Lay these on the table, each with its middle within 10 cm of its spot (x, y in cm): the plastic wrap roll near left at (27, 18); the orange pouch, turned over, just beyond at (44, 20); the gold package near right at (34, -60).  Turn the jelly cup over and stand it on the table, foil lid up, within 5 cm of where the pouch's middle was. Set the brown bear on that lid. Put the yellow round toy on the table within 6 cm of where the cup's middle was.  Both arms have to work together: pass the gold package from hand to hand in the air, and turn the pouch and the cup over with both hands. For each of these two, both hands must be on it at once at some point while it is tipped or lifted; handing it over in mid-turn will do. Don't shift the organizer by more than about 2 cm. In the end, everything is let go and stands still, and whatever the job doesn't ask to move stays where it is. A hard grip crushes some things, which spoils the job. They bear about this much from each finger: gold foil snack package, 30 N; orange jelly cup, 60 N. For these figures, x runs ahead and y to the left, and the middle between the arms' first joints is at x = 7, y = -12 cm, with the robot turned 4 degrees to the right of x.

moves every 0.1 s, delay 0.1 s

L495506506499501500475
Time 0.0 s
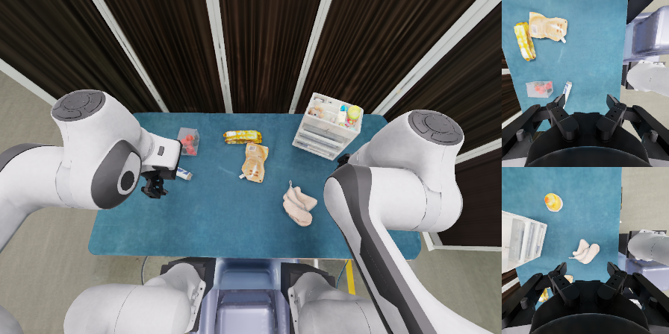C570 R563643285501600499493499400085e555557167 L437642292499600499493499400085e430557175

L490513513497503501475
L479526526495505501477
L469539539492508502491
L460550550488509503500
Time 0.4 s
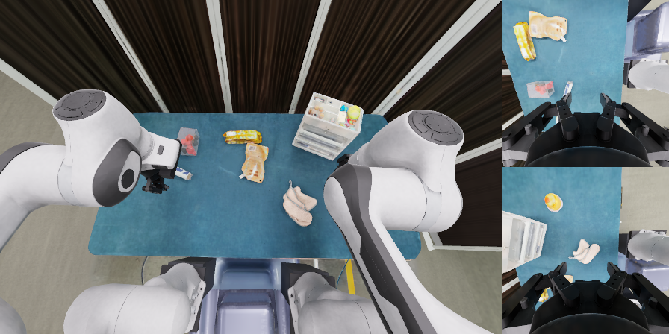C570 R563643285501600499493499400085e555557167 L435644295499600499490499400060e430556179

L456556557486510503500
L455560562485511503500
L454561564485512504500
L454560564485512504500
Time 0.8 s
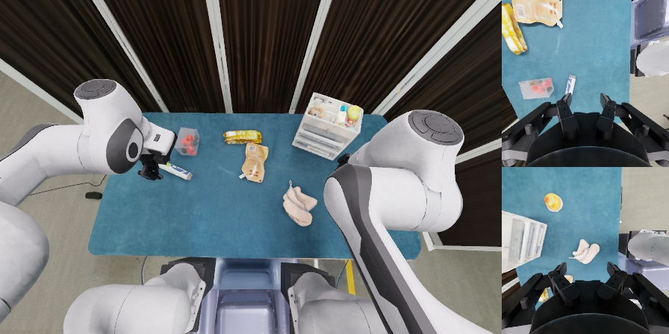C570 R563643285501600499493499400085e555557167 L424657308497599490481489402060e430550203

L454559563486512504500
L454557562487512504500
L454557562487512504500
L455557557488511503500
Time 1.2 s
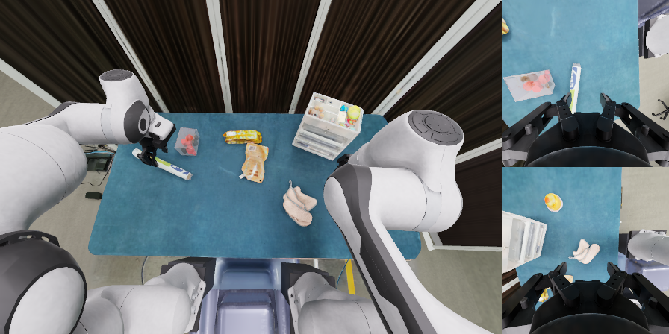C570 R563643285501600499493499400085e555557167 L412673324492597478471477407060e430553233

L457558553488511503500
L464555536490509503500
L471552521492507503500
L481541507494504502500
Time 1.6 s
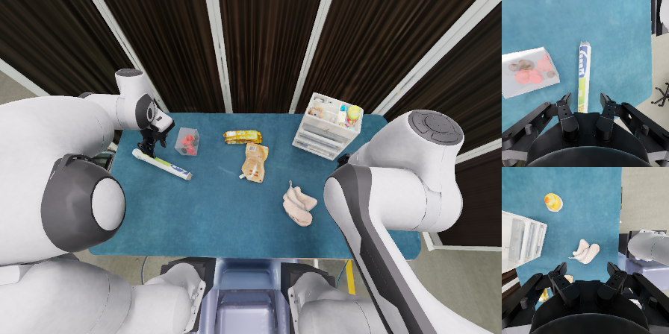C570 R563643285501600499493499400085e555557167 L401689337488595471464468413060e428563256

L487530500497503501500
L491517500
L493507501
L494503501
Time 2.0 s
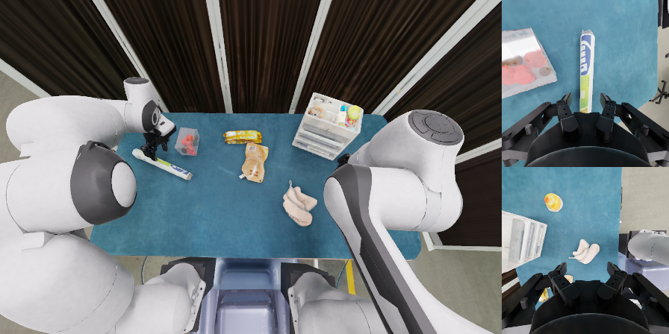C570 R563643285501600499493499400085e555557167 L399698337487594467463465414060e427569263

L494502501
L494502501
L494502501
L495502501
L497502501
L498503501
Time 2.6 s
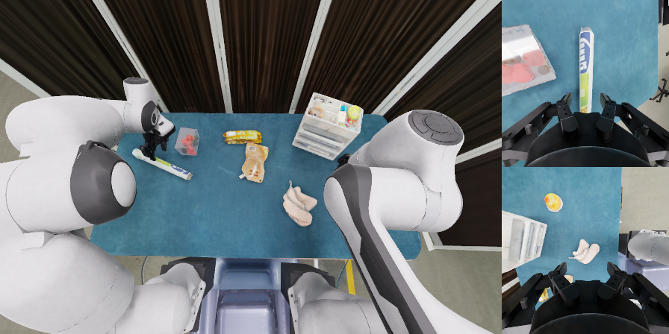C570 R563643285501600499493499400085e555557167 L397698338486594468462465415060e427569263

L499503500
L500503500
L500502500
hold
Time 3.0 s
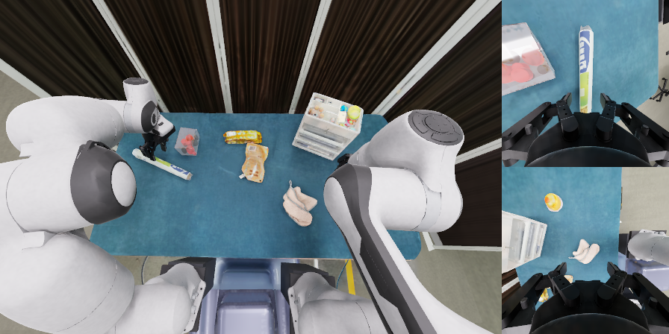C570 R563643285501600499493499400085e555557167 L397698338486593468461464415060e427569263

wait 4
L500502500
L499505499
L499507498
L498509497
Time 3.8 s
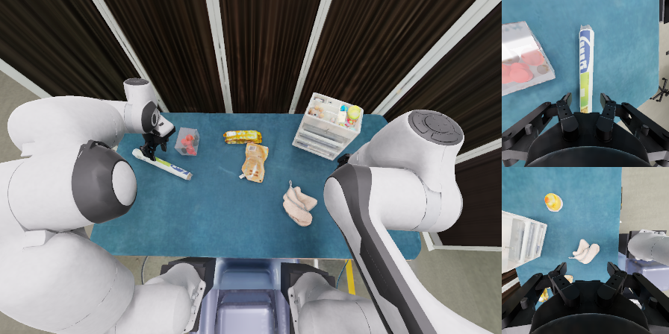C570 R563643285501600499493499400085e555557167 L397699338485593468461464415060e427569264

L498510496
L498509496
L498509495
L499509494
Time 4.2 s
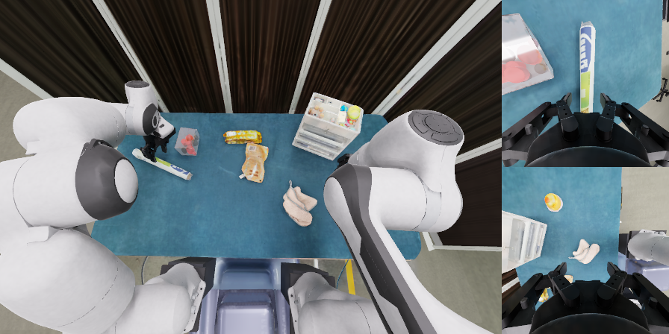C570 R563643285501600499493499400085e555557167 L396702337485593467461464415060e427570265

L499508494
L499509493
L499509492
L499508492
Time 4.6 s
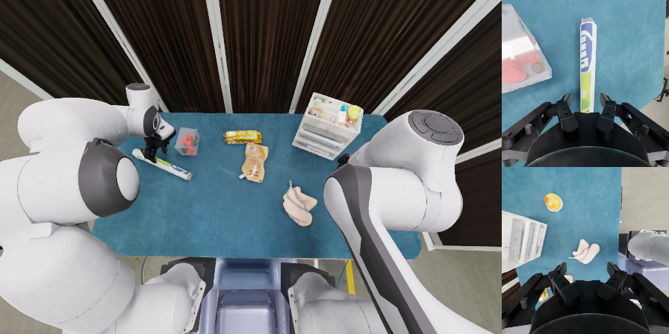C570 R563643285501600499493499400085e555557167 L396704337485593467461464415060e426571266

L500508492
L500509492
L500507493
L500508493
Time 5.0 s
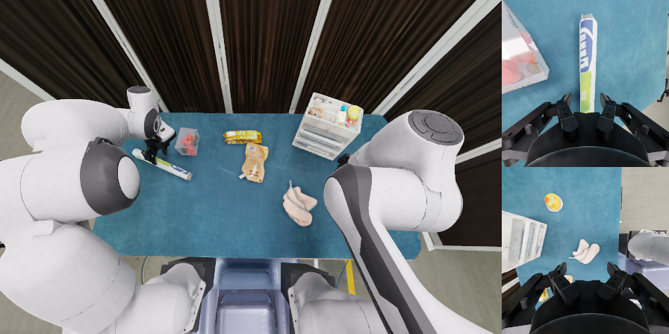C570 R563643285501600499493499400085e555557167 L395706336485593467461464415060e426572266

L499509493
L499508493
L499508492
L500508492
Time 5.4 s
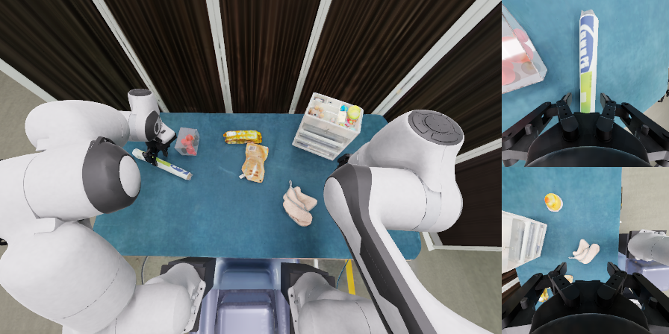C570 R563643285501600499493499400085e555557167 L395709335485593467461464415060e426573267

L500507493
L500508492
L500508492
L500507493
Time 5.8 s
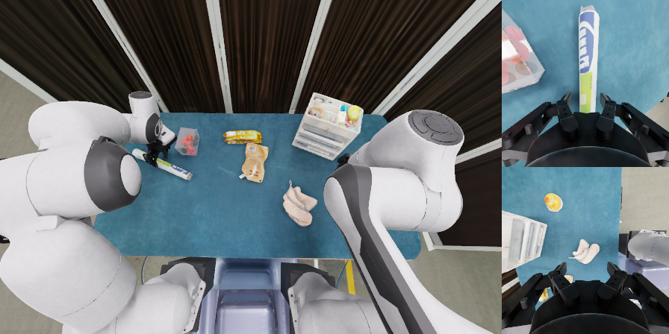C570 R563643285501600499493499400085e555557167 L395711335485593467461464415060e426574268

L499508492
L499508492
L499507493
L500508493
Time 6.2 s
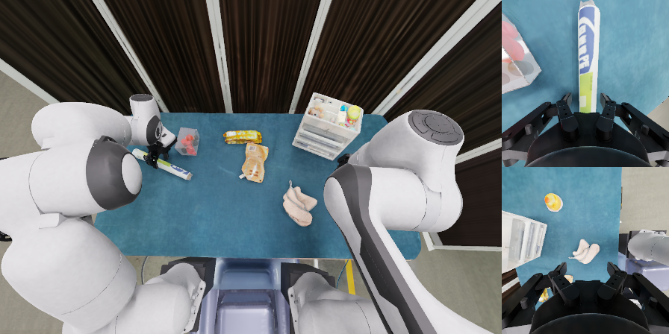C570 R563643285501600499493499400085e555557167 L394713334485593467461464415060e425574268

L500509493
L500509492
L499511491
L499513490
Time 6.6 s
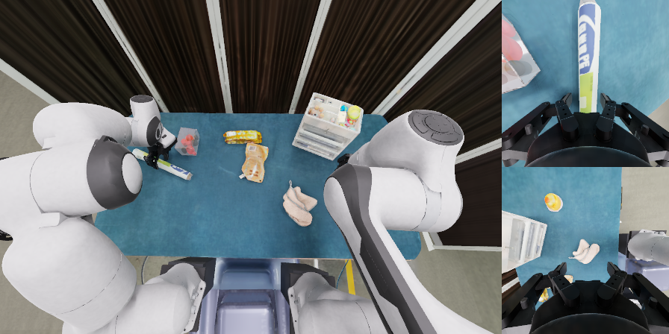C570 R563643285501600499493499400085e555557167 L394714334485594468461465415060e425575269

L499513490
L500500500500500500500
L500500500
hold
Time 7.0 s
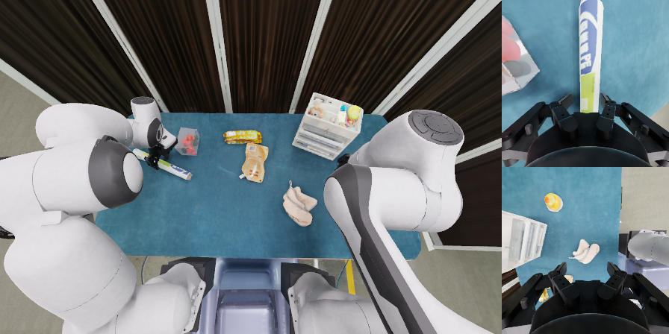C570 R563643285501600499493499400085e555557167 L394715334485594469461465415060e425575269

hold
L500497500
L500495500
L500495500500500500460
L500496499500500500460
L500496498500500500460
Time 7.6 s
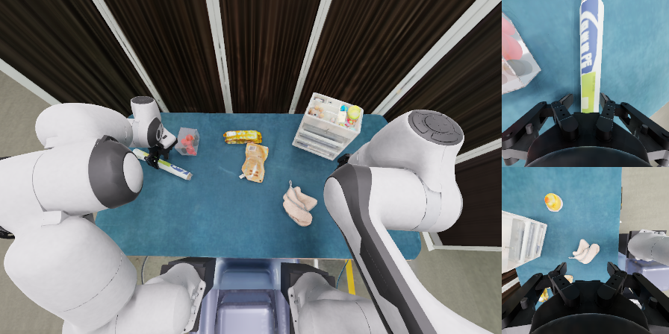C570 R563643285501600499493499400085e555557167 L394715335485594469461466415050e425575269

L501497496499500500460
L501499495499499500464
L501500495499499500465
L501500495499499500465
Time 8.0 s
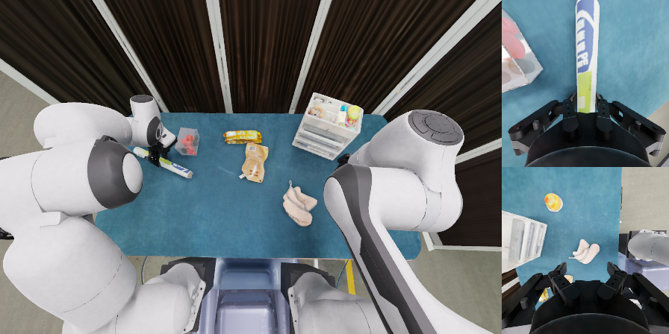C570 R563643285501600499493499400085e555557167 L394714335485594469460466415035e425575269

L501500495
L501500495
L501500495
L501500495
L501500495
L501500495
L501500495
L501500495
L501500495
L501500495
L501501495
L501501495
L501501495
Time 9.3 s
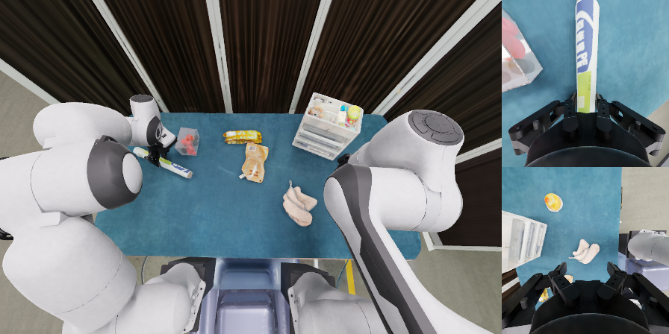C570 R563643285501600499493499400085e555557167 L394714335485594469461466415035e425575269

L502502496
L501502496
L501490496
L501478496
L505464486500498500490
L508450477500496500490
L516451454500492500490
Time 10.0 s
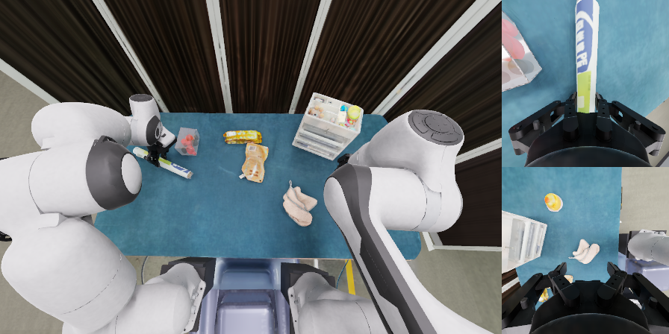C570 R563643285501600499493499400085e555557167 L394712334485594468461465415034e425573267

L523458432500489500490
L530470413500486500490
L534480403500485500490
L536485403502485500490
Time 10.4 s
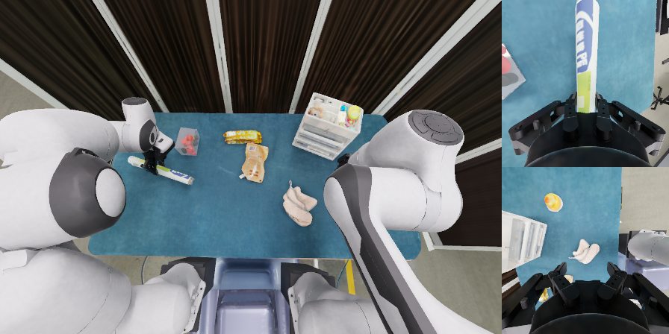C570 R563643285501600499493499400085e555557167 L398704318489593465470463412034e426564256

L536487405503485500490
L535487407503485500490
L535487409504484500490
L534487411504484500490
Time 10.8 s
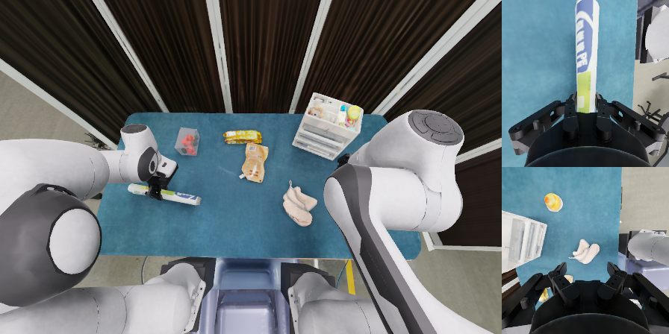C570 R563643285501600499493499400085e555557167 L407704291494592461483461410034e427555240

L534487413504484500490
L530495424505486500490
L527504436505488500490
L518515460505492500490
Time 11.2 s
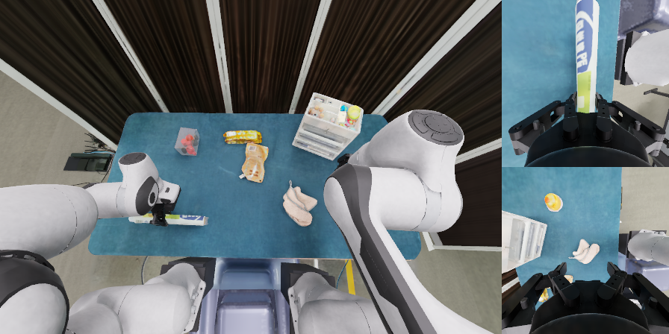C570 R563643285501600499493499400085e555557167 L415704266499592460496460408034e428551224

L511523478504495500490
L504524492503497500490
L500525499502497500490
L499519501
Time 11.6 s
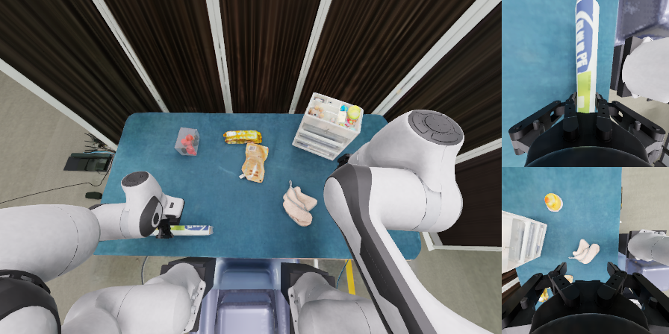C570 R563643285501600499493499400085e555557167 L419709258501593464500464407034e428550221

L499514501
L499508502499498500522
L499503504500498500522
L499501506500498500522
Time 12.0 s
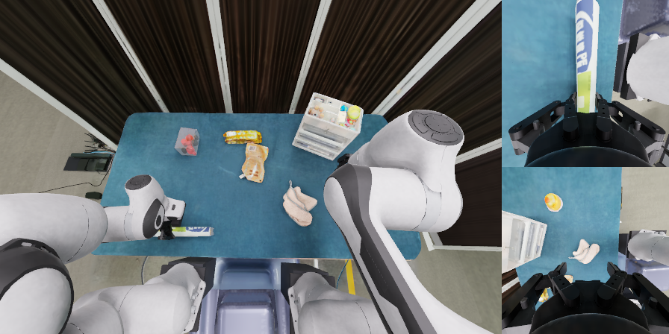C570 R563643285501600499493499400085e555557167 L419713257501593463500463407038e428551228

L500500505501498500515
L500501503
hold
hold
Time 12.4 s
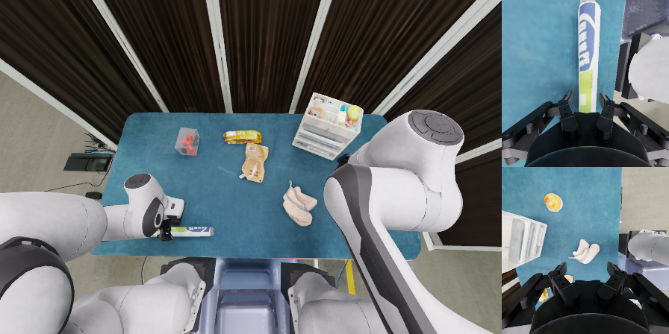C570 R563643285501600499493499400085e555557167 L419713258501593464501464407056e428551228

hold
hold
hold
hold
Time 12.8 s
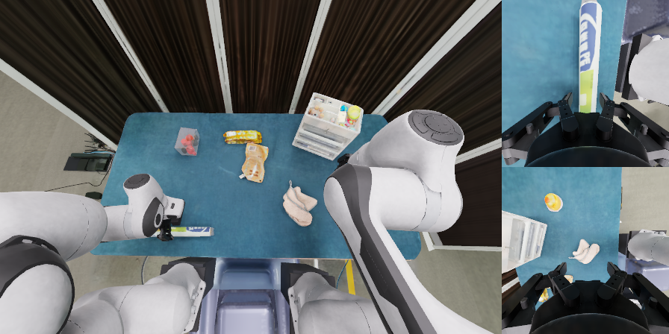C570 R563643285501600499493499400085e555557167 L419713258501593464502464407056e428551228

hold
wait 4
L500488505
L500477509
L504460522500500500516
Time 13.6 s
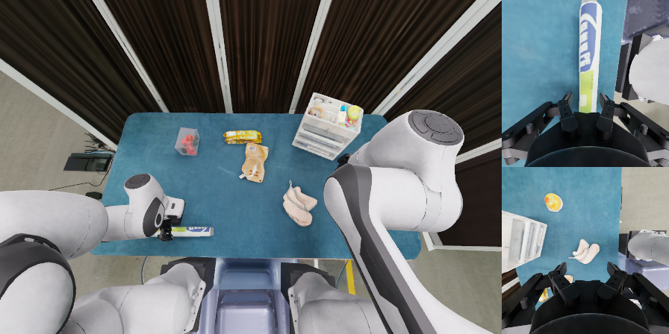C570 R563643285501600499493499400085e555557167 L419713258501593464501464407056e428551228

L509444534502499499516
L522445552505499497514
L534451564508500496500
L542462569508501495500
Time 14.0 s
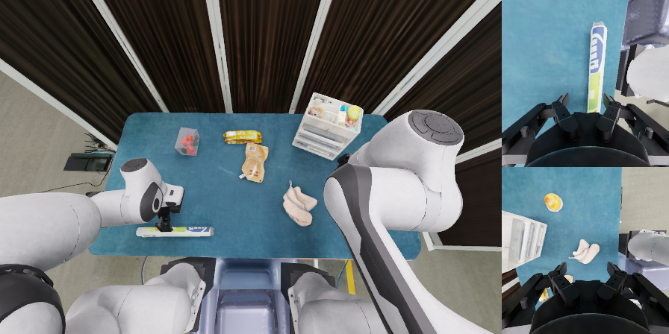C570 R563643285501600499493499400085e555557167 L422703270503594466503465406072e429550222

L545472570507501495500
L544479570506501494500
L542485572505501494500
L540491574504501494500
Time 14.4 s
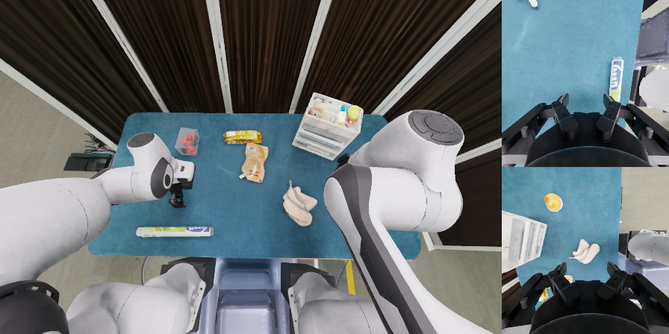C570 R563643285501600499493499400085e555557167 L436694292509597477501476403072e431550222

L540495576503501494500
L541498578504501494500
L541500579504502494500
L541502580505502494500
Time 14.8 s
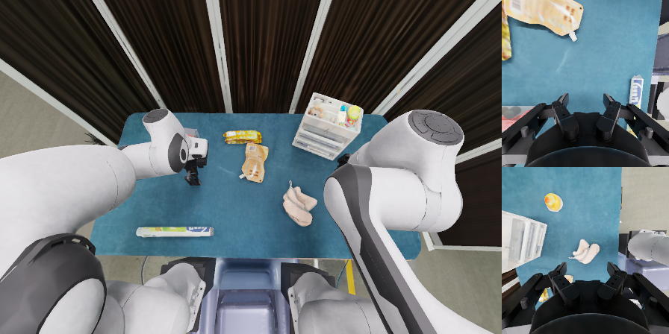C570 R563643285501600499493499400085e555557167 L449692314514598483502483402072e435553235

L541504581506502493500
L541506582507502493500
L541507583507502493500
L540508582508502493500
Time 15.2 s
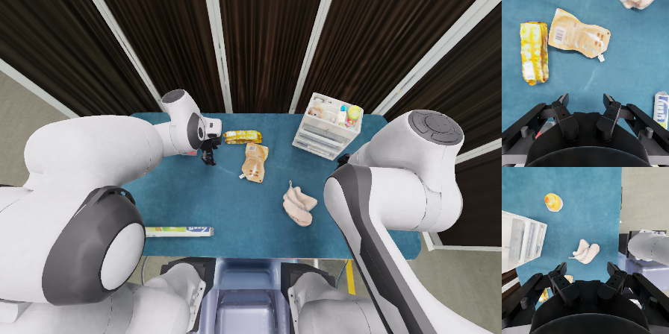C570 R563643285501600499493499400085e555557167 L462694336520597489502488401072e440560250

L540507582508502493500
L535505575507502494500
L531503567507502494500
L522499553505502495500
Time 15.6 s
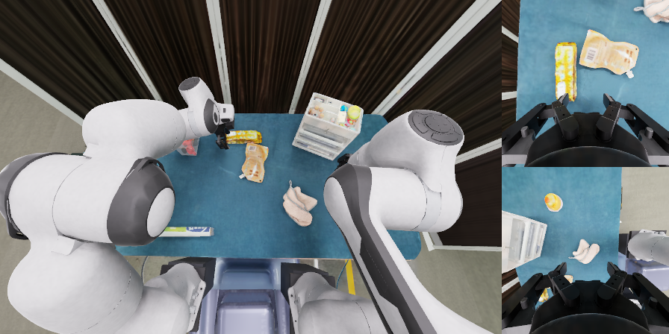C570 R563643285501600499493499400085e555557167 L475698357525597495501495400072e443570263

L516496541504501496500
L508491527503501497500
L503488517502501498500
L500486510
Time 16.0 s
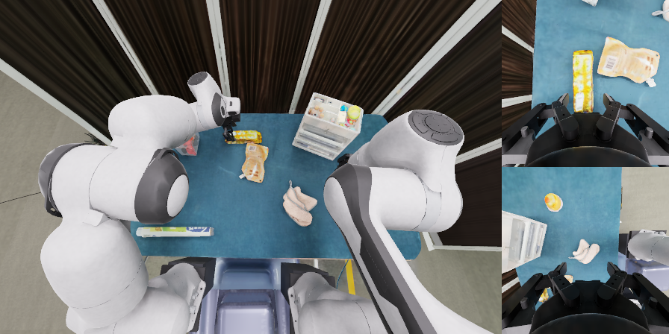C570 R563643285501600499493499400085e555557167 L480701367527596498500498400072e445577270

L498484506
L498484505
L498485504
L497486503
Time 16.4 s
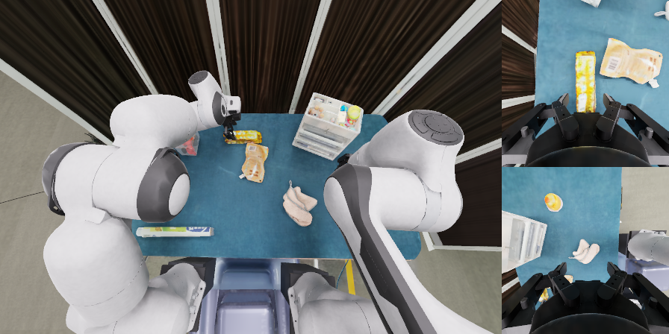C570 R563643285501600499493499400085e555557167 L481701369528596499500499400072e446578271

L497489500
L496491498
L497494496
L499496496
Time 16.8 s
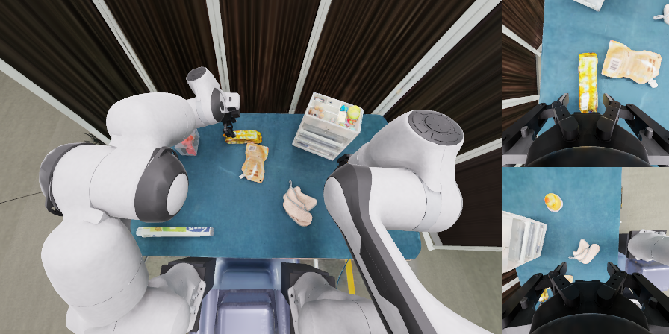C570 R563643285501600499493499400085e555557167 L480698370529596499501499400072e445578271

L500499496
L500501496
L500502496
L499502497
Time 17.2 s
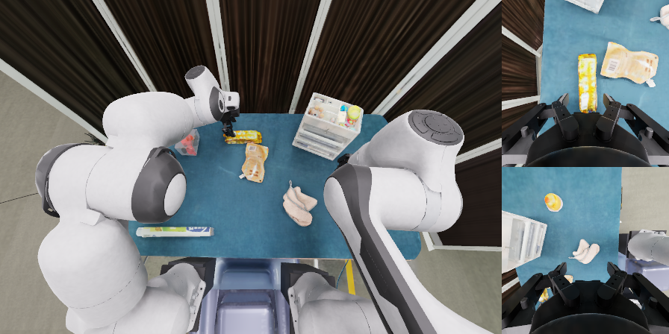C570 R563643285501600499493499400085e555557167 L480697370529596499500499400072e444577270

L499501498
hold
hold
L499499502
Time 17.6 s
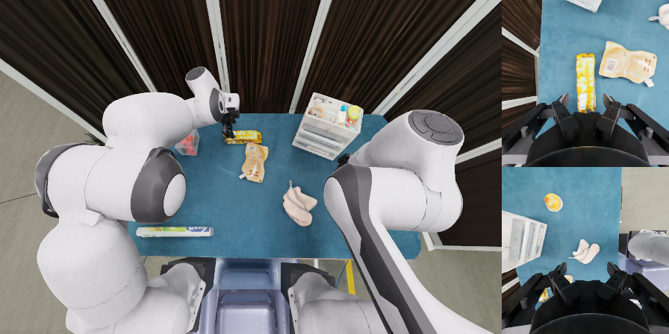C570 R563643285501600499493499400085e555557167 L480698369529596498499498400072e444577270

L499500502
L499501502
L499501502
hold
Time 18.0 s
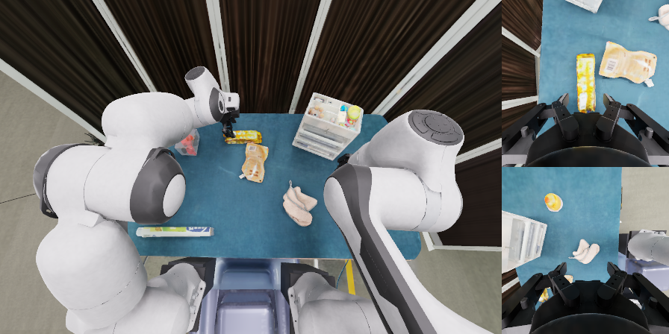C570 R563643285501600499493499400085e555557167 L480697369529596499500499400072e444576270

hold
L500504500
L501507500
L502509500500499500500
L503511501
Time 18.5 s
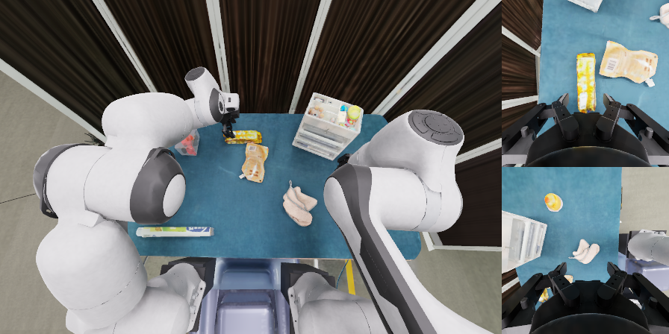C570 R563643285501600499493499400085e555557167 L480698369529596499500499400072e444576270

L504512501
L505512502
L506514503500498499500
L507515504
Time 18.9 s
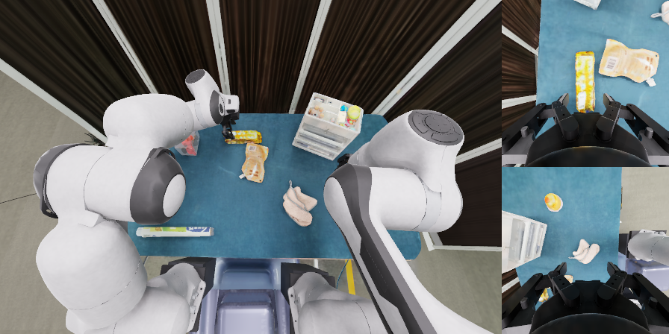C570 R563643285501600499493499400085e555557167 L479699368528596499500499400072e444577270

L507516504
L508517504
L508517504
L508516505500497499500
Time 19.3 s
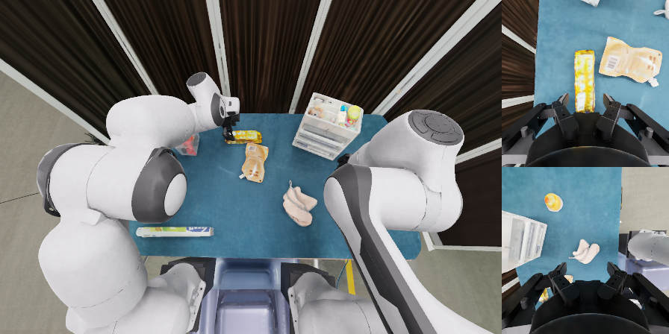C570 R563643285501600499493499400085e555557167 L480701368528596500500500400072e445577270

L508516505500497499500
L509516505500497499500
L509515504499497499500
L509516505499497498500
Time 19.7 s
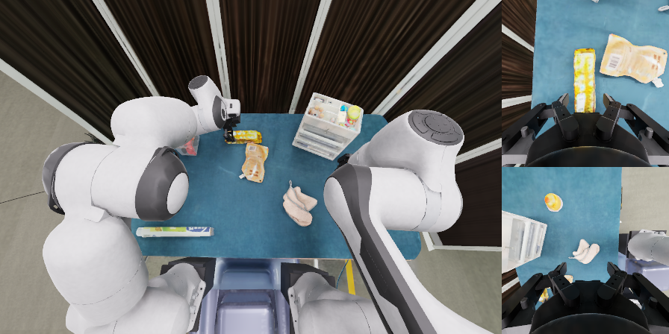C570 R563643285501600499493499400085e555557167 L480704368528596500501500400072e445578271

L509516505499497498500
L509516506499497498500
L509516506500497498500
L510516507500497498500
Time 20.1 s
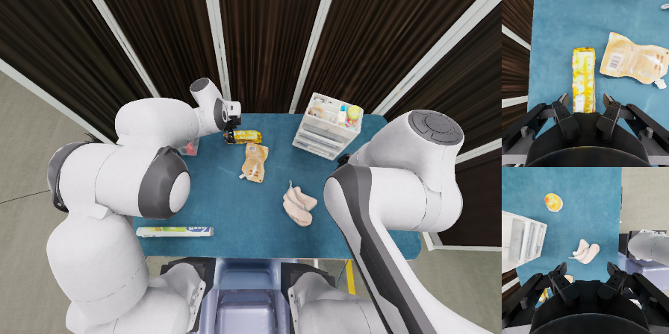C570 R563643285501600499493499400085e555557167 L481707367528596500501500400072e445580272

L510515507
L510516506
L510516507
L509515507
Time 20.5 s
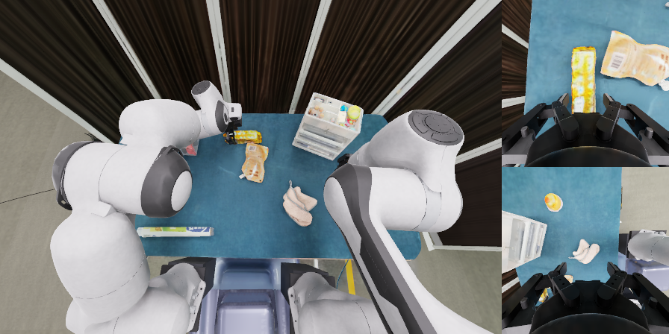C570 R563643285501600499493499400085e555557167 L482709367528596501502500400072e446581273

L510516507
L510516508
L510516508
L510516509
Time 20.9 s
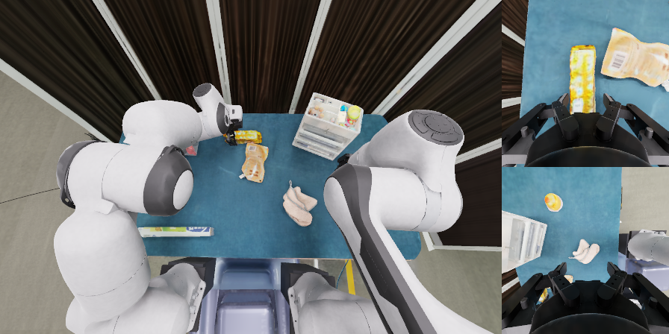C570 R563643285501600499493499400085e555557167 L482711367528596501502500400072e446582274

L510517509
L510515510
L510516510
L509516510
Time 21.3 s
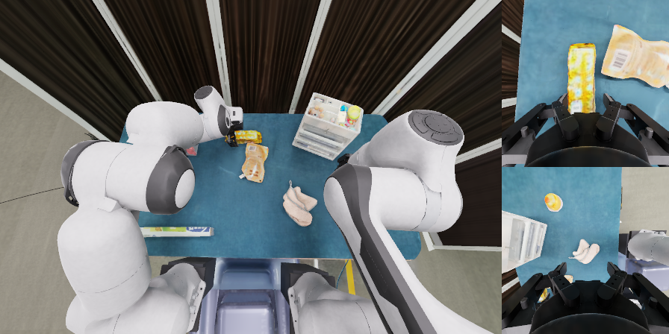C570 R563643285501600499493499400085e555557167 L482714366528596500502500400072e446583275

L509515511
L508515510
L508516511
L508514510
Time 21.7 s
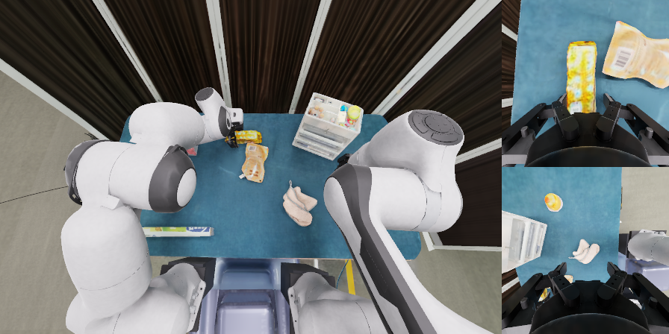C570 R563643285501600499493499400085e555557167 L483716366528596500503500400072e446584276

L509515510
L509516510
L509516510
L500500500500500500500
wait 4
L505498505500499499500
L509495510500499498500
L509495510
L508495509
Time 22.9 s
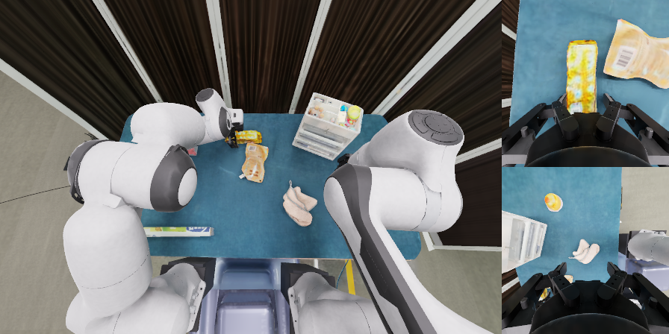C570 R563643285501600499493499400085e555557167 L483717367528596501503500400072e447585276

L506497506
L505499504
L505500504499499499480
L505500504499499499480
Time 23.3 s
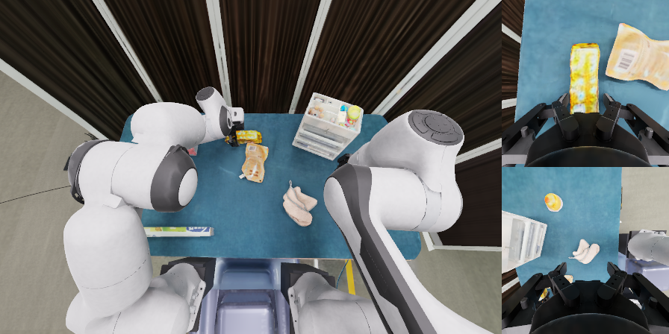C570 R563643285501600499493499400085e555557167 L484716368528596502503501400071e447585276

L504500503499499499482
L503501503
L502502502
L500503502
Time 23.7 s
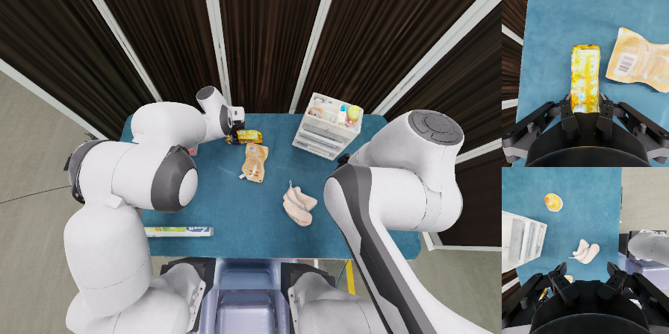C570 R563643285501600499493499400085e555557167 L485715368529596501503501400052e447585276

L500503502
L500503502
L500503502
L501502501
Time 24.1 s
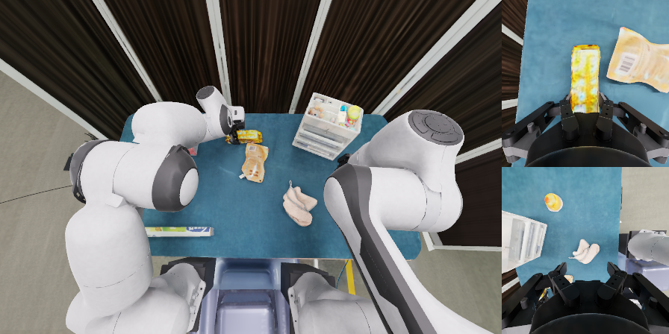C570 R563643285501600499493499400085e555557167 L485715369529596501503500400052e447585276

hold
L500491500
L500480499
L500463495
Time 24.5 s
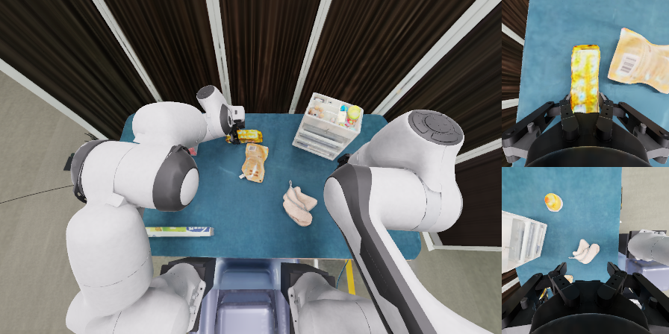C570 R563643285501600499493499400085e555557167 L485715369529596501504500400052e447585276

L500446489
L500441469500503500500
L500442449500504501500
L499453428500505501500
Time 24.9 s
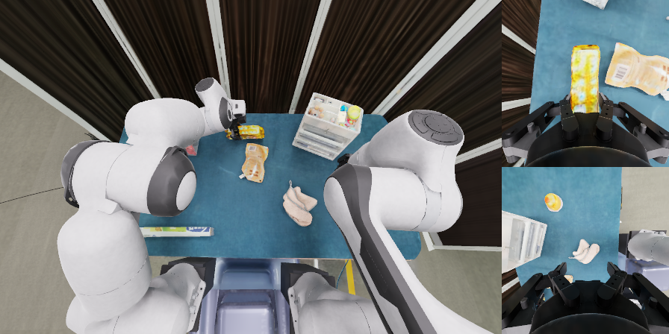C570 R563643285501600499493499400085e555557167 L487705369531595501503500400052e447580272

L499464414499506502500
R490505501500501503487 L500472407500506501500
R481510502501501505487 L500476407501506501500
R461521503501502511489 L500480408503507501500
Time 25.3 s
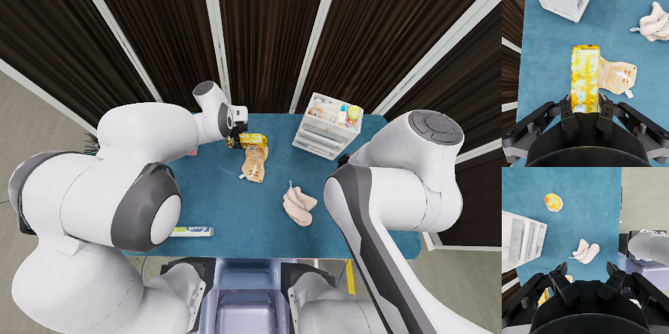C570 R563643285500600499493499400077e556557167 L489696350530595497499497400052e446568260

R444531505502503515500 L498482409504508501500
R431539506502504518500 L498485411504508501500
R425544507502505519500 L497487411504508501500
R423546508501506519500 L496489413504508501500
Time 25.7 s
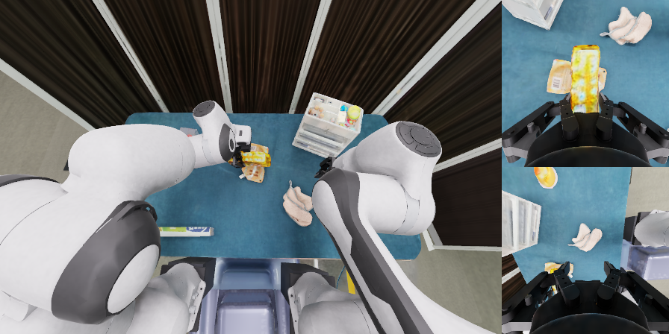C570 R548650286485599502492501400072e558557169 L492694327530595494494496400052e445559246

R423547508501506519500 L495491415505508501500
R427547508500506518500 L494493423505507501500
R431547508500505517500 L492494431505506502500
R446548507500503512500 L490494447505505502500
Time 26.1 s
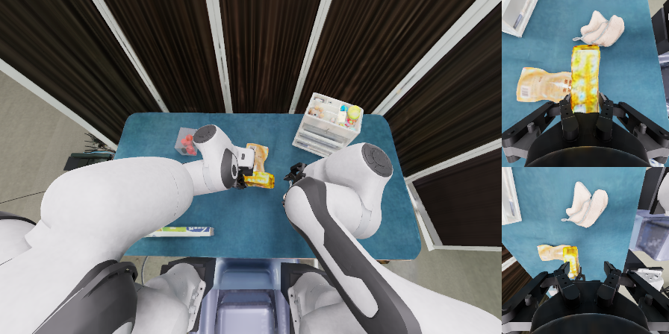C570 R525661287465593506486502401072e563554177 L495693305531595492489495401052e444554234

R460548508500501508500 L489494460505505502500
R476542508499501503500 L488494475505504501500
R485535508 L488495485505503501500
R493522508 L488496490505503501500
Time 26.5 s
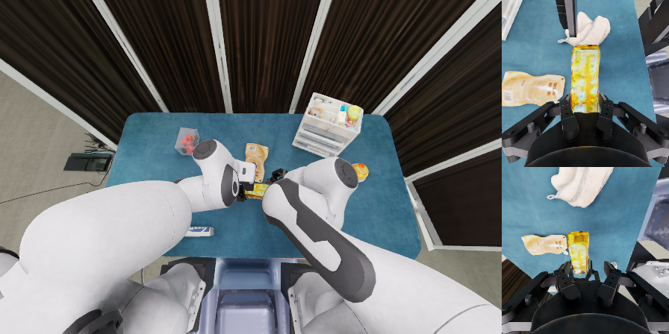C570 R512673288457590507484500401072e563550190 L495692295530595492487496401052e443551226

R495511508 L489497492505503502500
R497504508 L489497492505503502500
R497501508 L489497492505503502500
R497502507 L490497492504502501500
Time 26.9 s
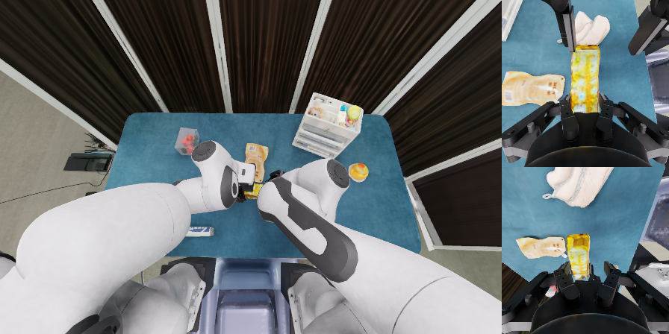C570 R511677288458591506484499401072e561549196 L494692295530595493486497401052e443551225

R497502506 L492496493503501501500
R498503505 L495497496
R499504503 L497498500
R499504502 L500500502
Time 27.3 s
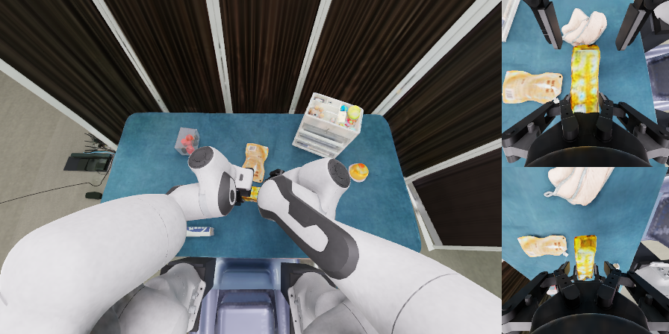C570 R511677289457590507484500401072e561549197 L492691292529596496484500401052e442550221

R500503501 L501501503
L502502503
L502502502
L503502502
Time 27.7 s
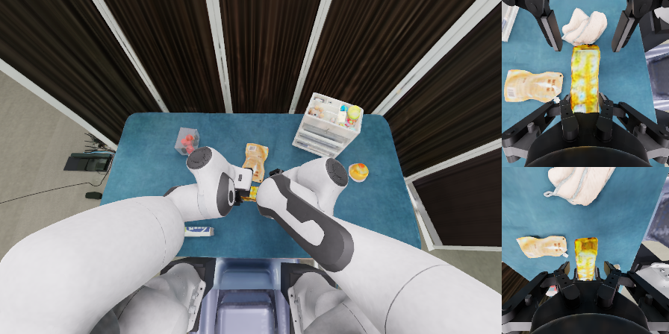C570 R510678290457590507484500401072e560549199 L491691292529596496485501401052e441550220

R500498499 L503502502
R500498499 L503502502
R500498499 L503502502
R500498499 L502503502
R500498499 L502503501
R500498499 L501503500
R500498499 L501503500
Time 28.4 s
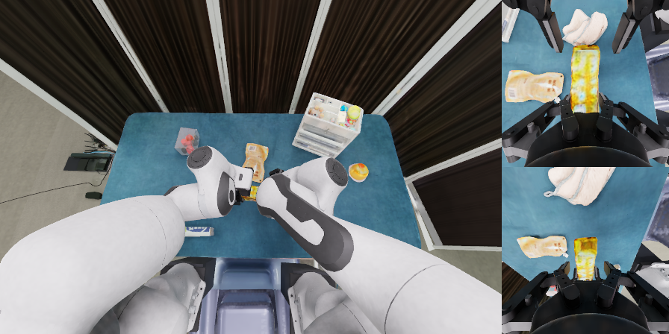C570 R510678290457590507484500401072e560549199 L492691293529596496485501401052e441550220

R500498499 L501502500
R500498499
R500498499
R500498499
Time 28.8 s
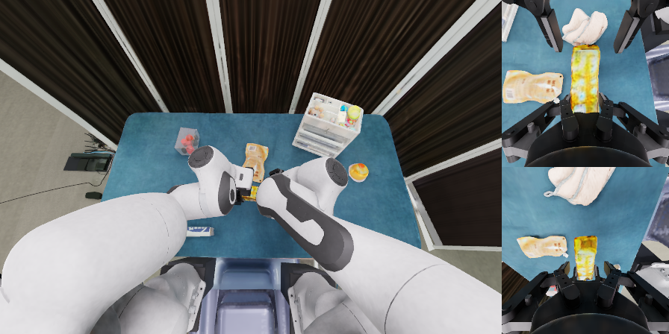C570 R510678290457590507484500401072e560549199 L492692293529596496485500401052e442551222

hold
hold
hold
hold
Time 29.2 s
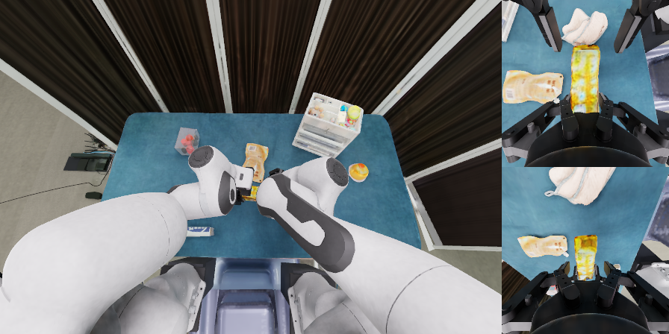C570 R510678290457590507484500401072e560549198 L492692293529596496485500401052e442551222

R501501498
R501501498
R497509499
R493517500
R489527501
R487536504
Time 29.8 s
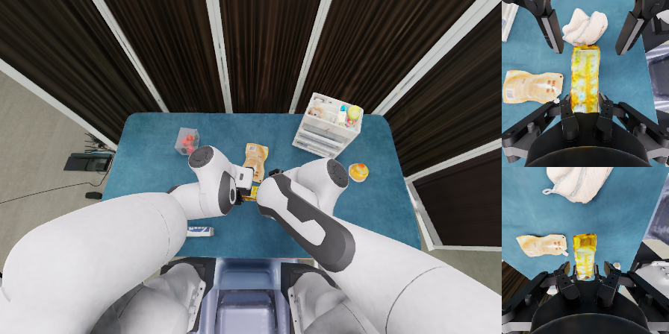C570 R509678290455589508483500401072e560549199 L492692293529596496485500401052e442551222

R486543507
R486547509499499497500
R488541512499499497500
R489536513499498497500
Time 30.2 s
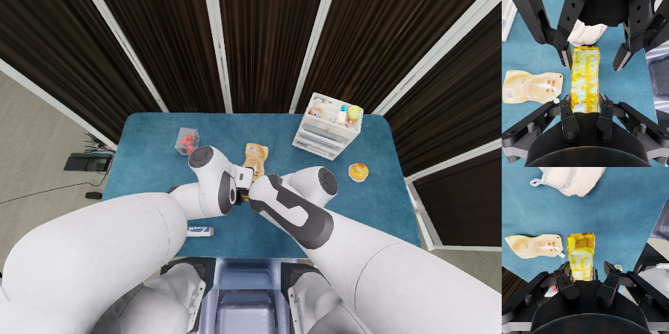C570 R505686289455589508483501402072e556549207 L492692293529596495485500401052e442551222

R492527512499499497500
R494519510
R496512509
R497508508
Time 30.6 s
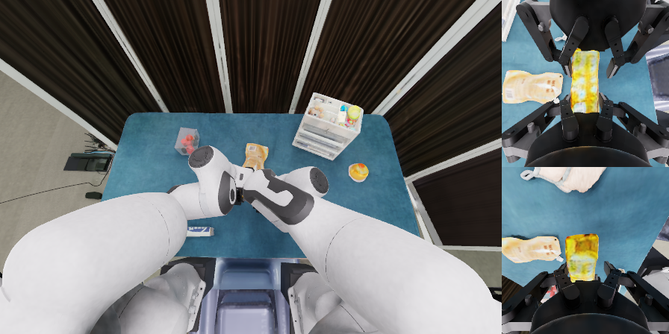C570 R504692290455589507483499401072e551550214 L492692293529596495485500401052e442551222

R498507508
R498507507
R498507506500499498482
R499507505500499498482
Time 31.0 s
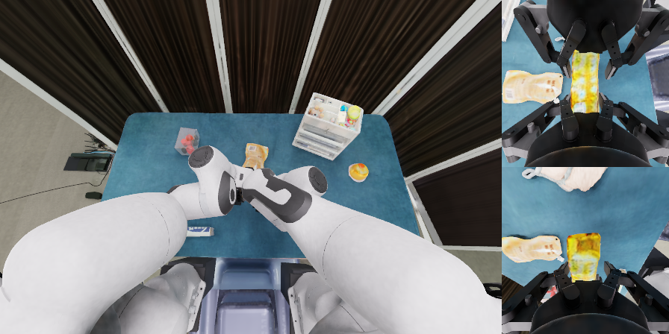C570 R503692291456589508483500401070e550551216 L492692293529596495485500401052e442551222

R499506503499499499484
R500504501
hold
hold
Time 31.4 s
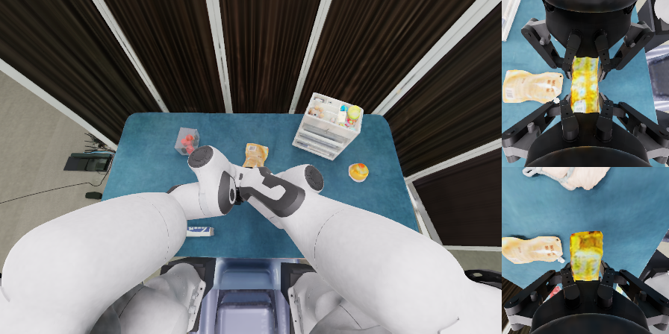C570 R503694292457590507484500401053e549551218 L492692293529596495485500401052e442551222

R501498499
R501498499
R501498498
R501498498
R501498498
R501498498
R501498498
R501498498
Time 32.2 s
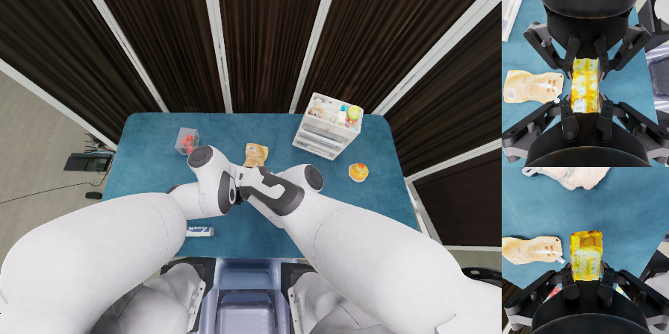C570 R503694292457590507484500401053e548551219 L492691293529596496485500401052e442550221

R501498499
R501498499
R501498499
R501498499
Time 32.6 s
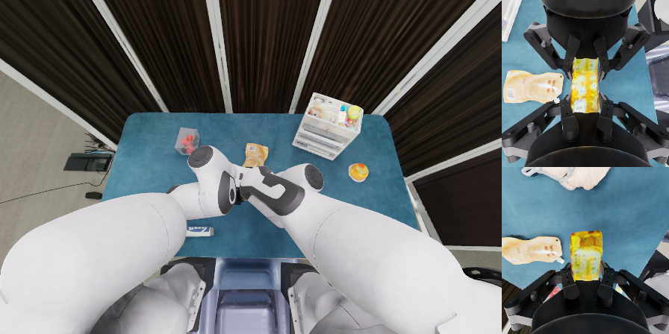C570 R503694292457590506484499401053e548551218 L492691293529596496485500401052e442550221

R501498499
R500498499
R500498499
R500498499
R500499499
R500499499
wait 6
L499501501500500500520
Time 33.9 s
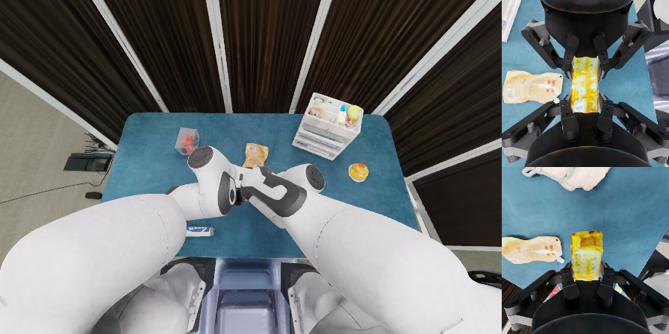C570 R503694292457590506484500401053e549551218 L492691293529596496484500401052e442550221

L500501501500500500520
L500501501500500500518
L500500501500500500507
hold
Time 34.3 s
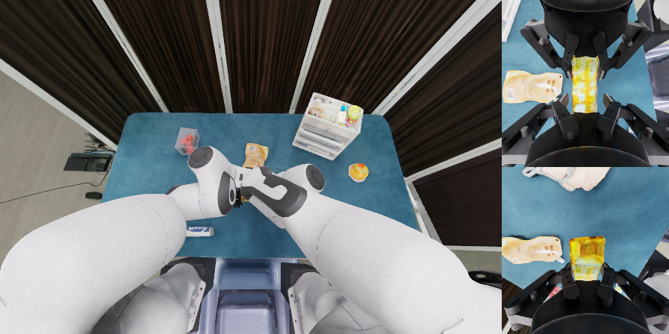C570 R503694292457590506484500401053e549551218 L492691293529596496484500401072e442550221

hold
hold
hold
hold
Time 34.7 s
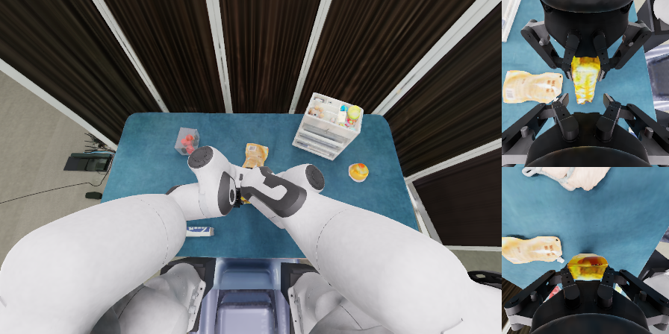C570 R503694292457590506484499401053e549551218 L492691293529596496485500401072e442550221

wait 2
R511500499 L497489502
R523500497 L493478502
R545500493 L482462502
R563499489 L471448502
R578498485501500501500 L452453502497493500500
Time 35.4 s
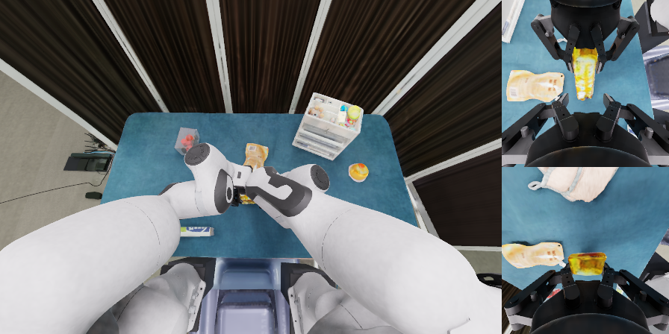C570 R510695291458591506483499401053e551551217 L490687293529595495484500401072e440550217

R585496483 L436463500495486499500
R585495481502500503500 L433474498487469498500
R583495481502500503500 L436483496480455497500
R581496481502500503500 L444485497475445497500
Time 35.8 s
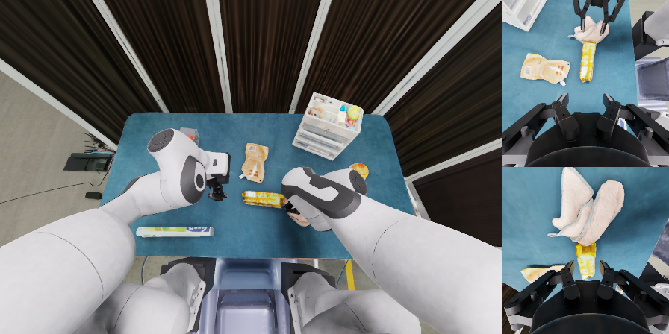C570 R535695288460591507481499402053e559550211 L474675296534594494504492400072e434549205

R580497482501500503500 L450484500473440496500
R580498484501500503500 L454483502471438495500
R581499485501500503500 L457481504470438494500
R582499487502500502500 L460480506468438493500
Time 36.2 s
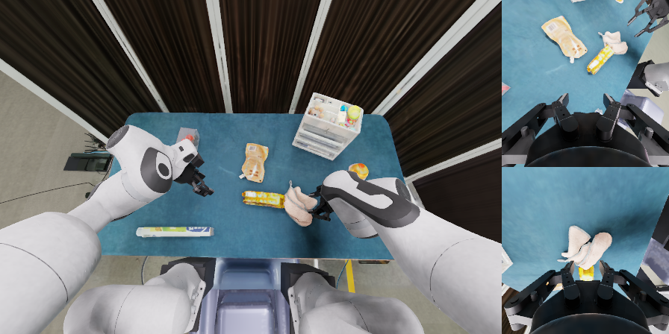C570 R561695282459591508479499402053e564550205 L458672296543590492559466427072e434550201

R583499490502500502500 L462480507467439491500
R585500491501500501500 L465482508465440490500
R587503491500500501500 L466485509463441488500
R587510491 L468489510460444486500
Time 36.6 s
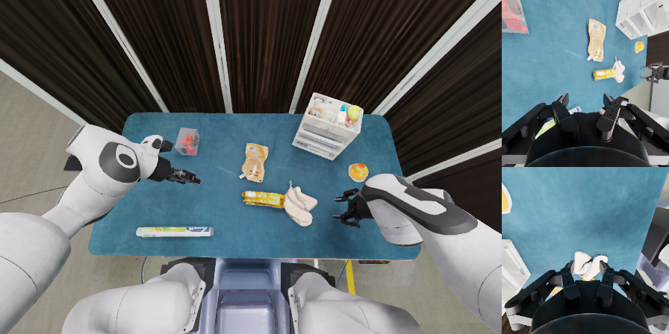C570 R584692278458590512475502403053e568550203 L446666297555584495583445490072e433550201

R586516490498499500500 L469493512459446484500
R575529492497498500500 L471498514457449482500
R563538494496497500500 L472501515456451480500
R546545499497497500500 L474503515456453478500
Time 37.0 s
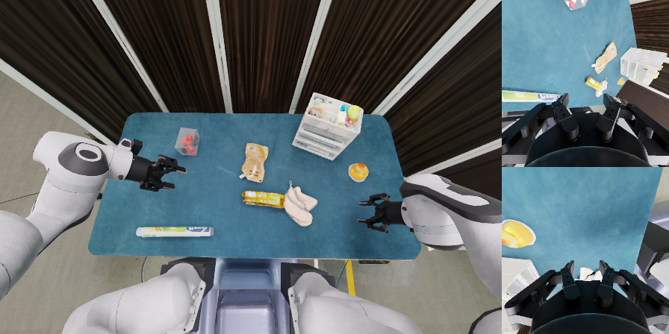C570 R607694274458590514473503404053e572551212 L437661298569572499560443556072e432549205

R534548502497497500500 L474503515456455478500
R525548504498497500500 L477504514461461480500
R521546505499497500500 L479503512466466482500
R518540506 L484503511474474486500
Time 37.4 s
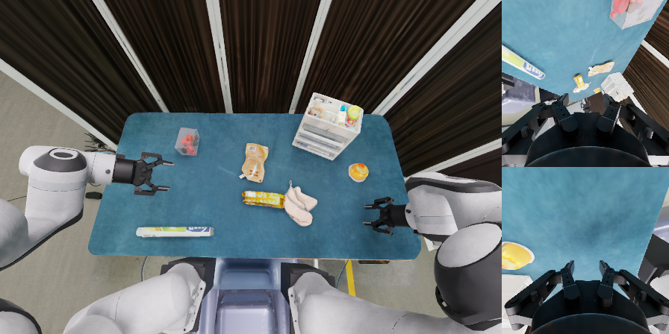C570 R616705273458590511473500404053e576556230 L430661300581558508515466593072e427549214

R518535506 L488502509480481489500
R515525506 L493502507488489493500
R512516507 L496502506492494496500
R510510507502499500518 L498502505495497497500
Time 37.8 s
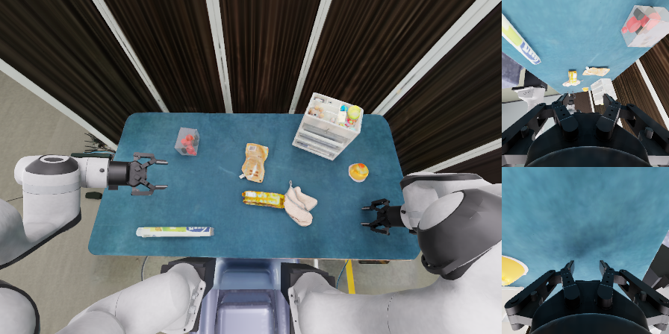C570 R618713273458590509474498403053e579561239 L427661302584553514494483598072e425550217

R508506508503499500518 L498502504497499497500
R507505507503499500516 L498503504497499498500
R506506507503499500500 L498503504498500498500
R506506505 L498503504
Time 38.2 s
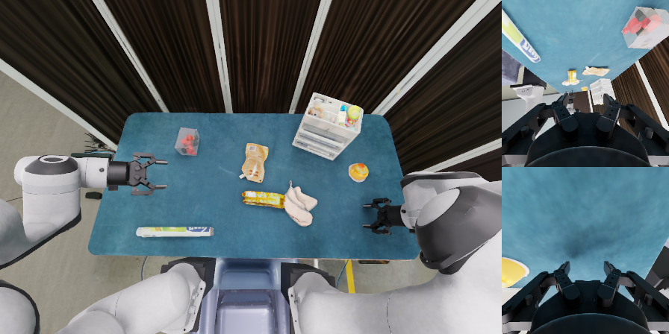C570 R619713274458590510474499403071e579562241 L427661302584552514492485599072e425550217

R505506502 L498503503
R503505500 L499503502
R502503500 L499501501
hold
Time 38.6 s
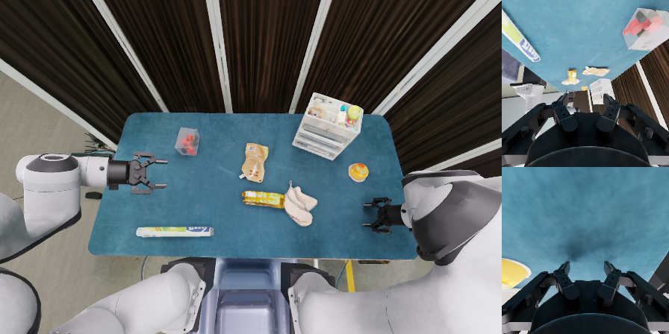C570 R620715274458590511475500403071e580564243 L426662303585551514492487599072e424550220

hold
R499497500 L501498499
R499497500 L501499499
R498497500 L501499499
R498497500 L501499499
R498497500 L501499499
R498497500 L501499499
R498497500 L501499499
R498497500 L501499499
R498497500
R498498499
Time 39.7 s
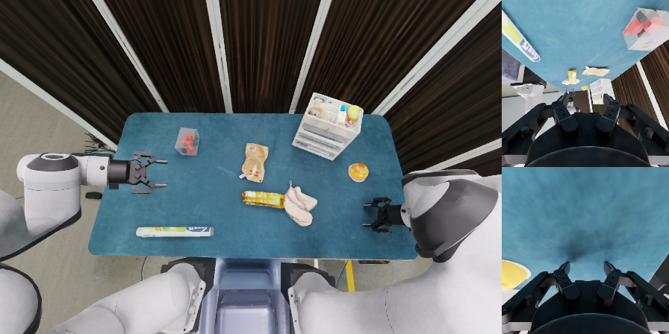C570 R621715275458590510476500403071e580564244 L426662303585551513492487599072e423550220

R498498499
R498499498
R499500498
hold
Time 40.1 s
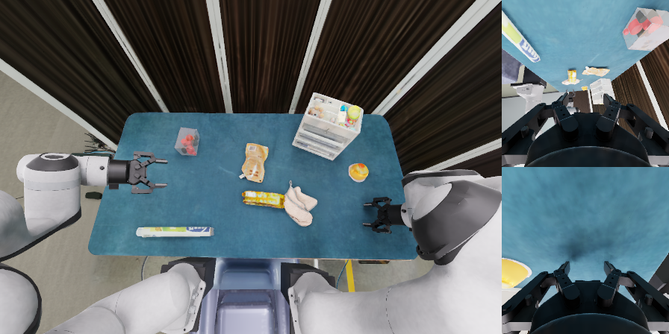C570 R620715275457590511475500403071e580564243 L426662303585551513493486599072e424550220

hold
hold
L501501498
hold
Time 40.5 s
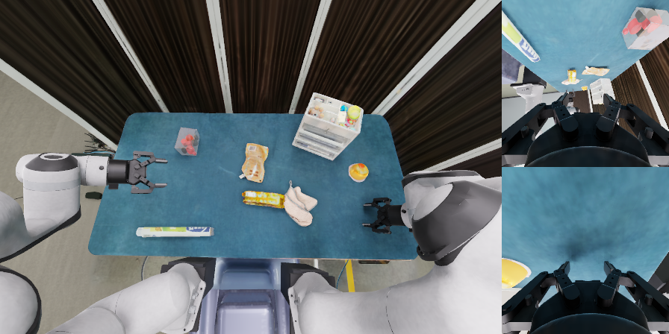C570 R620715274457590511475500403071e580564243 L426661303585551514493486599072e424550220

hold
hold
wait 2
R497490501 L505500500502506503500
R494480502 L511499499504513505500
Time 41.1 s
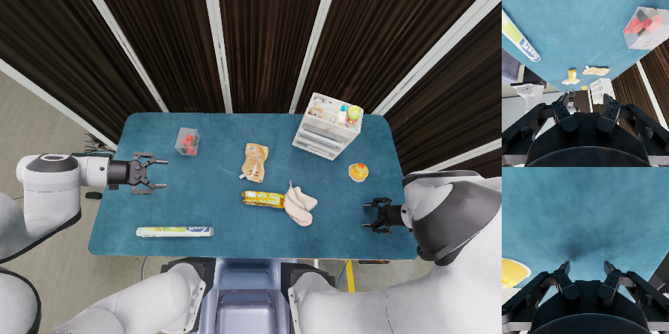C570 R620715274457590511475500403071e580563242 L427661303585551513493486599072e424550219

R486460504 L522497496508526510500
R477442505 L530495494510537515500
R460431508 L536492495513546518500
R446427509502499501500 L540490496514550520500
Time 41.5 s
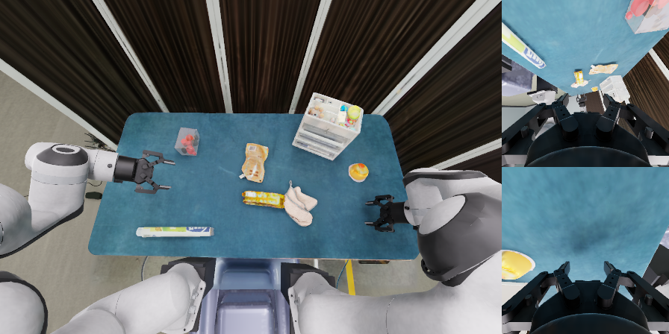C570 R618706276459591509476498403071e576559235 L433661301582557499517478596072e426550219

R431436509502499502500 L540491496515552520500
R421446508502498502500 L539492496516553520500
R417457507502497501500 L538496496517554519500
R417465506501496500500 L538500497519554517500
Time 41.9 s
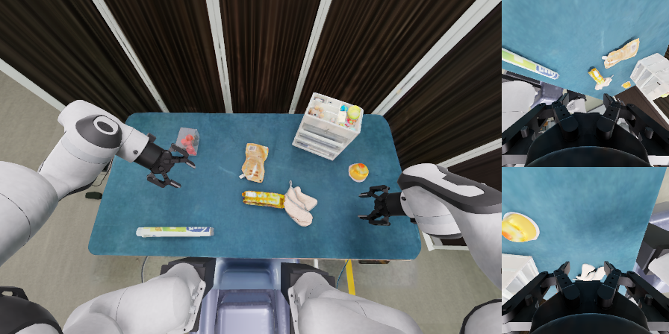C570 R600688280457590510477499403071e570551210 L447658299561574471567472569072e431549216

R419469506500496498500 L539506497521556514500
R423471507500497497500 L541511497523557511500
R427472508500497497500 L543518497524559507500
R431472508500498496500 L544525496525561504500
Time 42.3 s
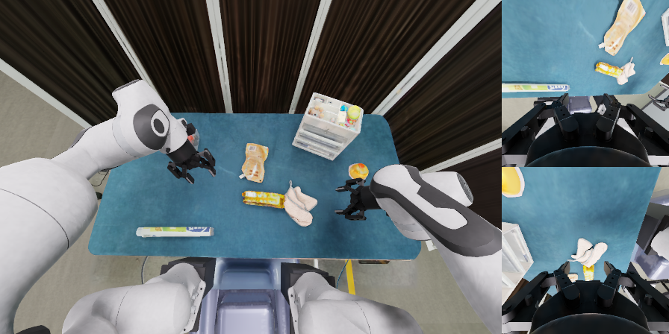C570 R575679283454589508481499402071e566550192 L461660298531588464595473515072e436549213

R441475507501498497500 L546535494526562499500
R448478507 L546542493527563496500
R461483506 L546550492526563491500
R471488505 L546555491526564488500
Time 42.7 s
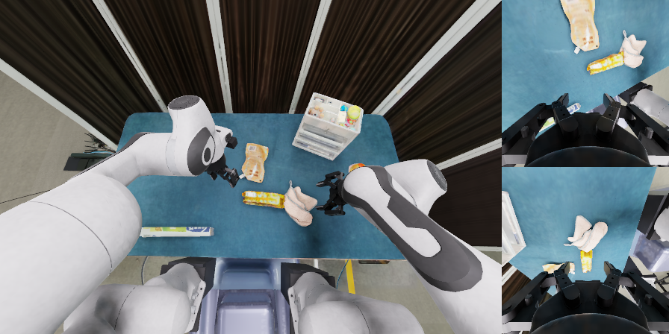C570 R556671286456590506485499401071e564552183 L477669297514596477583476449072e438549212

R484493503 L547557492523562485500
R492497502 L551560493521561483500
R497499502 L548558495517554485500
R498499502 L545555498514548488500
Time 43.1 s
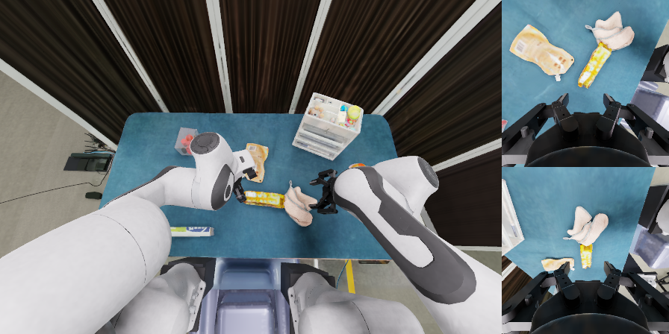C570 R551669286456590506485499401071e564552181 L490683294520598494532488406072e440550214

R498499502 L537546500510536491500
R498499502 L531537501507527494500
R498499502 L524525503503516496500
L519515505501509497500
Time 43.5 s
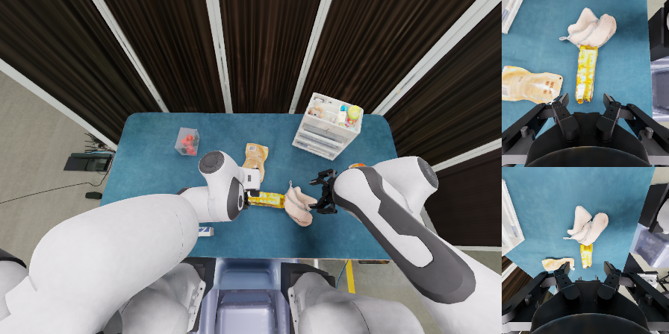C570 R551669286456590507484499401071e564552181 L498695292527596498495499400072e444551224

L516509506500504498500
L514506506499502498500
L513506504
R502500499 L513507503
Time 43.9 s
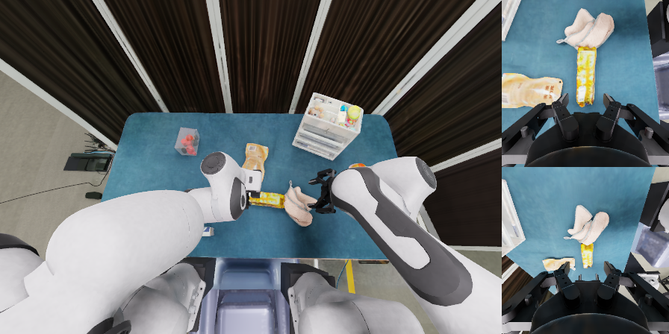C570 R550669287457590507483500401071e564552180 L499696292528596498491501400072e445552227

R502500500 L512508502
L509508502
L504506502
L501503502
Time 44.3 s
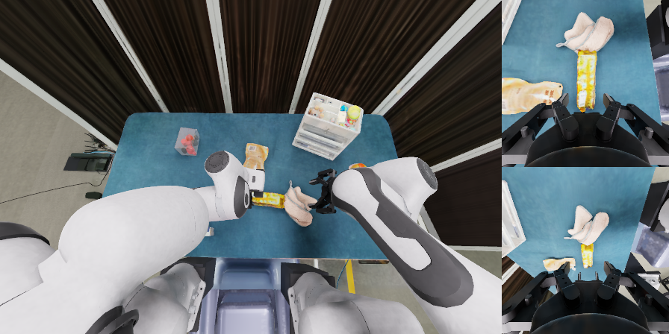C570 R551669287457590508483500401071e564553180 L502697293529596496489500401072e447553229

L498500502
L497498501
L497496500
L498496499
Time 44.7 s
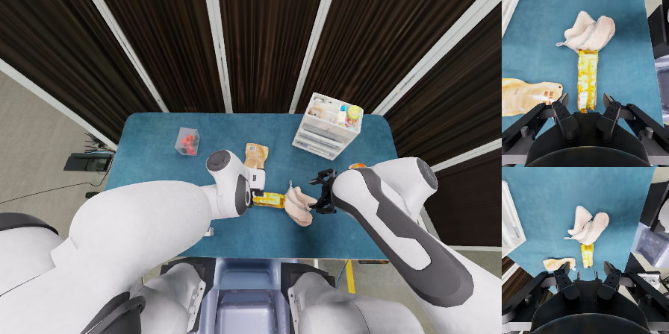C570 R551669287457590508483500401071e564553180 L502698293529595496489499401072e447553231

L499496498
L499496498
L499496498
L498497498
L498497499
L498497499
L498497498
L498498497
L498499497
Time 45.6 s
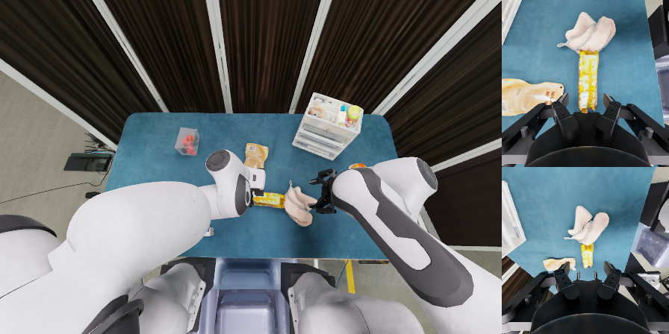C570 R551669287457590508483500401071e564553180 L503698294530595497489500401072e447553231

L498500497
hold
hold
hold
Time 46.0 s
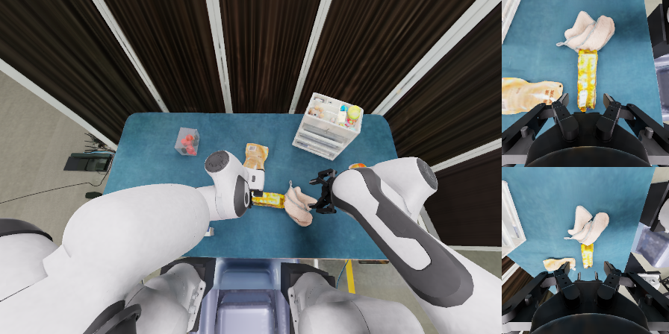C570 R551669287457590508483500401071e564553180 L502697293529596497489500401072e447553230

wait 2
L505510499
L507520498
L510532497500501500500
L512543498
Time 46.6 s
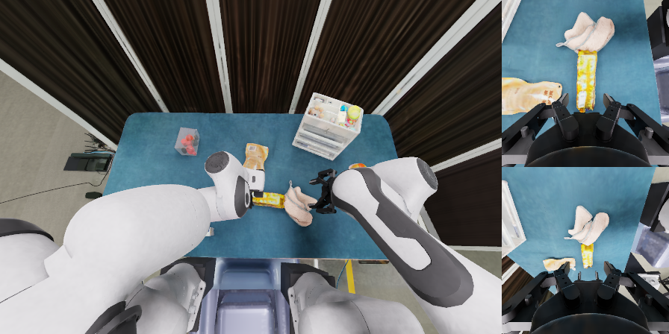C570 R551669287457590508483500401071e564553180 L502698292530595497491499400072e447553231

L513548499
L514549502
L515543505
L515538508
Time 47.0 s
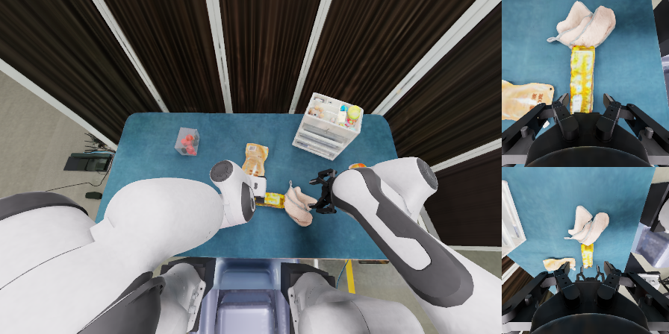C570 R551669287457590508483500401071e564553180 L504707289529596497490500401072e451556238

L513528509
L510520509
L508514509
L506510508
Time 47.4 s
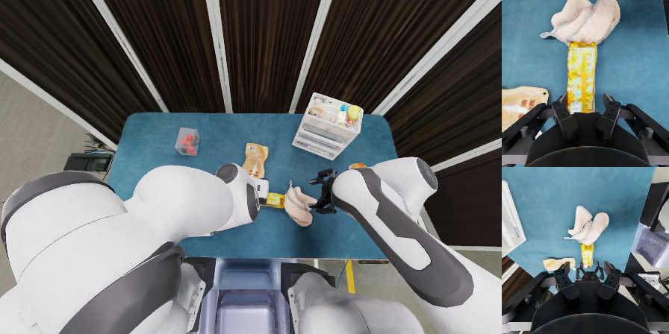C570 R551669287457590508483500401071e564553180 L506713290529596496489499401072e454560245

L505509508
L505509507
L504509506
L503509505
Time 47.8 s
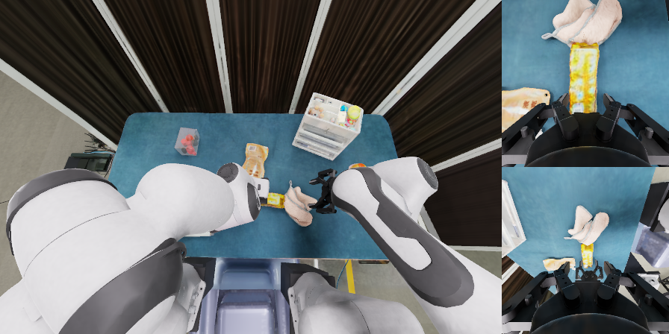C570 R551669287457590508483500401071e564553180 L507713291529596497489500401072e455561246

L502507503
L501503501
hold
L500497499
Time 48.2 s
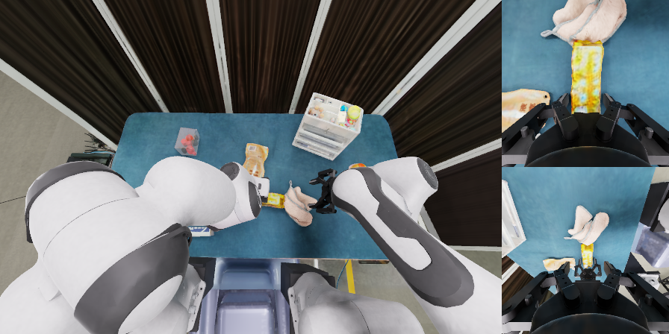C570 R551669287457590508483500401071e564553180 L507716292529595496489499401072e455563249

L499496499
L499496499
L498496499
L498496499
L498496499
L498496499
L498496499
L498496499
L498497498
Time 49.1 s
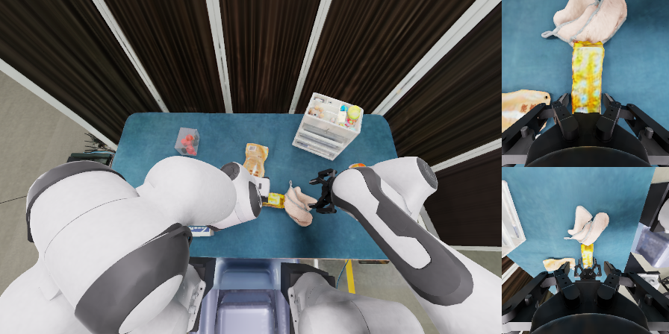C570 R551669287457590507483500401071e564552180 L508716292530595496489500401072e455563249

L498498497
L498499497
L499500497
hold
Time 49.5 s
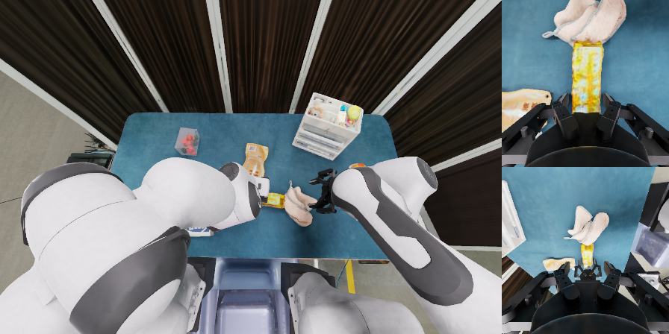C570 R551669287457590507483500401071e564552180 L507715292529596497489500401072e455562249

hold
hold
hold
L502500500499501500480
L502500500499501500480
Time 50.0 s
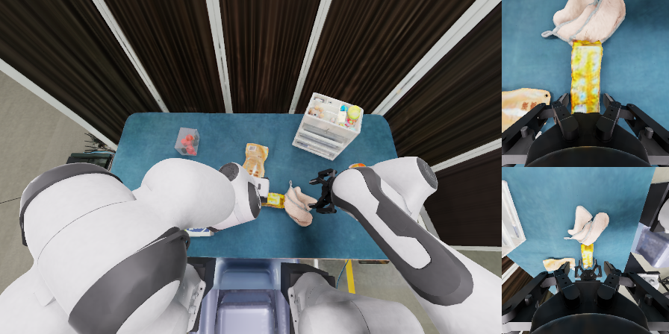C570 R551669287457590507483500401071e564552180 L507715292529596497489500401071e455562248

L502500500500500500482
L501500502
L501500502
L500500502
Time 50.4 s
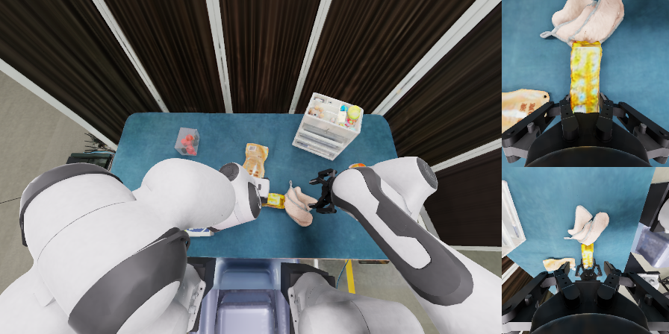C570 R551669287457590507483500401071e564552180 L507715291529596496488499401052e455562248

L500500502
L500500502
L500500502
L500500502
L500500502
L494496502
L488492503
R490500500 L481481503500501500500
R479500501 L475472501
R460500502 L471461498499503500500
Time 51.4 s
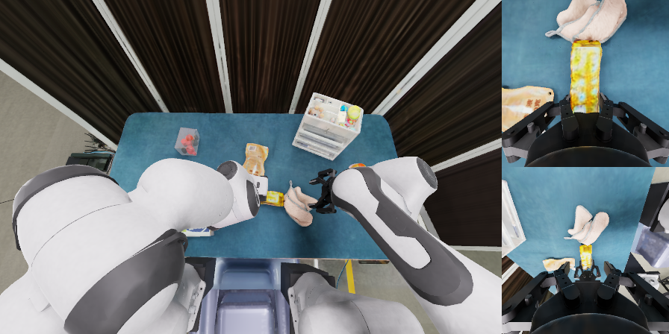C570 R550669287457590507484500401071e564552180 L505713293530595497489500401052e454561246

R444500503 L468454496499503501500
R434501504 L467450494499503501500
R430502504 L467450493499503501500
R431506503 L471459492
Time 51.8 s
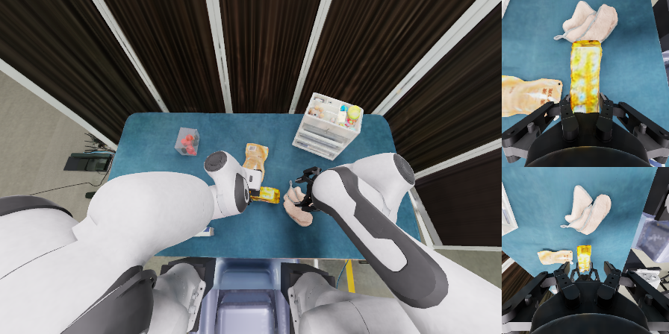C570 R536668288456589506486500401071e563552181 L499701295530595496486500401052e448555235

R433510504 L474469492
R445520504500503499500 L481483492
R456529506499503499500 L487494493
R471530507499503499500 L491501494
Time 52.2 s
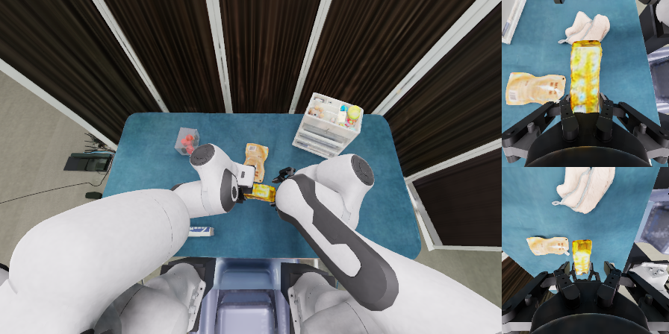C570 R517670288456589507486501401071e563551186 L494691294530595496485500401052e442551223

R482528508499503499500 L493504495
R491519508 L493504496
R495510508 L494503496
R497503507 L495503497
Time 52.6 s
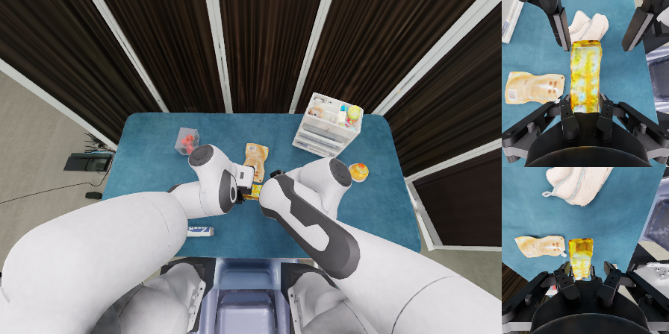C570 R511677288457590505485498401071e560549196 L493691294530595495485500401052e442551222

R497499505 L496502498
R497498504
R498499503
R498500502
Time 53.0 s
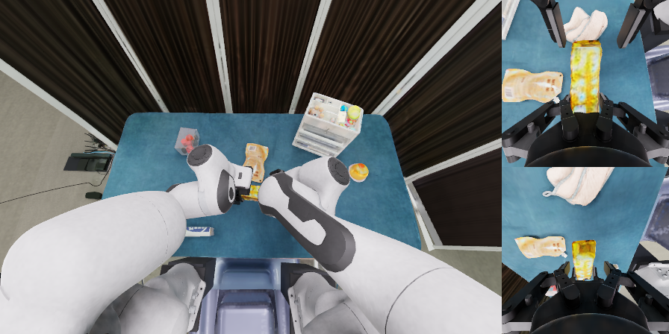C570 R511678289457590506485499401071e560549198 L491692293529596495485499401052e442551222

hold
hold
R501501499
R502501499
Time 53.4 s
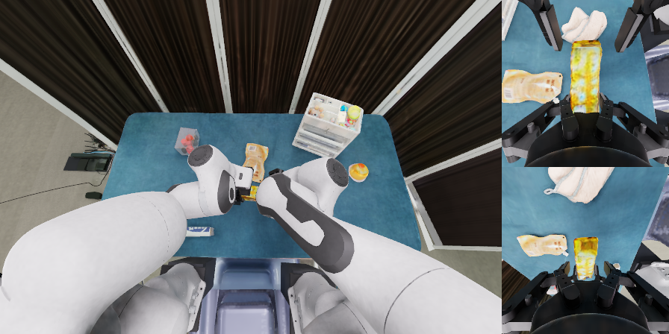C570 R510677290457590507484500401071e560549198 L492692293529596494484499401052e442551222

R502502499
R502502499
R501501499
hold
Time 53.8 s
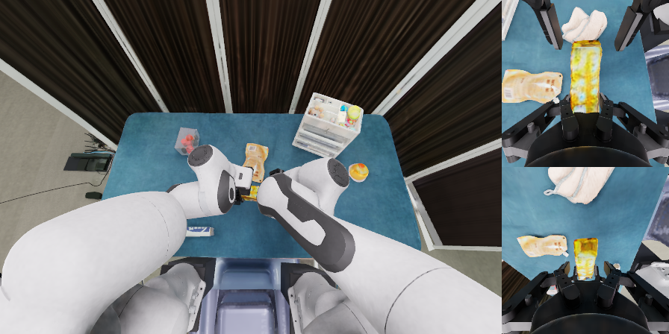C570 R510678290456590507484500401071e560549198 L492692293529596494485499401052e442551222

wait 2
R496508501
R493515502
R489524502
R486531503
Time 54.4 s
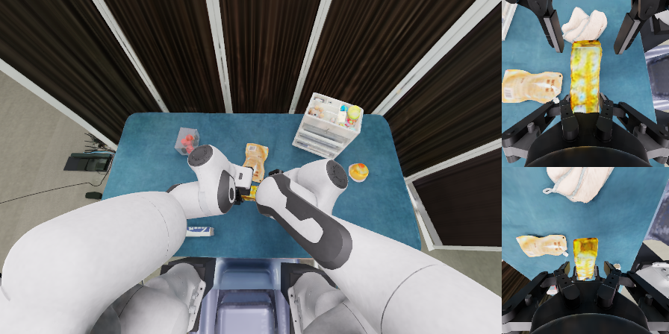C570 R509679290456589508484501401071e559549200 L492692293529596494485499401052e442551222

R485533505
R483533509
R484527511
R485523511
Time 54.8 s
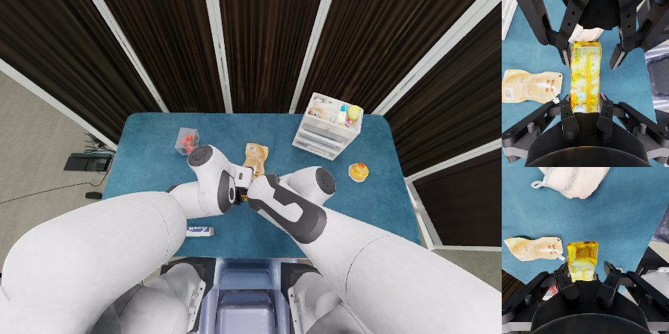C570 R506688289457590508484501401071e554550209 L492692293529596494485499401052e442551222

R489514510
R492506509
R493500508
R494496507
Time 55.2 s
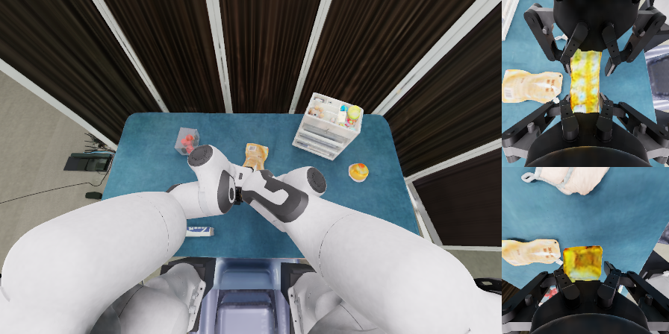C570 R505694290458590506484500401071e550551216 L492692293529596494485499401052e442551222

R494495506
R495496505
R496498503
R497499500
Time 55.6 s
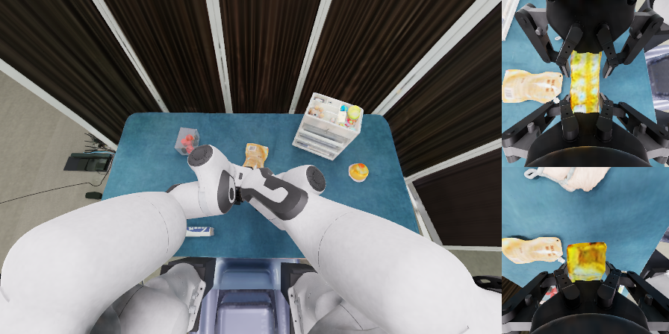C570 R504693292457590508484500401071e549551217 L492692293529596495485499401052e442551222

R498501499
R499501498
R499501498
R499501498
R499501498
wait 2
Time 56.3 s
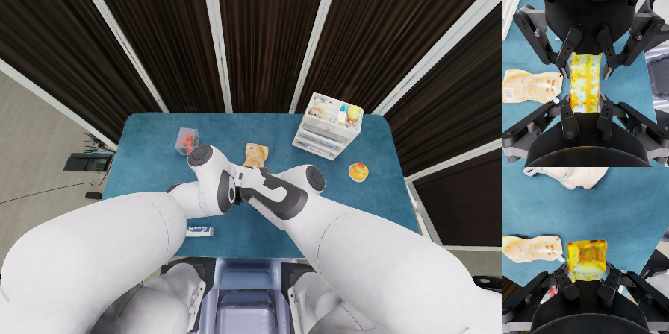C570 R503693292457590507484500401071e549551217 L492692293529596495485499401052e442551222

hold
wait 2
R501500501500500500482
R501500501500500500482
R501500501500500500484
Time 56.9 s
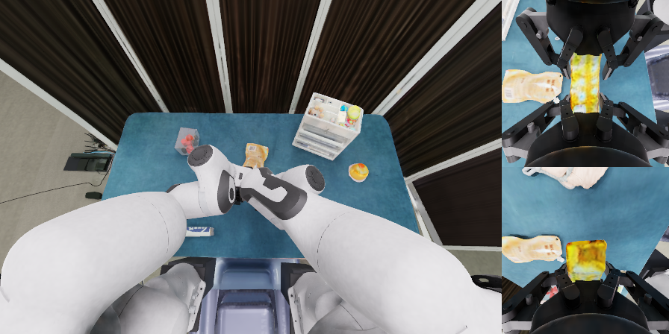C570 R503693291457590507484500401062e549551217 L492692293529596494485499401052e442551222

hold
hold
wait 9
L501500500501501500520
L501500500501501500520
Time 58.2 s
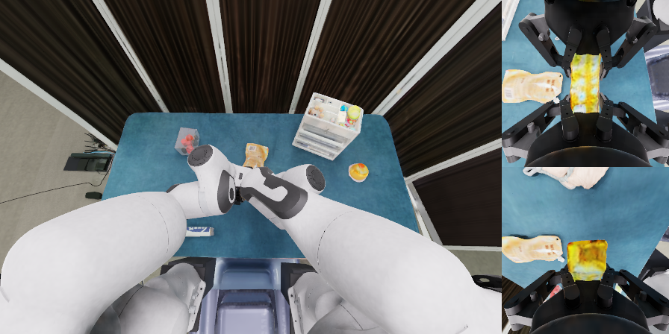C570 R503693292457590507484500401054e549551217 L492692293529596495485499401053e442551222

L501500500500501500518
L500501498500501500506
R499498500 L500501497
R499497501 L500501497
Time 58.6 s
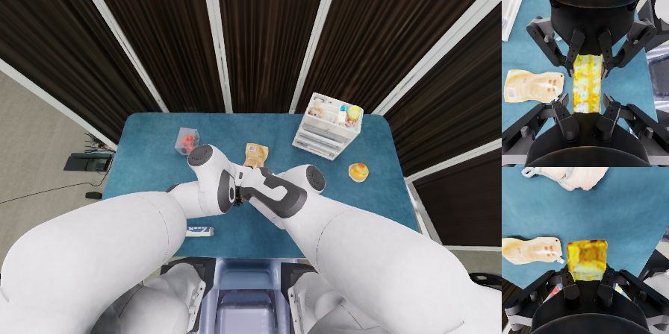C570 R503694292457590507484500401054e549551217 L492691294529596495484500401072e442550221

R499497501 L500501497
R499497501 L499501498
R499497500 L499501498
R499498500 L499501498
L499501498
R511498497 L495490499
R523498496 L492479500
R546499492 L481462501
R566498487 L469448502
R581497482 L448453503497492500500
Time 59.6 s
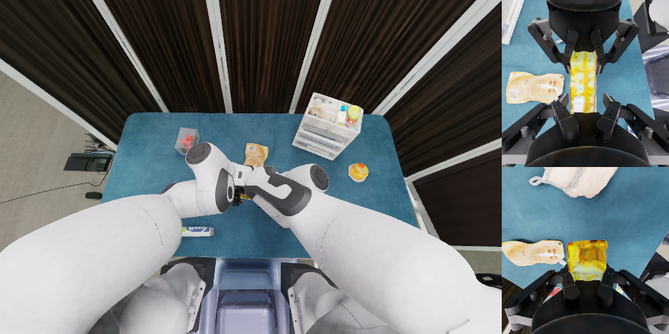C570 R509694292458590507484500401054e551551217 L491687293530595494483499402072e440550217

R587494479500502502500 L432463501494484500500
R587493477500502502500 L429475499487467499500
R585493477500503502500 L433482499480452498500
R582494477501503502500 L442484500474442497500
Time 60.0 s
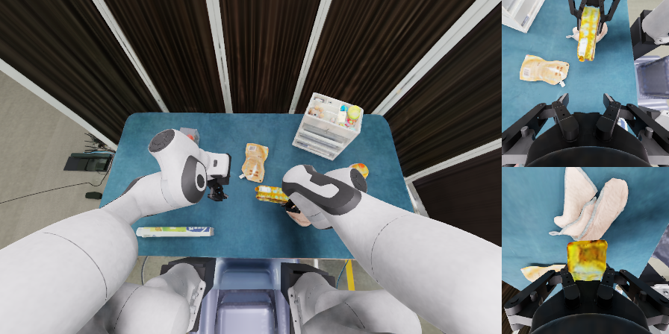C570 R535695289459591507483500401054e558550212 L475676295534594494502493400072e435549205

R580495478501502502500 L448483503472438496500
R579497479501502502500 L452482505470436495500
R579498480500502502500 L455480507469436494500
R579499482500502502500 L457479508467436493500
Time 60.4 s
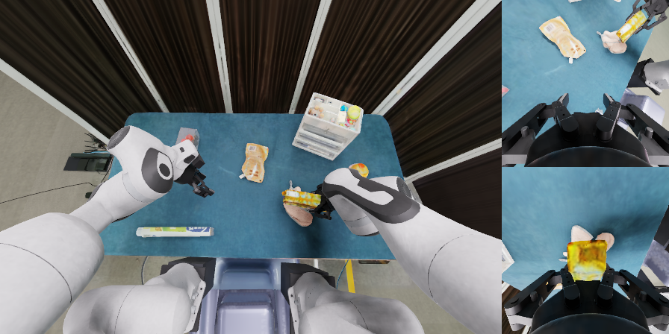C570 R562694284459591508480500402054e564550206 L459672295543590492557466425072e434550201

R580498485500502502500 L459479509466436492500
R582500487500502501500 L461481510463438491500
R584503487499502501500 L463484511462439489500
R583510487497501500500 L465487512459442487500
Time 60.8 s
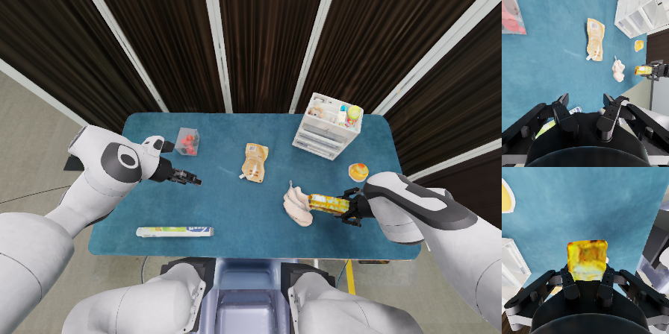C570 R585693279458590513477503403054e568550205 L447666296555584494583445488072e434550201

R582515487496501500500 L466492513457444484500
R569527489495500500500 L467496514455447482500
R558536491495499500500 L467500516454449480500
R540543496495499501500 L469502517454451479500
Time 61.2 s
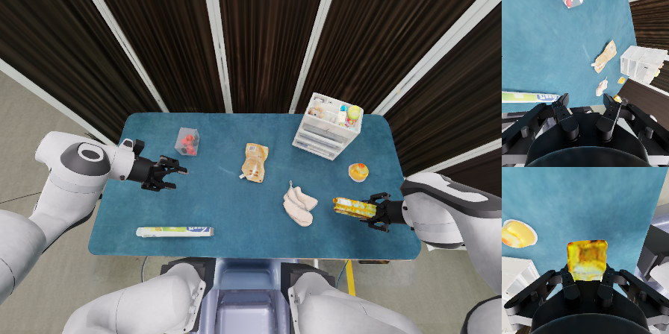C570 R608694275458590514475504403054e572552214 L438661298569572499561442554072e432549205

R528546499496499501500 L470503517455453478500
R520546501496500501500 L473504515460459480500
R516543503 L475503513464464482500
R513537504 L480503510472473486500
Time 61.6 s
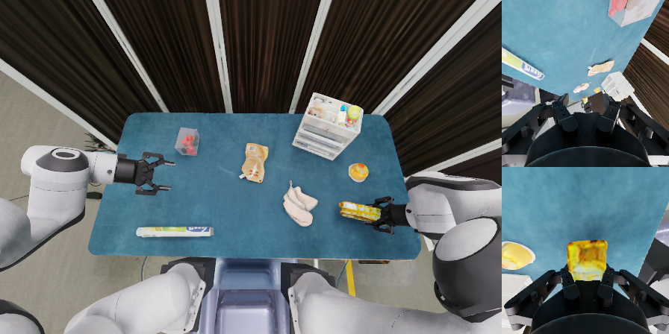C570 R617705273458590511476501403054e576557231 L431661301581558508516465592072e428549214

R512531504 L484502508478480489500
R509521504 L488501507486488493500
R506513504 L491501506491493495500
R504506504501501501518 L493502506494496496500
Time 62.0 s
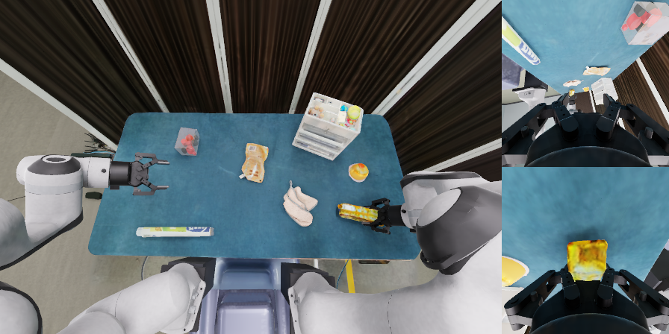C570 R620714273458590509476499403054e579562241 L428661302584553514495481598072e426550217

R502503504502501501518 L493502505495497497500
R502502504502501501516 L493503505495498497500
R501502504 L493503504495498498500
R501503502 L493504504496498498500
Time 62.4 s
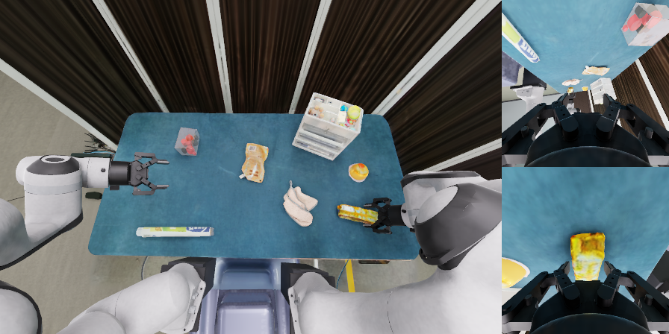C570 R620714274458590510476500403072e580563242 L428661302584552515493483598072e425550217

R501503501 L495504503497499499500
R500503500 L497503502
R500503500
R500502500
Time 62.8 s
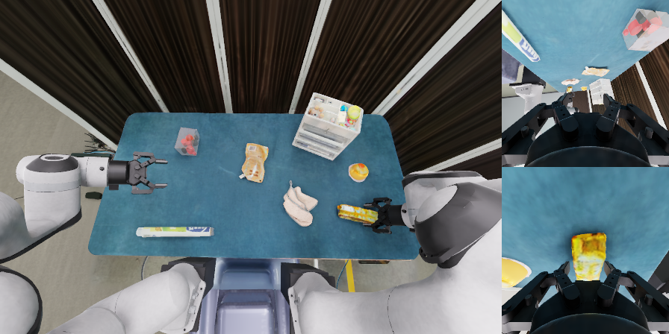C570 R620714274457590511476500403072e580563242 L426662303585551514492487599072e424550220

L501498499
L502498498
L502498498
L502498498
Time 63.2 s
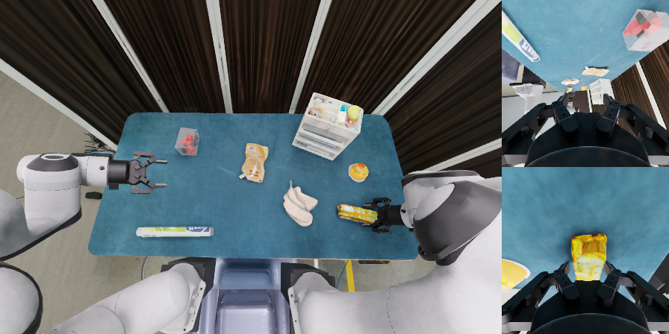C570 R620715274457590510476500403072e581564243 L426662303585551514492487599072e424550221

L502498498
L502498498
L502498498
L502498498
L502498498
L501498498
L501499498
L501500498
L501501498
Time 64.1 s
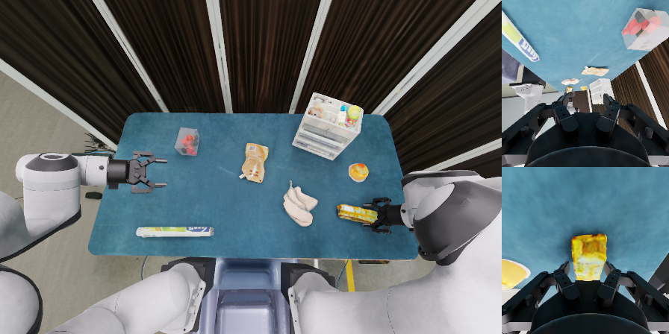C570 R620715274457590510476500403072e581564243 L426661303585551514492486599072e424550220

L500502498
hold
hold
hold
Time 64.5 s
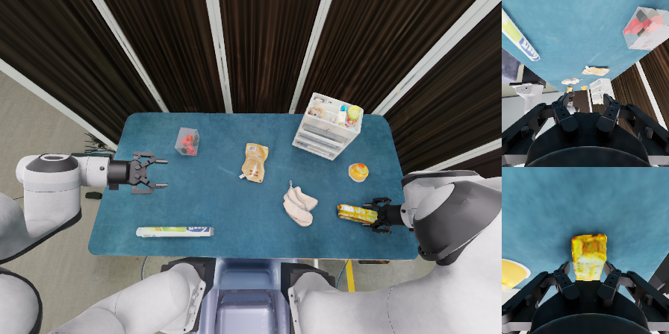C570 R620715274457590510476500403072e581564243 L427661303585551514492487599072e424550219

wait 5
R505488498
R510477497
R515459497500499499470
R518443498499498498470
R499441512499494495473
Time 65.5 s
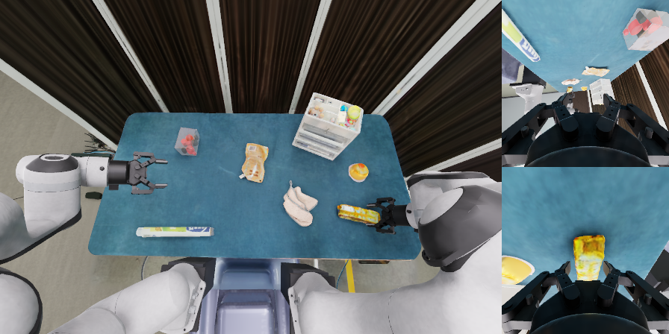C570 R623710274457590511477501403061e580562239 L426661303585551514492487599072e424550219

R477445527499490493489
R450456541498485490500
R432467546497481488500
R423477545497480487500
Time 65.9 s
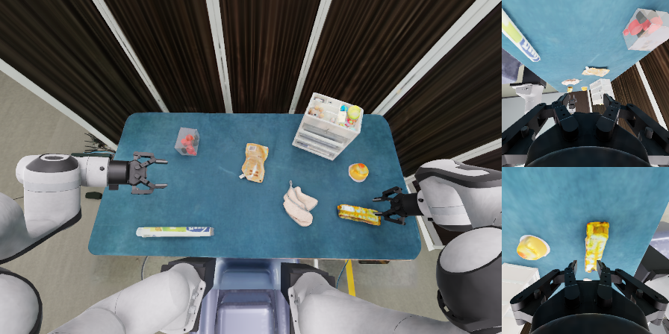C570 R620694282461592507488503401042e574555226 L426662303585551514492487599072e424550219

R421483542498481486500
R422489535499483486500
R423492530500484486500
R422495525501486487500
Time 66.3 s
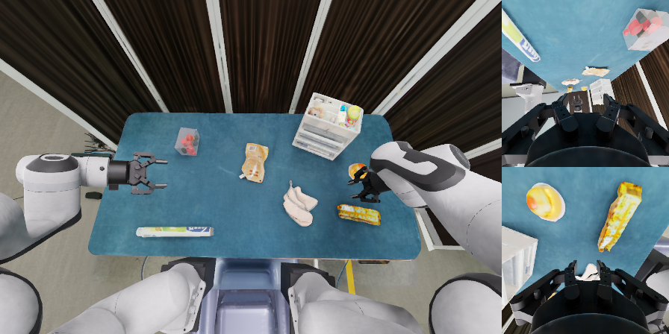C570 R595688296470595498509501400042e567552219 L426662303585551514492487599072e424550219

R421496521502487488500
R419499518503488489500
R419500516503489490500
R418502514503490491500
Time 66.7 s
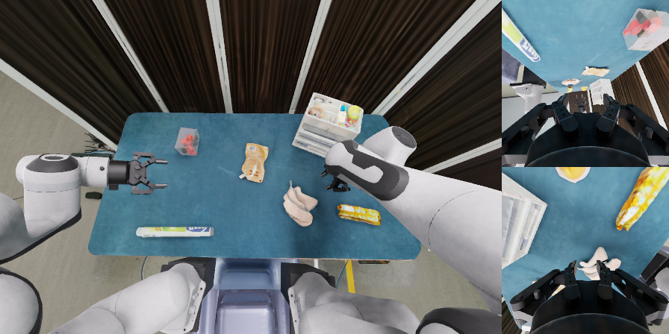C570 R570686304479598496523501403042e562551217 L426662303585551514492487599072e424550219

R418504513503491491500
R418505513503491491500
R418507514503491491500
R418509517503491491500
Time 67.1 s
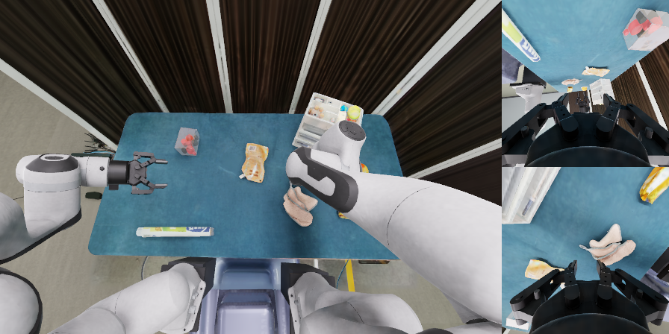C570 R543686307485599496534501406042e557551218 L426662303585551514492487599072e424550219

R417511521503492491500
R416513524503492491500
R414515526504492492500
R415516526504491492500
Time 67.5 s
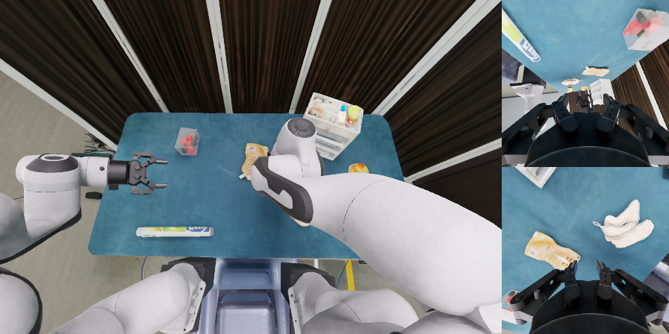C570 R518686310492600497543501410042e551552222 L426662303585551514492487599072e424550219

R417516526503492493500
R430520523503493494500
R443524520502495494500
R465529516501497495500
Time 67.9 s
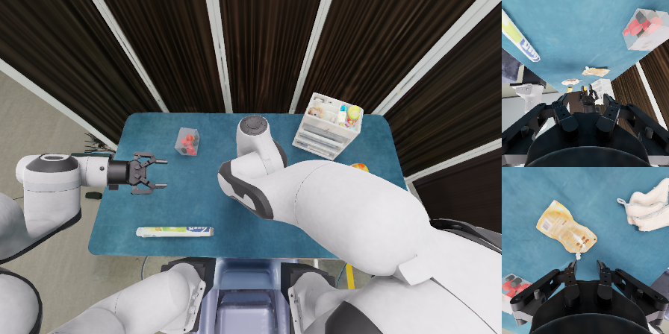C570 R495688314496600499551501414042e543556231 L426661303585551514492487599072e424550219

R482531512501499496500
R492524510501500497500
R496516508502501498500
R496508508503501498500
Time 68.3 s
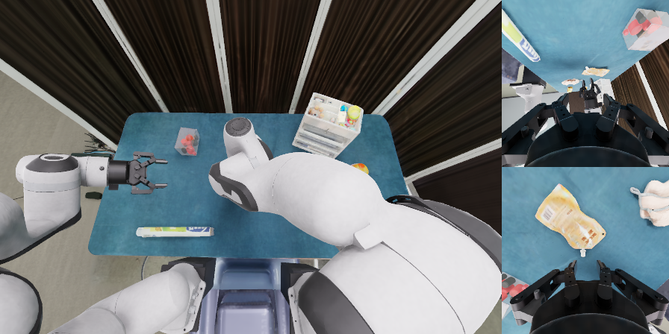C570 R490695316499600497553498415042e538560237 L426661303585551514492487599072e424550219

R496504508503501498500
R496503508503501499500
R496503508503501499500
R496504506
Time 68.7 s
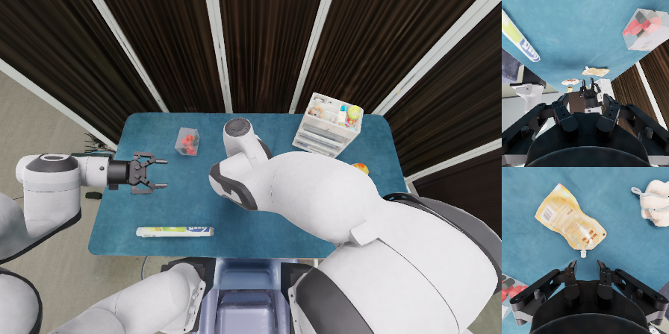C570 R489695316499600498553499415042e537560238 L426661303585551514492487599072e424550219

R497505504
R497505502
R497503500
R497501500
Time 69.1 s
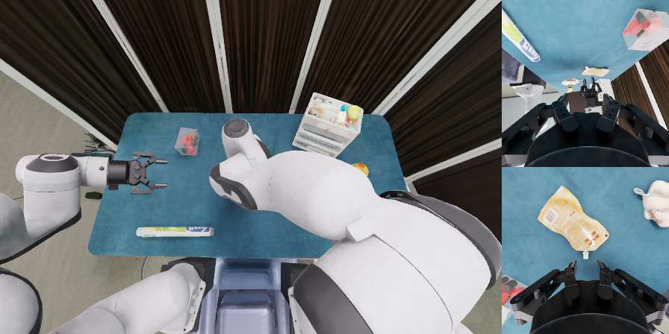C570 R489696318500600500552500415042e537561239 L426661303585551514492487599072e424550219

hold
R500498500
R501498499
R501499499
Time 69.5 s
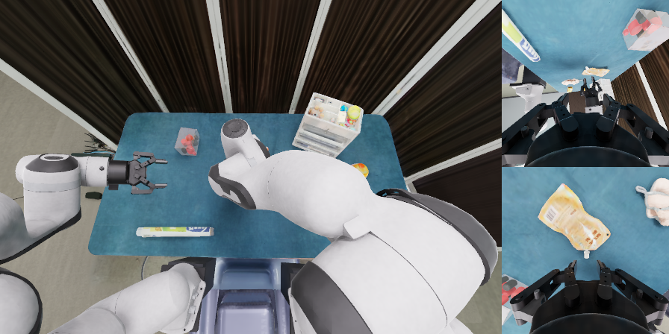C570 R488697318500600500552500415042e536561240 L426662303585551514492487599072e424550219

R501499499
R501499499
R501499499
R501499499
R501499499
R501499499
R501499499
R501499499
R501499499
R501499499
R502510500
R502520502
R502533503
R501543505
R501547505
R501546505
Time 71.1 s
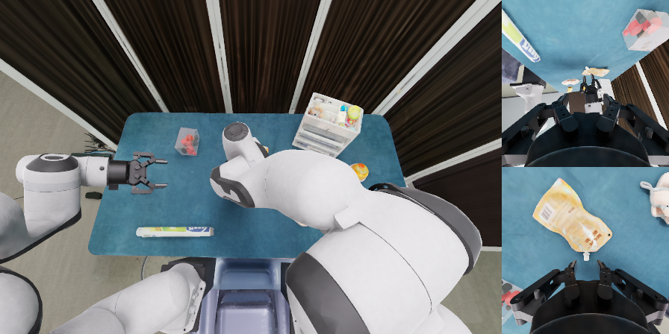C570 R489703318500600499552500415042e535564243 L426662303585551514492487599072e424550220

R500539506
R499531508
R498520509
R498512509
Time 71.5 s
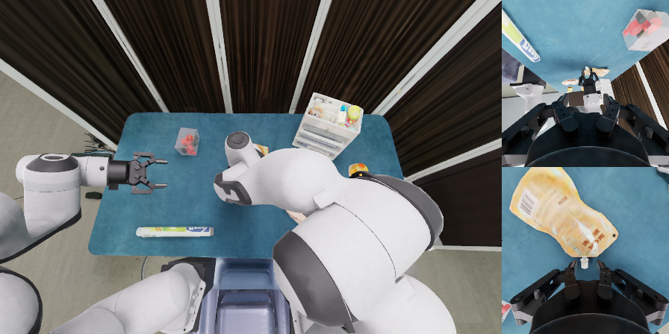C570 R489713317500600499552499415042e532568248 L426662303585551514492487599072e424550220

R499506509
R499504508
R500504508
R500504507
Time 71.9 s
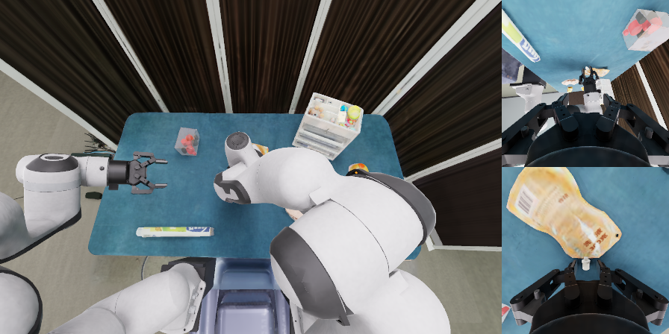C570 R489714318500600499552499415042e532569250 L426662303585551514492487599072e424550220

R500505506501500499460
R500505505501500499460
R500504503500500499461
R499503501500500500477
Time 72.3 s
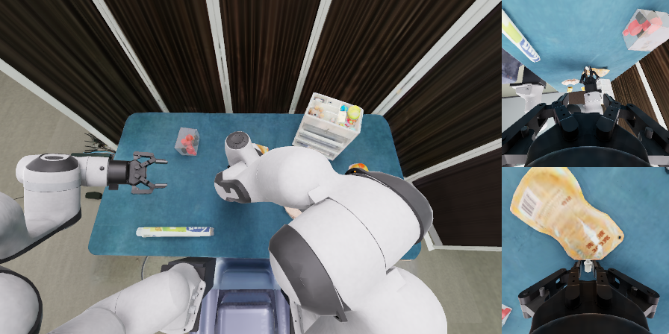C570 R489715319500600500552500415018e531570250 L426662303585551514492487599072e424550220

R499501500500500500486
R499501500500500500486
R499501500500500500486
hold
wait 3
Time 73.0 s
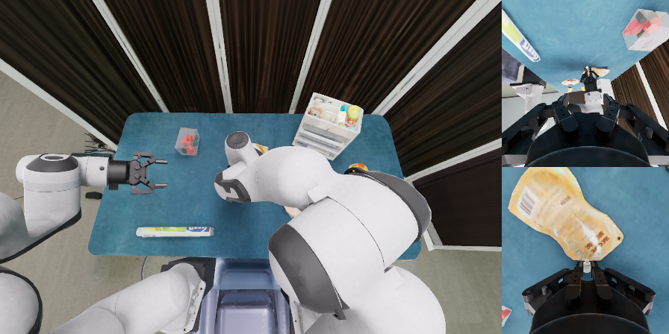C570 R489715319500600500552500415014e531570250 L426662303585551514492487599072e424550220

R500492499
R500483498
R500473498
R500463498
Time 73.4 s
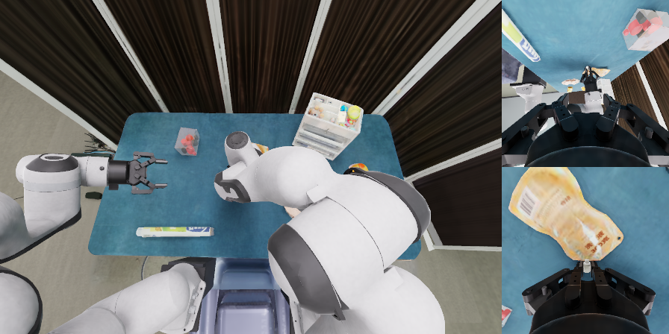C570 R489715320500600500552500415014e531570250 L426662303585551514492487599072e424550220

R499452499
R499444500
R498440500
R498439499
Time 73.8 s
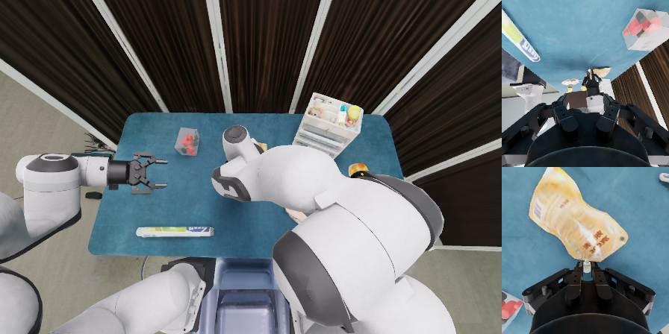C570 R488707322500600501552501415014e533567247 L426662303585551514492487599072e424550220

R498441498
R498443497498499500490
R498442496498492500490
R499440494498486500490
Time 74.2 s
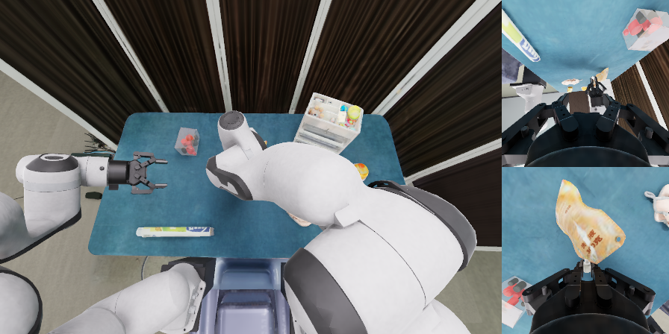C570 R486694326501600502552501415014e535563242 L426662303585551514492487599072e424550220

R502443491498474500490
R505446487498464501490
R509454484498457501490
R513461482498454501490
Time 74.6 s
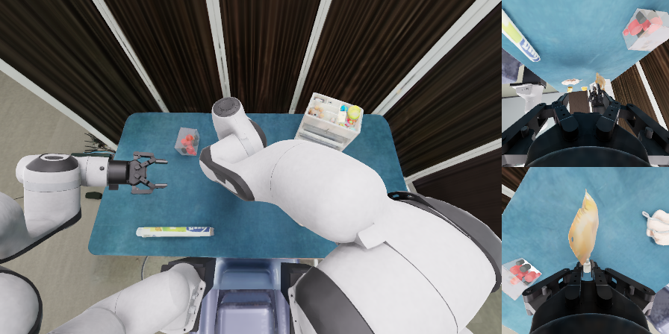C570 R485682326501600501572500430014e538560238 L426662303585551514492487599072e424550220

R514466480498452501490
R515470478498452500490
R515473476498451500490
R515474475498451500490
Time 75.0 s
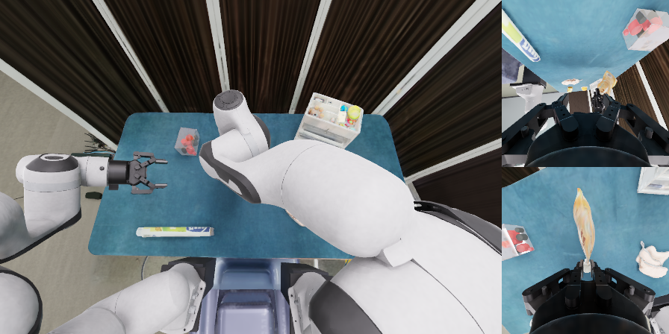C570 R487676325501600501596500471014e540558235 L426662303585551514492487599072e424550220

R515476475499451501490
R516477475499451501490
R516478475499451501490
R515479475499452501490
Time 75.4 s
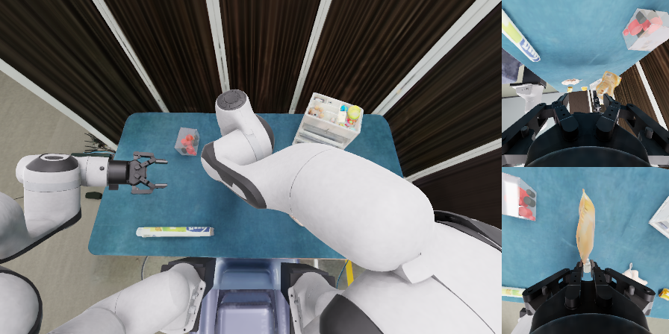C570 R489674323501600501598499521014e542556232 L426662303585551514492487599072e424550220

R515479474499452501490
R515480474499452501490
R515480474499452501490 L510498502
R514480475499452501490 L519497503
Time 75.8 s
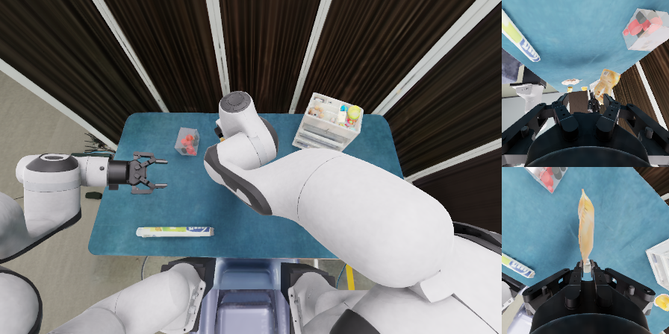C570 R492673321501600501576499565014e544555229 L426662303585551514492487599072e424550220

R514480475499452501490 L534496506
R514481475498451501490 L547494508
R514481475498453501490 L556492510
R513482475498455502490 L560491509500496501500
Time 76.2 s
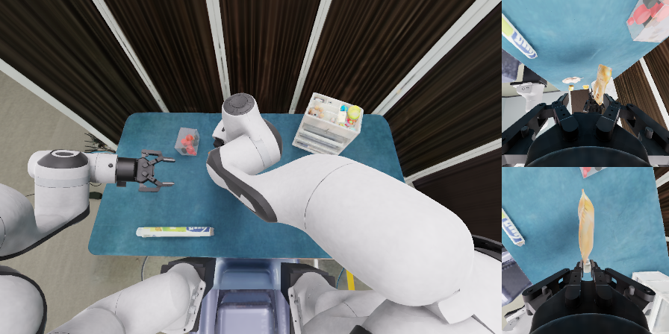C570 R494671318502600501536499593014e545554226 L435661305586550511495486599072e425550220

R512482476499464502490 L556490506500495502500
R511483477499472502490 L549490504500495502500
R509484479499483502490 L536491502500494502500
R507485482499490502490 L526493501500494502500
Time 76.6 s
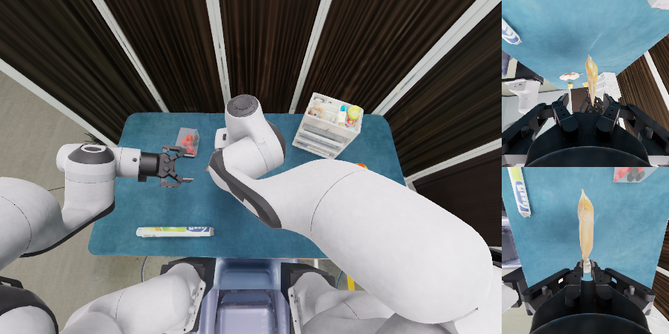C570 R496670316502600501502499600014e546553223 L451660308587549509497486599072e429550217

R506486483499495502490 L514495500499494502500
R505487484499497502490 L507496499499494502500
R505487484499498502490 L503497499499494502500
R505487484 L502497499500494502500
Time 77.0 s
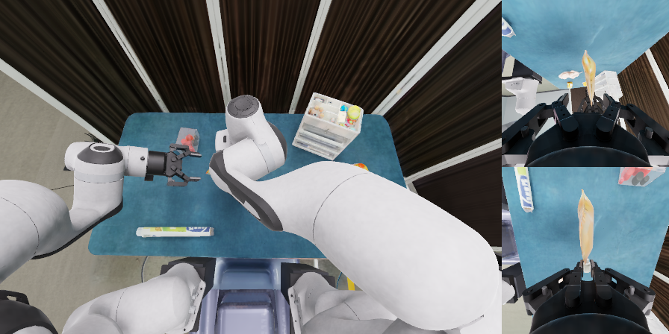C570 R496670315501600501497499600014e547552222 L456659308586550509497486599072e430549215

R506487486 L502497499500494502500
R505487490 L502497499500494502500
R503488495 L503496498500495502500
R501492499 L502496498500497501500
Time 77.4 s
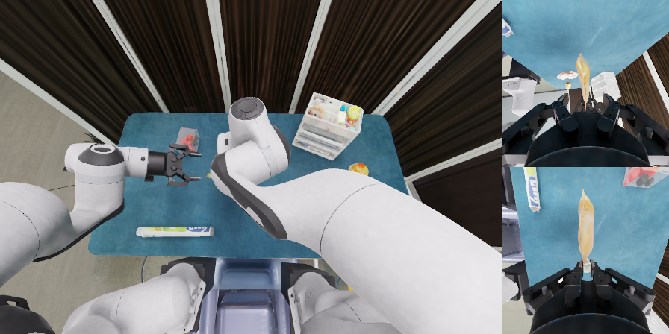C570 R498668312500600499495501600014e548551219 L456659308586550512494487599072e431549214

R499497502 L501497498
R498502503
R498504503 L498501501
R498504503 L498502502
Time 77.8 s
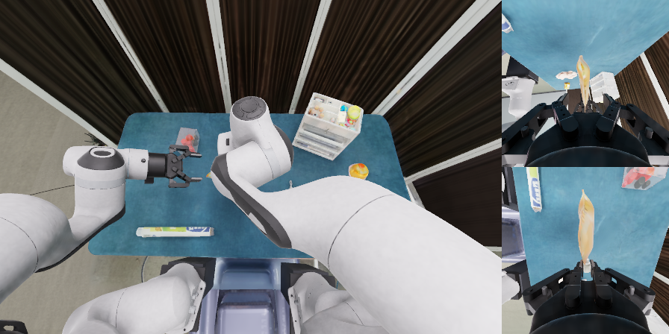C570 R498666311500600501495499600014e549551216 L457657307585551514492486599072e432549210

R498504503 L498502503
R498504504 L499502502
R498504504 L500502502
R498502504 L500502502
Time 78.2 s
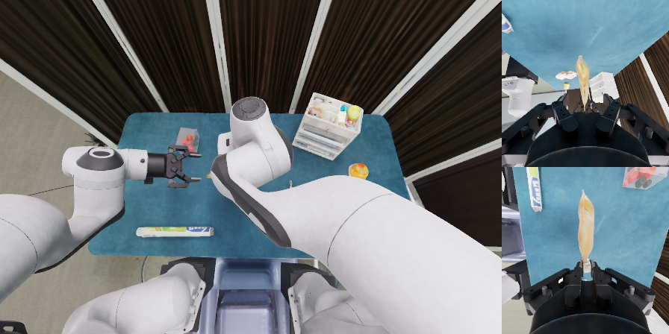C570 R498666311500600500495500600014e549551216 L456657307585551514492486599072e432549210

R497500504 L500502502
R497499505 L500502502
R498498504 L500502502
R499499503 L500502502
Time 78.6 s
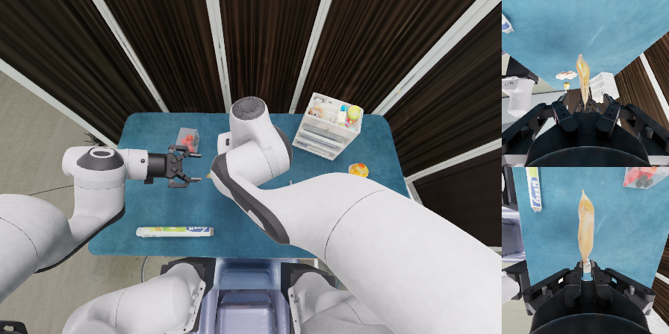C570 R498667311500600500495500600014e548551217 L456658307585551514492486599072e432549210

L500501502
L500500502
L500500502
hold
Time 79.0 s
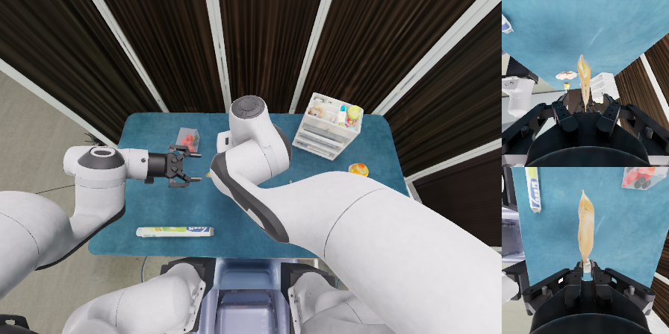C570 R498667312500600500495500600014e548551218 L456658308585551514492487599072e432549211

hold
hold
L500499498
hold
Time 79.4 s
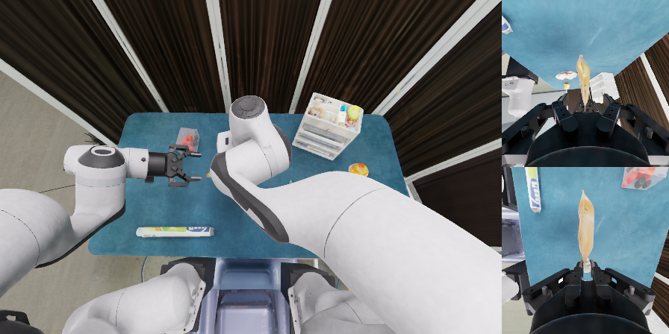C570 R498667312500600500495500600014e548551218 L456658308585551514492487599072e432549212

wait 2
L504506500500499505500
L509512501499499510500
L516521502499499516500
L521527501498499520500
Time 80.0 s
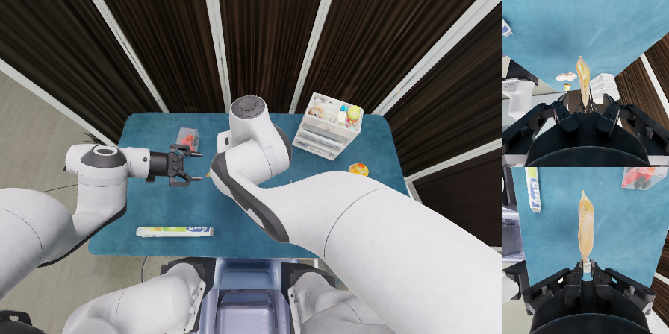C570 R498667312500600500495500600014e548551218 L457660309583554513493486599072e432549212

L526528501498498517500
L527526500499498513500
L525524501499497508500
L522525501499497505500
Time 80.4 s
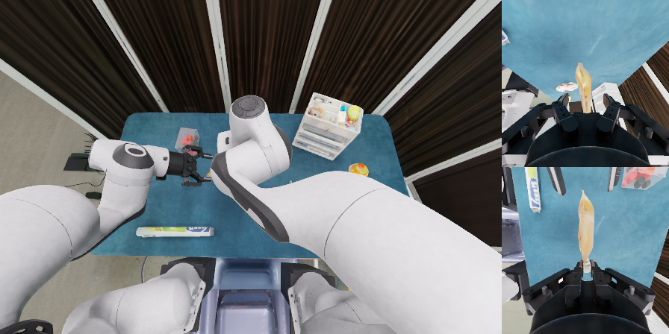C570 R498667312500600500495500600014e548551218 L465667310575566512497485599072e435549213

L518523502499497503500
L514522503499498502500
L508516503
L503511503500498503500
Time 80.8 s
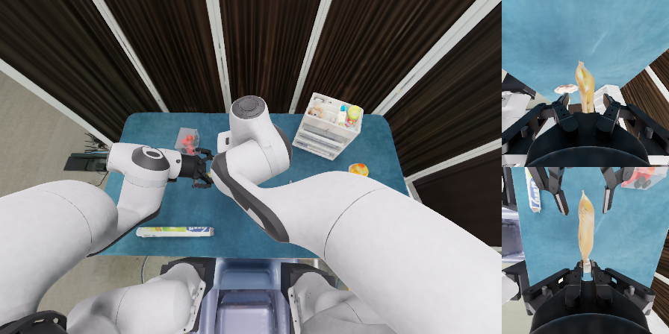C570 R498667312500600500495500600014e548551218 L471673309574567512496487599072e435549216

L500506504501498503460
L500503505501498503460
L501502504501499502460
L501502504501499502460
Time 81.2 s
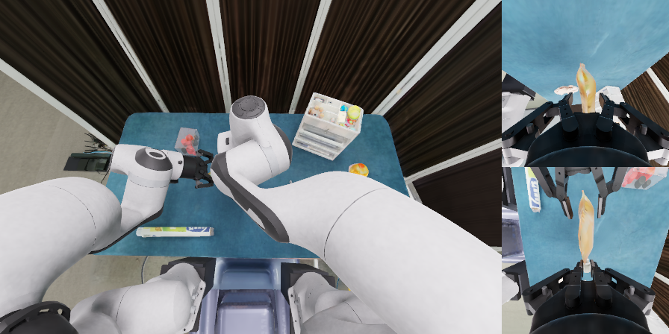C570 R498667312500600500495500600014e548551218 L471674309573567512495487599048e435550218

L501501503501499502460
L501501502500499501472
R498499497 L500501502500499501477
R498499498 L499500501500499500477
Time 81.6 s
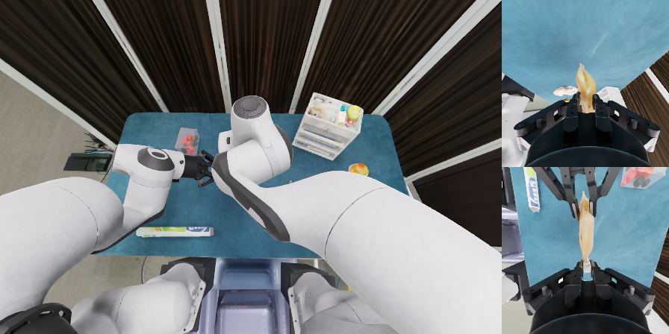C570 R498667312500600500496500600014e548551218 L471675310572568513495486599023e435550218

R498499498 L499500501500499500477
R498499497
R498499497
R498499497
R498499497
R498499498
R499499498
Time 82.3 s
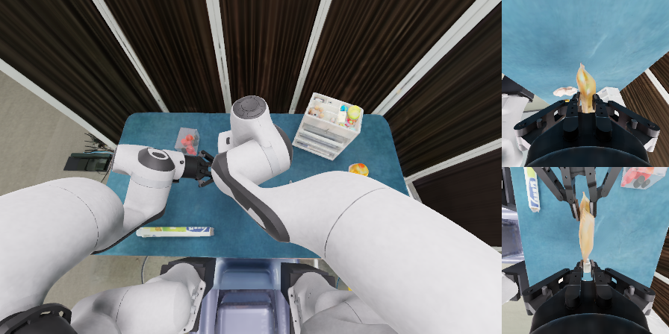C570 R498667312499600500496500600014e548551218 L471675310572568513495486599023e435550218

R499499498
hold
L501499502
L501499502
L501499501
L501499501
R500499499499500499539 L501498501
R500499499499500499539 L501498501
R500499499499500499539 L501498501
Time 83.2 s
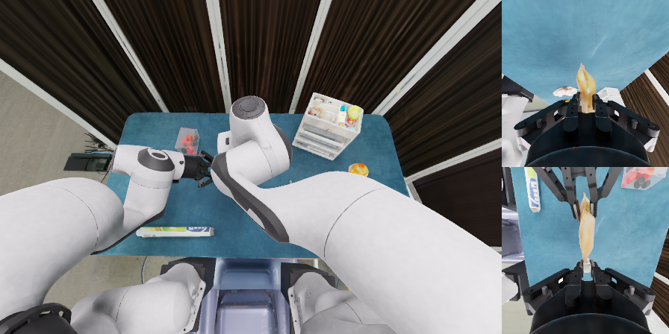C570 R497667312499600500495500600020e548551218 L471675310572568514494486599023e435550218

R503500500500501499525 L501498500
R506500502500502500513 L501497500
R507501503 L501497500
R507502503 L501497500
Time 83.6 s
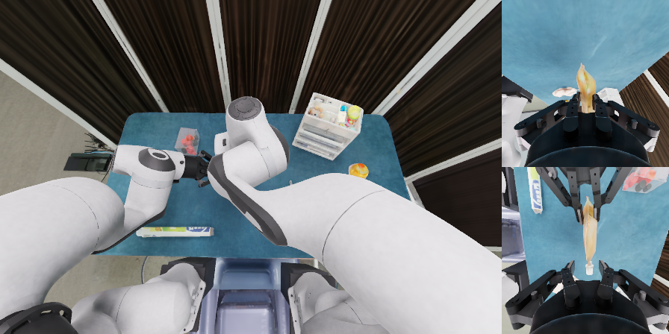C570 R496666311500600500494500600052e548551217 L471675310571569514494486599023e435550218

R507502503 L501498499
R505502502 L501498498
R503502500 L501499498
L500499498
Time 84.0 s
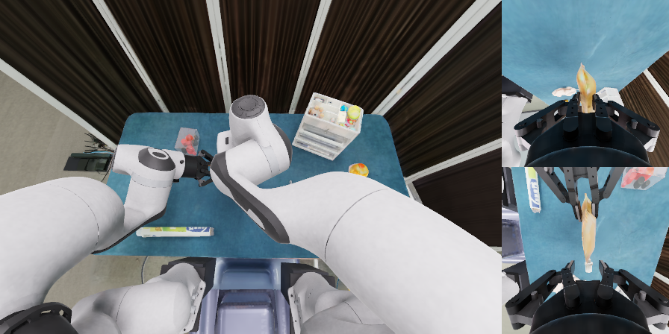C570 R498666312500600500496500600052e548551217 L471675311572568514494486599023e435550218

R499502499
R490496497503499500500
R481491497506499500500
R471485495509499500500
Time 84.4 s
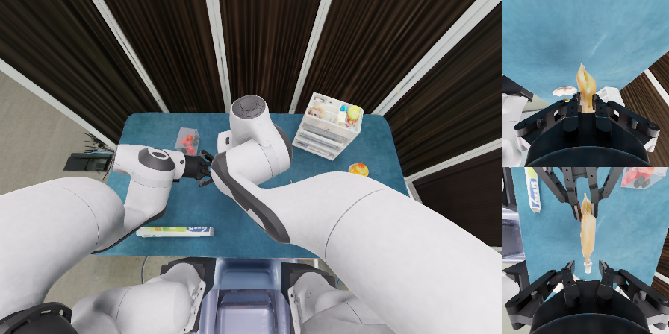C570 R498666312500600500496500600052e548551217 L472675310572568514494486599023e435550218

R463480495512499500500
R466483495512499501500
R473489496510499501500
R485495498507499501500
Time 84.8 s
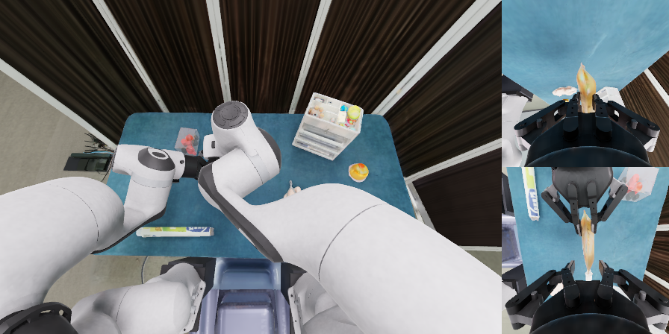C570 R488662311500600509496491600052e548551215 L471675311572568514494486599023e435550218

R494499500505499500500
R498500501504499500460
R498500501503499500460
R497500501503499501460
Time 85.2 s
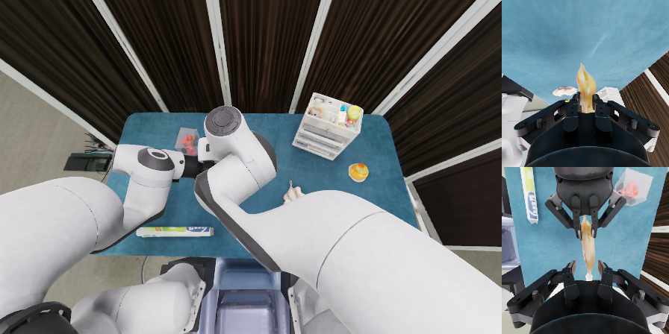C570 R486661310500599511495489599040e548550213 L471675310572568514494486599023e435550218

R497499501503500501467
R498499500502500500482
R498500498501500500490
R499500498500499500490
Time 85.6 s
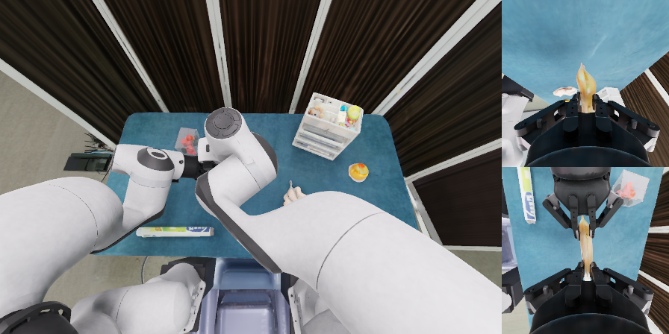C570 R486661311499599514496486599009e548550213 L471675310572568513495486599023e435550218

R498500498500499500491
R498500498
R498500498
R498500498
R498500498
R499500496502501500491 L501499501502502501490
R499500494504504501491 L501499501504504501490
R499501489509508502491 L501499501509509502490
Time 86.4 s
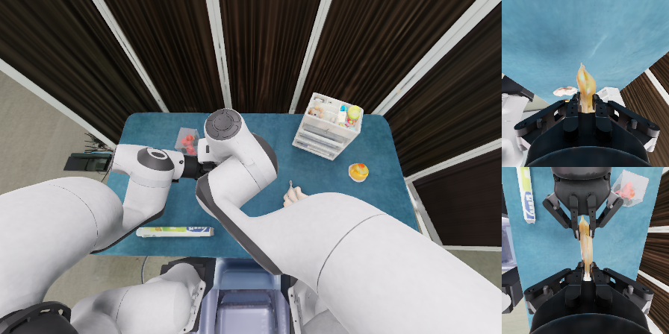C570 R486661311500599515496485599009e548550212 L471675310572568513495486599023e435550218

R499502486513512503491 L501499501513513503490
R499503482517516504491 L501499500518517504490
R499505479519519505491 L502500500520519504490
R499506479520519505491 L502500500520520504490
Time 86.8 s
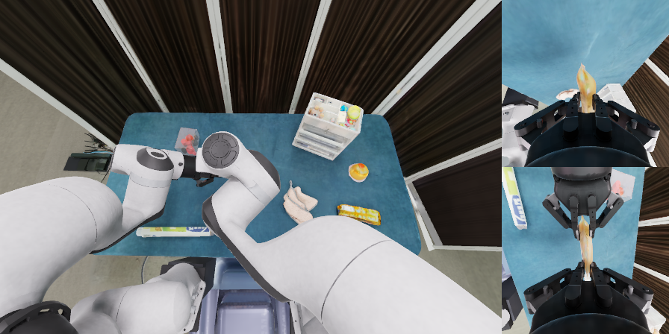C570 R486662307500596528508472596009e549550206 L471675310572568514507473596023e435550218

R498506480519519505491 L503500500520519504490
R498505484515515504491 L503499500516515503490
R499503489511511503491 L503499501512512502490
R499501495507506502491 L502498502507507501490
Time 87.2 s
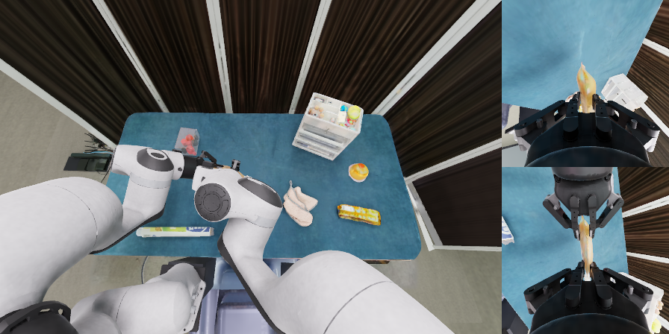C570 R485664301504589545526455586009e549550199 L471675310572568513526456586023e435550218

R499499499504503502491 L501497504505503501490
R499498501 L500497504503501501490
R499498502 L500497505
R498498502 L500498505
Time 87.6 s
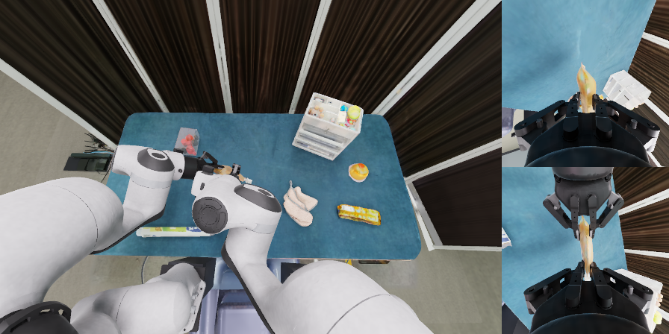C570 R485664300505587548530452583009e548550197 L471675309572568512530453583023e435550218

R498498502 L500498505
R498498502 L500498504
R498498502 L500498504
R498499501 L500499503
R498499500 L499499502
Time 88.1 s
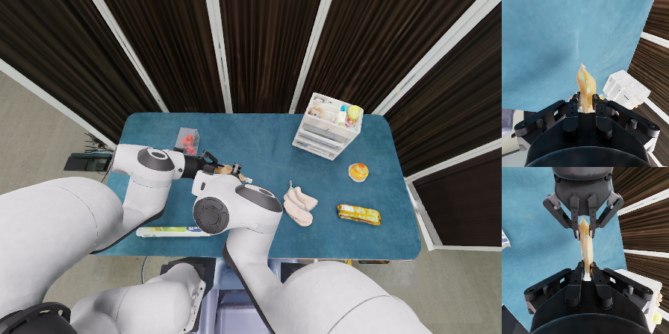C570 R486664300505587549530452582009e548550196 L471675310572568513530452583023e435550218

R498500500
R498500500
R498500500500500500540
R498500500500500500540
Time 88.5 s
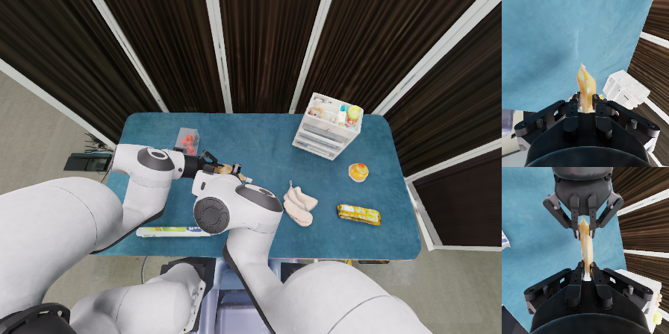C570 R485664301505587549530452582010e548550196 L471675310572568513530452583023e435550218

R498500500500500500540
R502500501499501500532 L501501498
R505500503499501500520 L501503496
R505500504499501500508 L500503495
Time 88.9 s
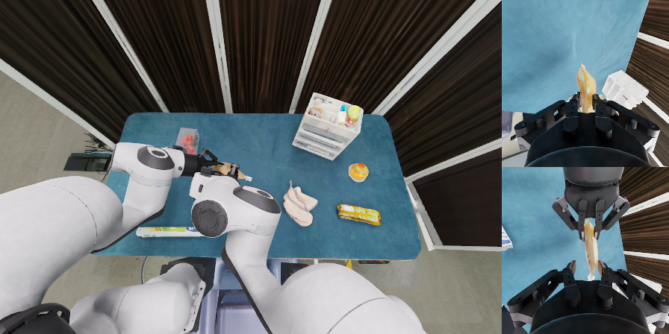C570 R484664300503587550529452582051e548550196 L471674312572568514531451582023e435550218

R505500504 L500503495
R504500503 L500503496
R502500501 L500502497
L501501498
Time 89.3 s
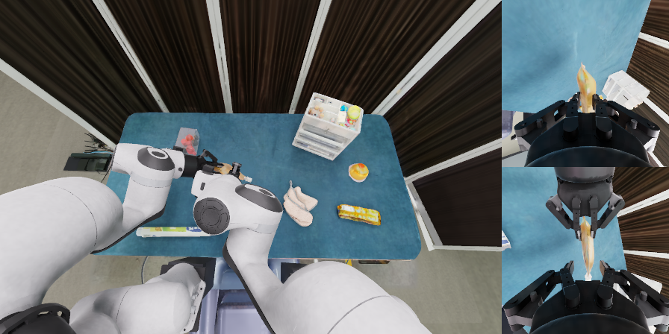C570 R485664301504587550531452582055e548550196 L471675311572568514530452582023e435550218

hold
R499501499
R499501499
R498491493
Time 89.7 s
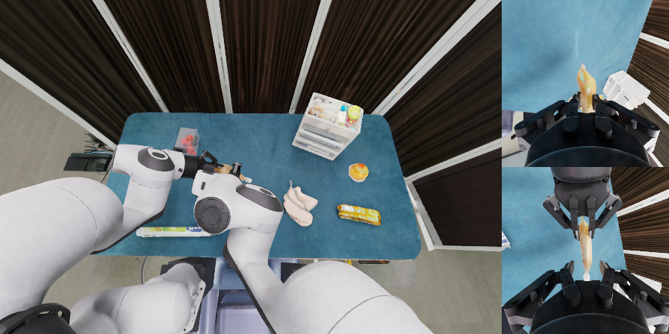C570 R485664301504587549530452582055e548550196 L471675310572568514530452582023e435550218

R498482488
R502469481499503500530
R506459477499505500530
R523468482496515503527 L489501499503504500490
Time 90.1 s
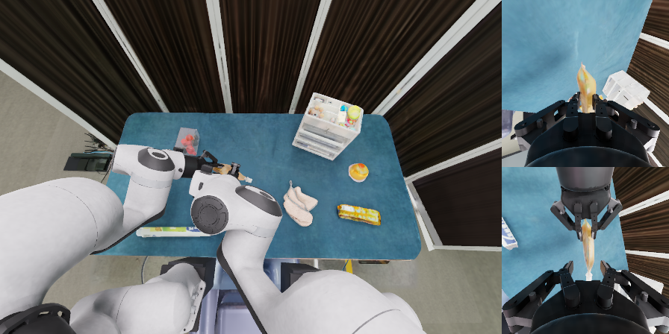C570 R484660298504588547531455583064e550550193 L471675310572568514530452582023e435550218

R538481489492524506515 L478502498506508500490
R558504500486536510500 L458505496512514501490
R570523507482544512500 L441508492516519502490
R576533512480549514500 L430510491518523502490
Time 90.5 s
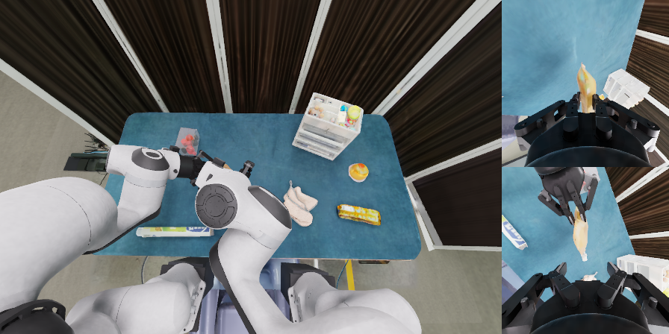C570 R495655294508593536553465577085e555551185 L466675310572568514536446576023e434550218

R577537514480552514500 L426513490518524502490
R577536515482554513500 L427515491518525501490
R576534515484555511500 L428516494518526501490
R576531514487555509500 L429517496518526501490
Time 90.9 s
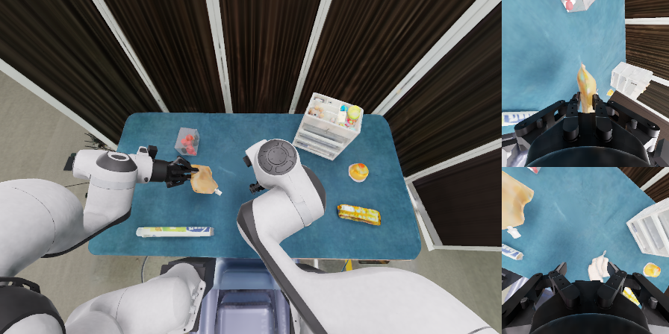C570 R519663297506599514589489545085e557550190 L445676307573567513552433554023e429550219

R576527513490555508500 L428518496518527502490
R578523511493555506500 L428520496517526502490
R579519509495555504500 L429522495517526501490
R581517508497555502500 L437530495514524501490
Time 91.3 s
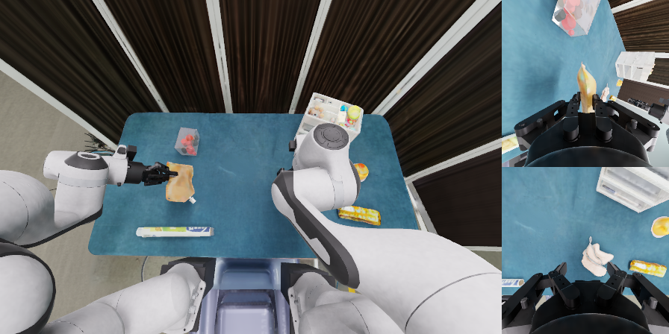C570 R543671299500600502600500493085e557549196 L424678305573567511563427525023e423552227

R581515507498555500500 L445539494512521500490
R582515508499555500500 L463550495506516500490
R583515510500555499500 L478557496502511499490
R585517514500555498500 L489557496499508499490
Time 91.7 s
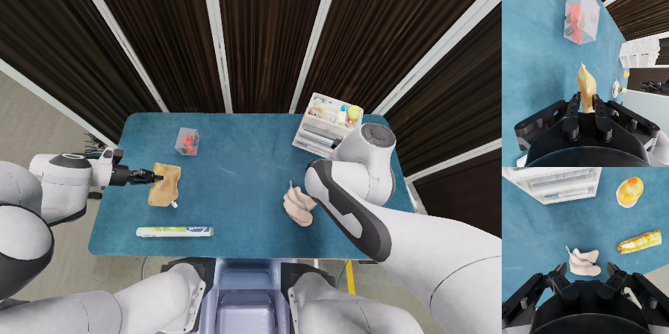C570 R567674299498600500582501442085e558549199 L410686305573567509567426504023e416556237

R587518517499555498500 L494555498498506499490
R587520524499556497500 L495546501499504499490
R588522529498556497500 L497538503499503499490
R585526538498556497500 L497526504
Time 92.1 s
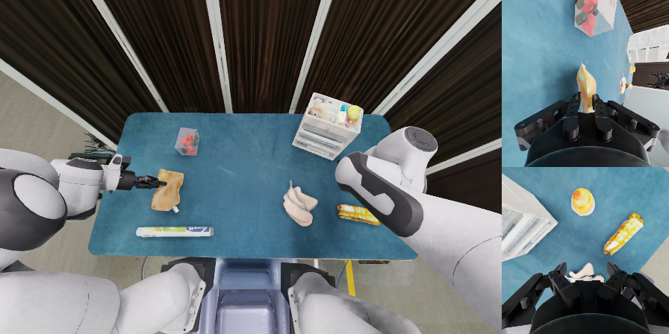C570 R590677301498600502539502408085e561550207 L408700303574567505567426502023e411561247

R582530545497555498500 L497517503
R575534554498553498500 L497511503501501499540
R568537560498551499500 L497508502501501499540
R555540556499542499500 L488507501501501499540
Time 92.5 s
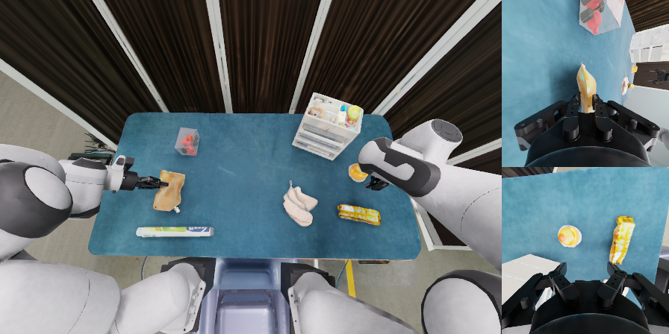C570 R612683310499600501485501401085e568553223 L408703304574567504567426503028e410563250

R544543549499534499500 L479506500501502499540
R530540534499522499500 L469505499500502499530
R519535522500514500500 L462504496499502499519
R512523514500508500500 L456497493498503499507
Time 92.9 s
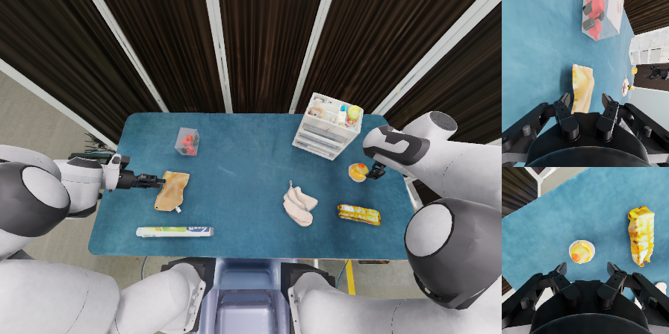C570 R623693321500600499456499410085e574560240 L404702306573567507568426502070e408564250

R509512509501506500500 L453491491498503499500
R507504508501505499500 L458472491497504499500
R507501508501504499500 L464456491497504499500
R506501508501504499500 L472450492496503499500
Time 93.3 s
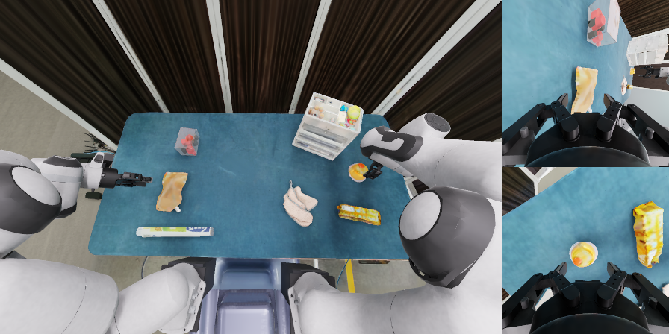C570 R624697322499600499454499411085e575563244 L392696306574567507567426500074e406564248

R506502507501504499500 L478447492496502500500
R505503506501503499500 L485456490496502501500
R504504504 L489467488496502501500
R502505503 L494483487496501501500
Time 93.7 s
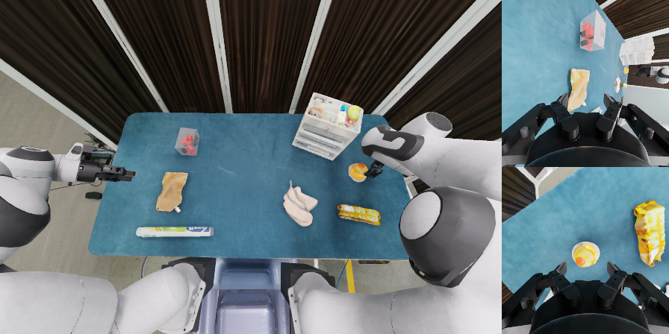C570 R625696323500600500451500413085e575563244 L385681307575566507566425499074e407561243

R501504502 L496495487495501500500
R500502501 L497503487495501500500
L498505487495502500500
L498505487495502500500
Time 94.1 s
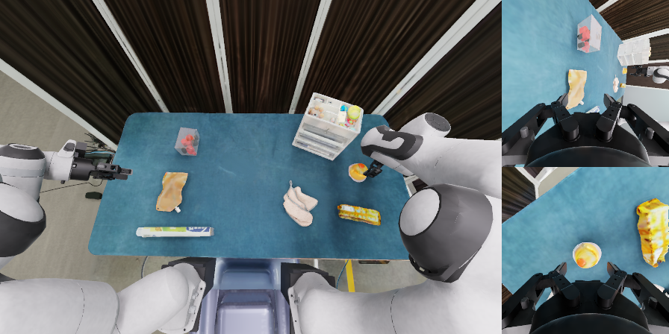C570 R626698324500600500451500413085e576564245 L384677307574566508567425499074e408559241

R500498499 L498505487495502500500
R500498499 L498505490496501500500
R500498499 L498504493
R500498498 L499504497
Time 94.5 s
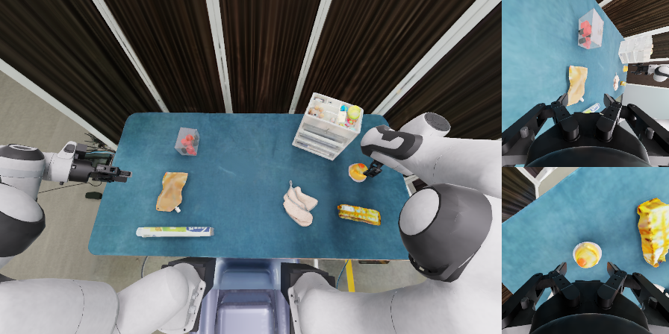C570 R626698324500600500451500413085e576564245 L384677304574567504567426501074e408559241

R500498498 L500503499
R500498498 L501503501
R500498498 L501502501
R500498499 L501502501
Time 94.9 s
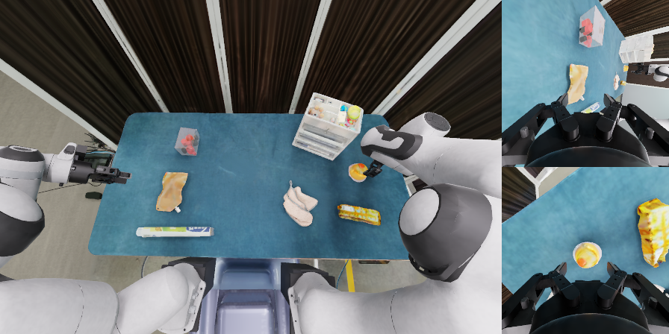C570 R626698324500600500451500413085e576564245 L384678303574567504567425501074e407560241

R500498499
R500498499
R500498499
hold
hold
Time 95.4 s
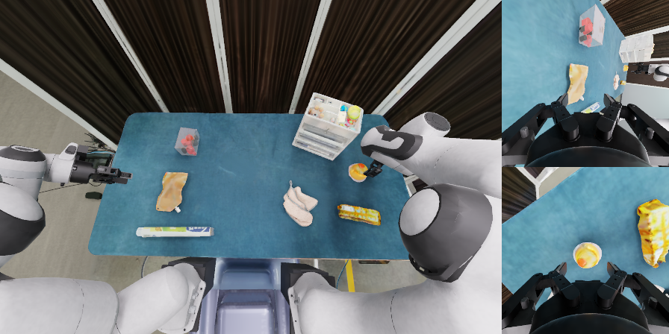C570 R626698324500600500451500413085e576564245 L384678303575566503566425501074e407560241

L499499501
R499500498 L499499501
R499501498 L499499501
R499501498 L499500501
R499501498 L499499501
R499501498 L499499501
R499501498 L499500501
R499501498
hold
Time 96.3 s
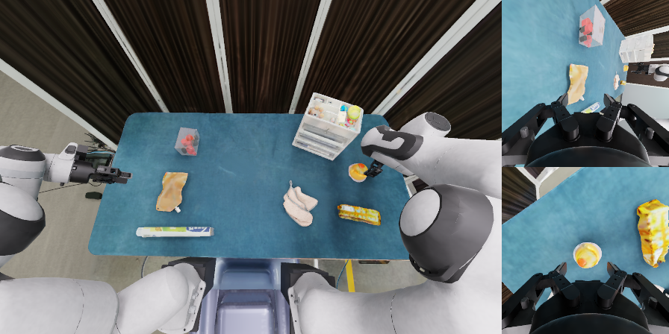C570 R626697324500600500451500413085e576564245 L384678304575567503567425501074e407560241

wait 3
R500511501
R501523501
R501536501
R502548503
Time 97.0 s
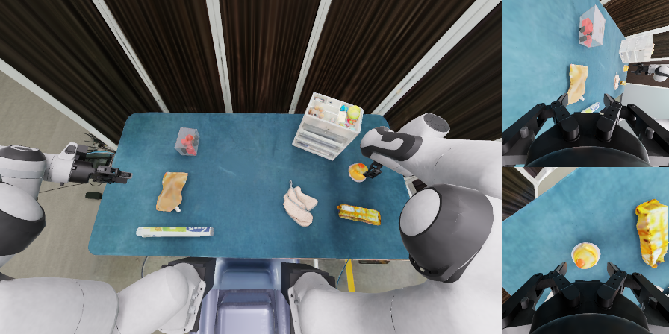C570 R625699323500600499451499413085e576564246 L384678304575567503567425501074e407560241

R502549505
R502546507
R502533509
R503520510
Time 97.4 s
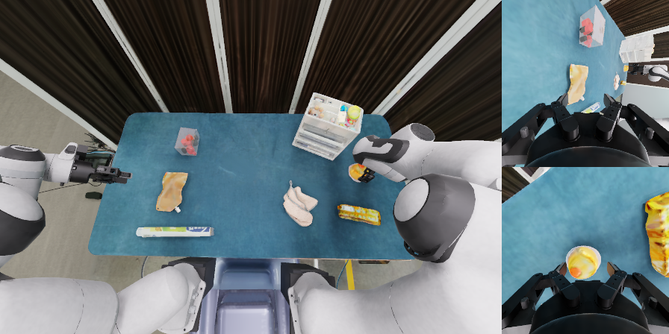C570 R625710321501600498451499413085e578568250 L384678304574567504567426501074e407560241

R504510512
R503506512
R503506511
R502506511
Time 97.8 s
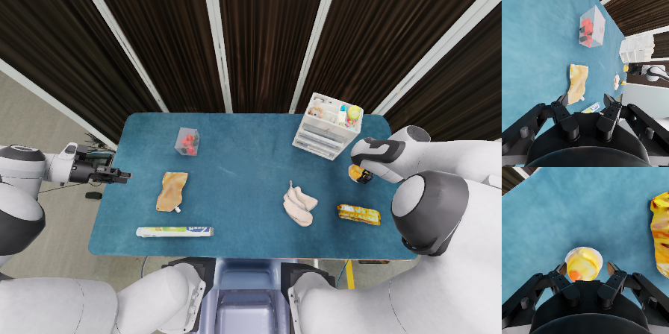C570 R625712322501600498451499413085e579570252 L384678304574567504567426501074e407560241

R502507509502500502460
R502507507501499501460
R503506504501499501460
R502504502500499500460
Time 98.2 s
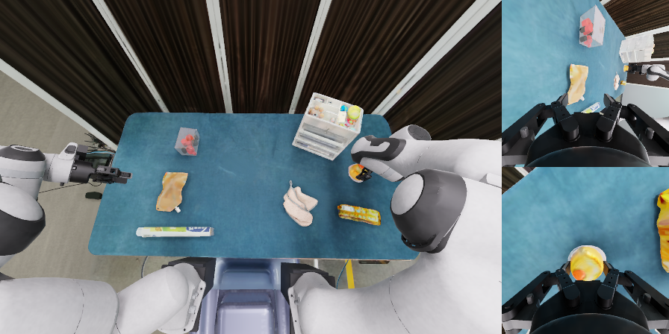C570 R626713324500600500450500413064e580571253 L384678304574567504567426501074e407560241

R500506499500499500460
R500505499500499500460
R500505499499499500460
R500505499
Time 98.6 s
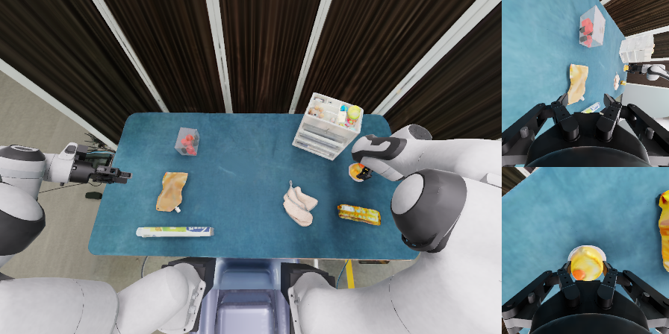C570 R626713324500600500450500413062e580571253 L384678304574567504567426501074e407560241

R500505499
R500505499
R500505499
R500494499
R500483499
R497465496
R494447492
R480436477 L512497499497497499511
R467431463 L523495499493494498511
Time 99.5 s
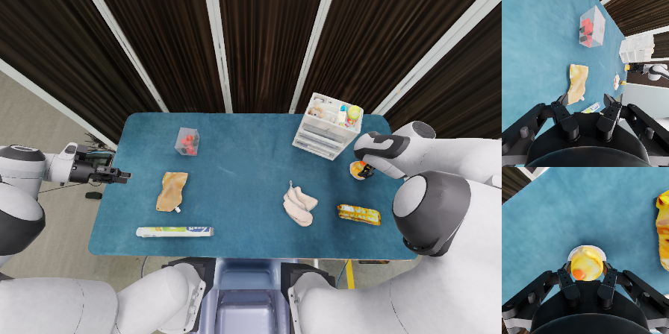C570 R626708326499600501451500413062e579568250 L384678304574567504567425501074e407560241

R450439446498500500490 L543490497487489497510
R437449434498502500490 L560485497483484497500
R424460434496506503490 L573479496480482497500
R418468438495509506490 L579475493480480498500
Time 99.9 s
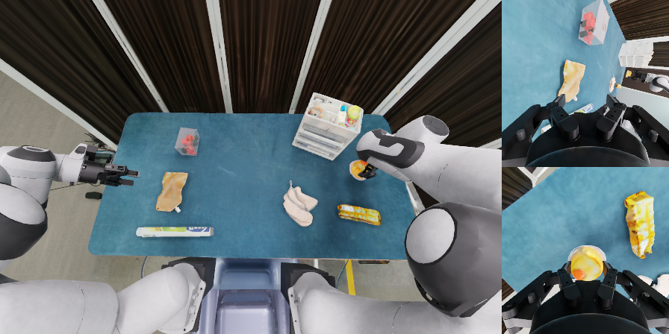C570 R615693318498600501450500413062e572558236 L394679303577564502563424517085e410558240

R413473449494513509490 L580473491479480498500
R411477459494515511490 L579474489479479498500
R409481468494518514490 L577476488479479498500
R409484474494520516490 L576479489479479498500
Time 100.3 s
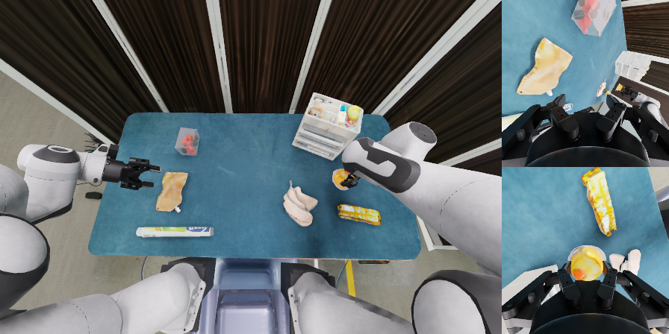C570 R591686307488599497441491420062e564552222 L416674303579562502555429545085e419553231

R410486477493521517490 L576482489479479497500
R411487478493522517490 L576484489479479497500
R411487479492522517490 L576486488479479497500
R411487479492522517490 L575487488479480497500
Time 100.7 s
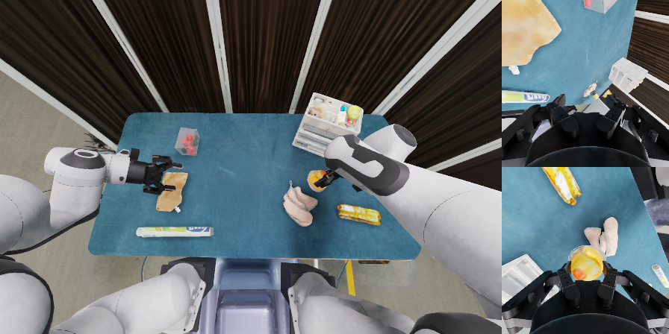C570 R565684305470595497429475434062e560550217 L438670301580559504541440569085e426550221

R411486479492522517490 L575489487478480498500
R412486478492522517490 L574490488478480498500
R413486478492522517490 L574491488478480498500
R414486478492522517490 L573491488478480497500
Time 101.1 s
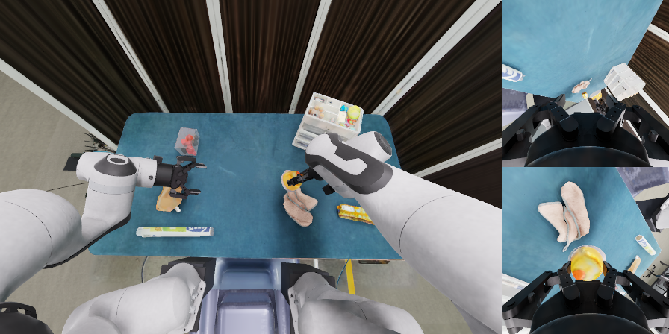C570 R538682303452588499423457453062e557550214 L460669300581558506524457587085e432549213

R418487479492521516490 L567491488480481497500
R422488480492521515490 L561492488482483498500
R434490481493518513490 L546492490486486498500
R443491482494516511490 L534492492489489499500
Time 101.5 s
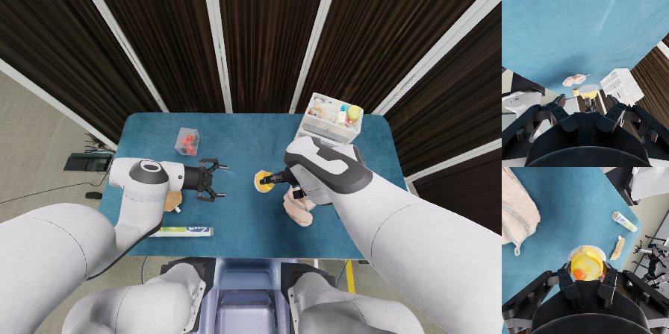C570 R512679301436577505425440473062e554550213 L480669298582557509506476597085e436549208

R460492485495512508490 L519492494494493499500
R472494487496510505490 L509492496497495499500
R485495489497506503490 L503492496499497499500
R494497490498504501490 L502492496
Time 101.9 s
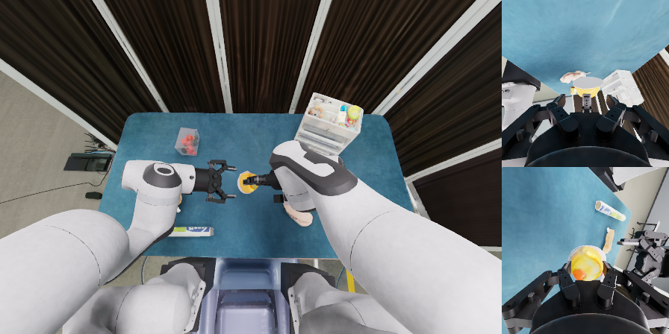C570 R498678300430571510428432484062e552550212 L486669297581557510501482598085e437549206

R498497490498502500490 L502492496
R500498490 L502491496
R500498490 L502492496
R500498490 L502493496
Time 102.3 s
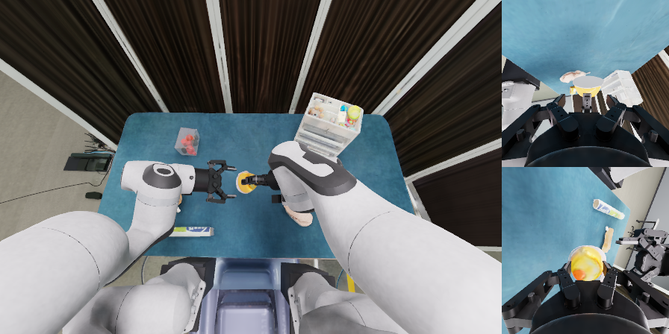C570 R497677300430571511429431485062e552550212 L486668297582557510499483599085e437549205

R500497490 L502496497
R500496492 L501498499
R501495495
R501495498 L499502502
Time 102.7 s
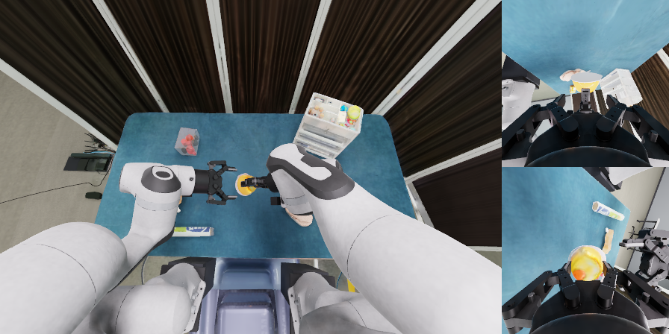C570 R497678298430571510428432487062e552550211 L487666295582557511498482598085e437550201

R502497500 L499502502
L500502502
L500503501
R500502500 L500503501
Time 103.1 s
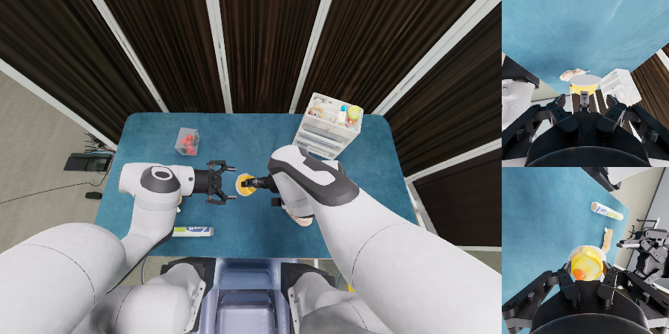C570 R498676297430571512428432487062e553550209 L487666295582557512498482598085e437550201

R499502500 L500503501
R499502500 L500503501
R499502500 L500503501
R499502501 L500503501
R499502501 L500503501
R499502501 L500502501
R499502501 L501502501
R499502501 L501501502
R499502501 L501500502
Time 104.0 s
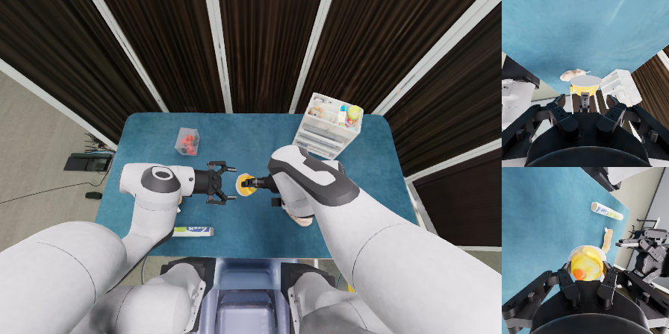C570 R498676297430571511428432487061e553550209 L487667295582557511498483599085e437550202

R499502501 L501499502
L500499502
hold
hold
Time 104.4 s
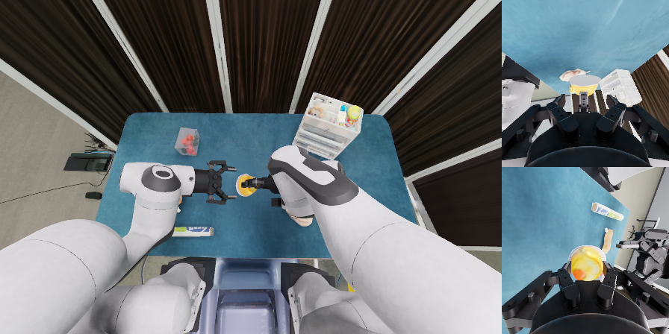C570 R498677297430571511428432488061e553550209 L487667296582557511498483599085e437550202

R499499502
hold
hold
hold
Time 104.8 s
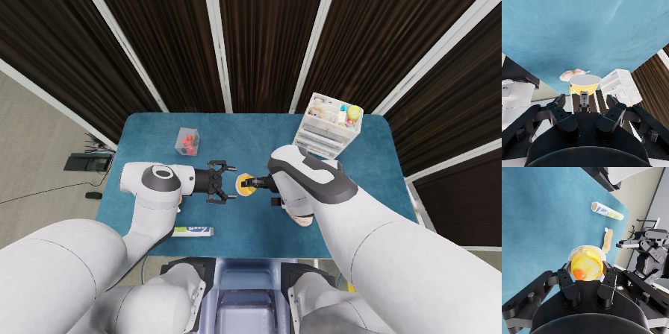C570 R497677297430571511428432487061e553550210 L487667296582557511498483598085e437550203

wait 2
L505507500
L511514501
L519520502
L526523504
L530523505
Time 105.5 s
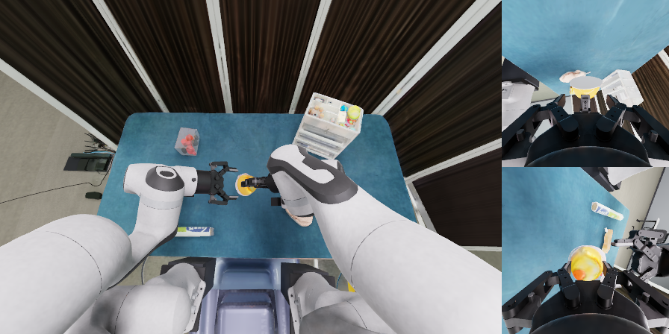C570 R497677297430571511428432487061e553550210 L489670296581557511499482598085e437549206

L531521506
L527517507
L523514506
L516508506
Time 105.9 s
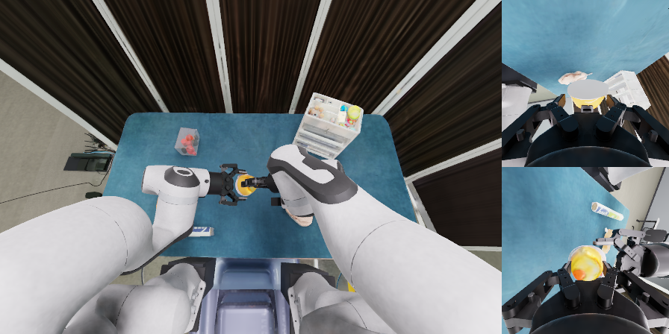C570 R497677297430571511428432487061e553550210 L496676296581557510500483599085e438549215

L510504504
L506500504500498500460
L504498503500498500460
L504497502501498499460
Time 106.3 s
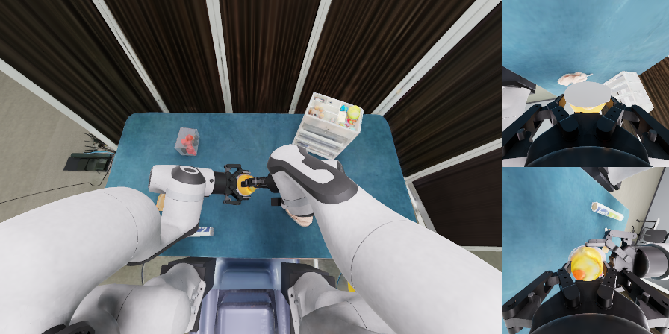C570 R497677297430571511428432487061e553550210 L499678297581557510500483599075e439550219

L505497500500499499460
L504497500500499499460
R499499499 L504497500500499499460
R498499499 L504497500500499499460
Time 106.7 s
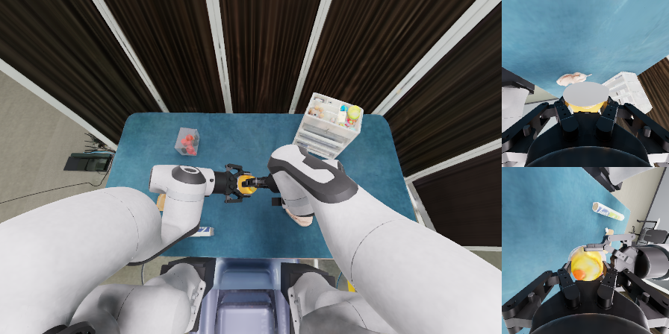C570 R498677297431571511428432487061e553550210 L499678298581558511499483599066e439550219

R498499499 L503497499
R498499499 L503497499
R497499499 L503497499
R497499499 L502497499
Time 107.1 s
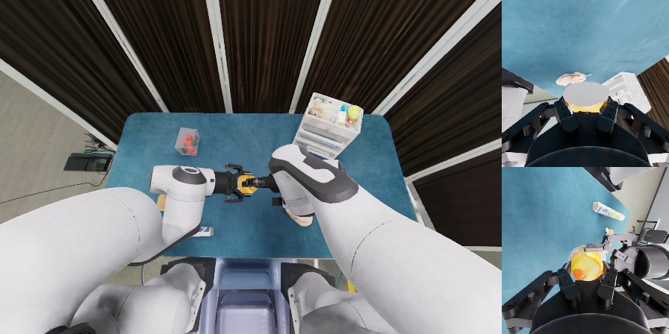C570 R498677298431571511428432486061e553550210 L499678298581557511498483599066e439550219

R497499499 L502497499
R497499499 L502497499
R497499499 L502497499
R497499498 L502497499
R497499499 L502497499
R497499498 L502497499
R497499498 L502497499
R497499498 L502497499
R497499498499501501514 L502497499
R497499498499501501510 L502497499
R497499498499501501510 L502497499
R498499499 L502497499
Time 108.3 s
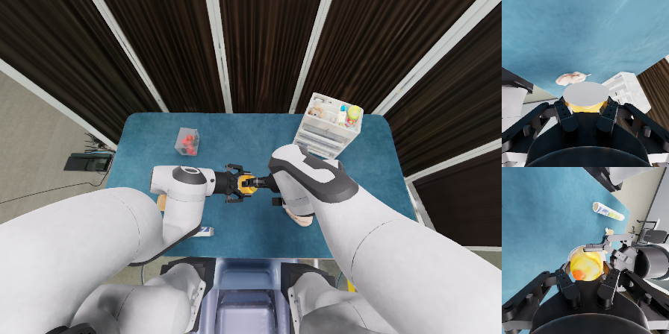C570 R498677297430571511428432486070e553550210 L499678298581557511498483599066e439550219

L500497499
L500497499
L500497499
L500497500
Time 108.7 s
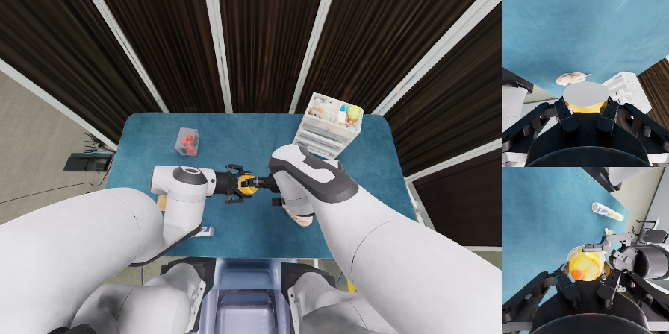C570 R498677297430571511428431487071e553550210 L500678298581557511498483599066e439550219

L500497500
L500497500
L500497500
R501498499 L500497500
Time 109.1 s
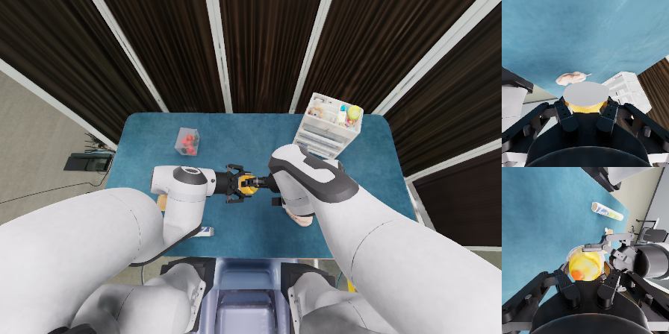C570 R498677297430571511429431487071e553550210 L500678298581557511498483599066e439550219

R502496498 L500497499
R511488496 L500497499
R519480495 L500497499
R535464494501497498500 L499498499
R550450494502495496500 L498501499
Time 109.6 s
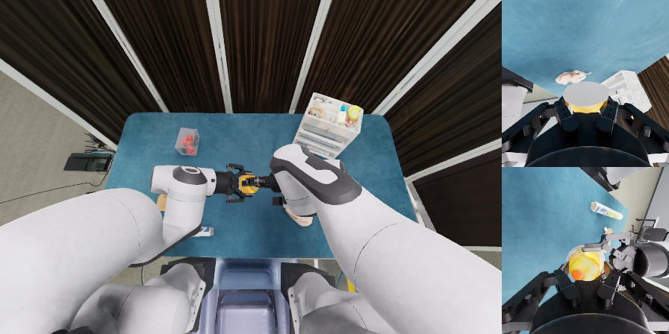C570 R499675297430571511428431488071e554550207 L500677298582556511498483598066e439550219

R564441504506484488500 L496506504507503503490
R572440513510475481500 L496509508515507505490
R574445524513466474500 L497512517530514508490
R571452534514461469500 L499515526542519510490
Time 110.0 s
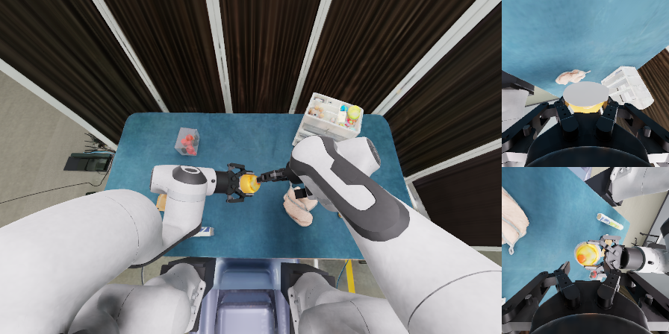C570 R514660299437578503425441471071e557549196 L501676298582556512504474596066e439550218

R569459541513458466500 L502519534551523512490
R569463544513455466500 L505523538555526514490
R571469549511457467494 L507529540558528515490
R575474554510459469494 L507532541557528516490
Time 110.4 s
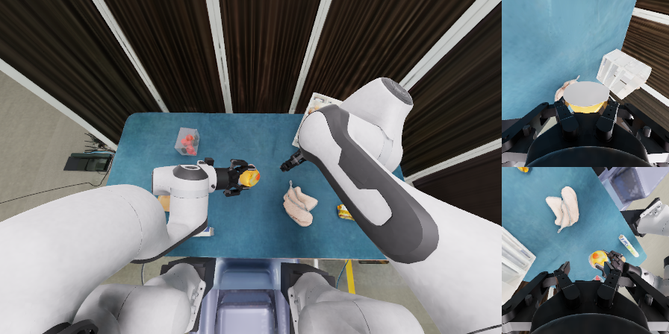C570 R532644308467594497430473433071e556550195 L500676305581554522528431567066e439550221

R558487542505471478500 L506531534543521513490
R560492545503477482500 L505533534543521513490e502516557
R545500531500485488500 L503529528532515510490
R555498538501485487500 L502530530536517511490
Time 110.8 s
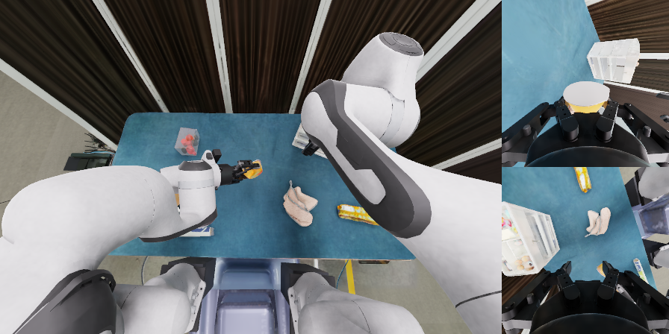C570 R546637320488599500449493414065e556549202 L503680313581551528547414519066e440552231

R545499529500489490500 L500526524527512508490
R556499539500490491500 L502529529535516510490
R566500548500492492500 L503531531540519511490
R558501540499494493500 L503530528535516509490
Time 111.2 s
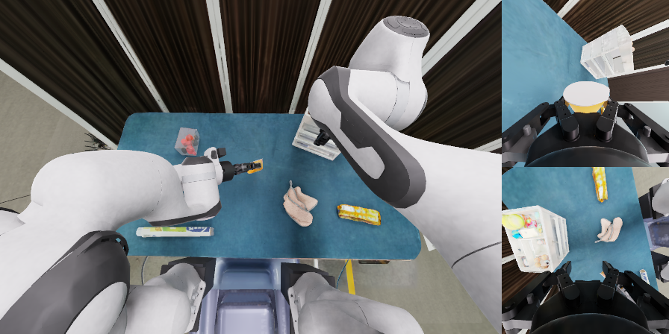C570 R556636329495600501457499410065e557550210 L503684319582548532555419480066e440555240

R565505547498496494500 L504536531539519511490
R568508553497497495500 L505541534545522513490
R575508560497497495500 L506545537552525515490
R582508566497497496500 L507548539554525515490
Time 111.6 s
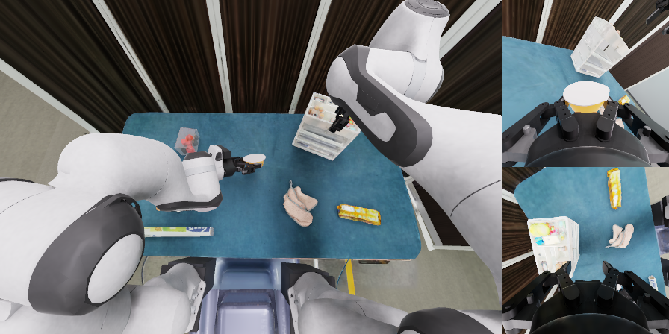C570 R569636341496600502459501409065e559552222 L505689326584542533553445436065e440560250

R583509566497498496500 L506553535547522513490
R581509564497498496500 L506557531540519512490
R570510555497498496500 L504556521525513508490
R560511547497498497500 L503553513514508505490
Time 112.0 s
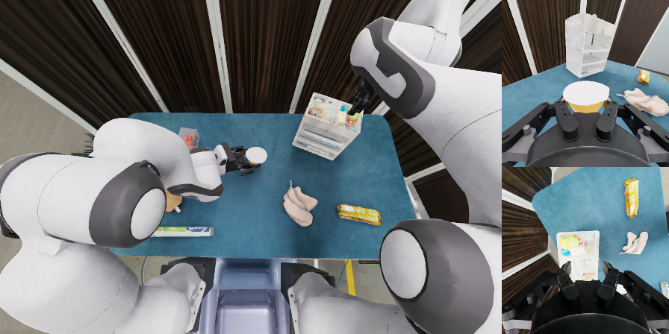C570 R588638358498600502459501409065e564559239 L506699335587536534540490409065e441569263

R544513532498498497500 L502546506506504503490
R533515520498498498500 L501540503503502502490
R524511509498498498500 L500530502
R520506502499498498500 L499522502
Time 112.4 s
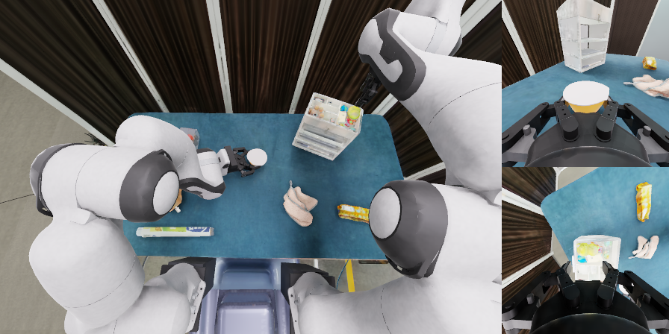C570 R596642368499600501459500409065e568566251 L507708337587536533536499407065e442577271

R519501499499498498500 L499517502
R519499498 L499515502
R519499498 L499515501
R519499498 L499515500
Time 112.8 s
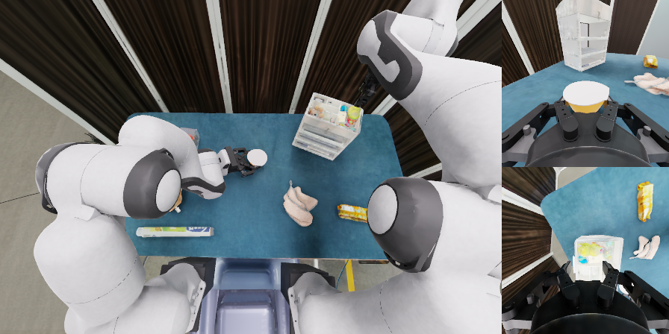C570 R597643369499600501459500409065e568567252 L507709337587536533535500406065e442578272

R518500498 L499515500
R514501498 L499512501
R509502500 L500508502
R504502501 L500503502
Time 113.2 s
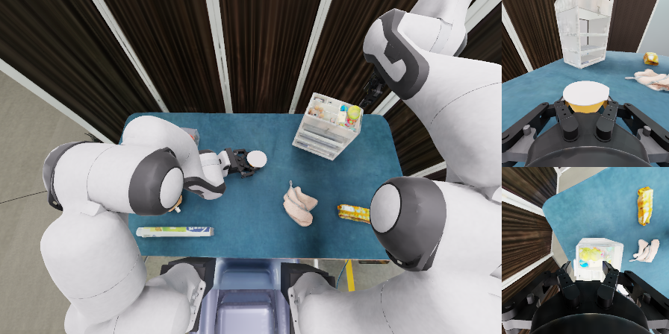C570 R601642368499600500461500408065e569567252 L507712337587536533535500406065e442580273

R500502502 L499502501
R498501501
R497500501 L499502499
R497499500
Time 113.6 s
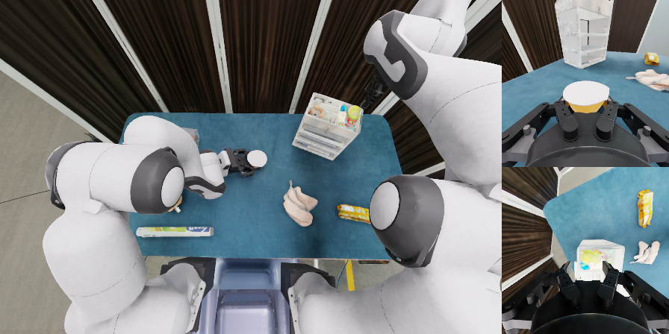C570 R602643368500600500461500408065e570568253 L507713337588536533535500406065e442581274

R497498500 L499502499
R498499499 L499501499
L499501499
L499501499
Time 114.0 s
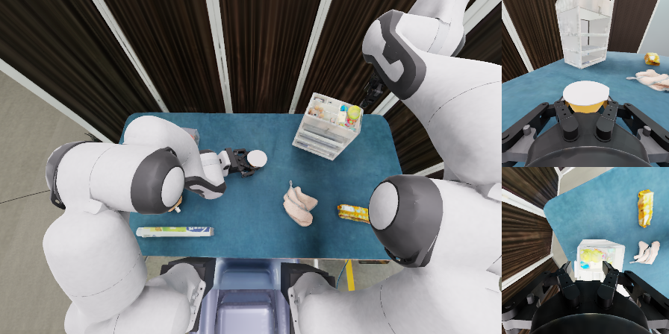C570 R601643369500600500461500408065e569568253 L507713337587536533535500406065e442581274

L499501499
R500511499 L499501499499500501519
R500522499 L499501499499500501519
R500534499 L499501499499500501519
R500541500 L500499499500500500513
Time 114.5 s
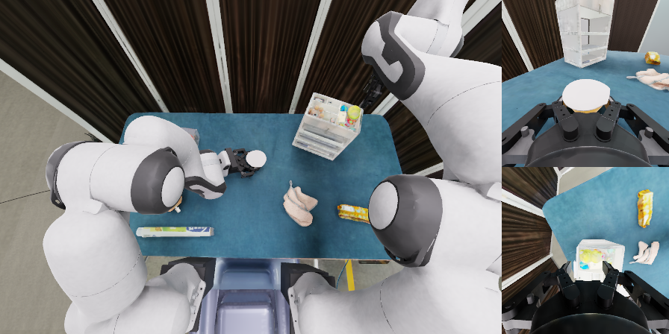C570 R601645368500600499461499408065e569568253 L506713337587537533536500407077e442581274

R501541501 L502499500
R500536502 L502502500
R500523502 L494502497
R500512502 L485501494
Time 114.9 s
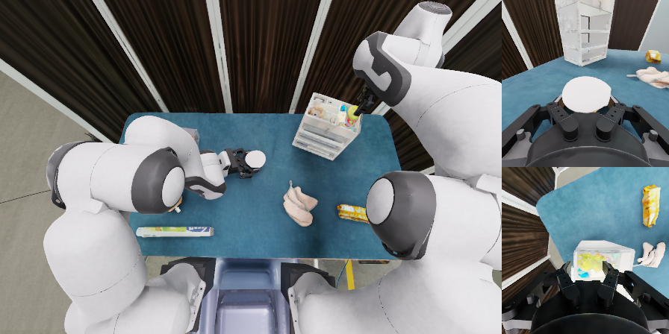C570 R602656368500600498461498408065e570570255 L506714337587538533536500407085e442581274

R499504502 L476499491
L469496488
L464488484
R499501498 L459480480
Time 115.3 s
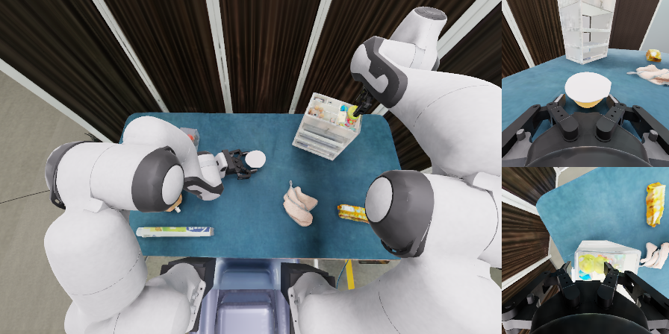C570 R602658369501600499461499408065e570570256 L502715336586537534537500407085e441581274

R499500497500500501460 L459457479
R499499496500500501460 L462435479500502500500
R499497497500500501460 L472413484497502507500
R499497498500500501460 L479399487493502514500
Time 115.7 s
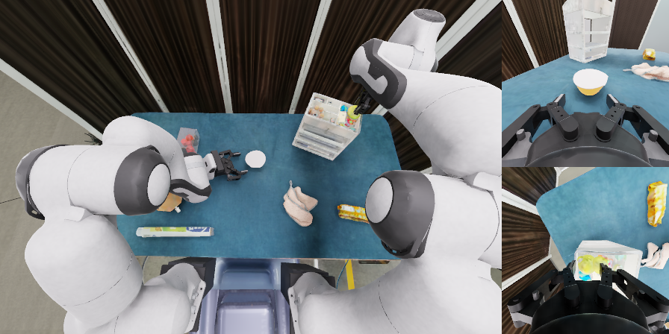C570 R602658369501600499461500408044e570570255 L491710334586539534537501407085e437575269

R500499499500500501460 L486403492489502526500
R500500500500500501460 L492410495487502534500
R500501500500500501460 L498424496488504536500
L500447495492504528500
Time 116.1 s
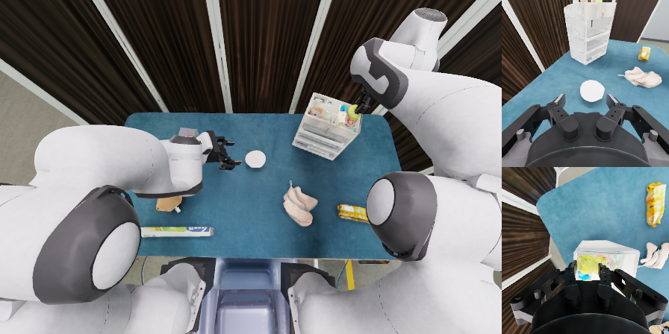C570 R601658368501600500461500408041e570569255 L486686336573563526534499406085e438558247

L498462496493505525500
L493479497494504520500
R500487501 L490480501494508523500
R499487501 L492480503496508520500
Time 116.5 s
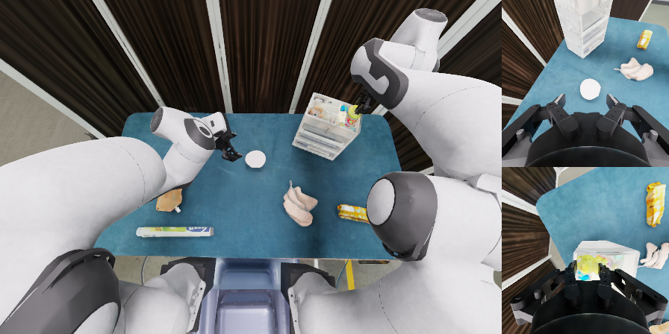C570 R602658368501600499461500408041e570569255 L487673336555582517528501404085e439553234

R499475501 L494470505496511524500
R498478501 L497472502497510519500
R498466501 L496465502496515523500
R499456501 L493460503496520528500
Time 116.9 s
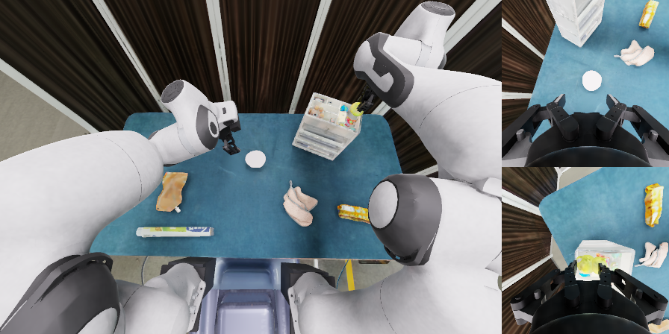C570 R602653368501600501461501408041e570568253 L486667339537592510517504401085e440553233

R499456501 L492460504496521529500
R499460502 L492460506497519528500
R499475502 L493470506497514522500
R500488502 L492481505497510518500
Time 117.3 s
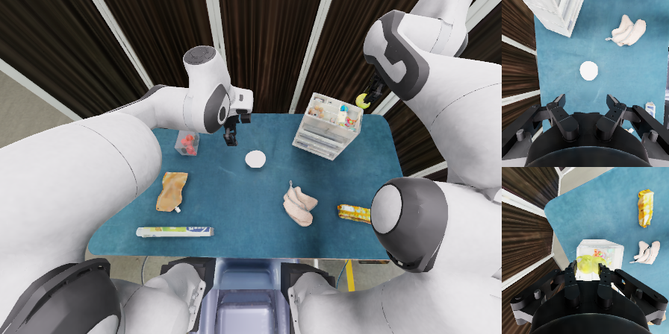C570 R602641368501600501461501408041e569567252 L486656340513599502493503400085e440553233

R500498502 L491492505498505512500
L490500505498501509500
L489503504498499507500
R500501502 L489502502499498506500
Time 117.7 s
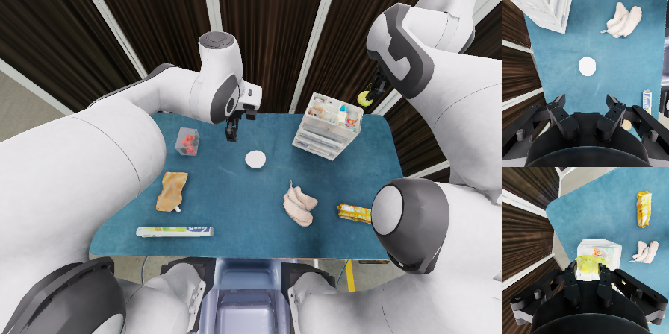C570 R602639368500600501461501408041e569567251 L487652341505600501485501401085e441553234

R500501503 L490500501499498505500
R500500504 L490499501499498505500
R500500504 L492498501499498504500
R500500503 L494498501
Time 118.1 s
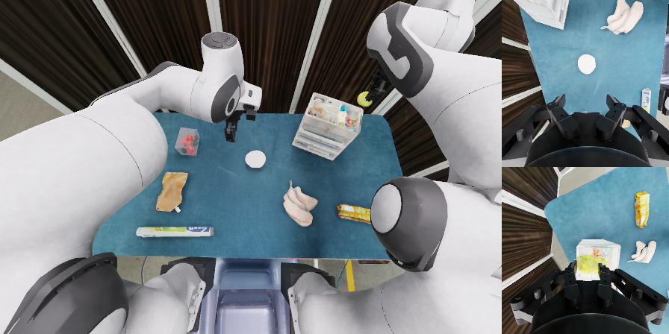C570 R601639368500600500461500408041e569567252 L485653341502600500486500401085e442553235

L497500501
L498501501
hold
hold
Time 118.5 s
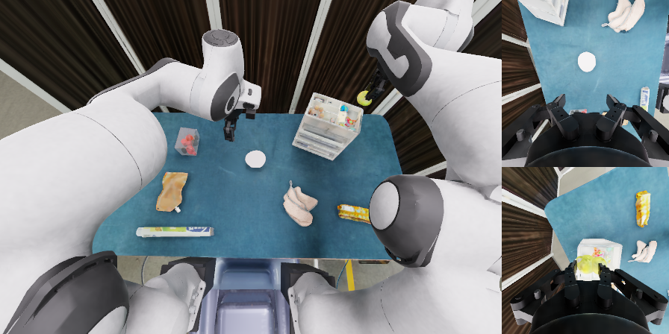C570 R602639369500600500461499408041e570568253 L484652341500600499487499401085e442554235

hold
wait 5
R506502489
R512503479
R523507458 L491499493
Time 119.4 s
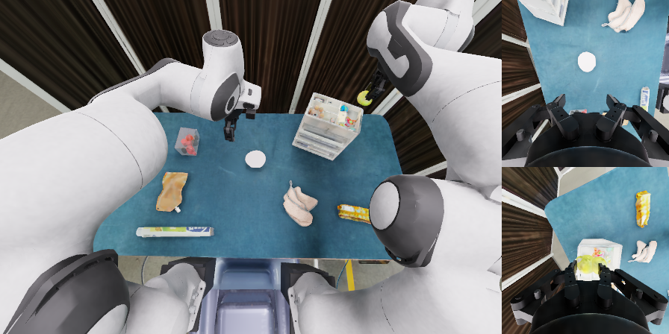C570 R602639368500600499461499408041e570567252 L484652341500600499487499401085e441554235

R532509441 L482499487
R539512426 L467498476
R542514417 L454497464
R539524416 L445494455
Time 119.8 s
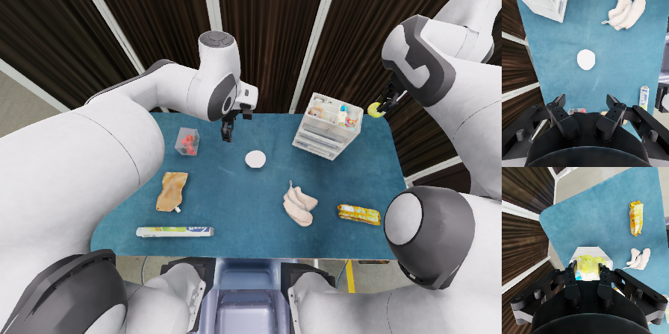C570 R612642355499600498461497408041e571563245 L480653340499600498488498401085e441553234

R536533418 L442492450
R527552431 L443491448503502498500
R520567443 L445493447503502497500
R510580462 L448494448503502497500
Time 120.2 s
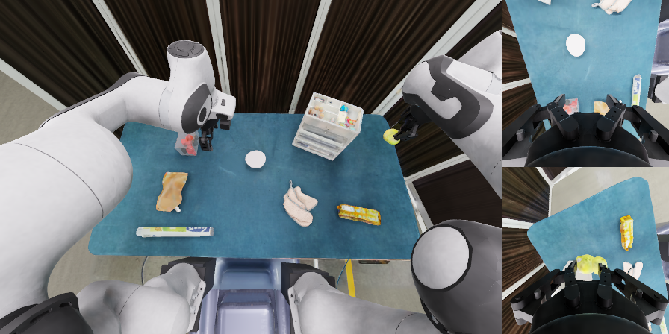C570 R625651333499600498461498408041e571556233 L463652330497600497488497401085e436550222

R504588477 L449496450503502497500
R499590489 L450497451503502497500
R500592497 L450498452503502497500
R501586501 L450498452503502497500
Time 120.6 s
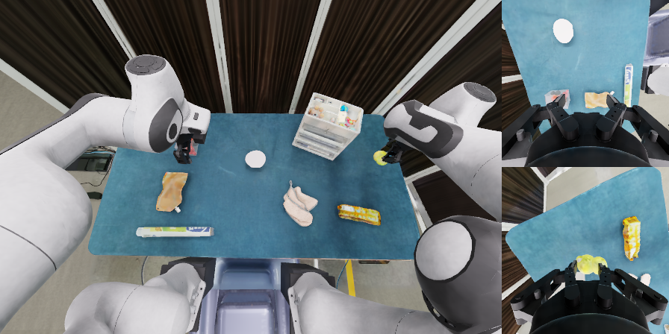C570 R626675325499600499461498408041e573558235 L448651319498600497488497401085e433549208

R502579502 L449498451503502498500
R501565503 L452498453503502498500
R501552503 L456498454503502498500
R501538504 L467498461502502498500
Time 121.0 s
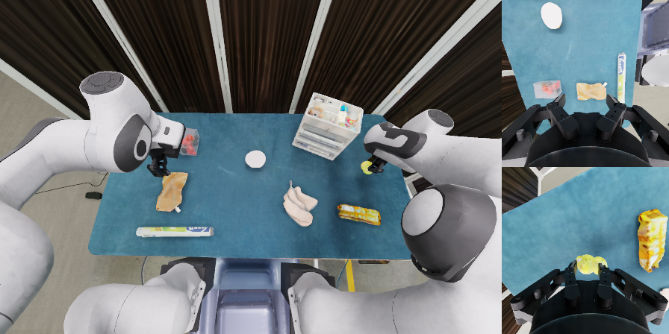C570 R626698325499600498461498408041e577564246 L432650308498600498489497401085e431550196

R501529504 L477499468502503498500
R502517504 L489500477502503498500
R502509505 L497501484502503498500
R502504505502499499525 L501502488502503498500
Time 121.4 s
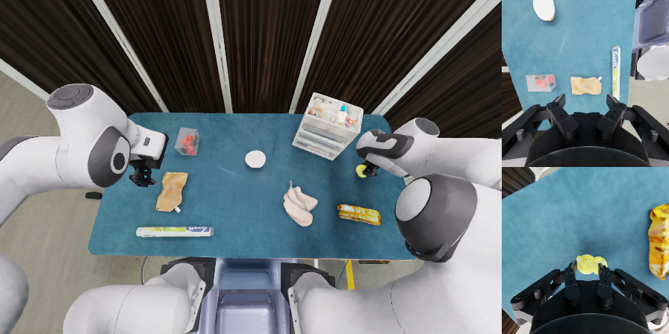C570 R626707324499600498461497408041e579568250 L424649302499600498489498401085e431552188

R502503505502499499525 L501503490501503499500
R502503505502499499525 L501502491501503499500
R502503504502499499517 L501502491501503498500
R501503503502499499505 L502501492502502498500
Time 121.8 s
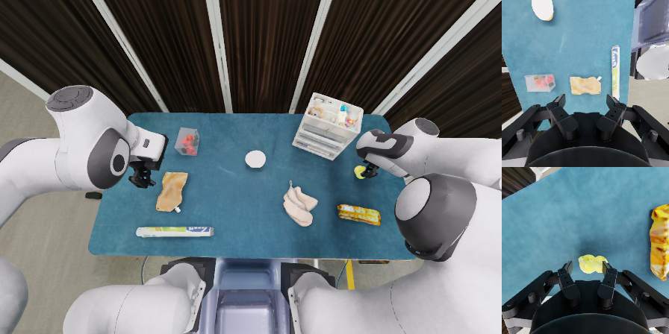C570 R626707325499600498461498408063e579568250 L424649301499600498488498401085e431553187

R501504502 L502500493
R500504500 L502499496
R500503499 L503499499
L503500502
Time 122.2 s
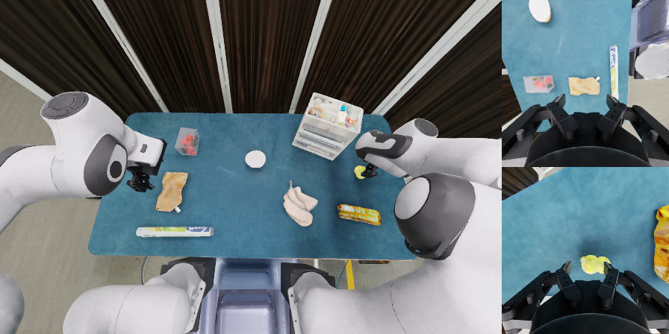C570 R626708326500600500461500408066e579569251 L423650298500600499487499401085e430554184

L503501504
L502502505
R499498499 L501502504
R499486499 L500502503
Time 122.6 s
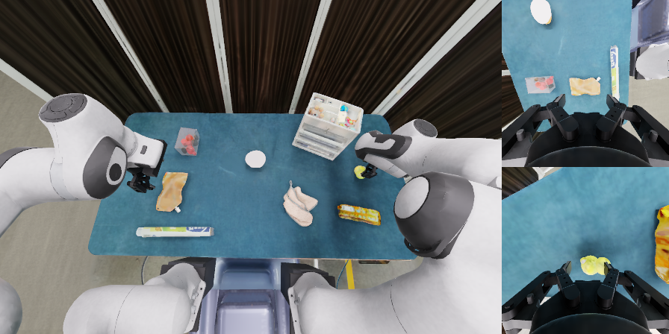C570 R627708326500600500462500408066e579569251 L424649298500600500486500401085e430554182

R499475499 L500502503
R499450499 L500502502
R499429498 L500502502
R498410495 L500502502
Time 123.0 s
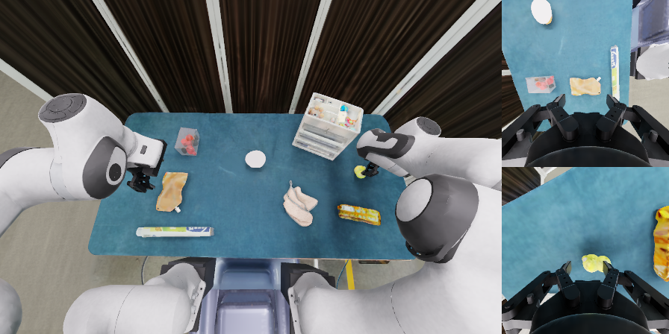C570 R627703327500600501462501408066e578567248 L424649298500600501486501401085e430554182

R499400493 L500502502
R500398490 L500502502
R501401489497501498500 L500501502
R496406492496502498500 L500500502
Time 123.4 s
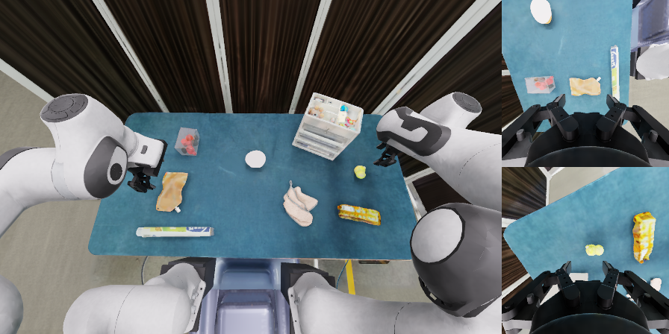C570 R626676328498600503463502407066e574558236 L424650299500600500486500401085e430554183

R492411496495502497500 L500499502
R475424507494502497486 L500498502
R460436518494503497486 L500497501
R443459528493503497488 L500498501
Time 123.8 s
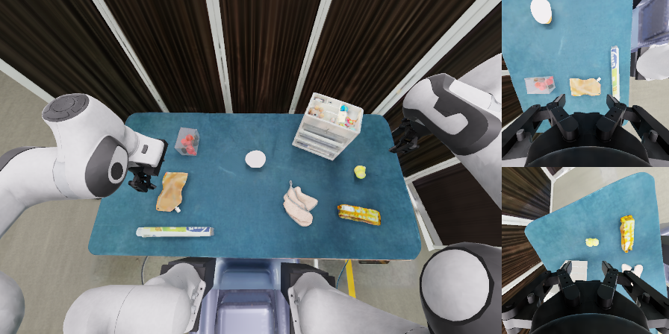C570 R622650330497600503463502407058e569554227 L424650299501600500486500401085e430554184

R434478535493503497500
R431493538492502497500
R433502540492502497500
R437505542492503497500
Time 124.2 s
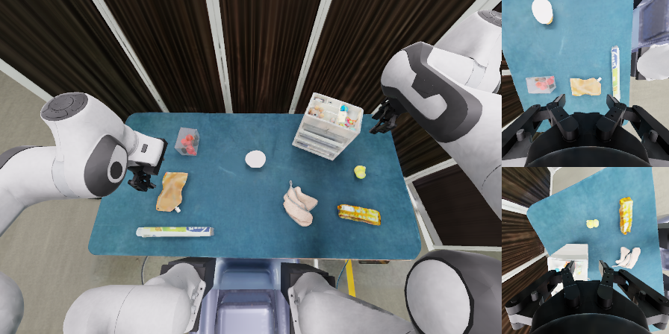C570 R599641341495600501464500407051e565554229 L424650299501600500487500401085e430554184

R439506544492503497500
R441504543492504497500
R443502543493503497500
R452502537493503496500
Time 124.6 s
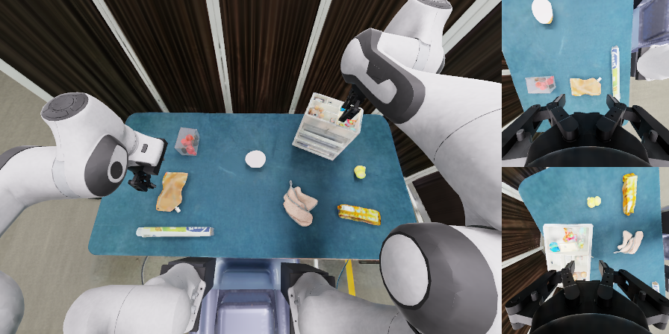C570 R577643354494600497464495407051e563558239 L424650299501600500487500401085e430553184

R461503532494503496500
R479508521495504495500
R493512512496504495500
R504509504496504495500
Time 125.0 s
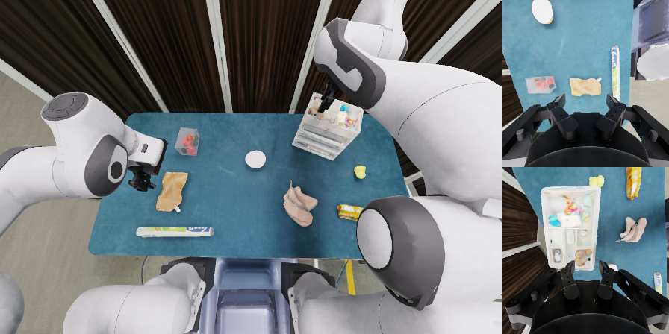C570 R563646363493600495465492407051e561563248 L424650299501600500487500401085e430553184

R508504500497504495500
R508498500498504495500
R508495499498504495500
R508495499498504495500
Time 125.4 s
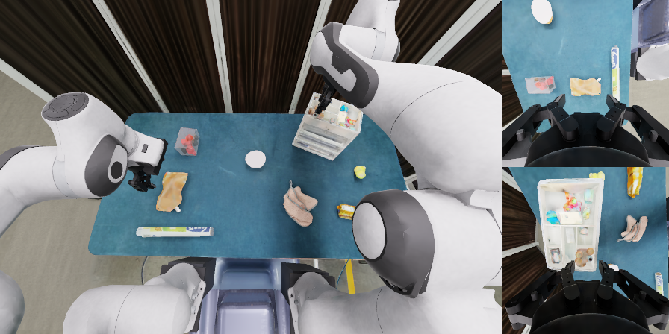C570 R562648364492599493465491407051e561565250 L424650299501600500487500401085e430553184

R508496499498503495500
R508497498498503495500
R505498498498502496500
R503500499
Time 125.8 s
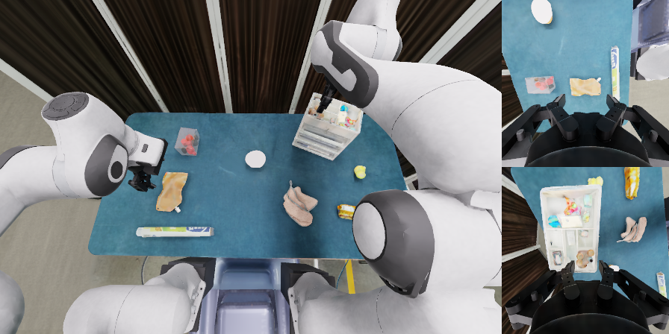C570 R564647364495600493462491408051e561565250 L424650299500600500487500401085e430553184

hold
hold
hold
hold
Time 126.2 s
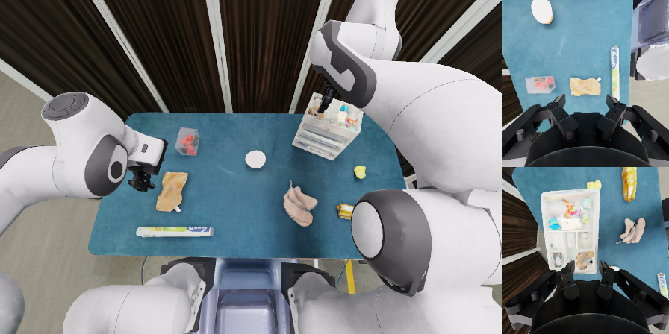C570 R564647364497600492461491408051e560565250 L424650299500600500487500401085e430553184

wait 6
R501502500
R501505501
R502506501
R503508502
R503510503
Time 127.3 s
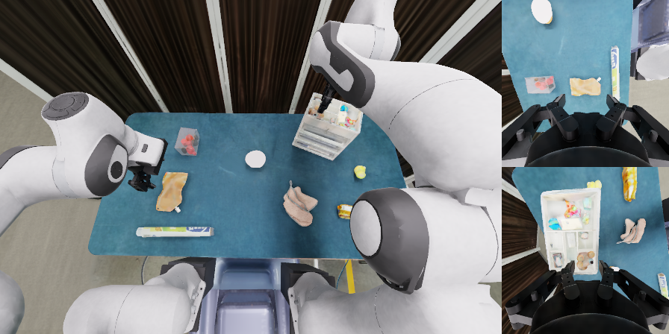C570 R565648364497600491461491409051e560565251 L424650299500600500487500401085e430553184

R503510504
R503511505
R503511506
R503509506
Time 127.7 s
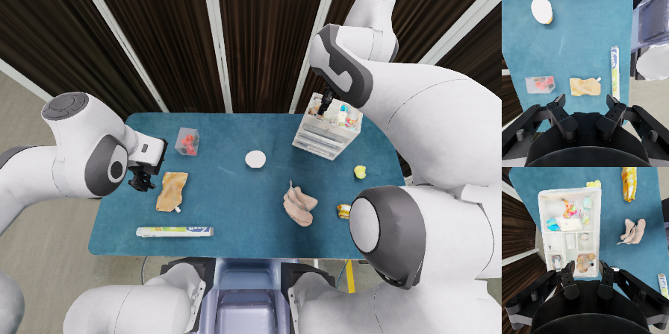C570 R565650364497599490460490409051e560566252 L424650299500600500487500401085e430553184

R503509507
R502509506
R502510506
R501511505
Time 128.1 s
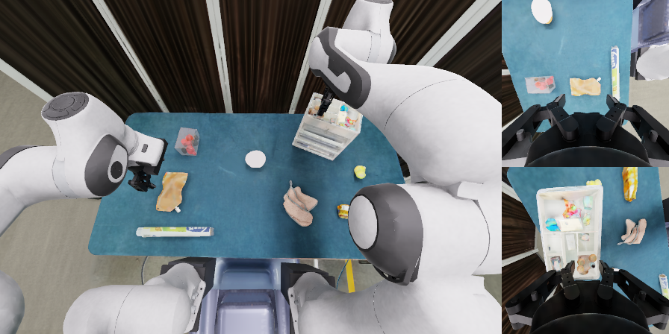C570 R565652364497599490460489409051e561567253 L424650299500600500487500401085e430553184

R501512505
R501512504
R501512503
R501512503
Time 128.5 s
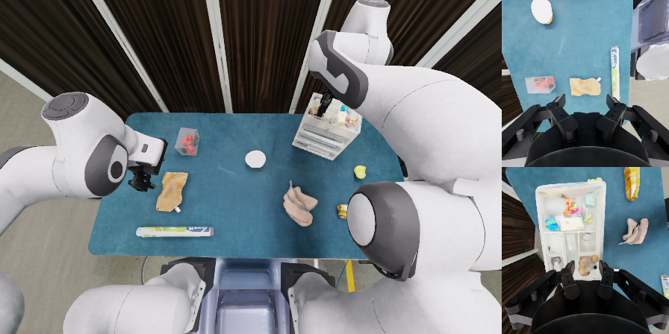C570 R566654365497599490460489409051e561567254 L424650299500600500487500401085e430553184

R501512502
R501513501
R501514501
R501514501
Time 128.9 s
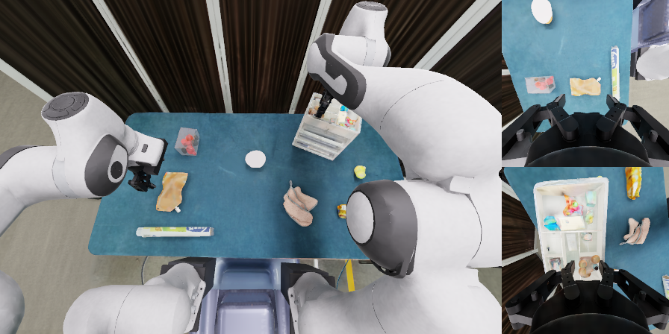C570 R566656365497599490460489409051e561568254 L424650299500600500487500401085e430553184

R501516501
R501518501
R500500500500500500500
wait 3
R500499498501499500500
R500497495502499501500
R501497495
R500497495
R500497495
R500497495502499501483
R500498495502499501483
R500498495502499501486
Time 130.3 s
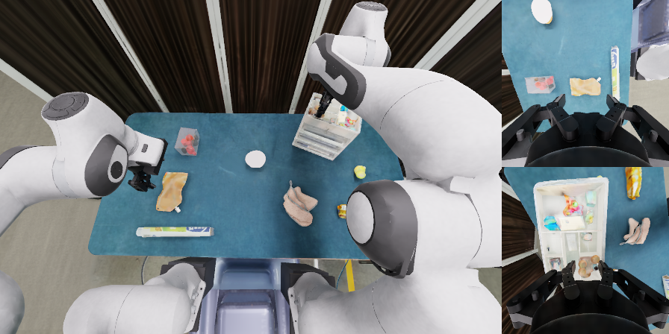C570 R566656365497599490460489409042e561568254 L424650299500600500487500401085e430553184

R500499496
R501500497
R501500498
hold
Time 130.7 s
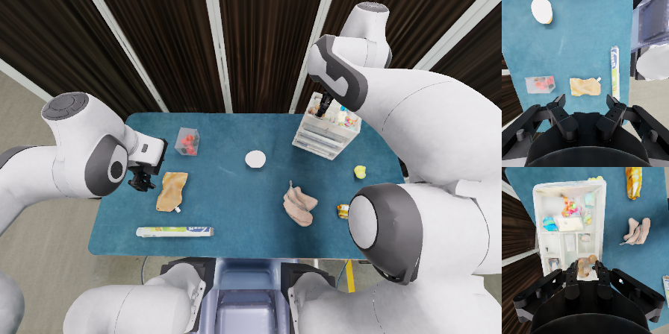C570 R566656364497600491460491409035e561567253 L424650299500600500487500401085e430553184

hold
hold
hold
R498497500
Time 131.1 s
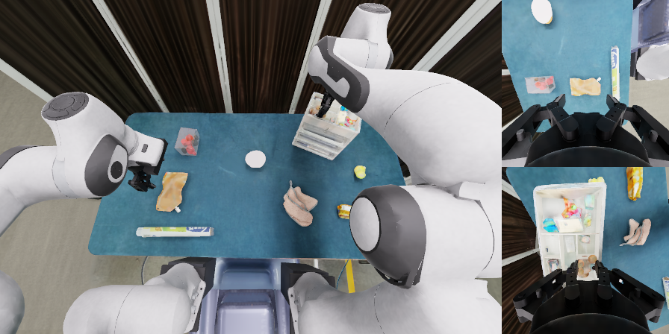C570 R566656364497600491461491408035e561566252 L424650299500600500487500401085e430553184

R498495499
R498494499
R497491498
R497490497
R497490496
R497489496
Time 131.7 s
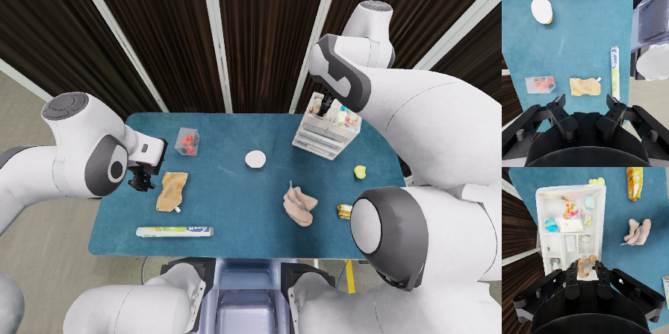C570 R566654364497600492461492408035e561565251 L424650299500600500487500401085e430553184

R497489496
R497490496
R497490497
R497489497
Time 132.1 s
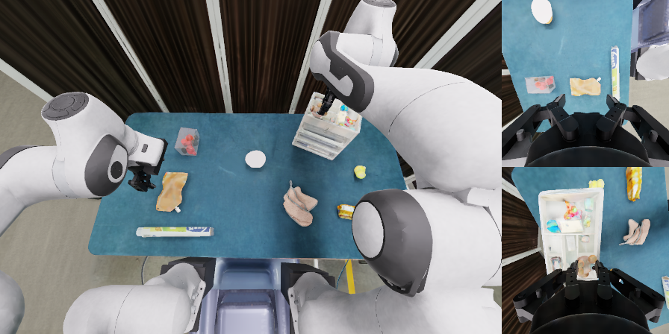C570 R566651364497600493461493408035e561565250 L424650299500600500487500401085e430553184

R497490498
R497489498
R497488499
R497489500
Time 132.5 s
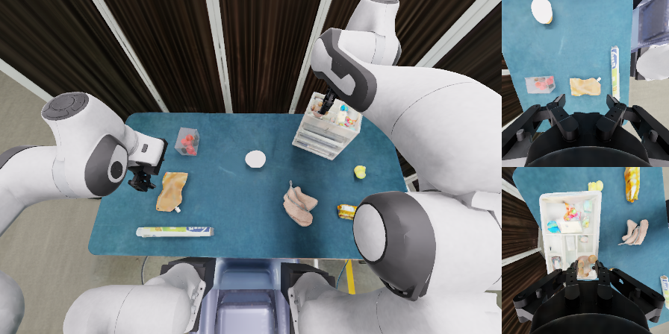C570 R566650363497600493461493408035e561564249 L424650299500600500487500401085e430553184

R497488500
R497487501
R497488501
R497488501
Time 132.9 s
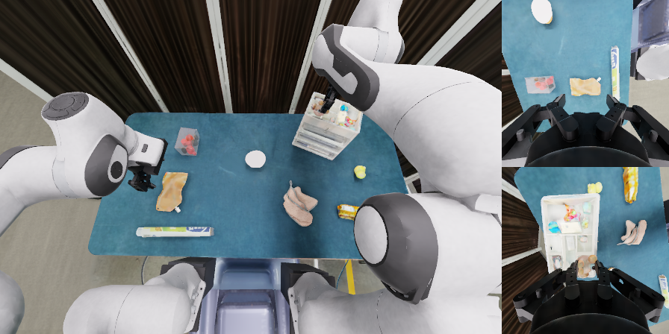C570 R566647363497600493461493408035e561564249 L424650299500600500487500401085e430553184

R497487501
R497489501
R497488501
R497487501
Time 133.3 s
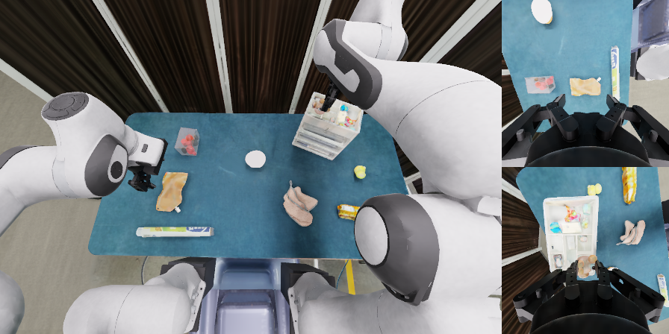C570 R566645363497600493461493408035e561563248 L424650299500600500487500401085e430553184

R497489501
R497492501
R497494501
R497496500
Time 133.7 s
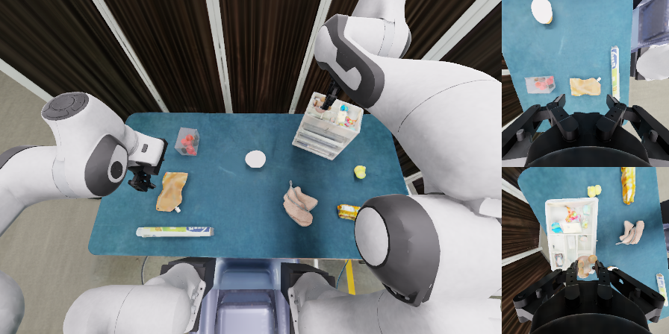C570 R566643363497600493461493408035e561563248 L424650299500600500487500401085e430553184

R497496500
R497496500
R497497502
R498498503
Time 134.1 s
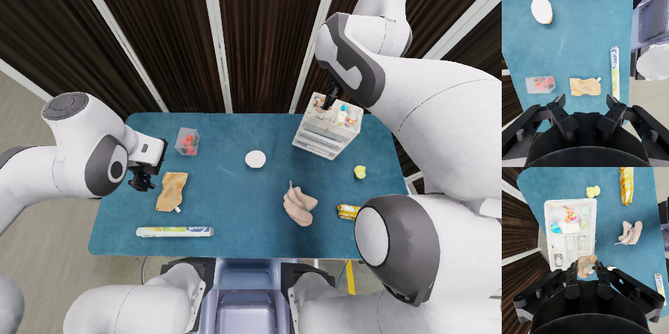C570 R566642362497600492461492408035e561563248 L424650299500600500487500401085e430553184

R499501504
R500503504
R500504503
R500504502
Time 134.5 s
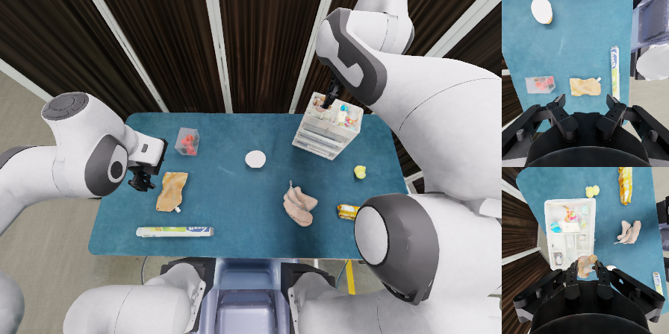C570 R566641363496600492461491408035e561564249 L424650299500600500487500401085e430553184

R500502501
hold
hold
R500498500
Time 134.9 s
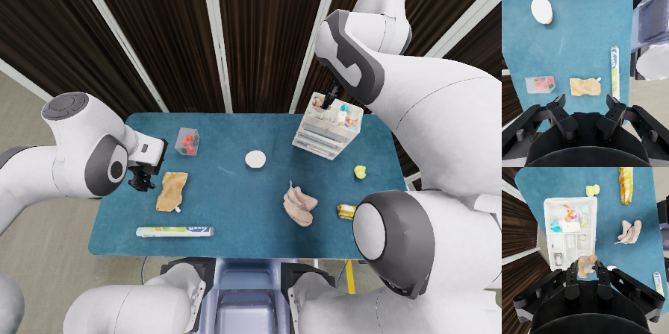C570 R566642363496600491461490408035e561564250 L424650299500600500487500401085e430553184

hold
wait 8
R496492497
R493485496
R476485488
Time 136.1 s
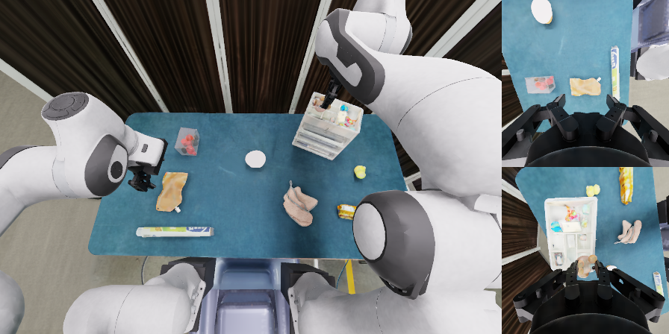C570 R565642363496600491461490408035e560564249 L424650299500600500487500401085e430553184

R459487482
R439492472
R425497463
R418500457
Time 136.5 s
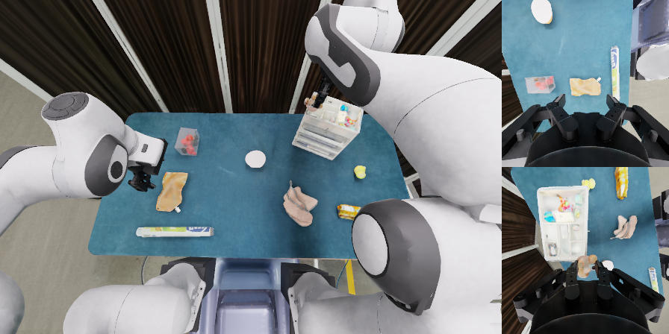C570 R554638360495599491462489408035e558562246 L424650299500600500487500401085e430553184

R418501456
R421505458503501498500
R424509459503501499500
R430524463503501499500
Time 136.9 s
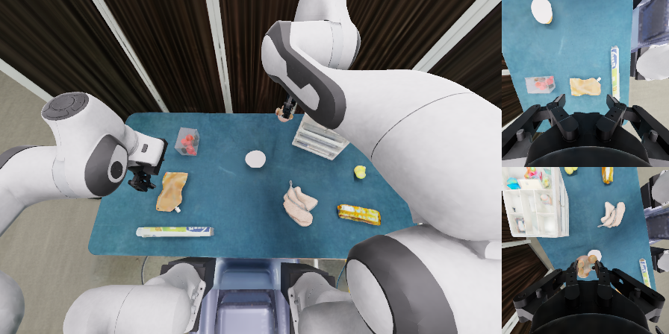C570 R527638349496599489462488408035e552558239 L424650299500600500487500401085e430553184

R436538466503501499500
R453560474503502499500
R467576480
R485587489
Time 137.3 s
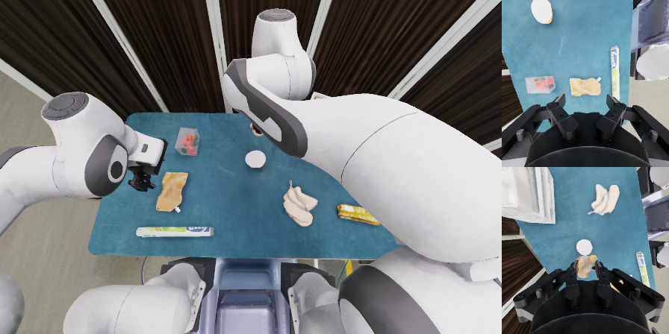C570 R507648339497599490462490408035e549557236 L424650299500600500487500401085e430553184

R497593496
R502590501
R503584504
R503568505
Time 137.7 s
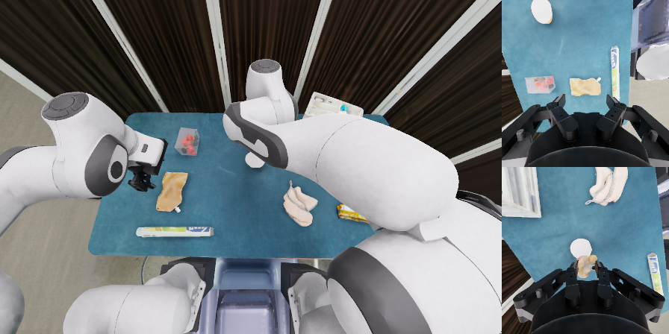C570 R504673336495599490461489408035e547560241 L424650299500600500487500401085e430553184

R504554506
R504538506503499498500
R504528506503499497500
R505517505504499497500
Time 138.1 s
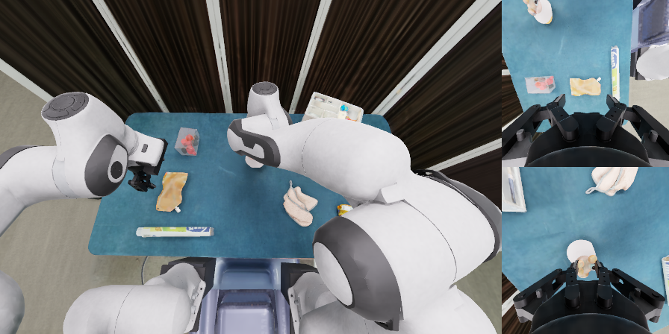C570 R503690336494599489460487409035e545565249 L424650299500600500487500401085e430553184

R505510505504499497500
R505506505504498497527
R505504504504498497527
R505504504504498497525
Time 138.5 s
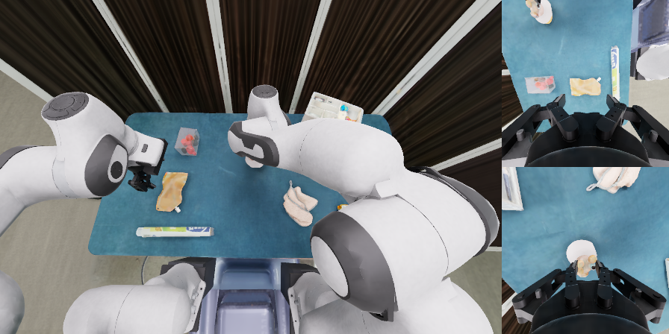C570 R503692336494599489460487409044e545566250 L424650299500600500487500401085e430553184

R505504504503498497512
R504504502503499497500
R503504501
R501503500
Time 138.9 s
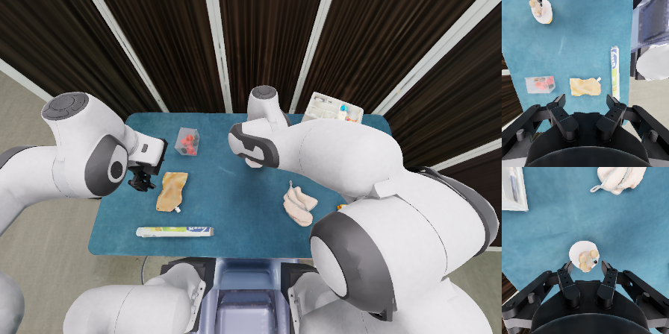C570 R504693337496600491462490408062e545566250 L424650299500600500487500401085e430553184

hold
hold
hold
hold
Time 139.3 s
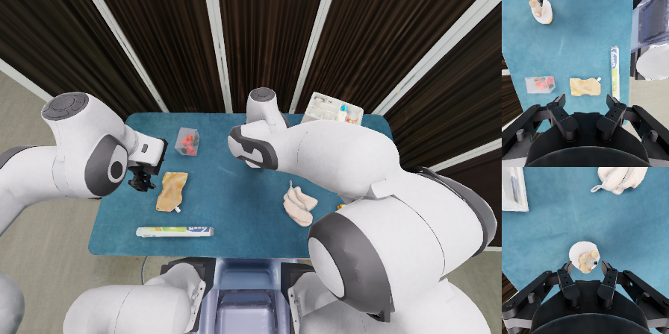C570 R505693337497600492461491408062e544565250 L424650299500600500487500401085e430553184

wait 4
R499489500
R500480500
R501461497
R503444494
R514436478
R523434463
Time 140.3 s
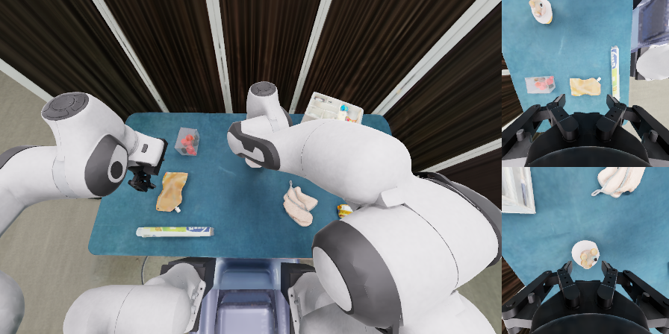C570 R505685338497600494461493408062e545563245 L424650299500600500487500401085e430553184

R531443450
R535453440497500502500
R533465440497499503500
R529472445497499503500
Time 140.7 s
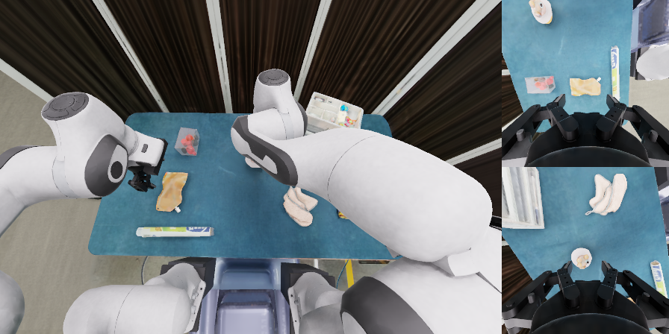C570 R513669329500600494460494409062e549555231 L424650299500600500487500401085e430553184

R521480456497498503500
R514485465497498504500
R507491476497498504500
R502495483497498504500
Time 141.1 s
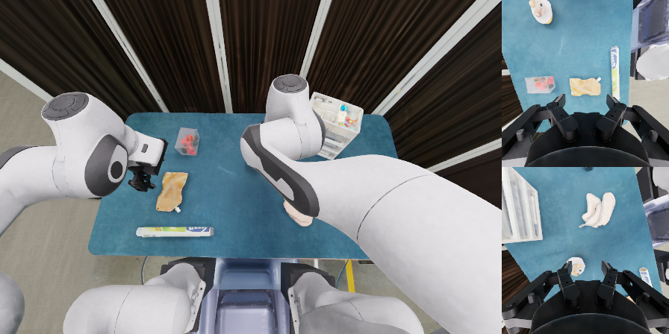C570 R519663318500600494460495409062e552551218 L424650299500600500487500401085e430553184

R500498488497498504500
R499499490497498504500
R498499491497498504500
R498498491497498504500
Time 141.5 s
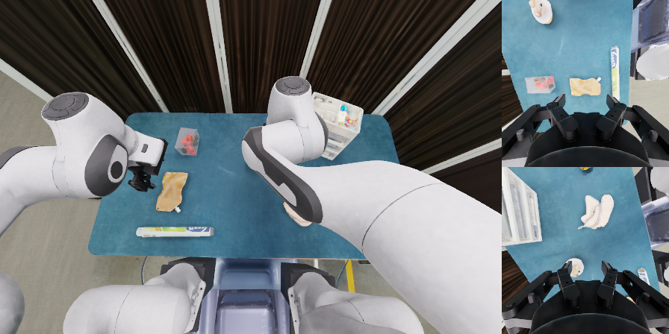C570 R520662317500600494460494409062e552550216 L424650299500600500487500401085e430553184

R499498492498499503500
R500497494
R500497496
R499498497
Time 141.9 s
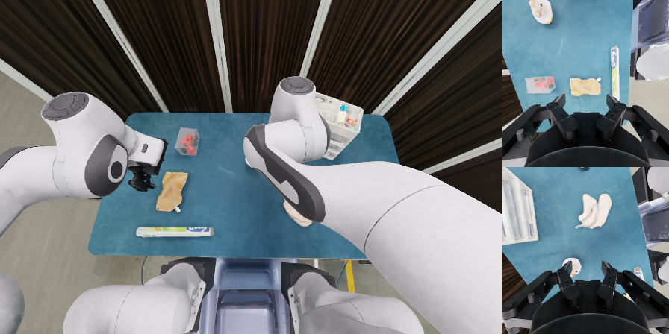C570 R520662315497600492461491408062e552550215 L424650299500600500487500401085e430553184

hold
hold
hold
hold
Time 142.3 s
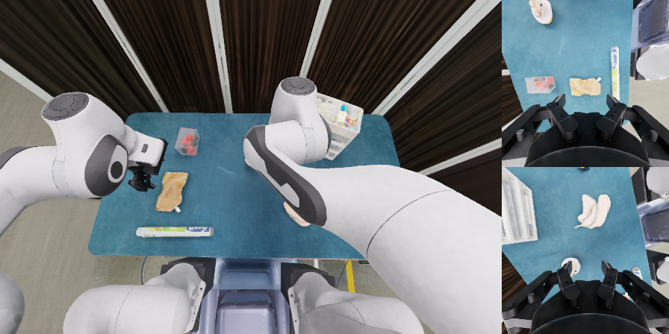C570 R520662314497600492461491408062e552550214 L424650299500600500487500401085e430553184

R500501502
R500501502
R500501502
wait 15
R499500502
R499499502
hold
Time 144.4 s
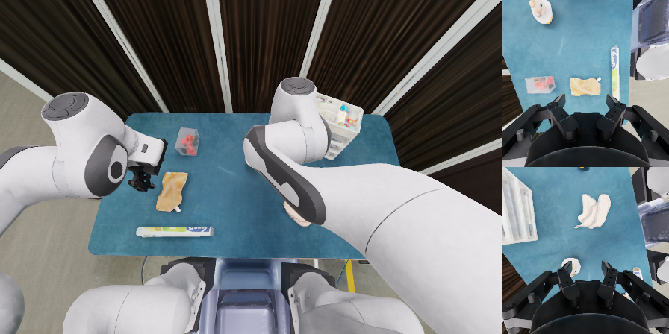C570 R520662315497600492461491408062e552550215 L424650299500600500487500401085e430553184

done
